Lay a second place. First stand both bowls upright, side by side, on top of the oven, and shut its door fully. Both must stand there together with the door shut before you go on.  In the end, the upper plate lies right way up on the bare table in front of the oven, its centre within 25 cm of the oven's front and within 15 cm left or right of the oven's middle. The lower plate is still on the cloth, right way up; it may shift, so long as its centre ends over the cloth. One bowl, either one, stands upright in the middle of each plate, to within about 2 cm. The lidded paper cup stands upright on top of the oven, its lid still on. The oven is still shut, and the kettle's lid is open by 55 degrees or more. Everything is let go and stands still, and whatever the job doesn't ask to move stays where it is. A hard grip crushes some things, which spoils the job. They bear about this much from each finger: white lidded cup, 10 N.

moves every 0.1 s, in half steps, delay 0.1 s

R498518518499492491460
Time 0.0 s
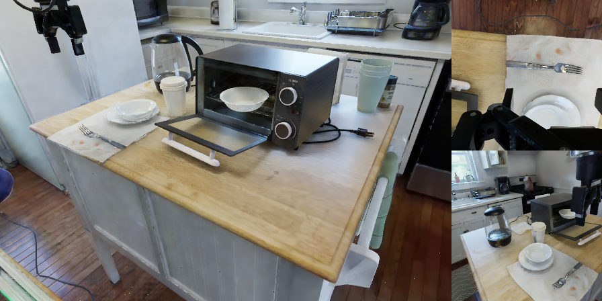C533 R406544424500600492413504548089e381440318

R495536537498486482460
R490568567497472467460
R487592593494466457460
R483614617493458449460
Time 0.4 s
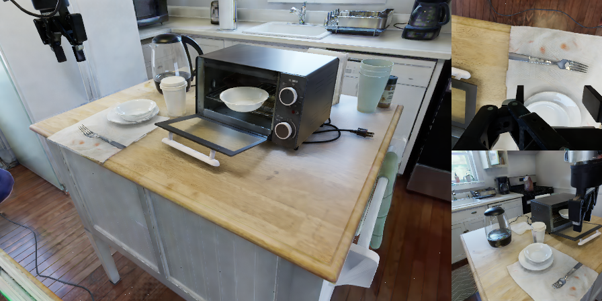C533 R405551429514599492409516537059e383441325

R480626635492454446463
R480632648493454444472
R480634653493454444481
R483622645494460451491
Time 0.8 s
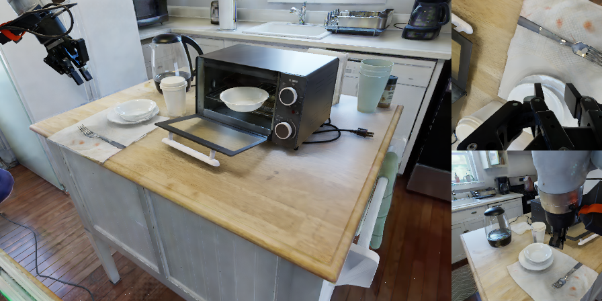C533 R402567443542591495410542515026e387446343

R489606630494466453500
R500576604495476462500
R505552585496482469500
R508524558499490478500
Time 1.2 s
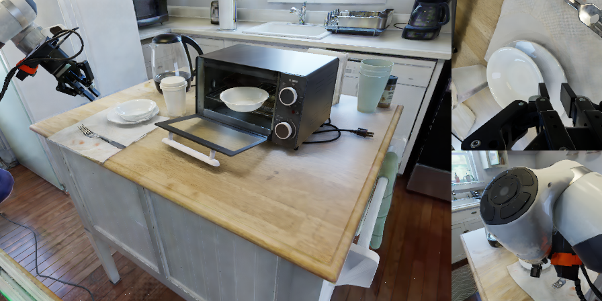C533 R398585460561579503421561495022e388458366

R512502538501496485500
R513490524503500491500
R513484517503502492500
R512486513503502492500
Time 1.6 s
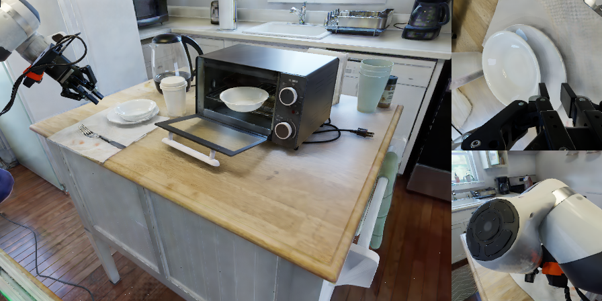C533 R398587464563577505423563493022e387462371

R511488510502502494500
R508492507
R505496504
hold
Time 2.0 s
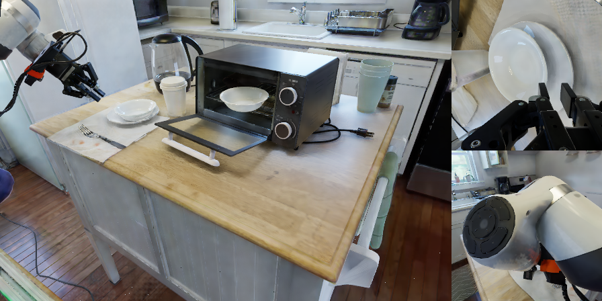C533 R400585465565576505424565494022e387462371

hold
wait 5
R512516502
R524530504
R534544506
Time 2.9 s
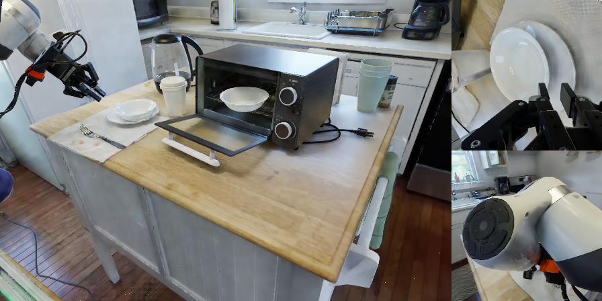C533 R401586465566575504425566494022e387463372

R537554509
R538558512
R538560514
R533554514
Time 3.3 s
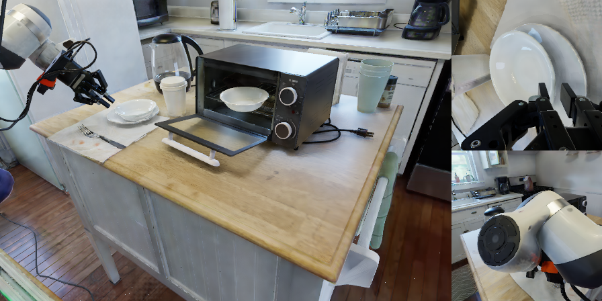C533 R408593465567574504426567494022e389466375

R529550513502498505500
R515534512502498505500
R505522510502498505500
R497512509502498505500
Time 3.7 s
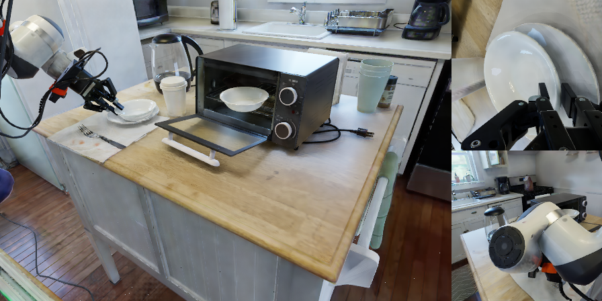C533 R412598465568574503427568494022e390469377

R495506509504498508500
R493504506502498507500
R494504504502498507500
R497504501502498505479
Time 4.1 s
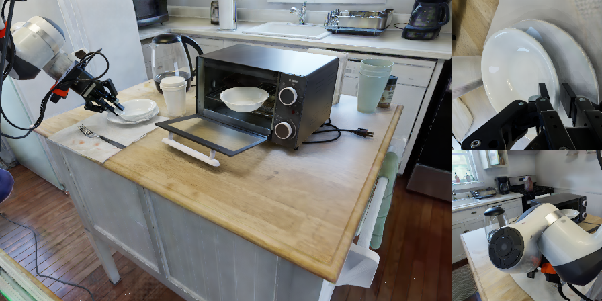C533 R412599467567574504426567494022e391470378

R498502499501498504479
R499502497499500502482
R499500496499500502491
R498500495
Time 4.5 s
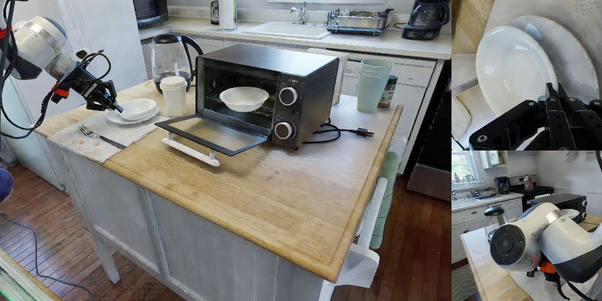C533 R412599467565575505425566495005e391470378

R498498495
R498498495
R498498495
R498498495
R498498495
R498498495
R499480496
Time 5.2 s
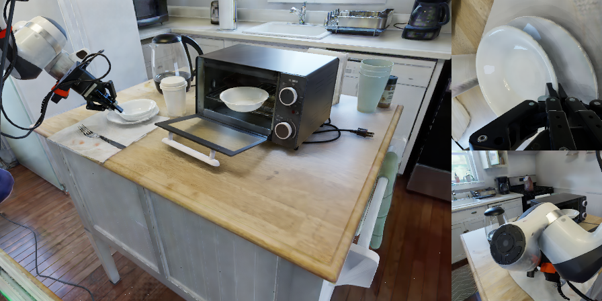C533 R411599467565576505424565495005e391469377

R501460496
R503444497
R505432498
R504444495
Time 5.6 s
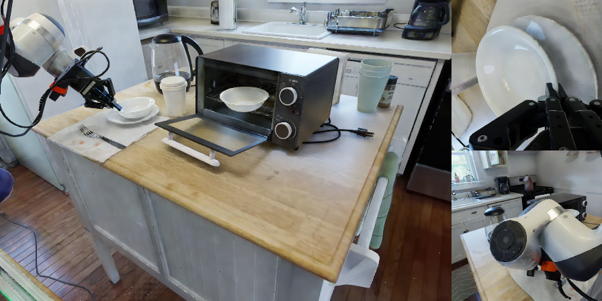C533 R411595467565576506424565494005e391468376

R505462493
R503478491
R503488491
R505490493
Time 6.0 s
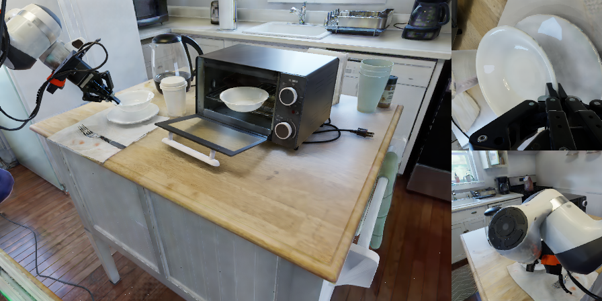C533 R411592467565576507424565494005e391465374

R504490495
R506488496
R504488499
R504492501
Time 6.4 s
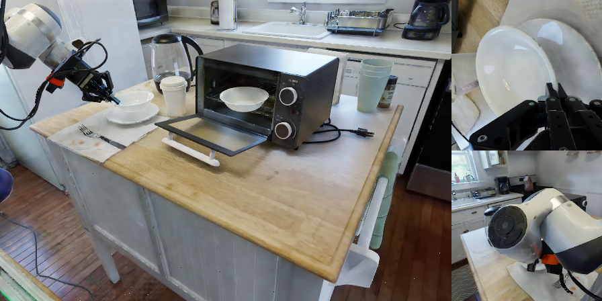C533 R411591466565576505424565494005e391465373

R501496503
hold
hold
R499502504
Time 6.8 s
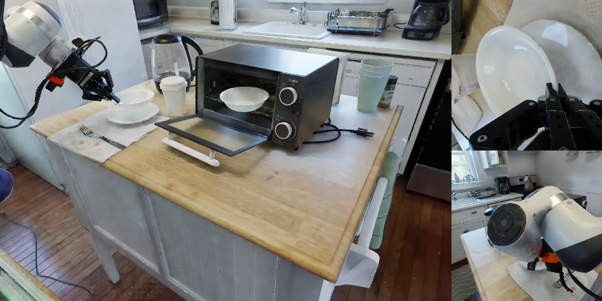C533 R411590466565576505425565494005e391464373

R499502504
R499502504
R499502504
R499502504
hold
R499504502
R499504502
R500504500
R502504501
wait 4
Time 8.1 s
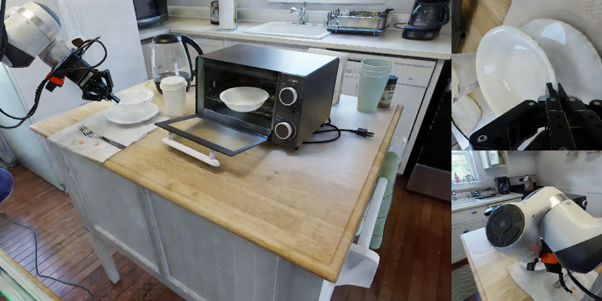C533 R412590467565576504424565494005e391464373

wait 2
R500472500
R500444500
R500394500500496500496
R499350496
R499314491
R501296485503494499496
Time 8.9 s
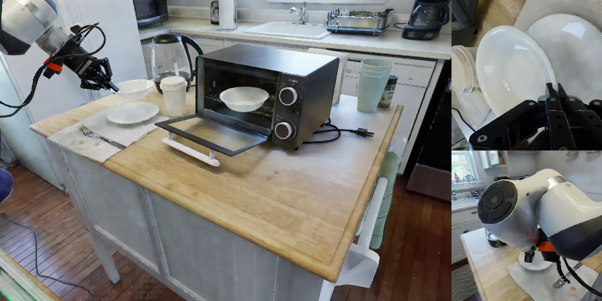C533 R412575469565576505424565494005e390459367

R511292481503494499496
R523298479502494501496
R567326473502494501496
R605354475502494501496
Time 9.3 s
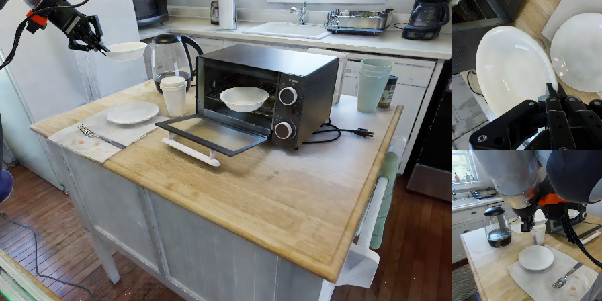C533 R414545469564576507424565493005e388450354

R650408474
R676454473
R687492479501494503496
R687514479503492503496
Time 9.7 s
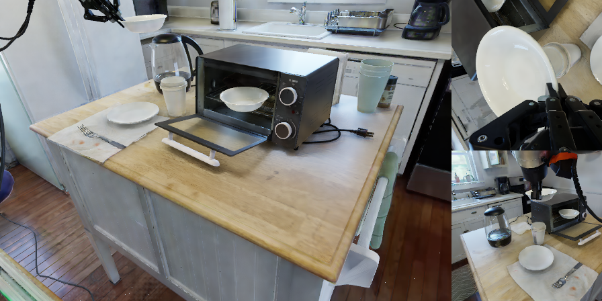C533 R438532466565576507424565492005e391447346

R683518482504492501496
R680518485504492501496
R678516491504490499496
R680516496503490497496
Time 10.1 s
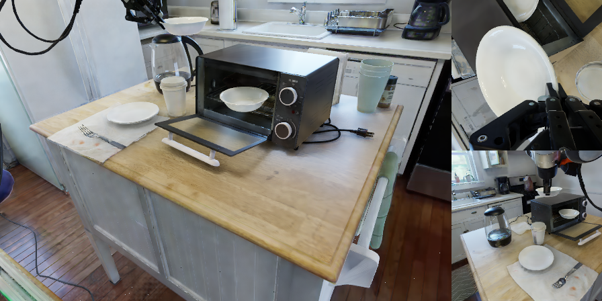C533 R467534461563578508423563492005e398447346

R668516502503490497496
R653518507503492497496
R612530515503492497496
R576544519503492497496
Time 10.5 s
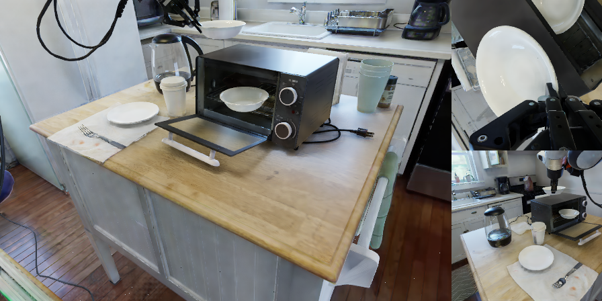C533 R491537458562578509423563491005e405450349

R541556521503492497496
R522560521503494497496
R513556517504494495496
R511548517506496496496
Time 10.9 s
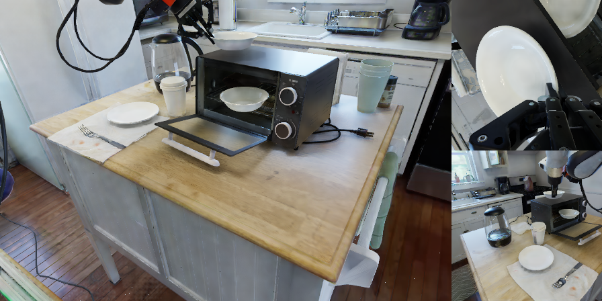C533 R495546459561578509422562488005e409453353

R510530514508498495496
R509514512508498495496
R507504511508498496496
R505504510508498496496
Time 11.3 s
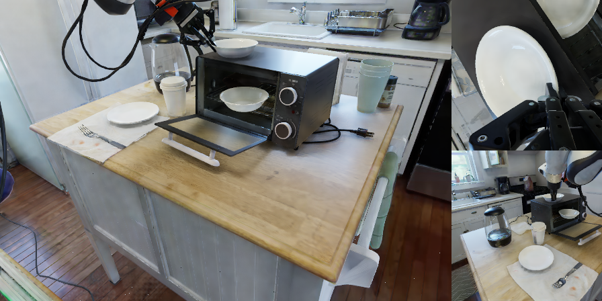C533 R496550460562578509423563488005e410455354

R503504510508498496496
R503504510508498496496
R502504505
hold
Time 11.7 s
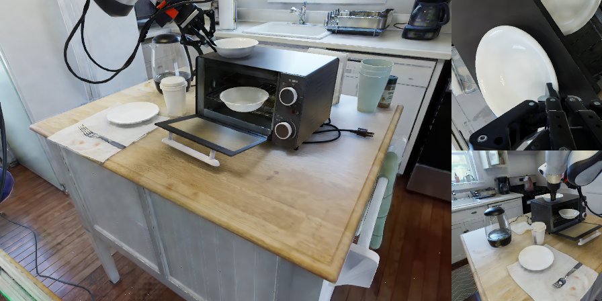C533 R496550461563577511424564489005e410455355

hold
R499502496
R498502495
R498502495
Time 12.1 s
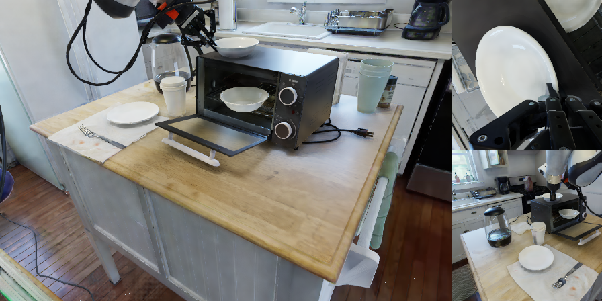C533 R496550462563576513424564490005e411455355

R498502495
R498502495
R498502495499502502520
R498502495497502501520
R496498494497502501518
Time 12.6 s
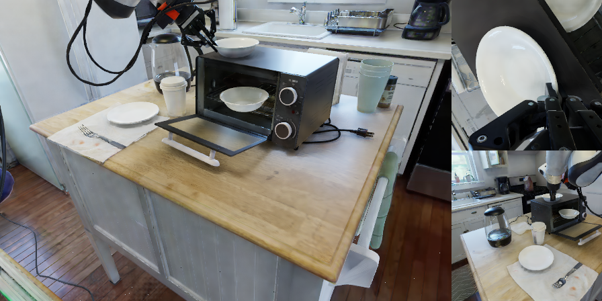C533 R496550461563576513424564490010e411455355

R494492498500500500509
R484474498
R470458495
R454440487
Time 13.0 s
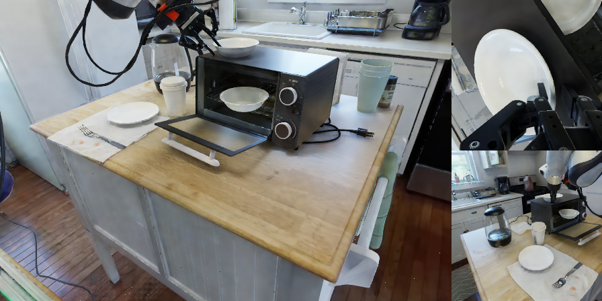C533 R496550461563576513424564490024e410454353

R440428478
R449472437496500501500
R461522398494498500500
R479572367494498500500
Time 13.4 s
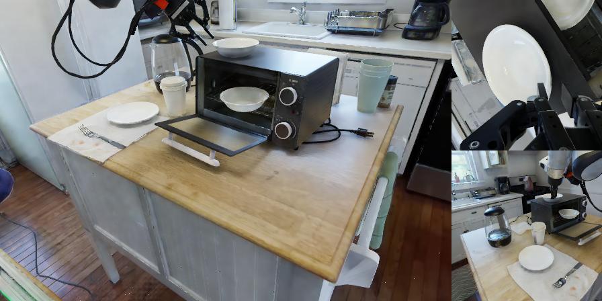C533 R489544457564576514425565488024e406450348

R493600355494494498500
R501600364496494499500
R501588381498494499500
R499558415
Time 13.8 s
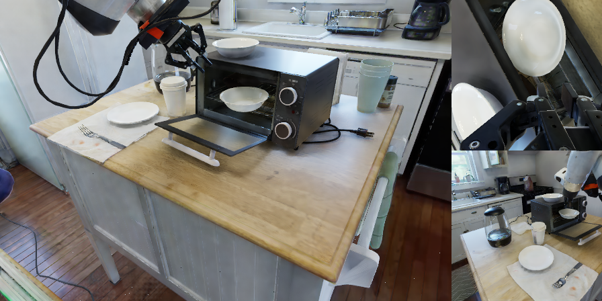C533 R489561436564576513426565484024e405448343

R500534442501496498500
R500508472
R502490490
R504482501
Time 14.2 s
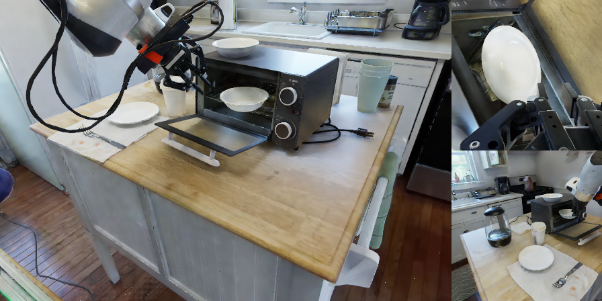C533 R488568428563577513425564482024e406447341

R507480505
R507482505
R507484505
R507486505
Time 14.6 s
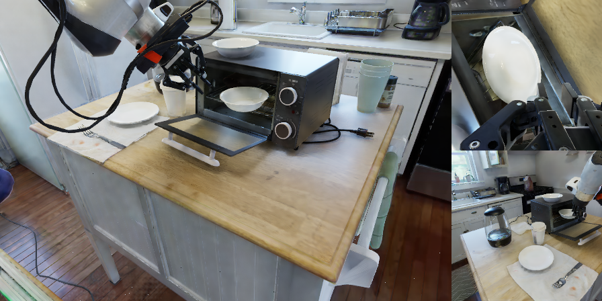C533 R489567428563576514426565483024e406447341

R505490504
R503494503
R501498504
hold
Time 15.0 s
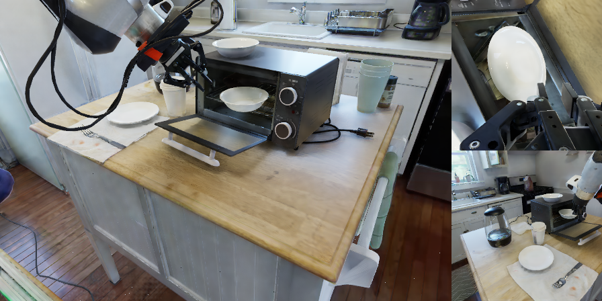C533 R489565428564576514426566483024e405447340

hold
hold
hold
hold
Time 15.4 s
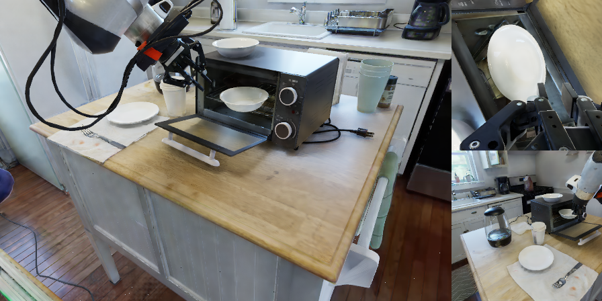C533 R489565429564575515427566483024e405447341

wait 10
R514518503
R526530505
R538542507
R545550512
R548554515
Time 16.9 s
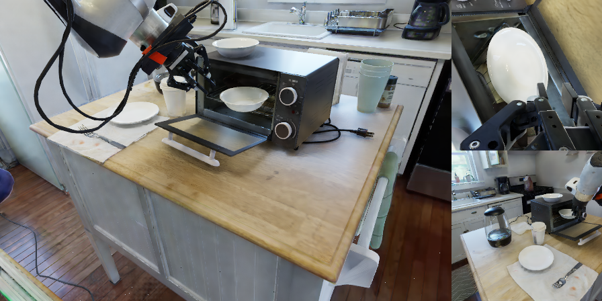C533 R493569429565575513427566483024e408449344

R549554518
R545550516
R541544517
R529530515
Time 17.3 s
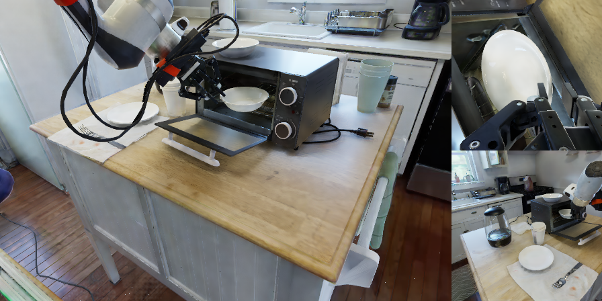C533 R499577430565575513427566483024e413453349

R517516511
R508506507
R504500506
R501498503
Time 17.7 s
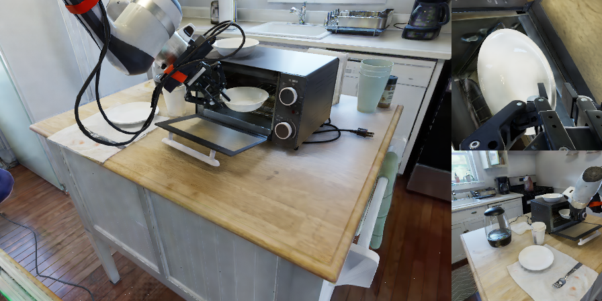C533 R501579431565575513427566483024e415455351

hold
R500500500504498501476
R500500500502500501476
R500500500502500501479
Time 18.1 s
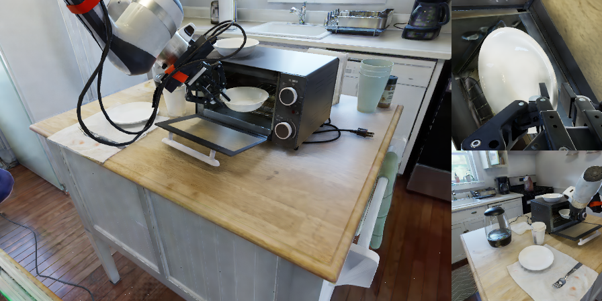C533 R501579431564575514427566483012e416455351

R497500501500500500489
R497500501500500500495
R497500501500500500495
R497500501500500500495
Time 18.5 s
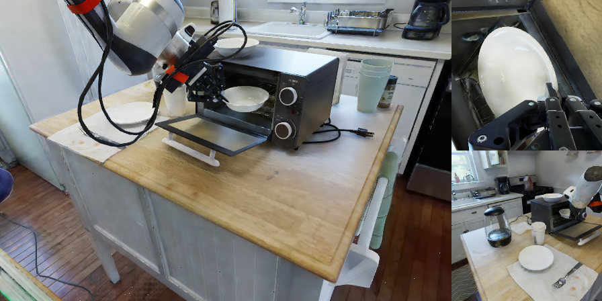C533 R502579431564575515427566483005e416455351

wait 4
R498490495
R495480492
R493472489
R490466486
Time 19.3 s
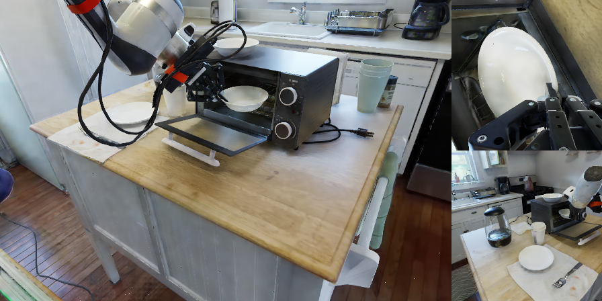C533 R501579432564575515427566483005e416455351

R491468484
R492474482
R492480482
R492484482
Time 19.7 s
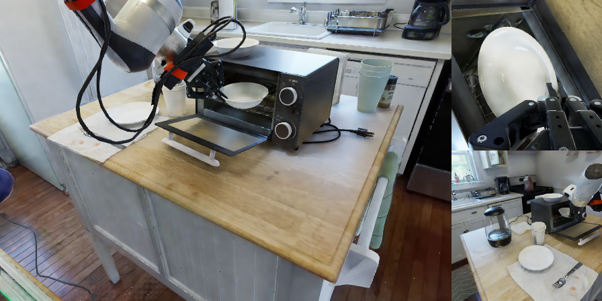C533 R501576432564575516427566484005e415454349

R493486485
R495490490
R498494495
hold
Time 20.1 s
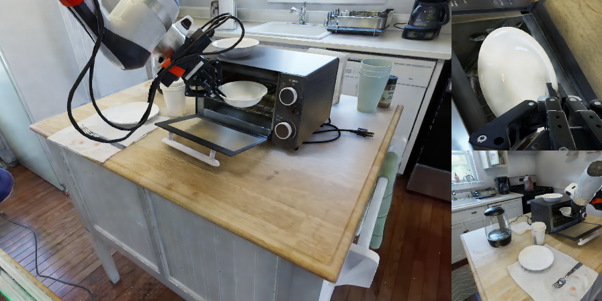C533 R500574430564575515426566483005e414453348

hold
R504502501
R504502501
R504502501
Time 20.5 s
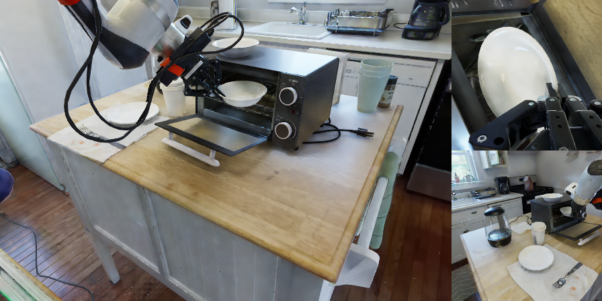C533 R500574429564576515426566483005e413452347

R503502503
R501502503
R501502503
R501502504
R501502504
R501502504
R501502504
R501502503
R503502503
R503502503
R503502503
R503502503
R503500503
hold
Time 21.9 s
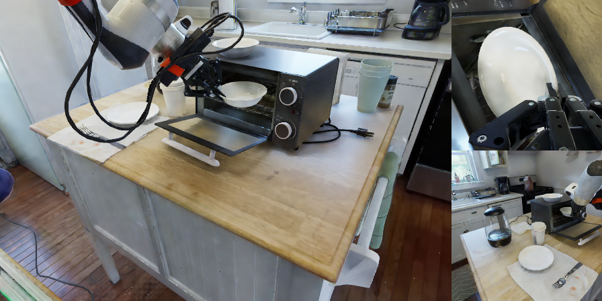C533 R500575430564575514426566483005e413452348

hold
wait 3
R484498479
R468498460
R444496431
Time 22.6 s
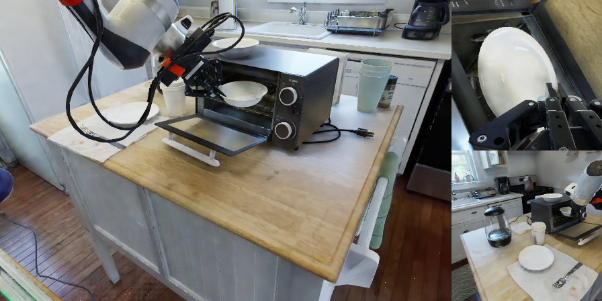C533 R500575429564576514426565483005e413452347

R424488406
R413478389
R407468381
R416434393
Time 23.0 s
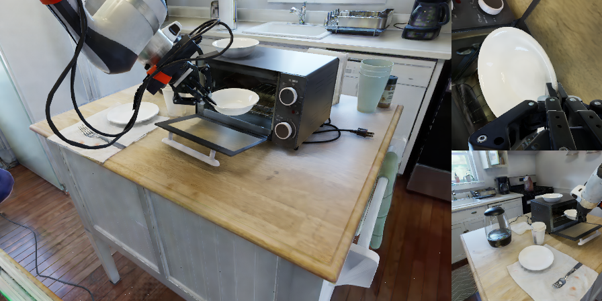C533 R491576418563576514426565482005e408448341

R428404406
R455358437501502498495
R475328457
R497314480498502499495
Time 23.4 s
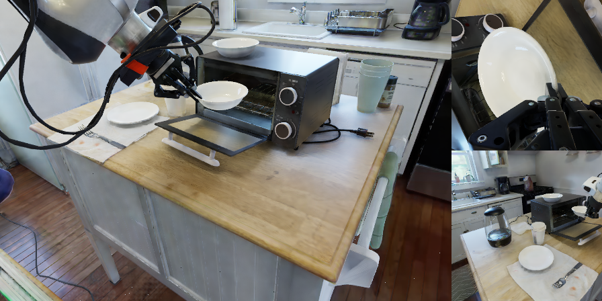C533 R486561411564576513425565485005e398442328

R508314490
R543352516496502499495
R579386540
R616442566496502501495
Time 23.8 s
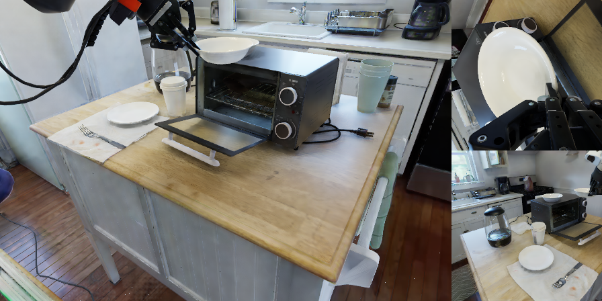C533 R490535412565575512426566487005e391440319

R641486586
R655518599493502502495
R663534608493502502495
R648540601
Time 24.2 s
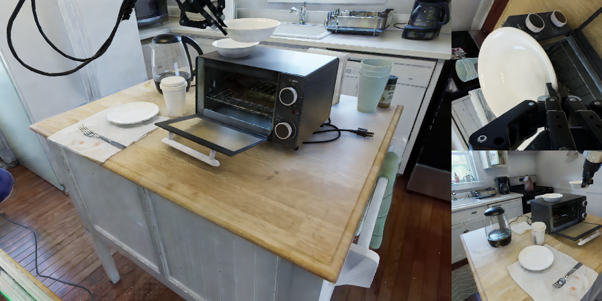C533 R509533423564576510425565488005e400443330

R633540589
R600544564
R573546544
R547548528
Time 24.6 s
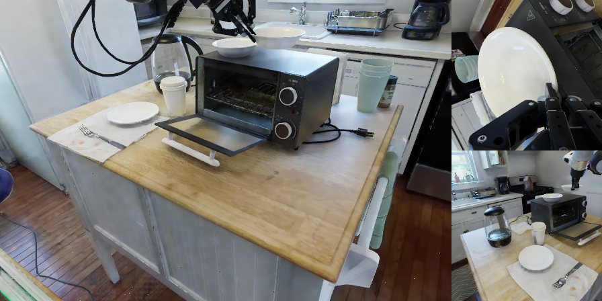C533 R523540433564577507424564487005e411450344

R530550517
R522544510
R517540506
R515522505504500495495
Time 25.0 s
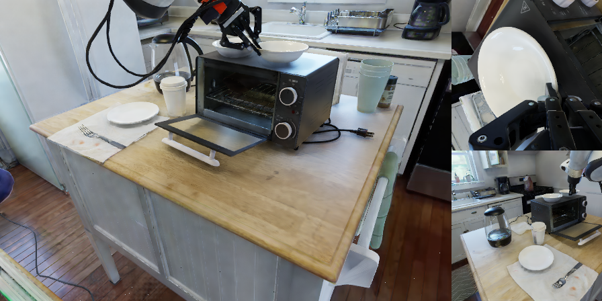C533 R525549435563578507424563486005e415453349

R515508505504500495495
R511504504
R510504502
R510504502
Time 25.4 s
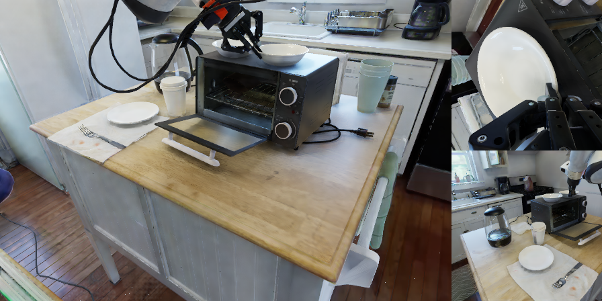C533 R526549435563577507424564486005e415454349

R510504502
R510504502
R508504503
R504502501
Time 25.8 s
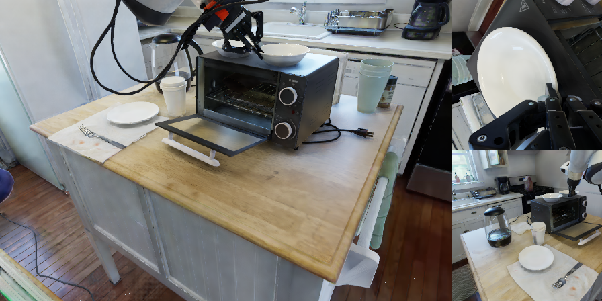C533 R527550435564576508425565487005e416454350

hold
hold
hold
R499502502500500500519
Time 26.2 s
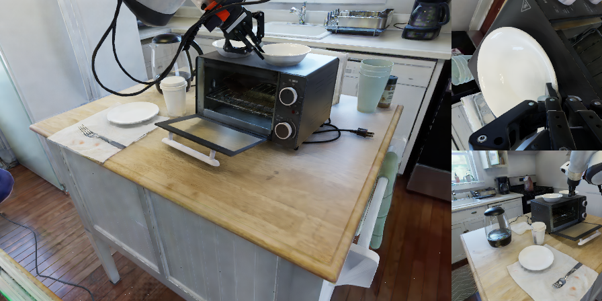C533 R527550435564576508425565487005e416455350

R497502501500500500519
R497498501500500500518
R498492499500498500509
R484472498
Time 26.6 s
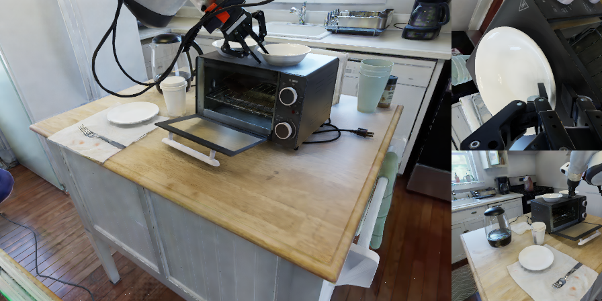C533 R527550435564576508425565487025e416455350

R472456496
R448436492
R426420486500502500500
R378434479498508499500
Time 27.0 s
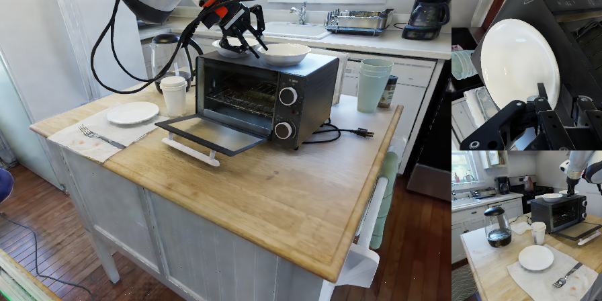C533 R525545438565575510426566487025e413453348

R336454476496514499500
R302480477495518496500
R287496475496520494500
R289512472496522492500
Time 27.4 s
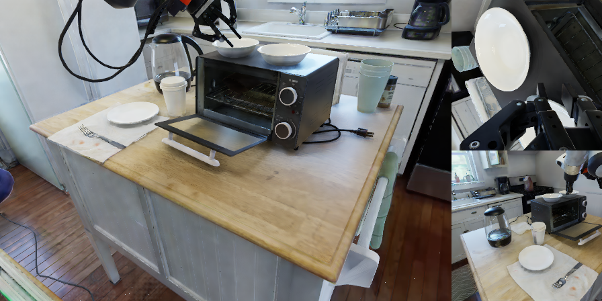C533 R501541441568574506427568492025e404448344

R297522468497524490500
R313544464496526488476
R326564462497528486476
R349594460497530486479
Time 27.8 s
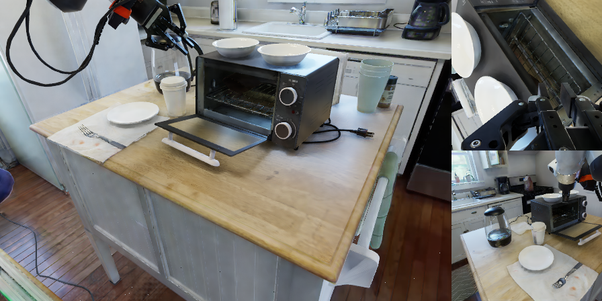C533 R475546441571571499429571499017e396445342

R369616463497532484489
R389634466495534483500
R405646469494534483500
R429640474495530485500
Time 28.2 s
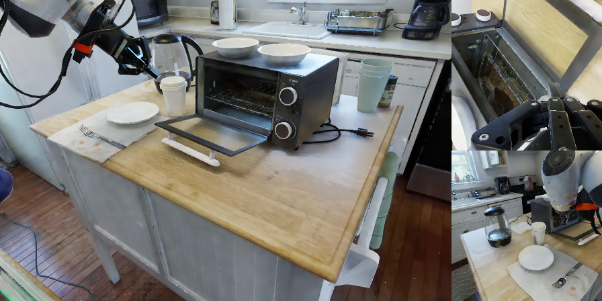C533 R451567437574566487435575512000e393450352

R450628480495524485500
R479604482496518488500
R498582482495514490500
R516566480495510492500
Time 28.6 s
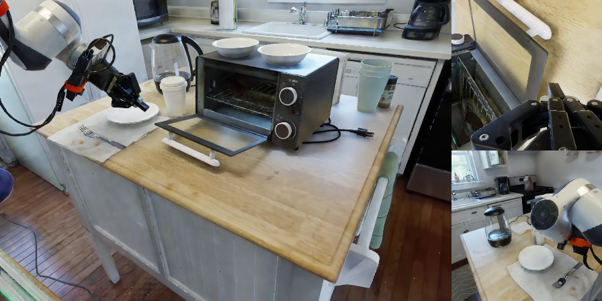C533 R444588435575563480440578518000e393458365

R527556478494506493500
R531546479495504496500
R528540481
R519524488
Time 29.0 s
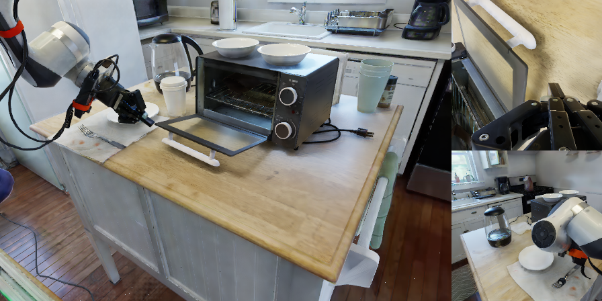C533 R448597432576560477443580518000e394463371

R512510491
R504498495
R502494494
R500492494
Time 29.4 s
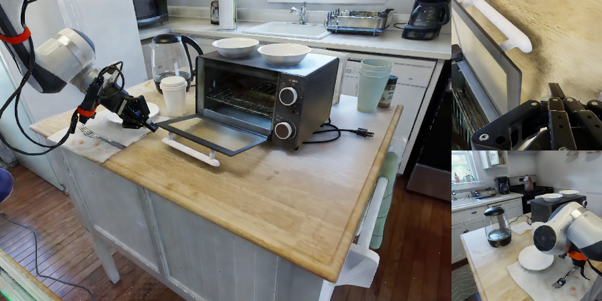C533 R449599432577560477443580518000e395465373

R500492494
R500492494
R498492493
R498492495
R496494494
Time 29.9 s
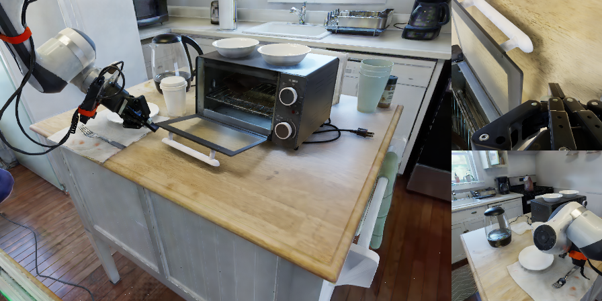C533 R450599432576560477443580519000e396465373

R496494494
R498496493
R499496491
R499498491
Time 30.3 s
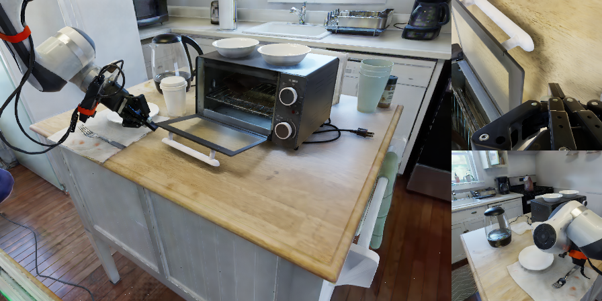C533 R449598432576561477442580518000e396464372

R498500493
hold
hold
hold
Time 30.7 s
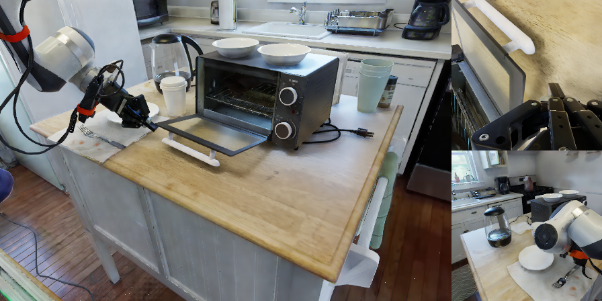C533 R449598431576560477442580517000e396464372

hold
R513500494
R524500486
R537500480
R543498475
R535498485
R521500495
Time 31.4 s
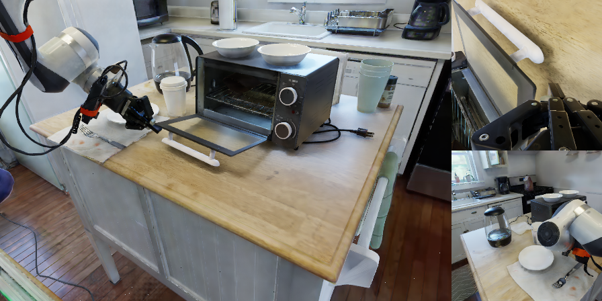C533 R454598427576560474443580518000e397463371

R515482505502494501500
R516462510503494499500
R522434516503494499500
R529410519
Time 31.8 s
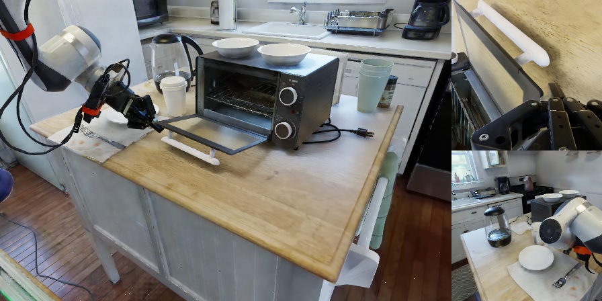C533 R455596427576560474443580518000e398462369

R535398526
R539394527
R543398533
R547406541
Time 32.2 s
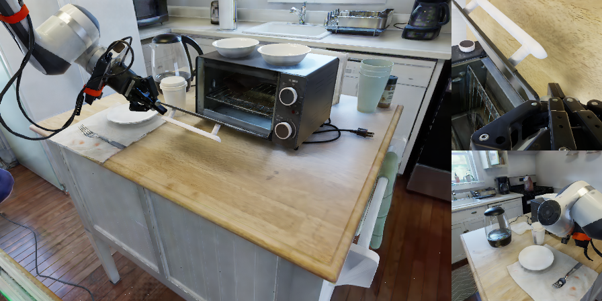C533 R459581432576560477442580517000e397457363

R551418553
R556428563
R559440571
R561450578
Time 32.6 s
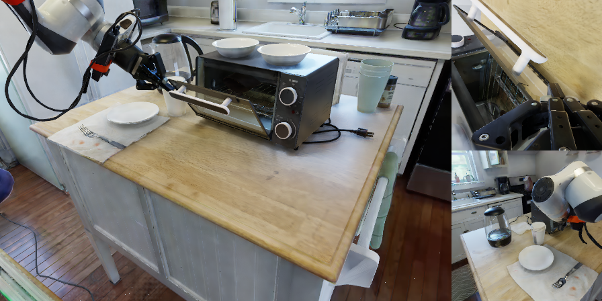C533 R466568438577560477442580517000e398455360

R559466577
R554482575
R539500557
R524512539
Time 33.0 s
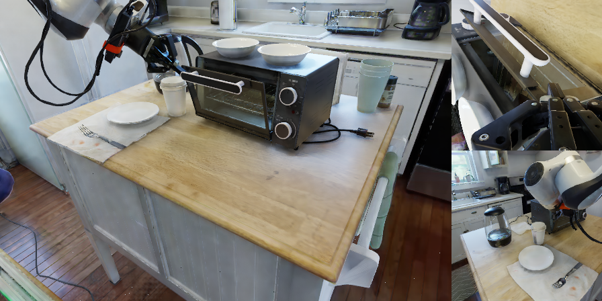C533 R473561447577560478442580518000e399456362

R497520531504508508526
R477522528509512516526
R453520536519518530523
R435518542526522539514
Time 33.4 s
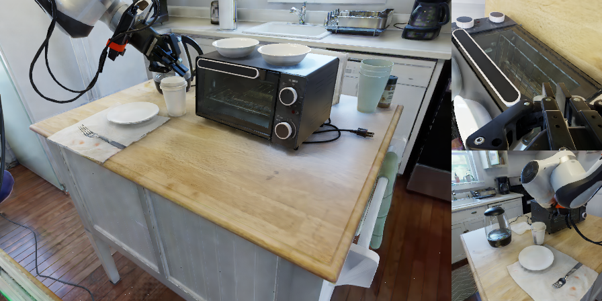C533 R471563448571566476439575523021e400457363

R418518549533526548505
R411514551538528552500
R407512549540530555500
R407512549540532555500
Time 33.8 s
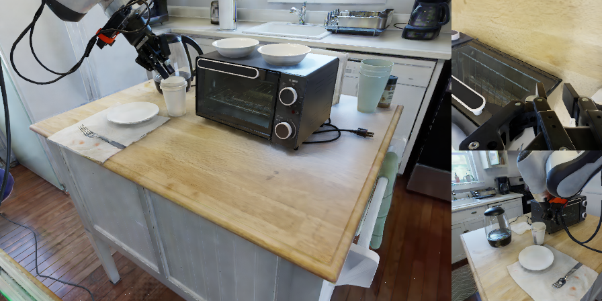C533 R456565453548585479427552544026e401456361

R418512544537528550500
R428512540533526544500
R445514529526520533500
R458514521521514525500
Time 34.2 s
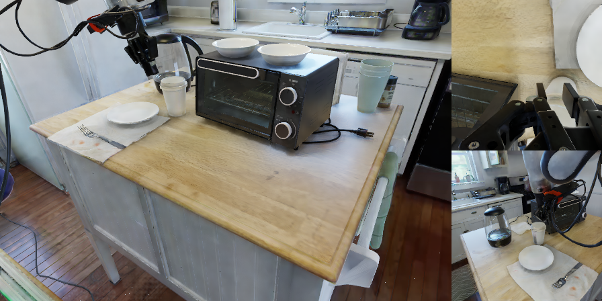C533 R444566459523597489425525561026e402455359

R476512513513508516500
R486508508508506507500
R496506505505504504500
R498506506
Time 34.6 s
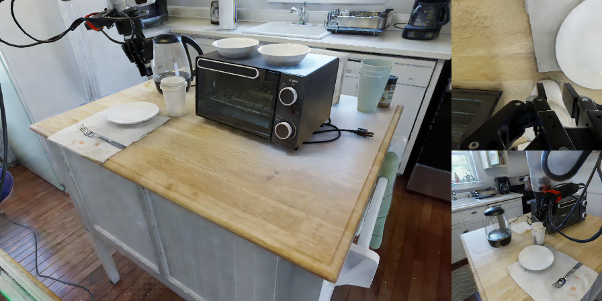C533 R441566460518598492426518564026e403454358

R498506506
R501506504
R501506504
R501504503
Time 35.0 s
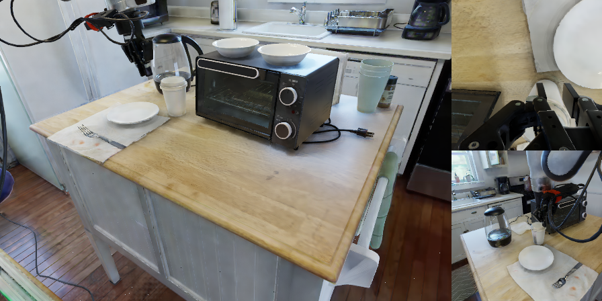C533 R441567460517598494426517565026e403454357

hold
hold
R491506507501502503500e498502506
R468520522503504510500e494510517
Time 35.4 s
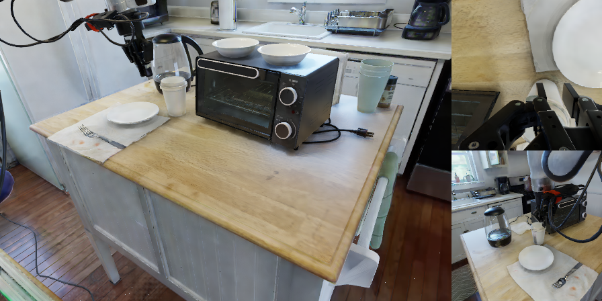C533 R441567460516599494426516566026e402454358

R437540543508506518500e485520535
R405560567512508526500e474532554
R385576588513510528500e461544571
R379582598516512527500e451552580
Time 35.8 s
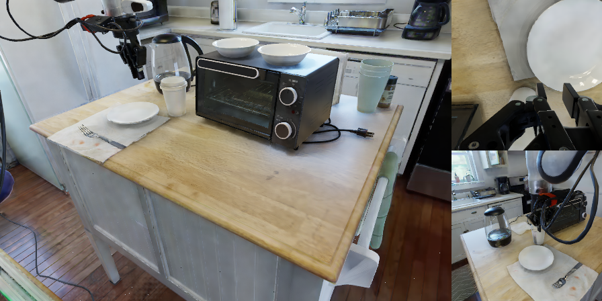C533 R428573467503600500429502571026e399456362

R387576606515514523500e442558583
R403566603515512518500e440558578
R427552590513510511500e444554567
R455536571511506506500e456544550
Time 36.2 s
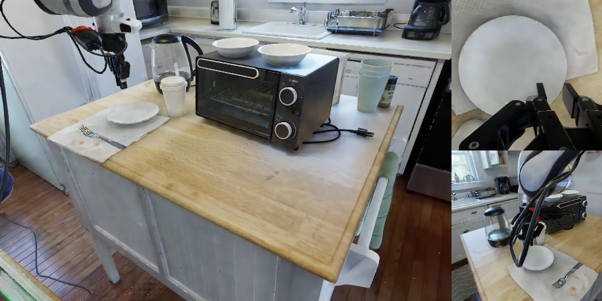C533 R410582479491599509437487576026e392461369

R480522548e472532535
R497512531
R504506523
R506506519
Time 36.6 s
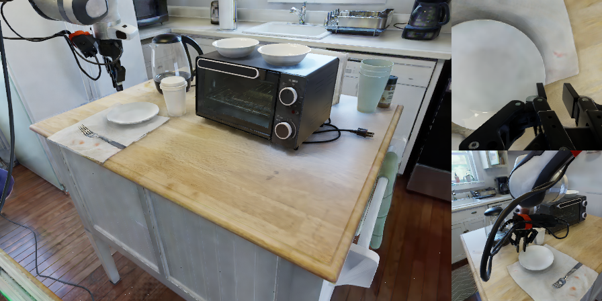C533 R408584483490599512439484578026e388464373

R502506518
R497510514
R495510509
R497506503
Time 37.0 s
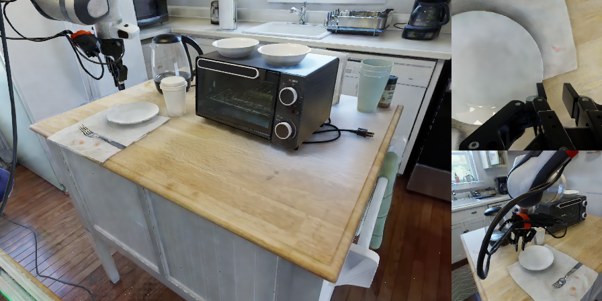C533 R408584485490599513438484577026e388465374

hold
R501496496
R502494494
R499496496
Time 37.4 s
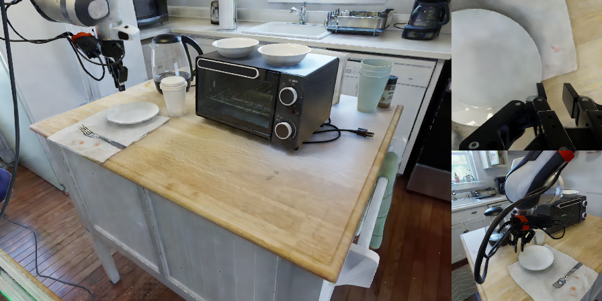C533 R408585486491599512437485576026e388466375

R498496495
R498498495
R498498495
R498498495
R498498495
R498498495
R498498495
R499498496
R499498496
R499498496
R499498496
hold
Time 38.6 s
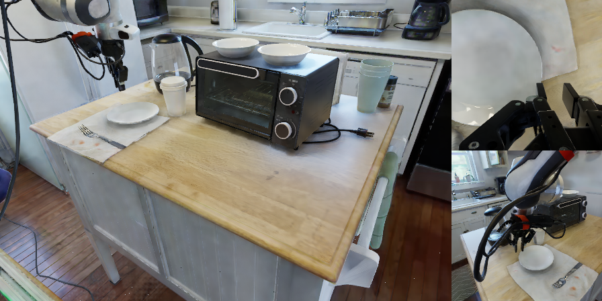C533 R408585485490599512437485577026e388466375

hold
hold
hold
hold
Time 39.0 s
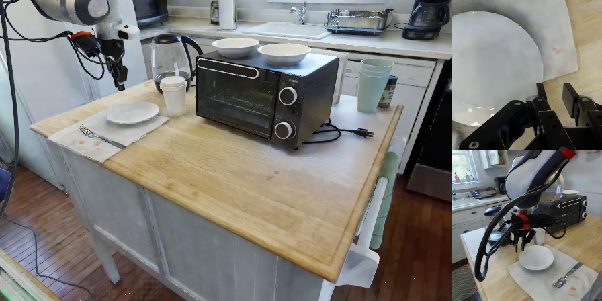C533 R408585485490599512438485577026e388466375

hold
R499522502
R499544504
R498566506
R502582511
R505582517
R508574518
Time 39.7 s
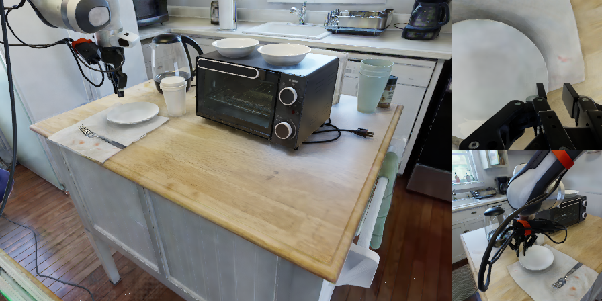C533 R407593483489599510438485577026e388468377

R508558520
R507544522
R506530524
R506520524
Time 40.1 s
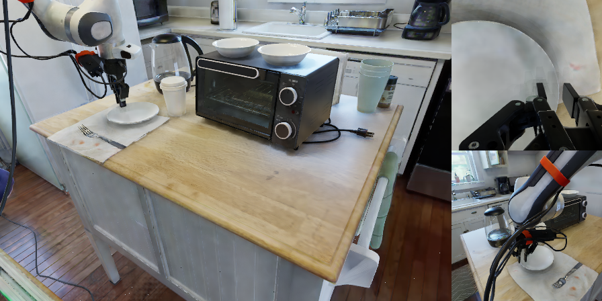C533 R407600482489599510438485577026e388471379

R508514524
R508512524
R508512524
R506512524
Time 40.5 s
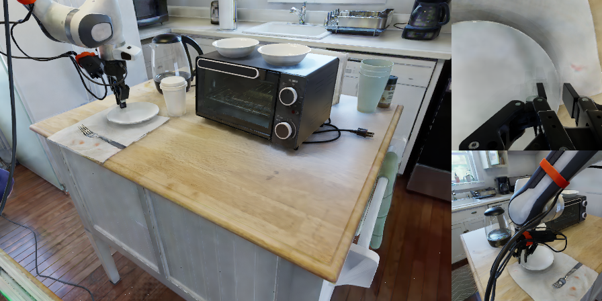C533 R407600483489599510438485577026e389472379

R505512521
R505510517
R503506510
R502502505
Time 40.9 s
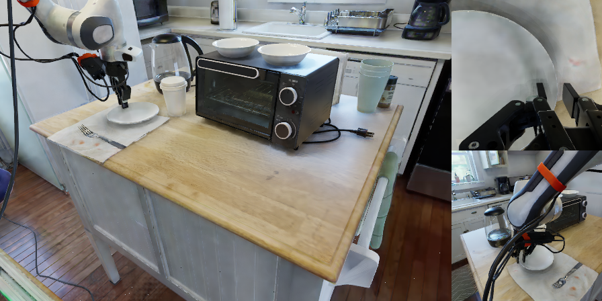C533 R408601485490599512438484577026e389473381

hold
hold
hold
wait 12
R499500497498500499483
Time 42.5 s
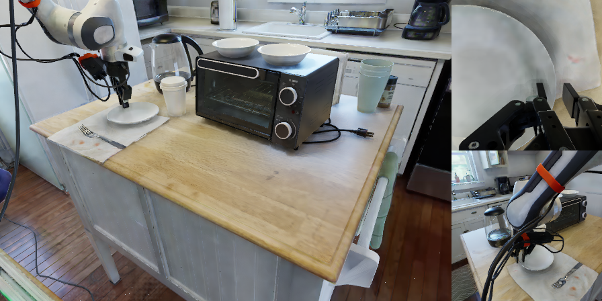C533 R408601486490599512438484576026e389474381

R499500497498500499483
R499500497500500500486
R494500498500500500495
R494500498
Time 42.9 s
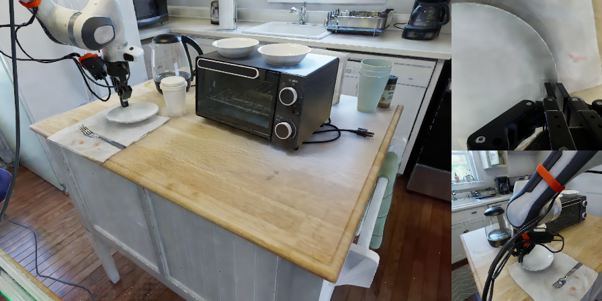C533 R408601486490599512438484577009e389474381

R494500498
R494500498
R497500497
hold
hold
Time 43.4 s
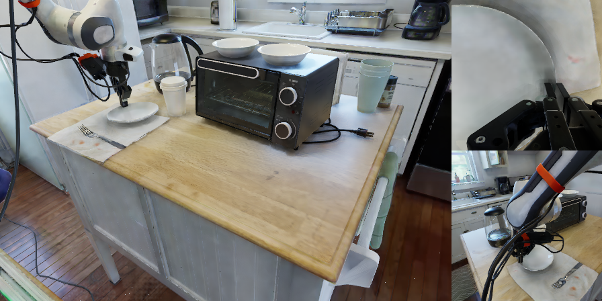C533 R408601486490599512437485576009e388473381

hold
R503502492
R507502486
R513502481
R517502476
R522502474
R526502471
R528504470
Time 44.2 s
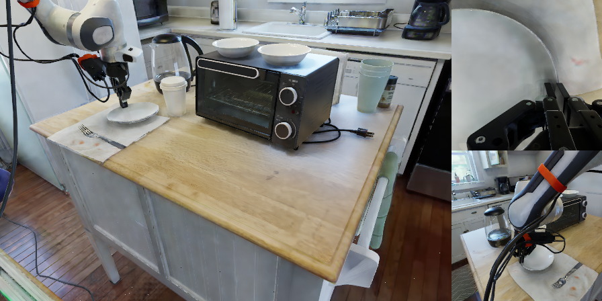C533 R408601484490599512438484577009e389473380

R531504469
R527504472
R525502479
R520484486
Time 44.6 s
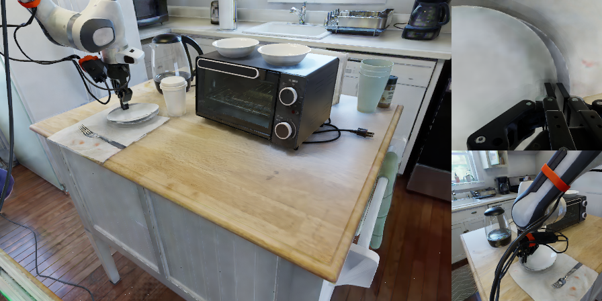C533 R410602481490599512438485577009e389471379

R517466489
R517448489
R517434489
R525430477505498504519
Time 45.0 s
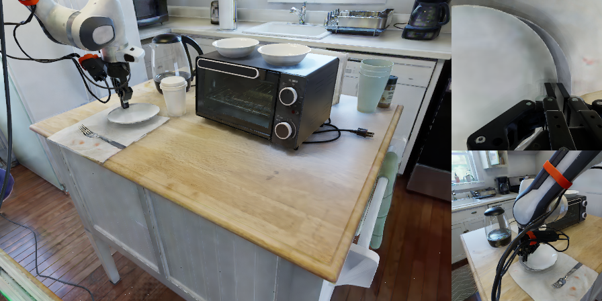C533 R411599481490599513438484577009e390469378

R532430465509498510519
R552442438522498521517
R569452417534498529508
R586462397545498535500
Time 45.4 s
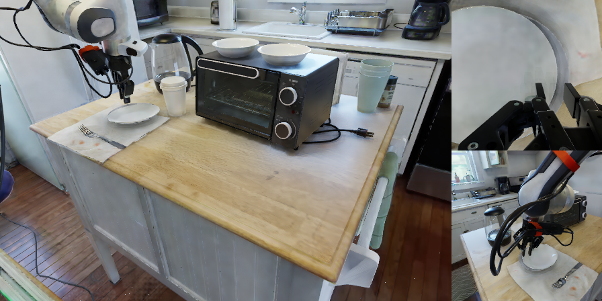C533 R415593477481596521440472575029e394464372

R575468410535500526500
R577468405540500525500
R551468436532500516500
R558476423540498525500
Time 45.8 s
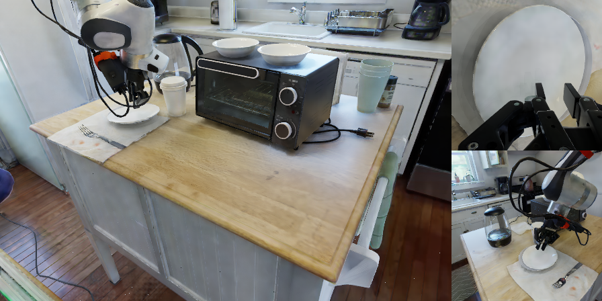C533 R427592463467586538447449568029e406459362

R570482408548498532500
R580490404551498536500
R588494404551500536500
R573494429541500528500
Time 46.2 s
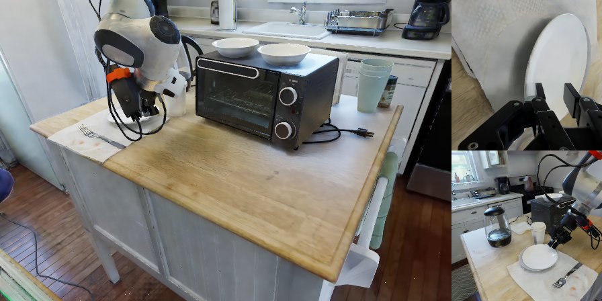C533 R434592451455571553456430557029e414458356

R553498455531500520500
R528498482520498509500
R512496502511498504500
R506492513506498500500
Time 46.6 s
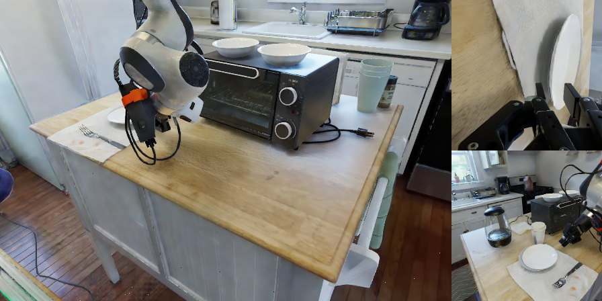C533 R442593441448558563465418546029e423460352

R508488514
R510488512
R513488511
R514490509
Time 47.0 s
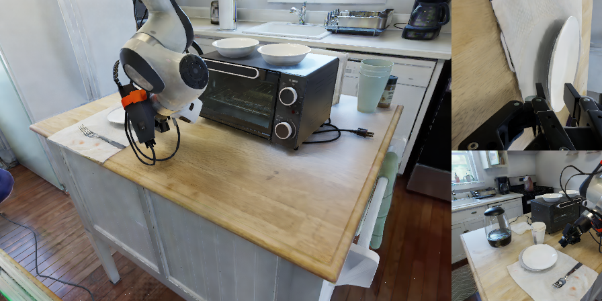C533 R441593442448557563464418544029e423460352

R511492504
R508496501
R505500498
R503502497
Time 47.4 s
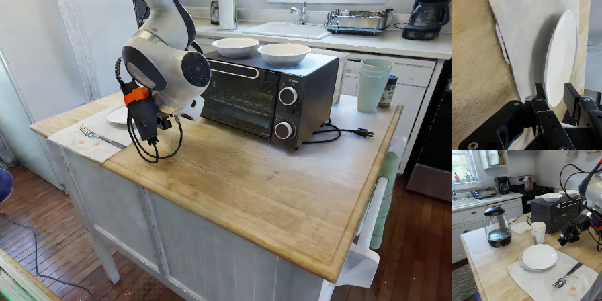C533 R442592443448556564464417543029e424460352

hold
hold
R498504499
R498504499
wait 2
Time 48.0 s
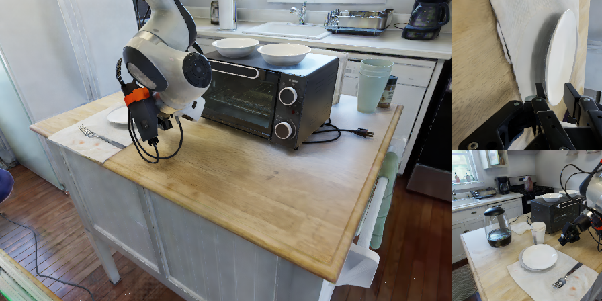C533 R443592443448556564465417544029e424460352

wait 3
R490508509
R480516518
R473524526
R471532534
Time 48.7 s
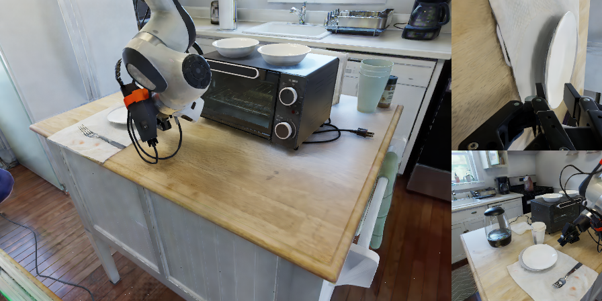C533 R440593444447555564465417543029e424461353

R472536537
R474540537
R479538533
R483534530
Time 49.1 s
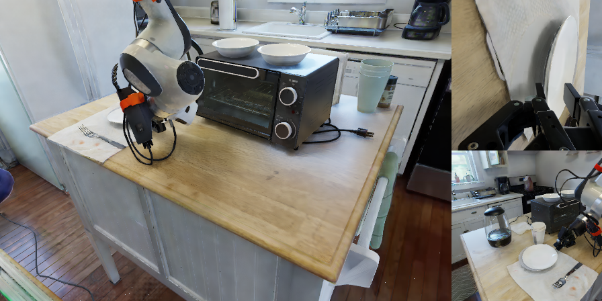C533 R435597449445554564465416542029e425464356

R492524521
R500516513497504497500
R505510508497504497500
R507508505498504495500
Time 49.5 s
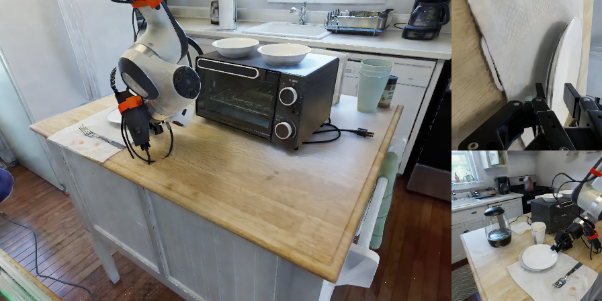C533 R433599451445554564466416542029e425465358

R507508505498504495500
R505508504498504495500
R503506503
R499504502
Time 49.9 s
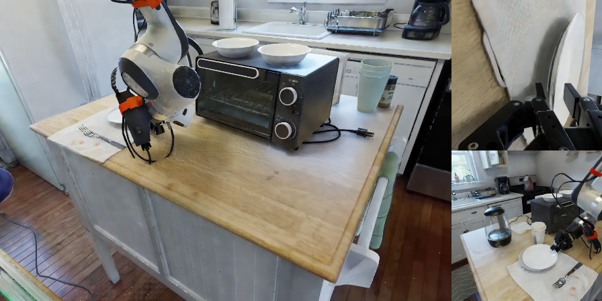C533 R434599451447555564465417543029e425466359

hold
hold
hold
hold
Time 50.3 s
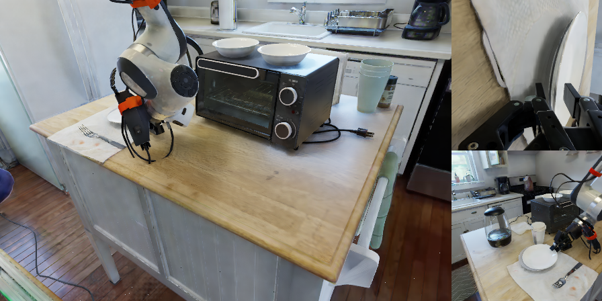C533 R434600452448556564464417543029e425466359

hold
R501500498499500502472
R499500497499500502472
R499500497499500502475
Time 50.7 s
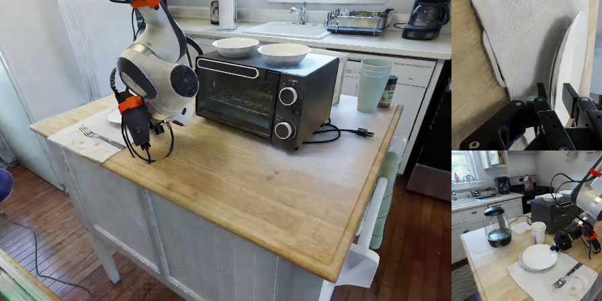C533 R434600452448556564464417543016e425466359

R499500497499500502484
R501500498499500502494
hold
hold
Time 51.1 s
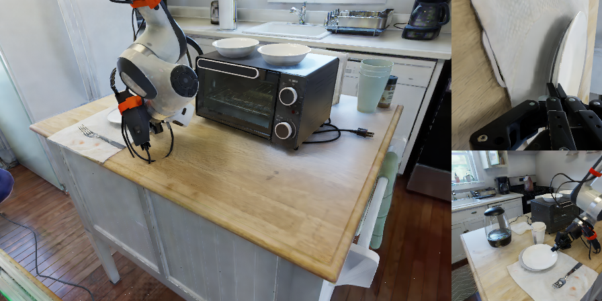C533 R434600452448556564465417543004e425466359

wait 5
R501486496501500503497
R501472496503500503497
R502458494505500504497
R502446494506498507497
R500438494508498507497
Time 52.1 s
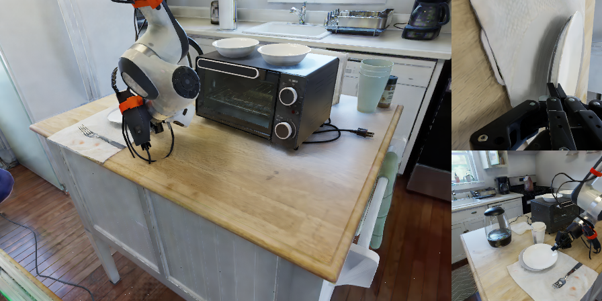C533 R435599451447554565466416543003e425465358

R496432494508498507497
R492442493505498504497
R490454492
R488464493
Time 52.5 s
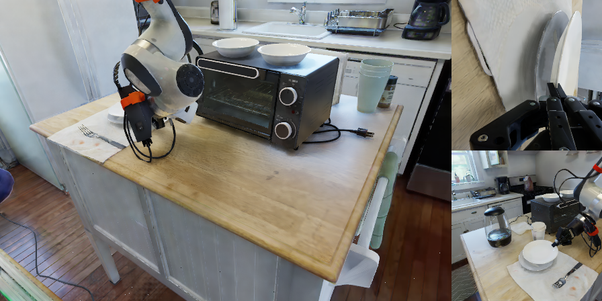C533 R436594451446551567469414540003e425464356

R485470495
R487472495
R487474495
R491476497
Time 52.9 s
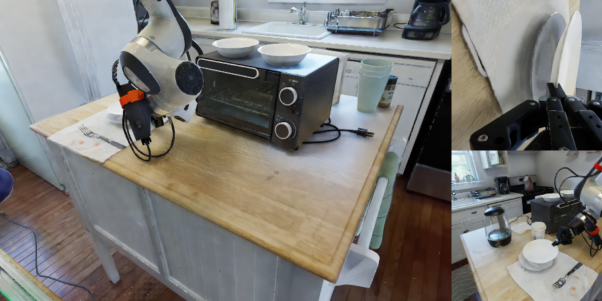C533 R436592451446551567469414540003e425463355

R492482497
R496490499
hold
hold
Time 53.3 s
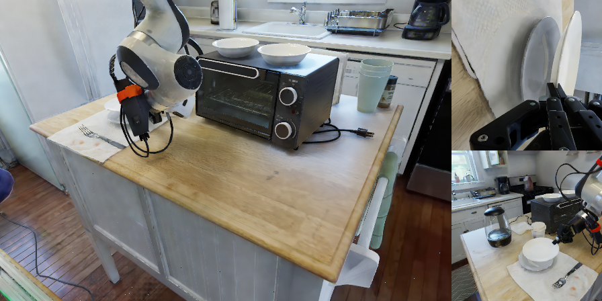C533 R435589450445550567468414539003e423461354

R499506502
R501506503
R501506503
R503504503
R503504503
R503504503
R503504503
R503504503
R503504503
R501504503
R503502503
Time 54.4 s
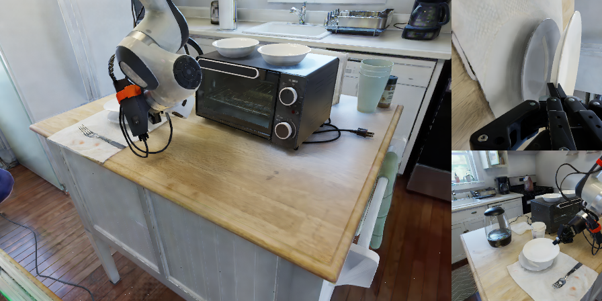C533 R434589450445551566469414540003e423461354

R502502505
R502500505
hold
hold
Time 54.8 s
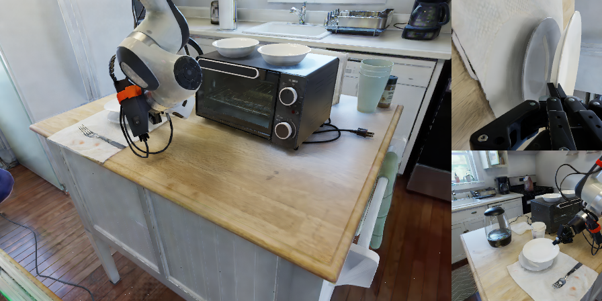C533 R435590451445551566468414539003e423461354

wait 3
R506498472502504501497
R512498445502508501497
R523496398502516501497
R527488361503522499497
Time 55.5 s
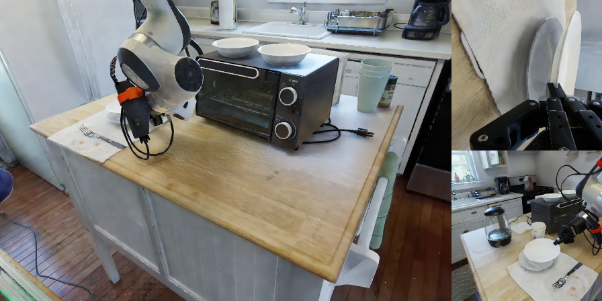C533 R437592446446551567470414542003e423460352

R541480340505528498497
R552472334505530498497
R568472344505534498497
R582476357506534496497
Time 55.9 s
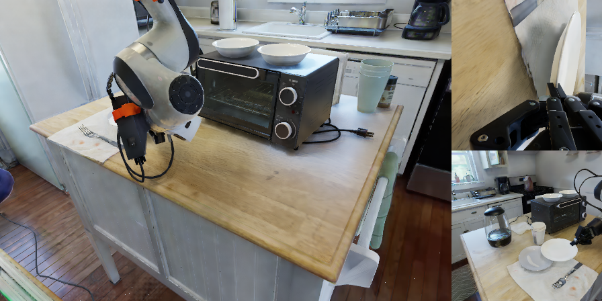C533 R447593423455552573476415546003e424457345

R597482376504534495497
R606490390504534495497
R613496401501534496497
R617502407501532496497
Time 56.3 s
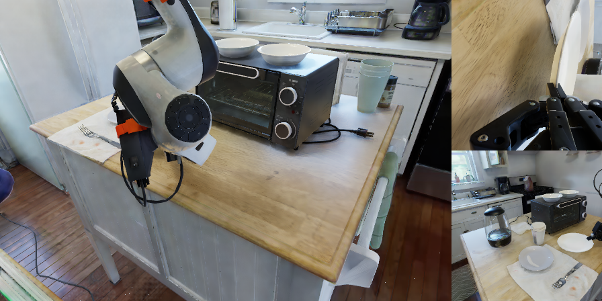C533 R462593407468553579483415550003e426455338

R605506421501528496497
R595512437503524497497
R566524460503516499497
R542534477503510499497
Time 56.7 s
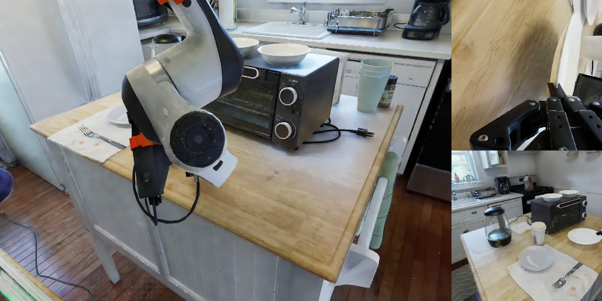C533 R479594393482554582489416553003e430456334

R522540493504506499497
R512540502
R507528505505502498497
R508516503505502498497
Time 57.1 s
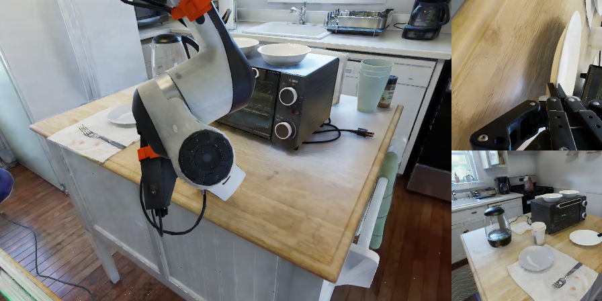C533 R481599392482555582491416554003e433459335

R508506503506502496497
R508502501504504495497
R506502500504504495497
R504502499504504495497
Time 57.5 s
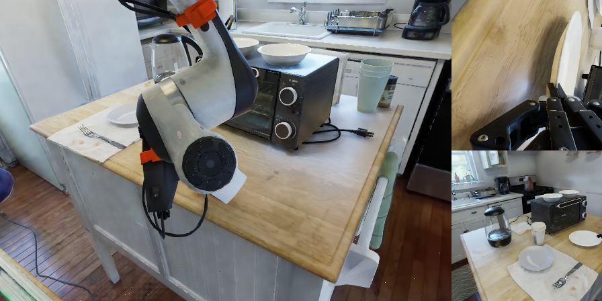C533 R481600393482554582491416553003e435460336

R503502499
hold
hold
hold
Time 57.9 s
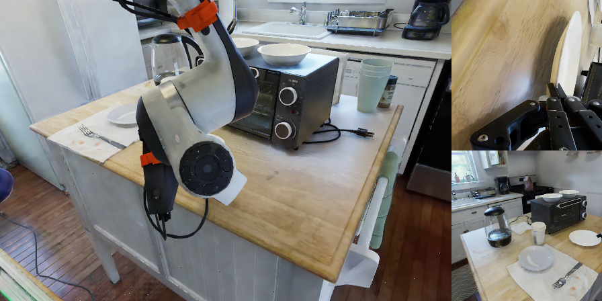C533 R482600393484553583490415552003e435461335

R496498501
R496498501
hold
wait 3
R499498497498500499523
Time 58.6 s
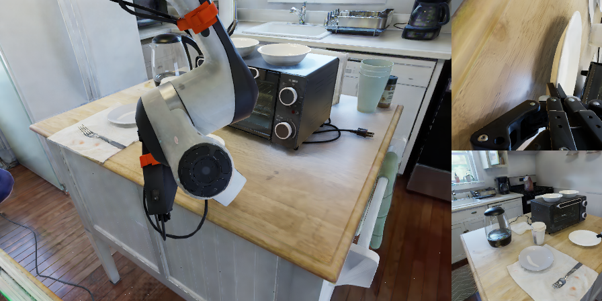C533 R482600393484553584490415552003e435461335

R499498497498500499523
R499498497498500499521
R499498497498500499512
hold
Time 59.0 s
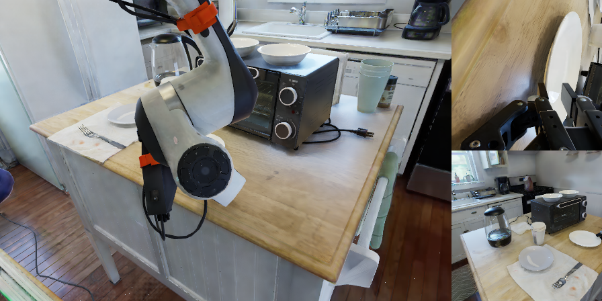C533 R482600393484553584490415552027e435461335

R501500496
R504498482
R508496467
R508492454
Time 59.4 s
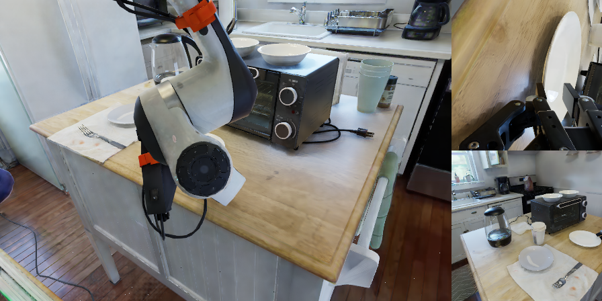C533 R482600392485553584490415552027e435460334

R509486446
R505464446
R500440453500494500500
R495420468486480491500
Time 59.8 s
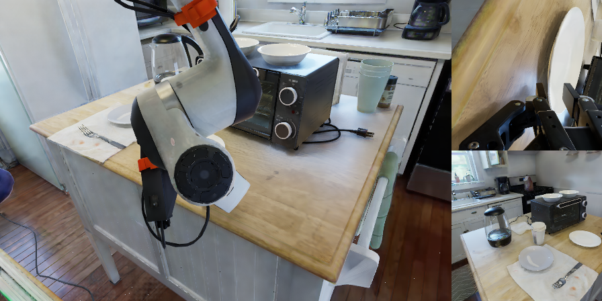C533 R484598385486554583489416553027e433458332

R492408482473470481500
R491408497457460472500
R489414507449456464500
R486420510444454460500
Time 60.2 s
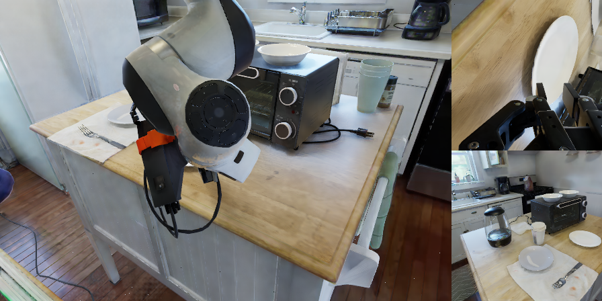C533 R485585382481569570467428562027e421450328

R486428508445456459500
R488434504445456459500
R490438503445456459500
R496440505447456457500
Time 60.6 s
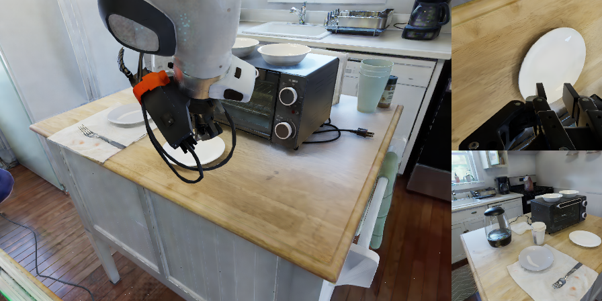C533 R484575384484587546441454566027e407444325

R500440506448456455500
R506438513451456454500
R510438519451456454500
R521436531453456453500
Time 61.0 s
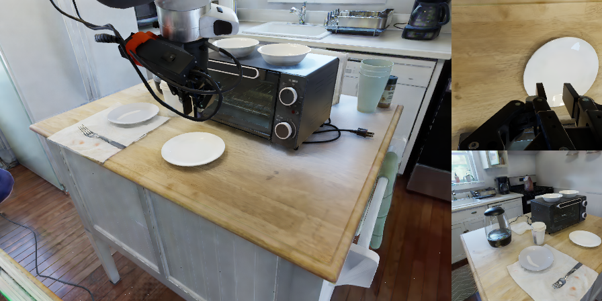C533 R484564386501599516416492553027e397441321

R531436539455454449500
R551434563462454448500
R568432582466452447500
R590434610476452449500
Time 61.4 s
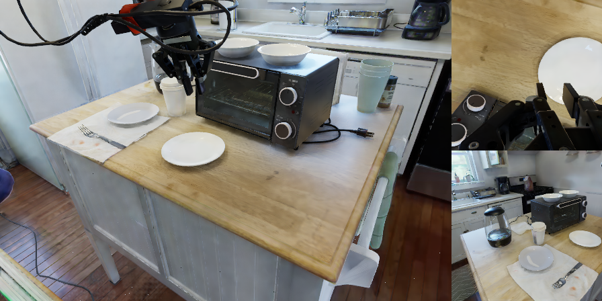C533 R488553394526597500407525527027e393441321

R608440629484452451500
R620448644489454454500
R628458651491454454500
R620468644492460459500
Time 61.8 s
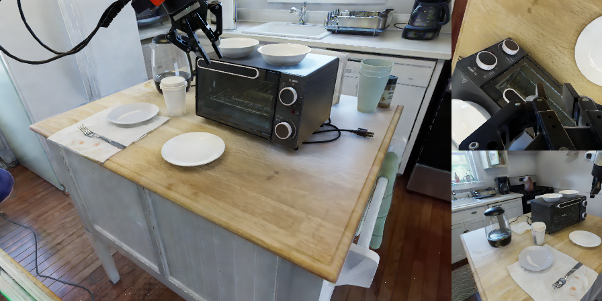C533 R500541412550586506413550501027e396442326

R611474634494464464500
R591484608495474473500
R578490584496480477500
R557500553497490486500
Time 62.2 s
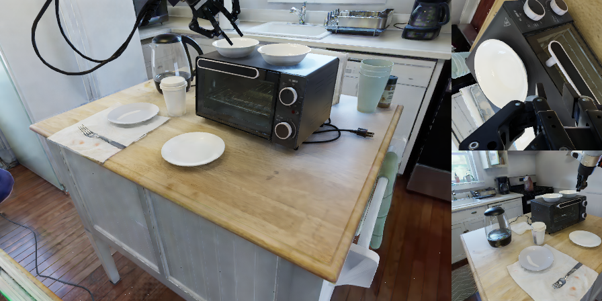C533 R511536428561578515424563485027e403444333

R543506533497496490500
R533510521
R527510514
R526512511
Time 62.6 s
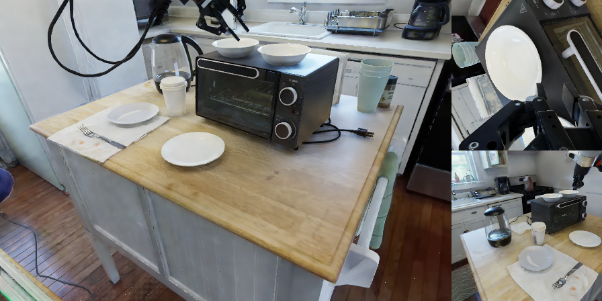C533 R513535431563576516426565483027e406445335

R526512511
R522514510
R516510510
R509506505
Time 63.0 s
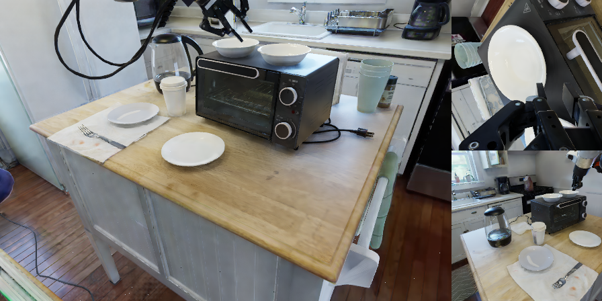C533 R516536432564576515426566483027e407446337

R503500503
R499496497
R498494495
R496496494
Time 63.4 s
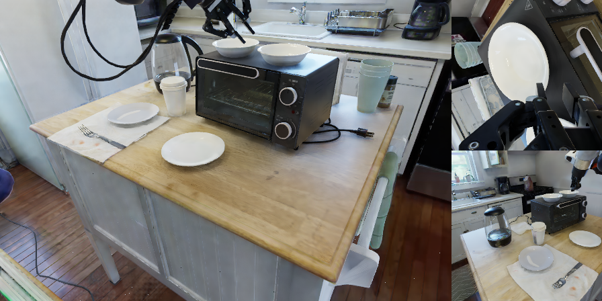C533 R517537433564575515427566483027e409447338

R496498494
R496498494
R496498494
R496498494
R496498494
R496498494
R496500494
R496500494
R496502494
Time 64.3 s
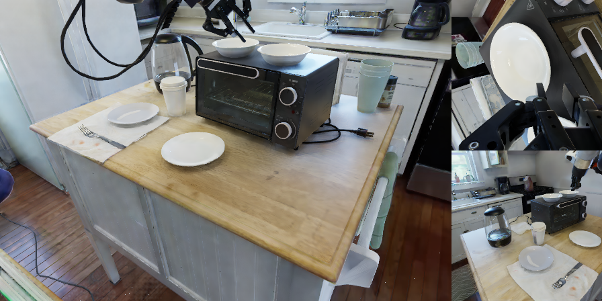C533 R517536433564575515427566483027e408447338

R495502496
R497502497
hold
hold
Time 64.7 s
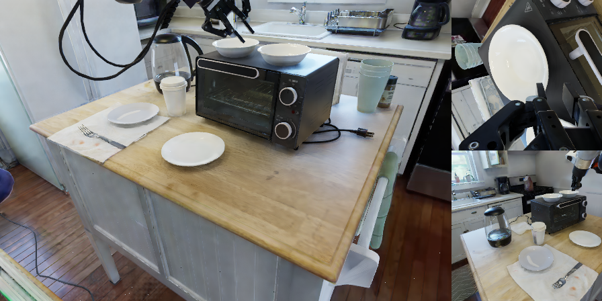C533 R516536432564575515427566483027e408447338

hold
R511514504
R525528507
R537542509
R546552515
R553556524
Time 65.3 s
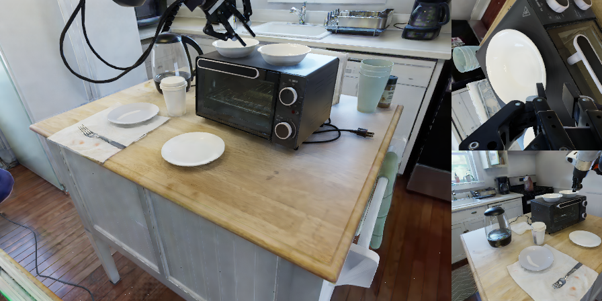C533 R518540430564576512426565482027e410448339

R559556532
R559550537
R557546536504496499500
R545532534505496498500
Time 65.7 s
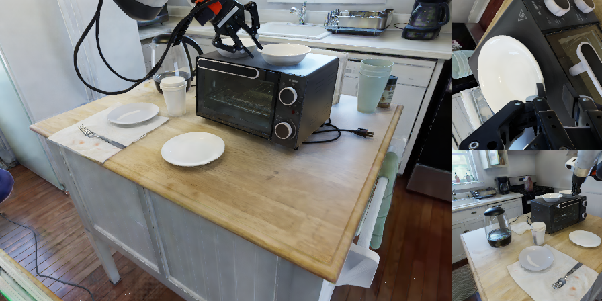C533 R523547431563576512426564482027e414450342

R534520529505496498500
R526510527507496498500
R521504523507498498500
R520504520507498498500
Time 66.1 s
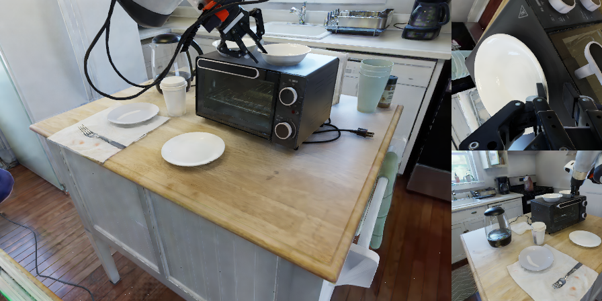C533 R525549432564576512426565482027e416452345

R518504520506498500500
R517508517504498499474
R512508513503498499474
R508506507502498501477
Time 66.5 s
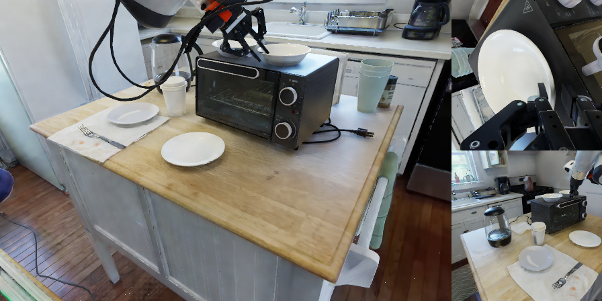C533 R527549434564576514426565483014e417453345

R503502503500500500486
hold
R496498499
R496498499
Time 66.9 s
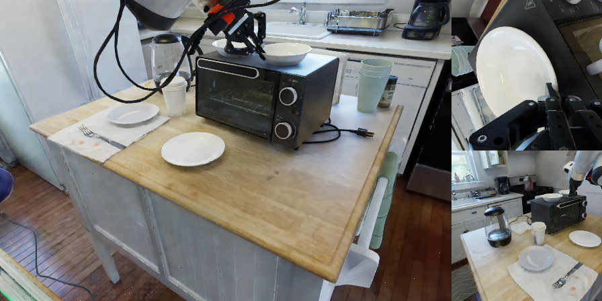C533 R528550435564575515426566483005e418454346

R496498499
R497498497
R496498499
R496498499
R497484497
R497470497
R497456497
R498442495
R496440492
R495444490
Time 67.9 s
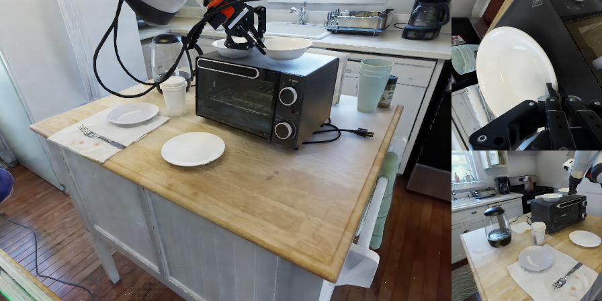C533 R528545436565575515427566484005e417453345

R495460490
R495476490
R495488490
R495492490
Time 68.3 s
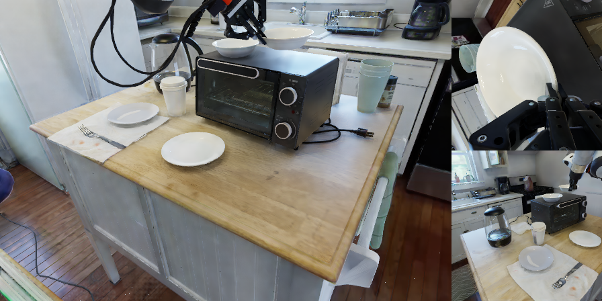C533 R528540436565575515427567484005e416452344

R495494490
R496492492
R496492494
R496496494
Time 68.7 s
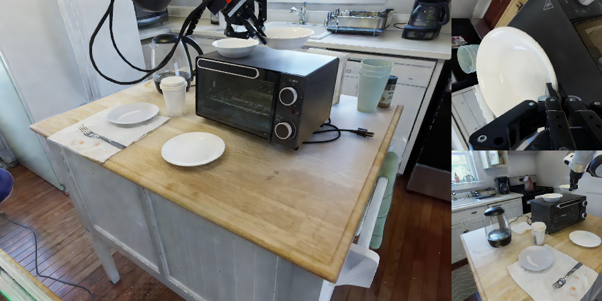C533 R528540435564575514426566483005e416452344

R495498496
R497502497
R497504497
R497504497
hold
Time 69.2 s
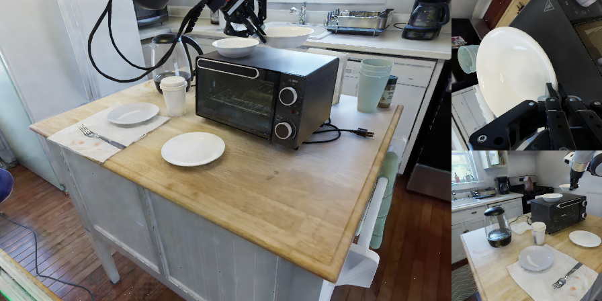C533 R528540435564576514426565483005e415451343

hold
hold
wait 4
R476500491
R450498480
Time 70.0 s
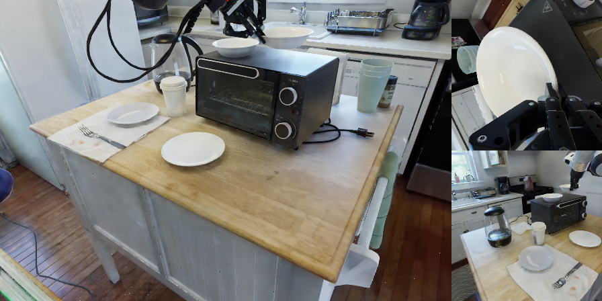C533 R527540434564576514426565483005e414450342

R406494459
R369490444503502499496
R339486428503504499496
R321484413503506499496
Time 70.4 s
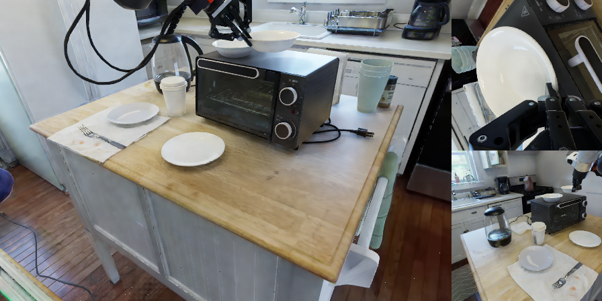C533 R513540429562577514425564482005e406446336

R314488404503506499496
R314492398503508499496
R325526402501508498496
R338556409501508496496
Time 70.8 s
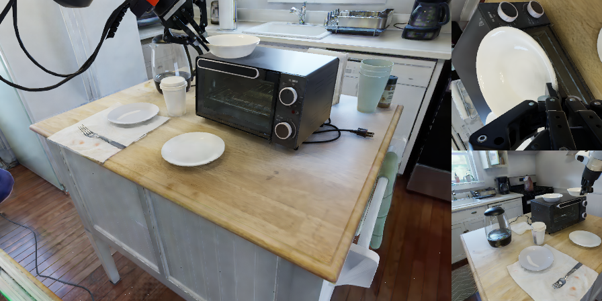C533 R486541418561578513424563484005e392441323

R375604429501506496496
R409640447503506497496
R446666472503506497496
R472682494506504500496
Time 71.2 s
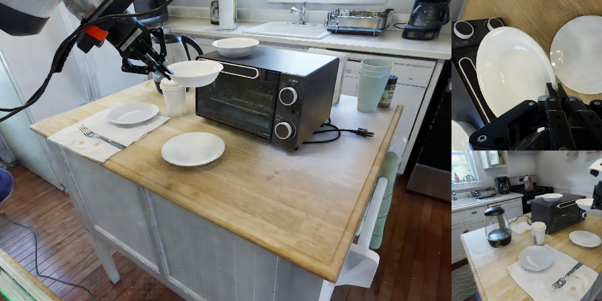C533 R468558406564576510425564485005e387440319

R487684512505502504496
R494684521506502507496
R500656530506502507496
R507630534507502505496
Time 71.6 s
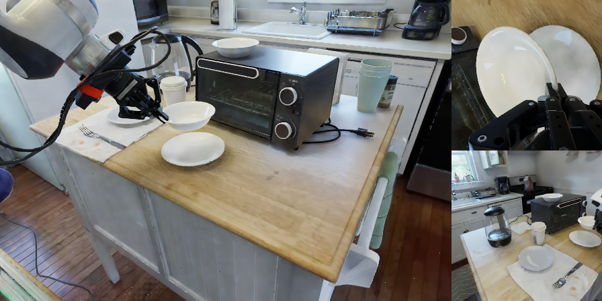C533 R464583403563577509424563486005e397443331

R512598536506502500496
R515574535505500498496
R514558533505500498496
R512550530505498498496
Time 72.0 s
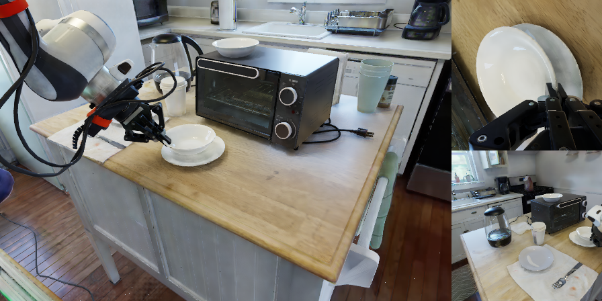C533 R464596404561578509423562487005e406447342

R511536528506498496496
R510524525506498496496
R510514525506498496496
R508508524505498498496
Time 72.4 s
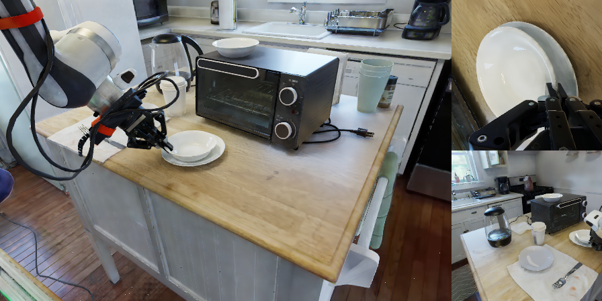C533 R464600404561578509423562487005e409449345

R509504522505498498496
R509506522505498498496
R506506517
R505508510
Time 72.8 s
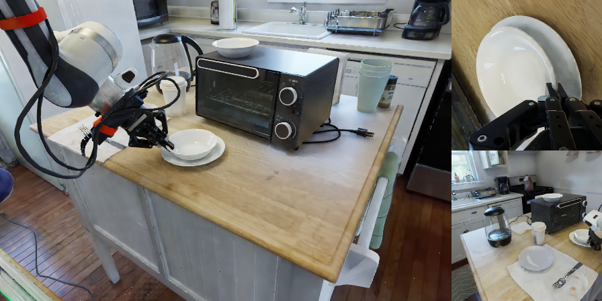C533 R465599407562578511423563487005e409450346

R505506504
R504502501
R501500498
hold
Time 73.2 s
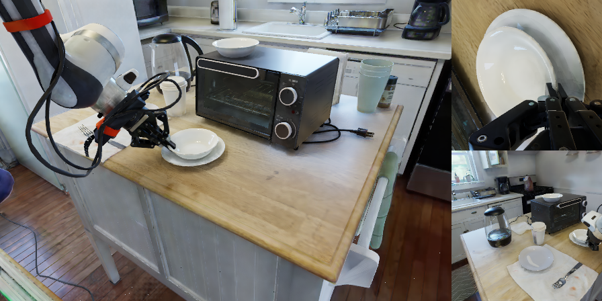C533 R466600408562577511424563488005e410451347

R499500496
R499500496
R499500496
hold
R496500499
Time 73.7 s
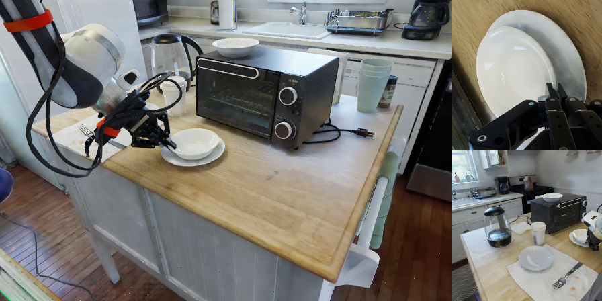C533 R466600408562577511424563488005e410451347

R496500499
R496500499
R496500499
R496500499
R496500499
R496500499
R496500499
R496500499
R496500499500500500514
R496500499500500500513
R496496499500500500511
R498492499
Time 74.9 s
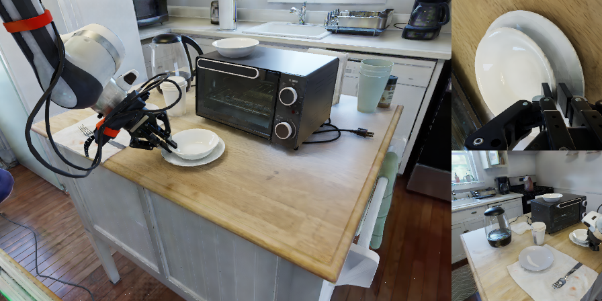C533 R465601407562577511424563487018e410451347

R488476498
R476460496
R465438496
R461420496
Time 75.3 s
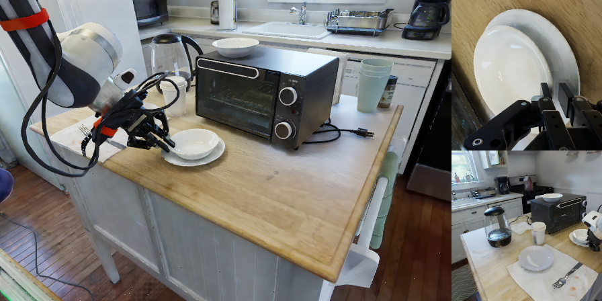C533 R463599408562578512423563488017e407449345

R485396524499496497509
R512380549499492497509
R540368576498490495506
R556366591498488495500
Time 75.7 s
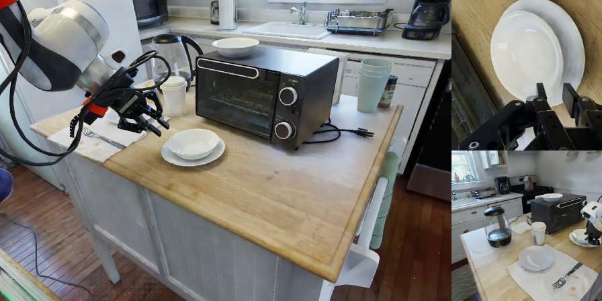C533 R462584414562577513424563486026e401445338

R567368603497486497500
R569372608496486499500
R570378611496486499500
R572380612496486499500
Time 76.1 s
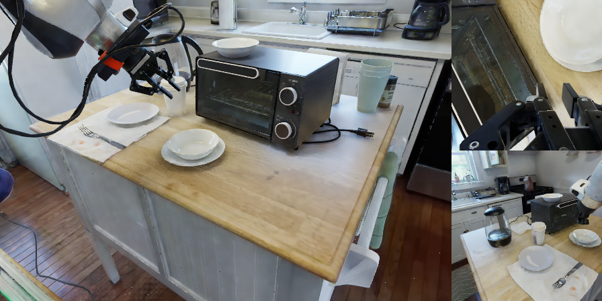C533 R471564429563576518426565482025e398443334

R572384612496486499500
R569388613496486499500
R565404602496488501500
R561422595494490500500
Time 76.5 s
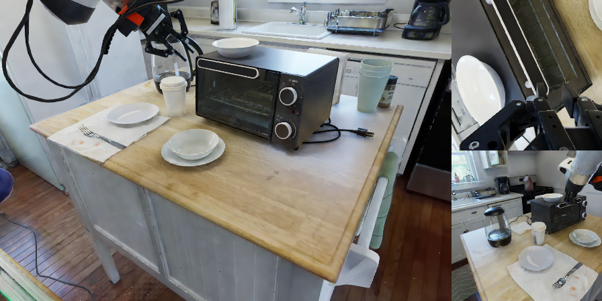C533 R480544444562575524429567478025e398444335

R550448574493492502500
R541466557491496501500
R527488537491498501500
R517502523491500501500
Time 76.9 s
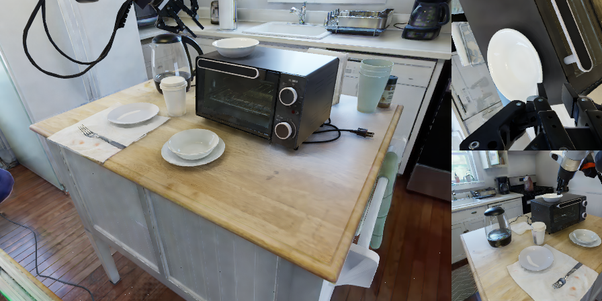C533 R485535453562574526430567475025e400445338

R510510512492502504500
R508510507492502504500
R509508505492502504500
R509506505493502502500
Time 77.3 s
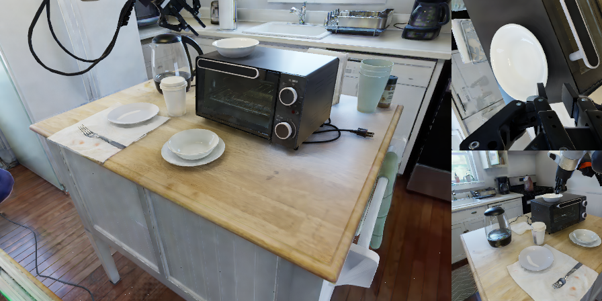C533 R486535454562575526430567474025e401445339

R506506507495502502500
R504506506
R501504504
hold
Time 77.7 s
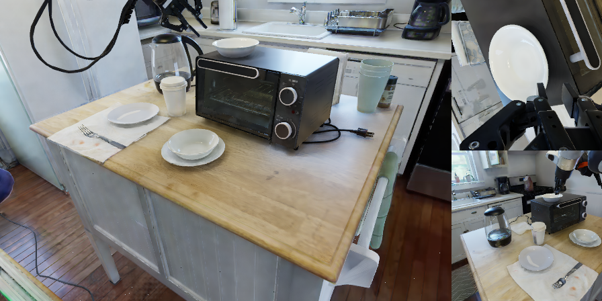C533 R486536455561576524429565473025e402446340

hold
hold
R499498496
R499498496
R499498496
R499498496
R499498496
R499498496
R499498496
R499498496
R499498496
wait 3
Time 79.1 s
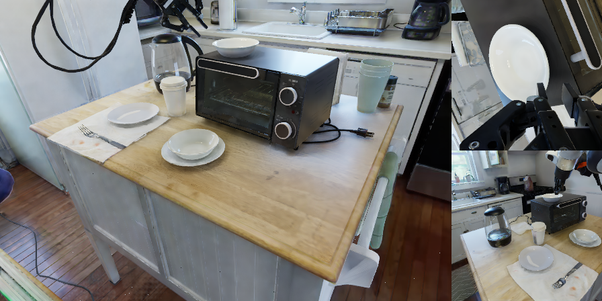C533 R487536455561576523429565473025e402446340

hold
R497502497
hold
R509516503
R523530508
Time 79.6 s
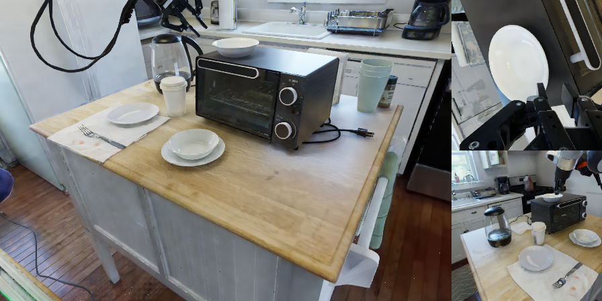C533 R487536454561576523429565473025e402446341

R533542514
R543552522
R548556532
R554556539
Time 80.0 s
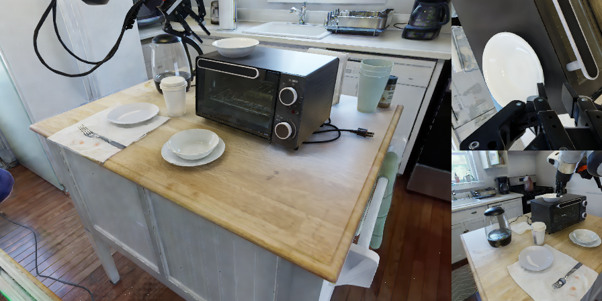C533 R489541453560577521428564473025e404447342

R554550543504498495500
R550546544506498496500
R539532540506498496500
R529518536506498496500
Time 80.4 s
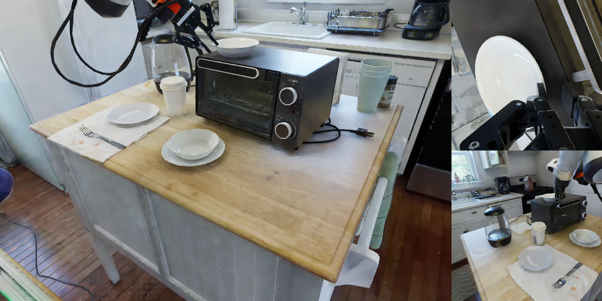C533 R494548455560577521428563471025e408450346

R522508532506500496500
R518504528506500496500
R516504525506500496500
R514504524506500496500
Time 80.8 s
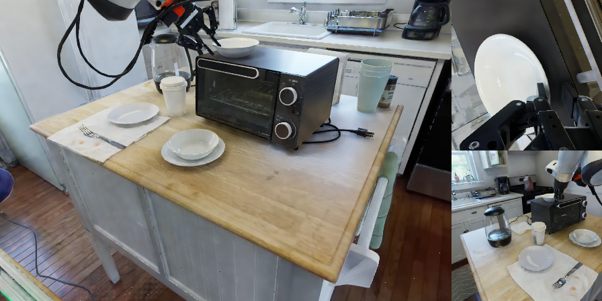C533 R496549456560577522428564472025e410451348

R511506521505498498475
R509506516503498499475
R505504510501500498478
R501500504501500498488
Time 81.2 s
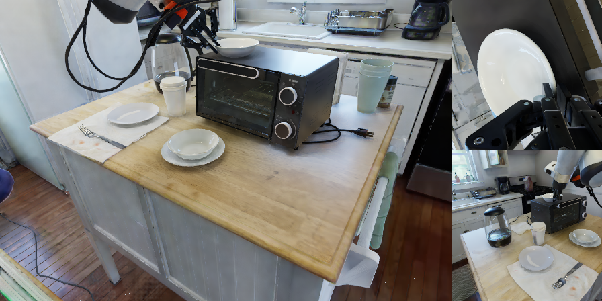C533 R497550459561576523429565473005e411452350

hold
R496498499
R497498497
R497498497
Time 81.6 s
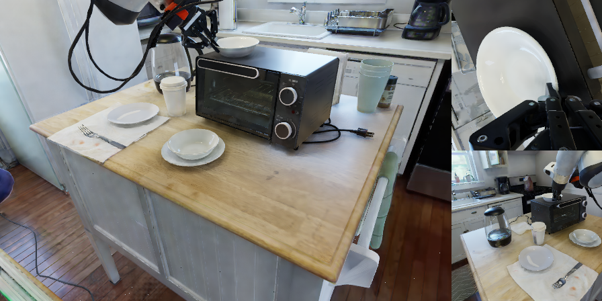C533 R497550459561575523430566473005e411453350

R499498496
R499498496
R499498496
R499484496
R497470497
R497454497
R497442497
R496442494
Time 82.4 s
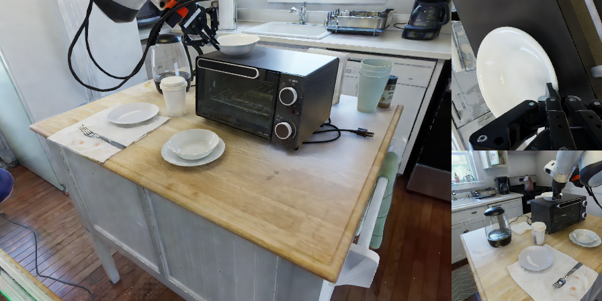C533 R498546460562575525430567474005e410452349

R496446494
R495464492495500502496
R495480490492500504496
R493490489492500504496
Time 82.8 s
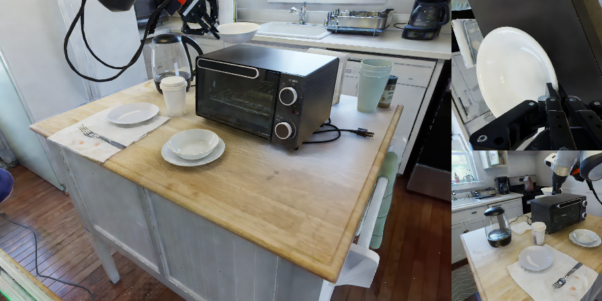C533 R498540460562574526431567475005e409451347

R493496491492500504496
R495496492492500504496
R495496492492502504496
R496494492
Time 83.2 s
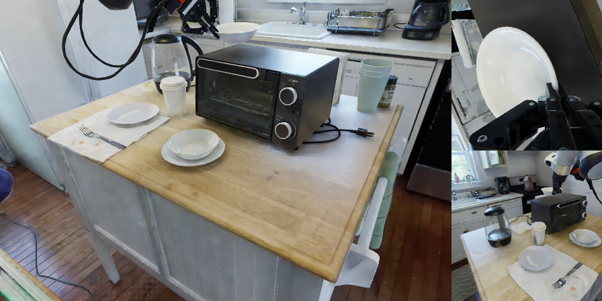C533 R497540459562575524430566474005e408450347

R498492495
R501494496
R503498497
hold
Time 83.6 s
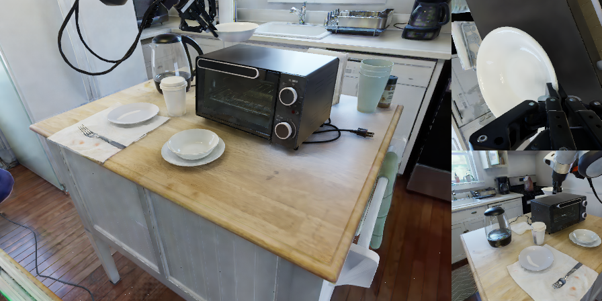C533 R497539459561576523429565473005e408450347

hold
hold
R499504502
R499504502
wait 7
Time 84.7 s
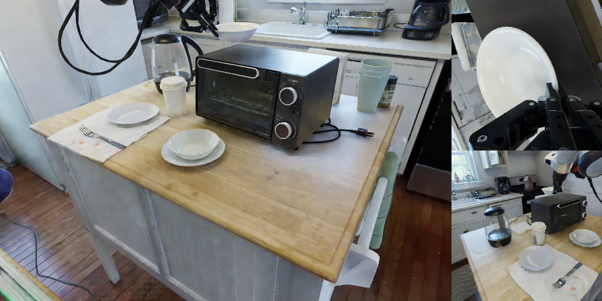C533 R497539458561576523429565473005e408450347

hold
hold
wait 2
R471496502
R445496505
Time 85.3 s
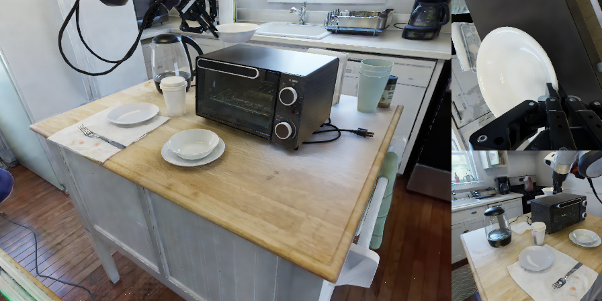C533 R497540459561576523429565472005e408450347

R395494506502504501496
R357490501500508500496
R327482494499510497496
R312476489499512497496
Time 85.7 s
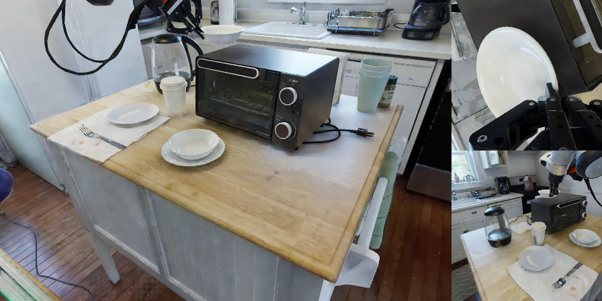C533 R480541463560577522427563473005e403448346

R310472484499512496496
R313474481499512496496
R318478480499512496496
R321480482501512498496
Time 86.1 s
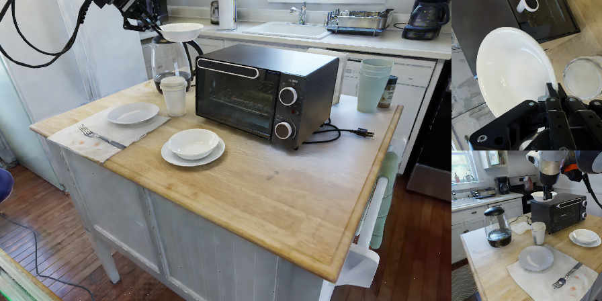C533 R450538465561577519427564476005e394446343

R323492484501514498496
R324500487500514500496
R340538490500514500496
R356572498500516500496
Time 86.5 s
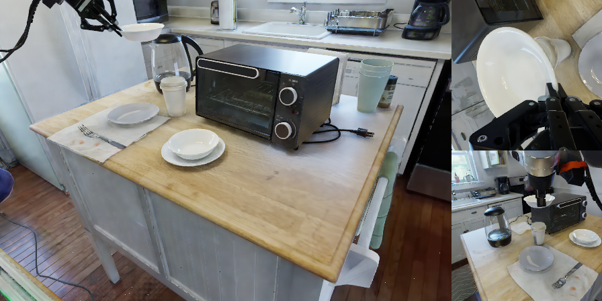C533 R421538465562577516426564479005e388445344

R402622505500514500496
R442662513500514500496
R484684520501512498496
R506692524501510496496
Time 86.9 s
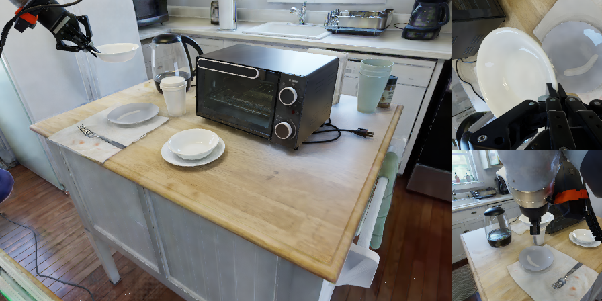C533 R406558463562578511424563482005e387450353

R512684530503508497496
R511672534503506497496
R507638534505504498496
R505608534505502498496
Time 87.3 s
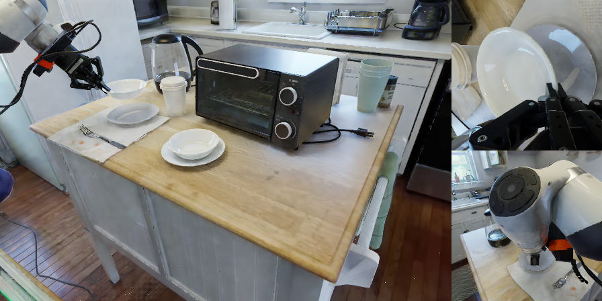C533 R407586464562578507423562485005e389459367

R504576531506500496496
R505556527508500496496
R504544523508498496496
R504538518508498496496
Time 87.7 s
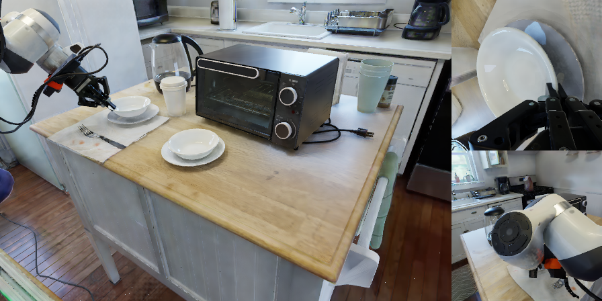C533 R407597465562578507423562486005e389466374

R505524517506498496496
R505514517506498496496
R503504516506498496496
R504504512505498498496
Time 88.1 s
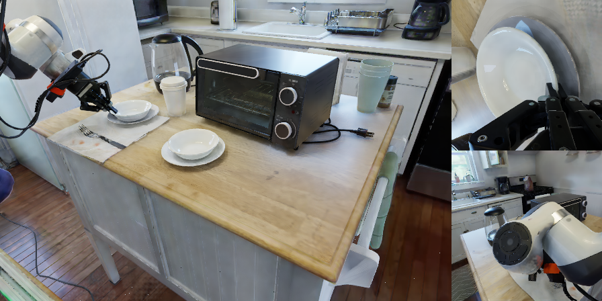C533 R407600466562578507423562486005e389468376

R504504512505498498496
R505504510505498498496
R503504510
R502502507
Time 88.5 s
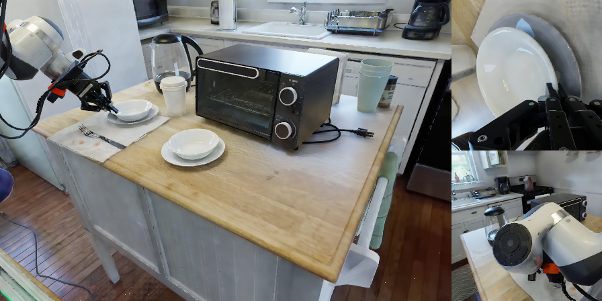C533 R408600467563577509424563487005e389468377

R501502504
hold
hold
hold
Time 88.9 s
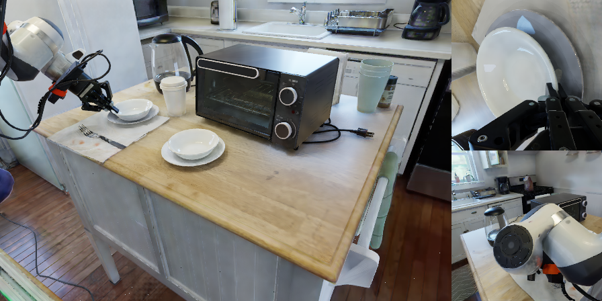C533 R408600468563577509424564487005e389468377

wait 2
R498502499500500500514
R498502499500500500513
R498498499500500500512
R499494497
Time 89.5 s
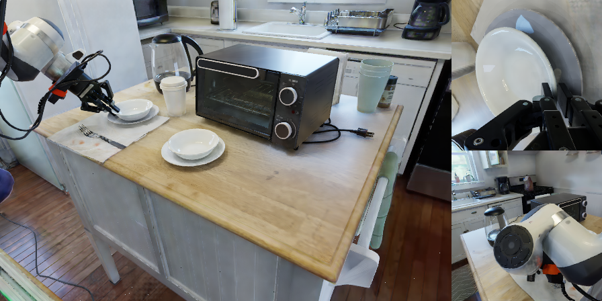C533 R408600468563577510424563487018e388468377

R485478495
R473462492
R460434494498498499540
R452410491499498497540
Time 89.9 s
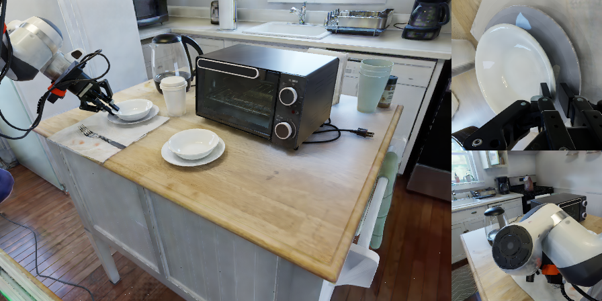C533 R406599469562577511424563487019e388468376

R471370502498488493540
R493342514498480489540
R516324531499472485532
R533320544498466482524
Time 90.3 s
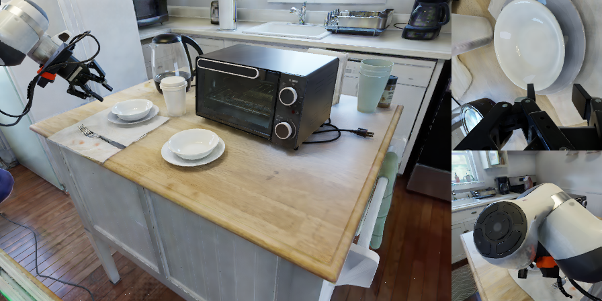C533 R401581476563575520427566483055e386462370

R549346575499462480515
R561374606501460479506
R568424634501460481500
R572462652500462483500
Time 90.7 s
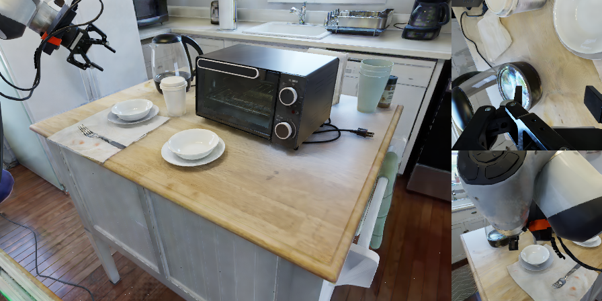C533 R408559491565567535438574473071e387459367

R566492652498466487500
R556508648498470489500
R543512622497476490500
R530508598499482491500
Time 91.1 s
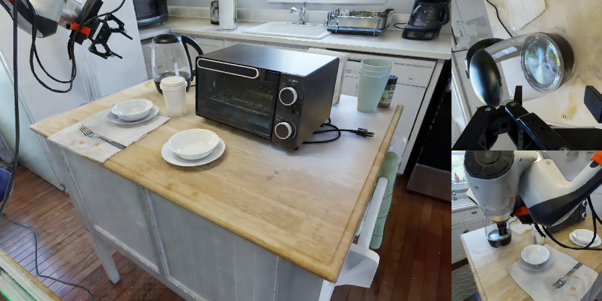C533 R418558510563563545447578465071e390465374

R517502564498488493500
R507496539498492495500
R503492520497494497500
R502490511
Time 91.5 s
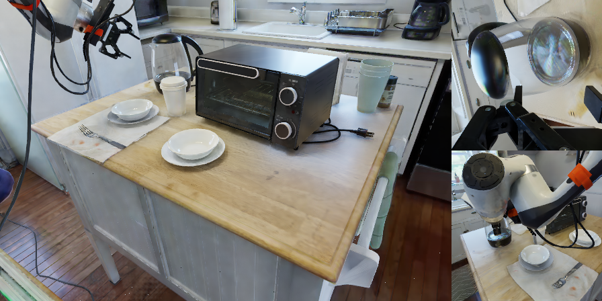C533 R419559517563561548450579464071e391471379

R502490507
R502492505
R502494505
hold
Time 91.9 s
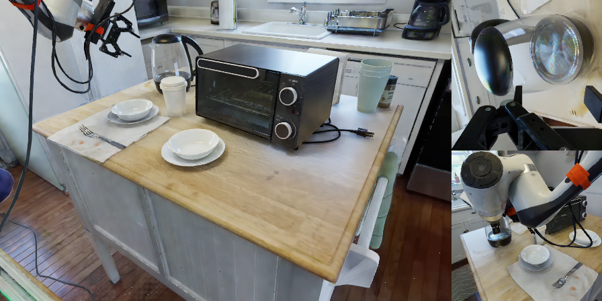C533 R419558518563561549452579462071e391471379

hold
hold
R499504497
R499502497
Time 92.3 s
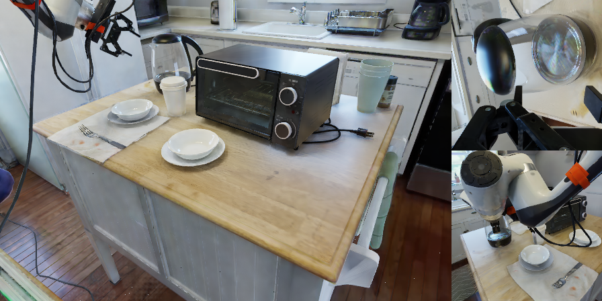C533 R420558518563561549453579462071e391471379

R498502499
hold
hold
R509510510499504502500
R518522521
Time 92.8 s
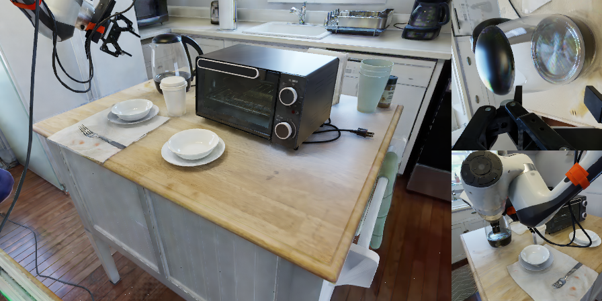C533 R420558518562561548452579462071e392472380

R527530531499506502500
R531536537500508500500
R528532534500506500500
R524526528
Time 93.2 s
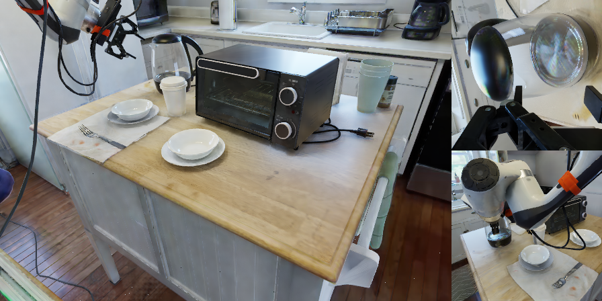C533 R423562522562562547450578463071e393477383

R522518521
R519514518
R520512516
R518512515
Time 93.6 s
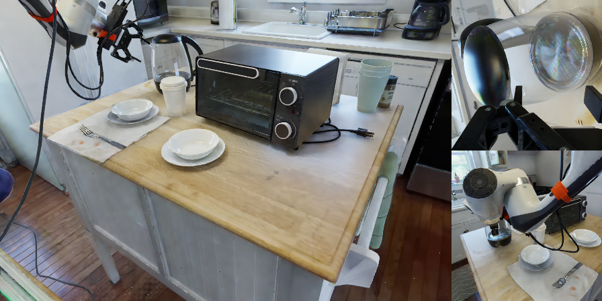C533 R426565524563562547450578463071e394481385

R513508511
R507504509
R504504506
R503504503
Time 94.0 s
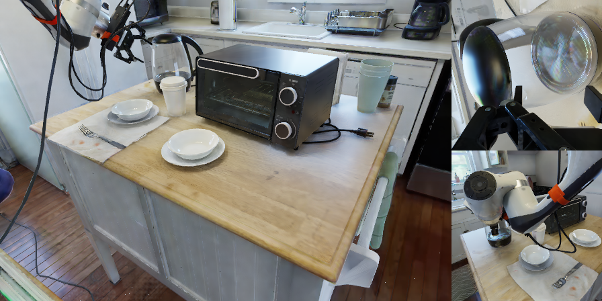C533 R428566526563562547450578463071e394483386

R502502501
hold
hold
hold
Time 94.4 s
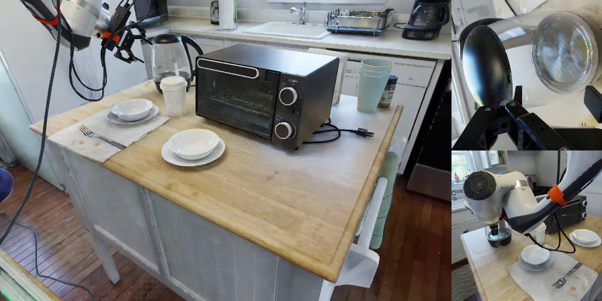C533 R428566526563562546450578463071e394483386

R504492501
R508482503
R511470504
R514458507500500500500
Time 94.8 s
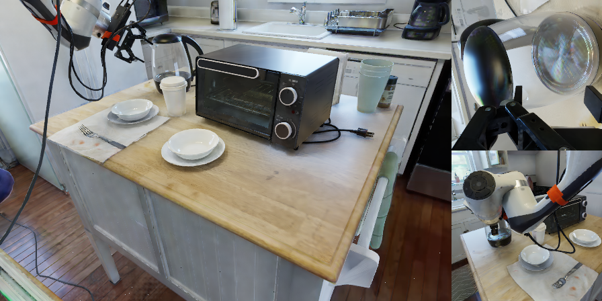C533 R428566526563562546450578463071e394483387

R523442506497500503500
R532428505496502505500
R539420504495502507500
R540416500495502507500
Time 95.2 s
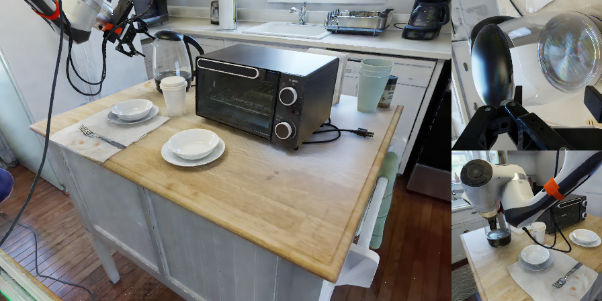C533 R431559529561565546448576462071e395483386

R544420497494502504500
R543426494495502502500
R544434495
R544440495
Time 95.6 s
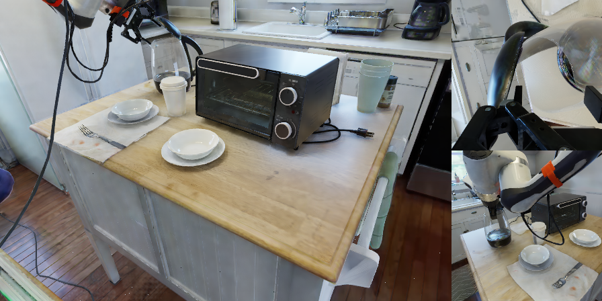C533 R438549530560566545446575461071e398482385

R544448497
R541454498
R527468495
R513482494
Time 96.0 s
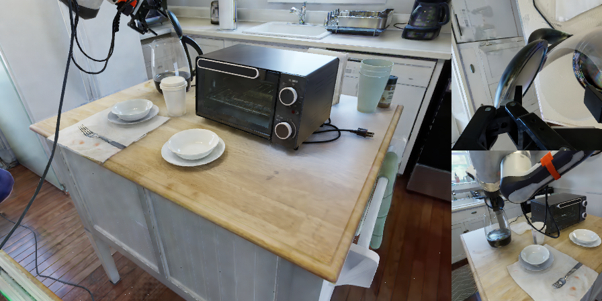C533 R445542531560566545447575461071e400482385

R502492494
R496496494
R496496494
R498496493
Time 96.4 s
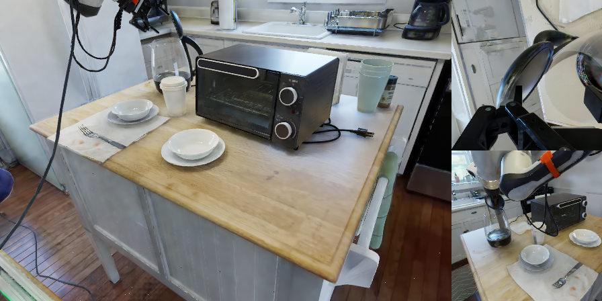C533 R445541531560566545446575461071e401482385

R499496496
R501496496
hold
hold
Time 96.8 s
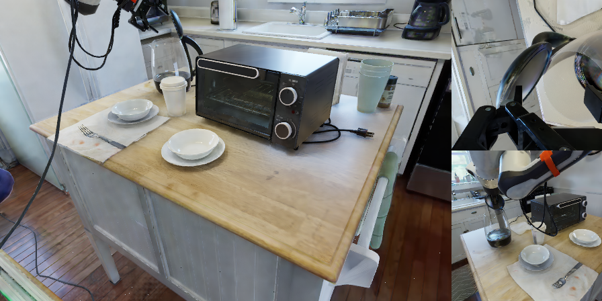C533 R445541530560567544446574461071e401482384

hold
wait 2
R476500483
R455500466
R443512424492490486519
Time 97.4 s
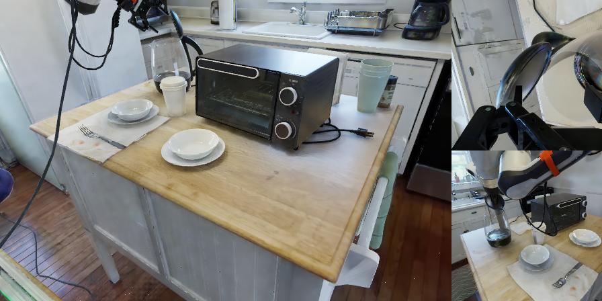C533 R444542530559568544445574460071e400480383

R441518382484482475519
R465530345476470461516
R492540318470460453507
R513550302465454449500
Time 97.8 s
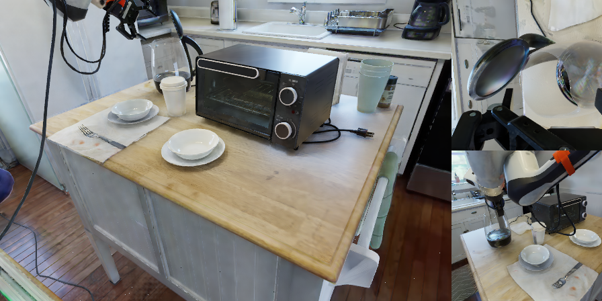C533 R437546519565561544466576445089e397471377

R521556292464452448500
R517558291463452450500
R510558293462452452500
R504558297462450452500
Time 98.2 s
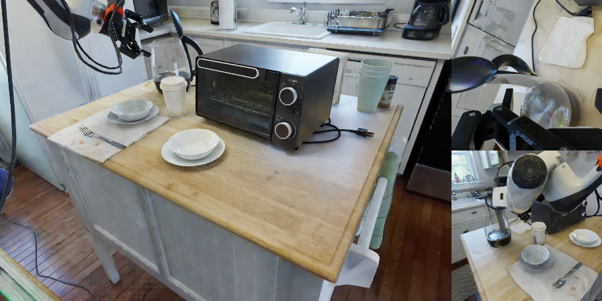C533 R442555495571549550506567426089e395459366

R501556300462450452500
R500560313462450452500
R502564326462452452500
R499572357463454450500
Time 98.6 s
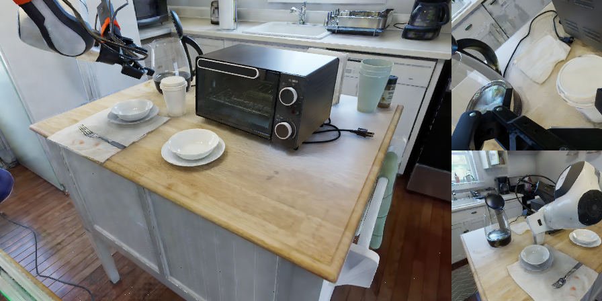C533 R444565473569541559543542420089e393453358

R496582383463454450500
R492586418465456455500
R490588445466460460500
R492578465473468469500
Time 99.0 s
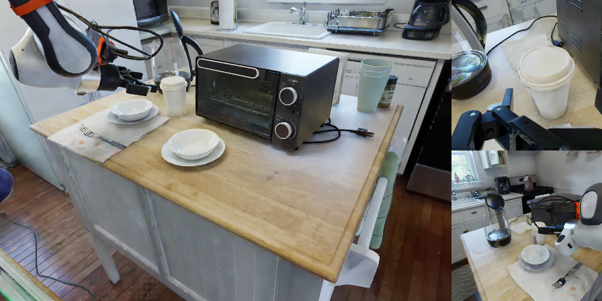C533 R444574462566535567566517427089e393453358

R494566475479476477500
R496546477485486488500
R498528476491492495500
R499514478496496501500
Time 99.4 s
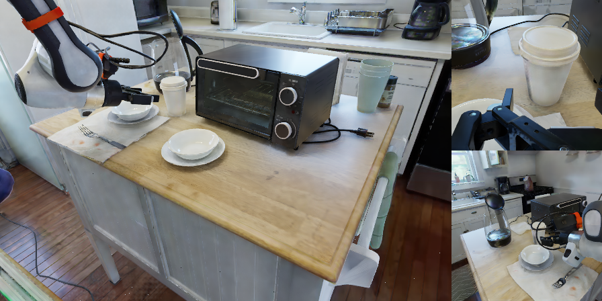C533 R443583461562533571575501434089e393456363

R501508479
R502508477
R502508477
R500510477
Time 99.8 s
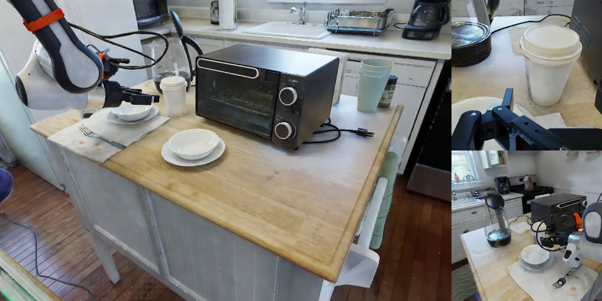C533 R444583460562532572576499435089e393456364

R497508480
R494504487498500506500
R494500493
R496494499
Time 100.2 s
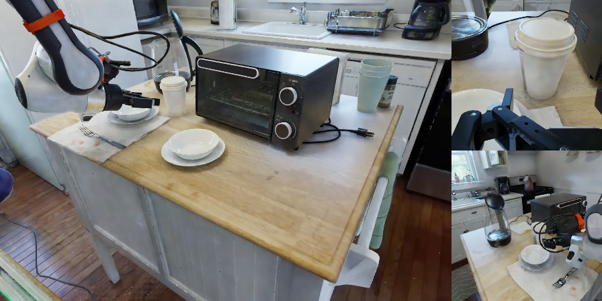C533 R443585458561534571576499435089e393456363

R498492499
R501494498
hold
hold
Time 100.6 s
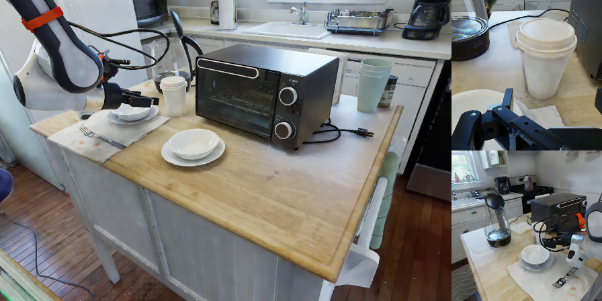C533 R443584458561535571576500435089e393456363

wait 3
R512516515
R522530527
R532542540
R541556551
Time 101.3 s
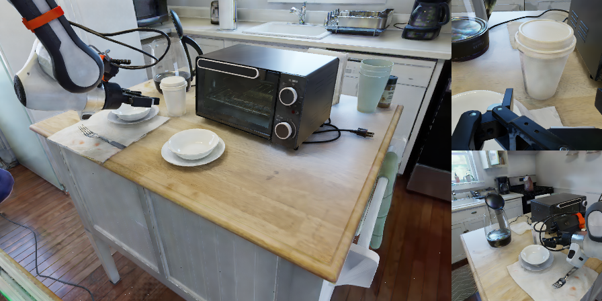C533 R444584459561534571576500435089e394457364

R543556556
R543552556
R541542556
R540534555
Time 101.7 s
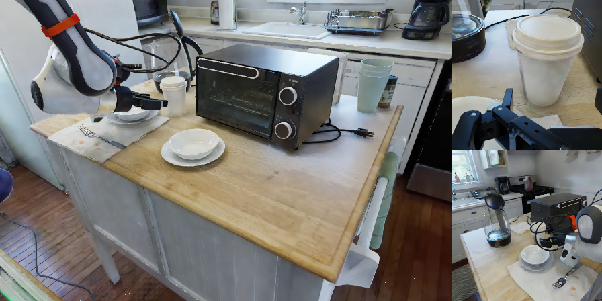C533 R450589465561534571576499435089e395461369

R538526552
R538524552
R537524550
R537526550
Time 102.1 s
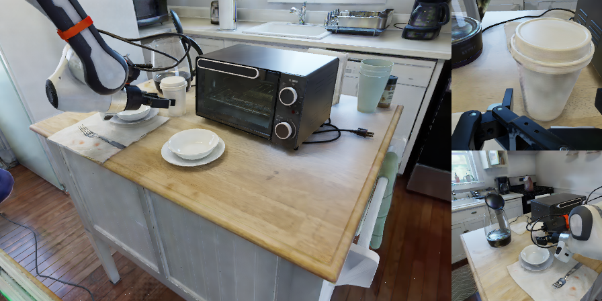C533 R454590470561534571576500435089e397465372

R535526549
R534526547
R525526537
R516524527
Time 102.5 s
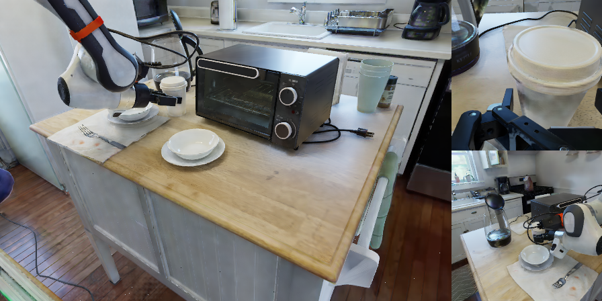C533 R459590475561534571576500435089e399467374

R508524518
R505522515
R505520515
R505518515
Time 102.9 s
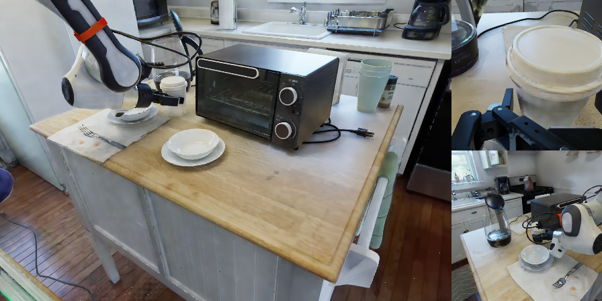C533 R459591476561534571576500435089e399469376

R504516512
R504512508
R501508504
hold
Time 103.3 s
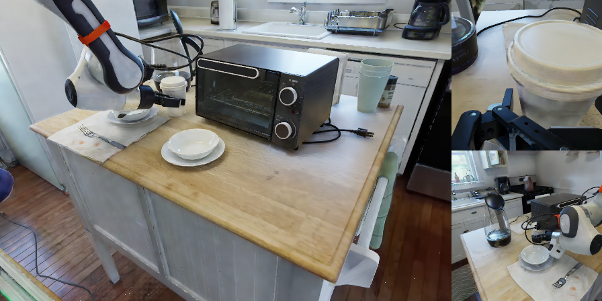C533 R460593477561535571576500435089e400470377

hold
R498496499
R499496497
R499496497
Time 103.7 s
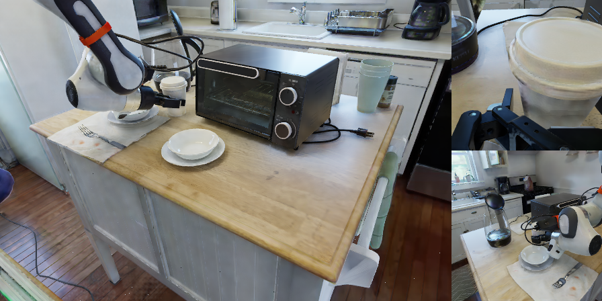C533 R460594478561535571576500435089e400471377

R499496497
R499496497
R499496497
R501496496
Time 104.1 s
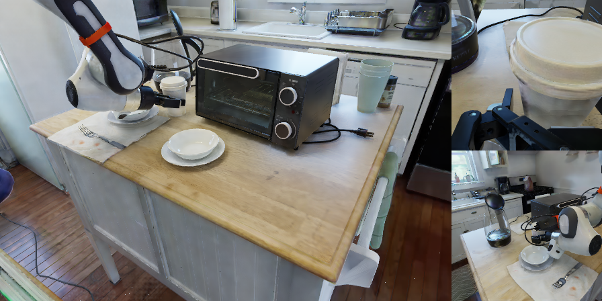C533 R460594478561535571576500435089e400471377

R501496496
R499496497
R499496497
R499496497
R499496497
R499498496
R499498496
R499500496
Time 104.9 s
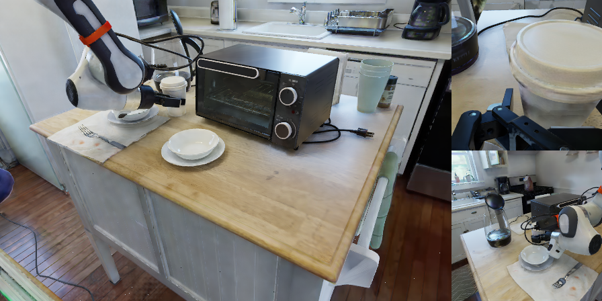C533 R460593478561535571576500435089e400471377

hold
hold
hold
hold
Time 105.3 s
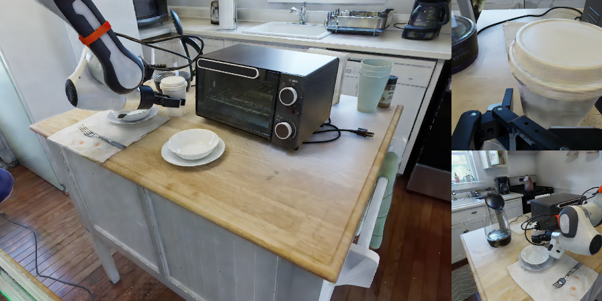C533 R460593477561535571576500435089e400470377

hold
R500500500500500500490
R500500500500500500490
R500500500500500500492
hold
R500488500
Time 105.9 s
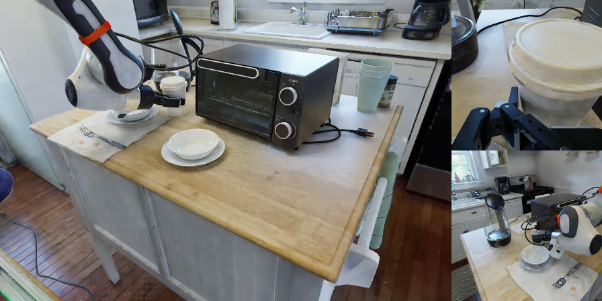C533 R460593477561535571576500435079e400470376

R500478500
R500468500
R501462498
R501454496
R502448494
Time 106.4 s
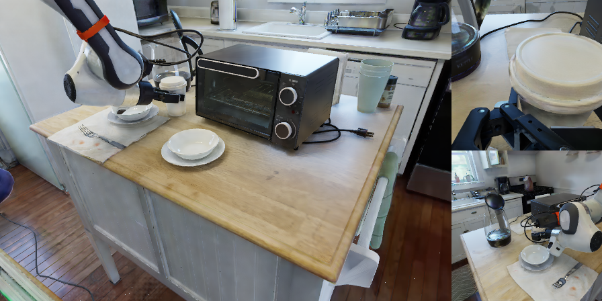C533 R460588478561534572576500435079e400467374

R502446494
R502444494
R502460494
R500478494
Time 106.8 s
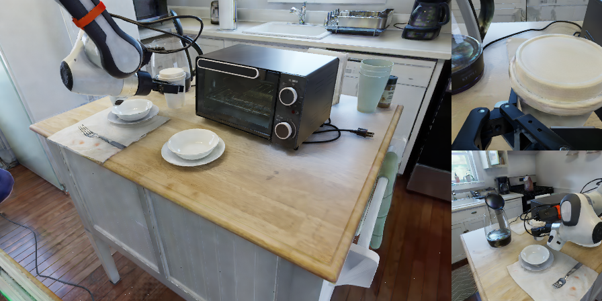C533 R460580478560534572577500436079e399464371

R500492494
R502502494
R501504496
R503504499
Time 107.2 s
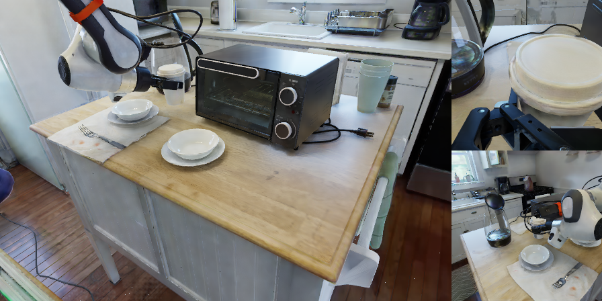C533 R460579477560535572577500436079e399462369

hold
hold
hold
hold
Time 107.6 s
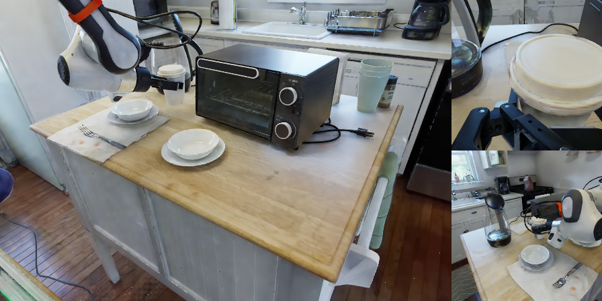C533 R460579477561535571576500435079e399462369

hold
hold
hold
R504476501500502500500
R506448500500506500500
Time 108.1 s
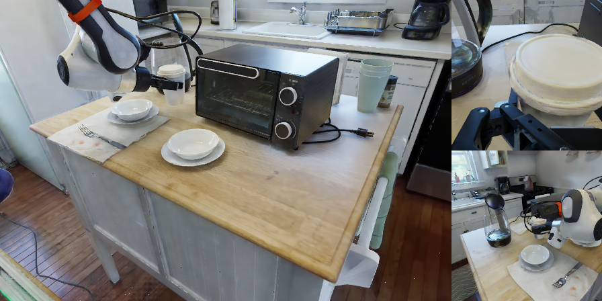C533 R460579477561535571576499435079e398461369

R511402500500510500500
R511362500502512501500
R511332498502514501500
R512320491502516501500
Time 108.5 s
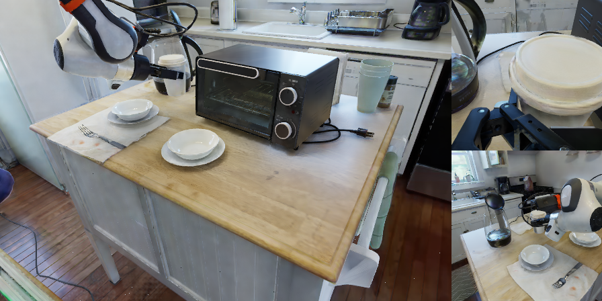C533 R462565478566535566571499430079e397457363

R516320487503518499500
R519324483501518498500
R542340477500522500500
R564354470500526500500
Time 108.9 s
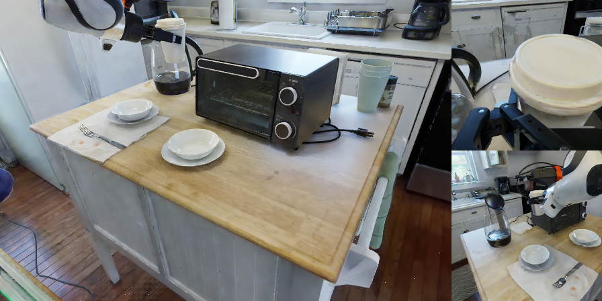C533 R465541477572534560564500423079e395450352

R603390463498530499500
R630422460498532499500
R650464457499534497500
R663494457499534497500
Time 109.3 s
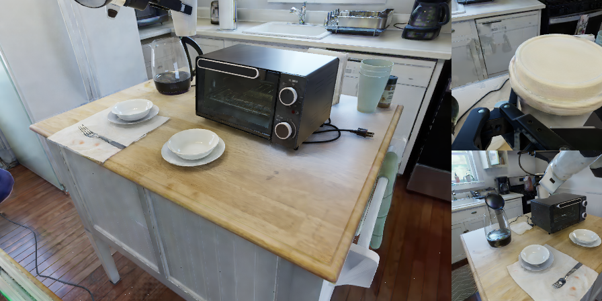C533 R481522471581535547550501413079e396447346

R667516463497534497500
R667528469497534497500
R644536480497530497500
R623540490498524495500
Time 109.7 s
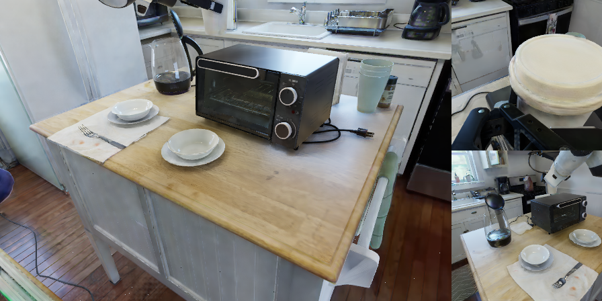C533 R504524463587536533535501406079e400450351

R585544499499516496500
R558548504499512496500
R536550507501508496500
R523552506503506497500
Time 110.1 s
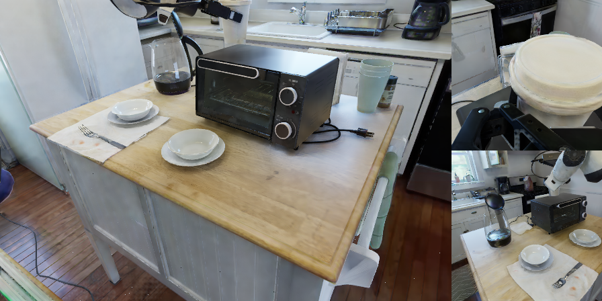C533 R513531462589536527530499404079e403454357

R519552505503506497500
R518550502504504495500
R518546502504504495500
R518542502505502493500
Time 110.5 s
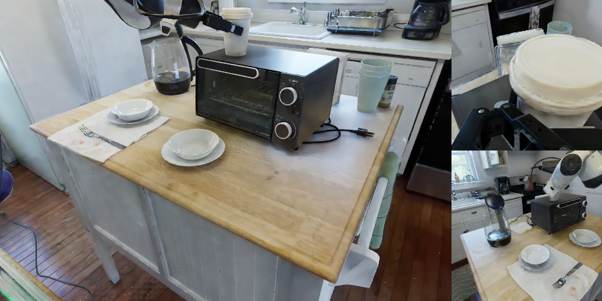C533 R513539462589538526528499404079e404457361

R518528502503502492500
R518516504503502492500
R518504504503502492500
R518498504505502493500
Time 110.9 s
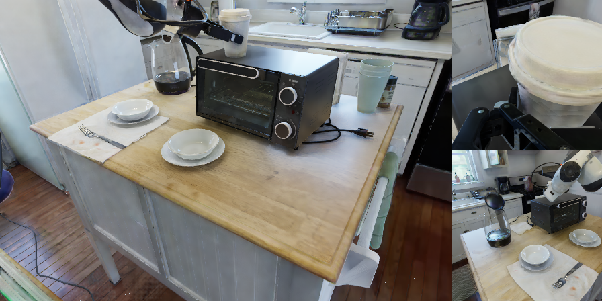C533 R513543462589538526528499404079e405458363

R518496502505502493500
R516498502505502493500
R515500499503502492500
R511502500
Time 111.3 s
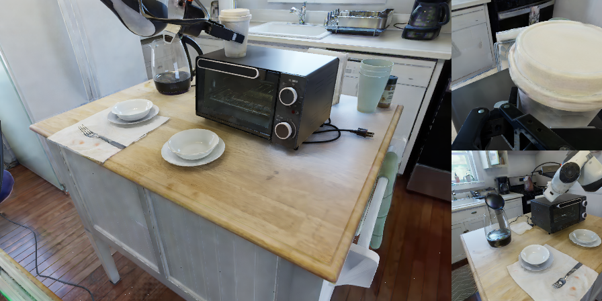C533 R515542463590535526528500404079e405459363

R506502500
hold
hold
hold
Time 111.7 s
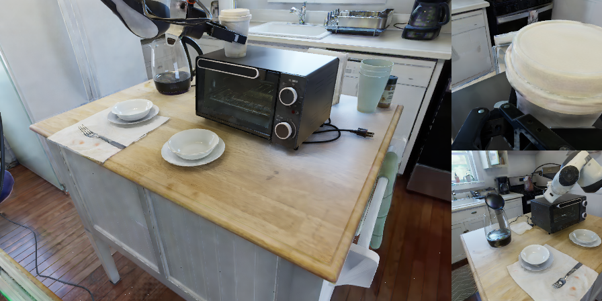C533 R516543463591534526527500404079e405460364

hold
hold
hold
R498498499499500502510
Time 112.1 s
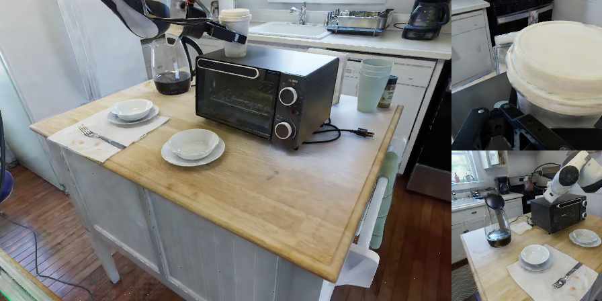C533 R516543463591534526527500404079e405460364

R498498499499500502510
R496498499499500502508
R497498497
R485500495
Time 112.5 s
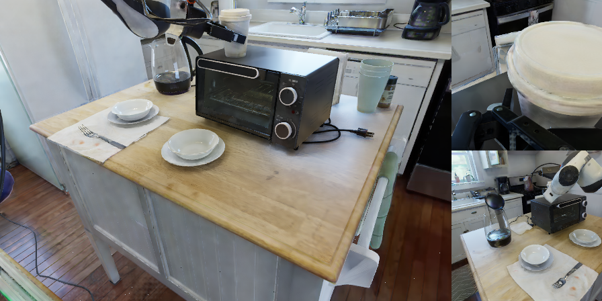C533 R515543463590534526527500404089e405459364

R474500490
R461500486
R452500480
R446498474
R443498470
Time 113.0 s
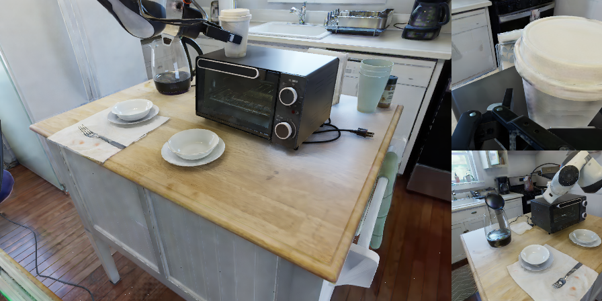C533 R511543463590534526528500404089e404458363

R443496470
R443494469
R436484466
R428476463
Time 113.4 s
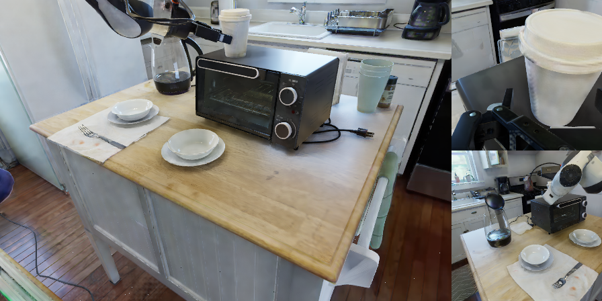C533 R504542462590534526528499404089e401455359

R413460458
R400448453
R409452452
R420460451
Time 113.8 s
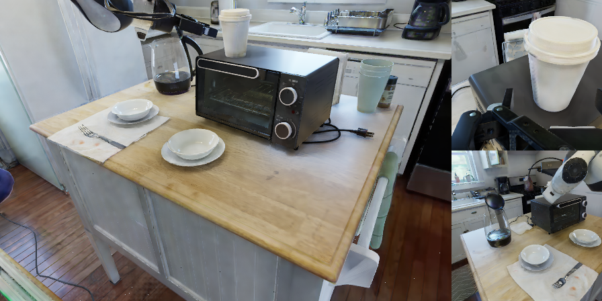C533 R493535460590532528529501404089e397450353

R448480455497504503500
R471496462494504504500
R486506469494504504500
R490510475494504504500
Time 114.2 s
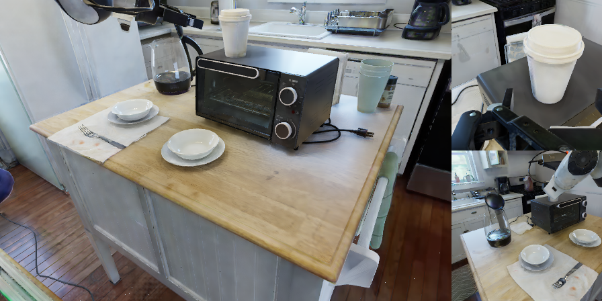C533 R487531457590532528529502404089e395447347

R492510480495504502500
R492508480495504502500
R493506485
R493502489
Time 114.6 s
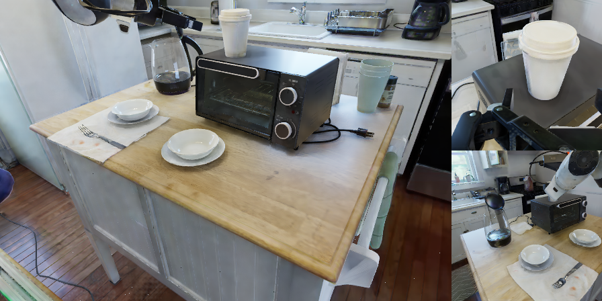C533 R487532455590534526528500404089e395447346

R496498492
R501498496
hold
hold
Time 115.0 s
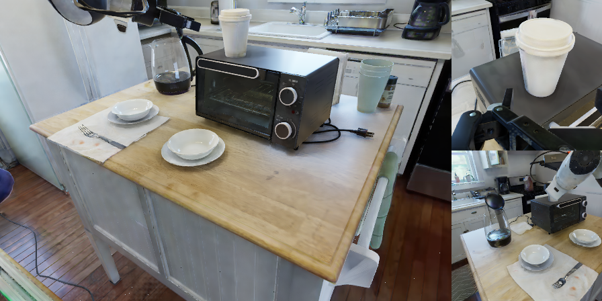C533 R486532454590534525527500404089e395446345

hold
R499502504
R499502504
hold
hold
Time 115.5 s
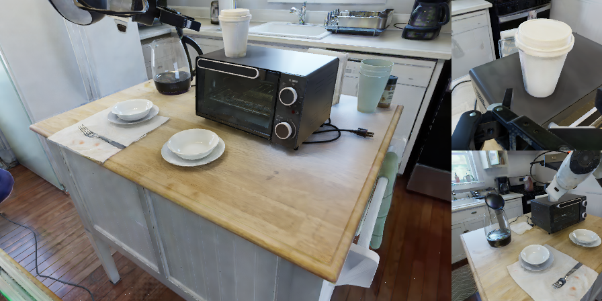C533 R486532454590534526527500404089e395446345

hold
hold
hold
hold
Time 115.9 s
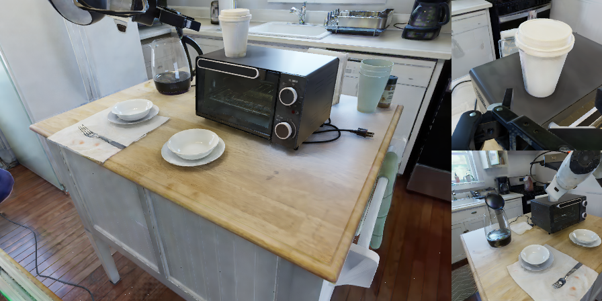C533 R486532454590534526527500404089e394446345

hold
hold
hold
hold
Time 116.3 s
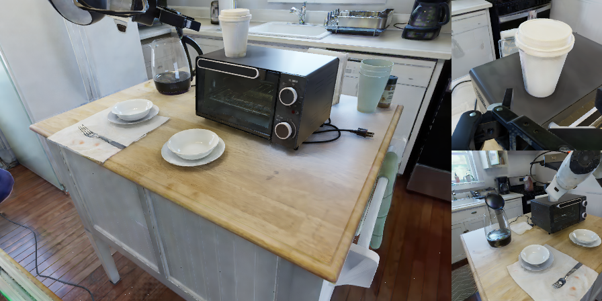C533 R486532454590534526527500404089e395446345

hold
hold
hold
hold
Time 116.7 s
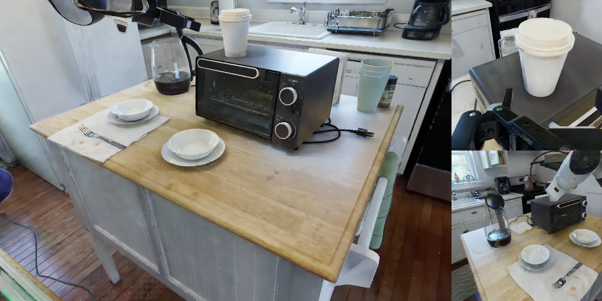C533 R486532454590534525527500404089e395446345

done
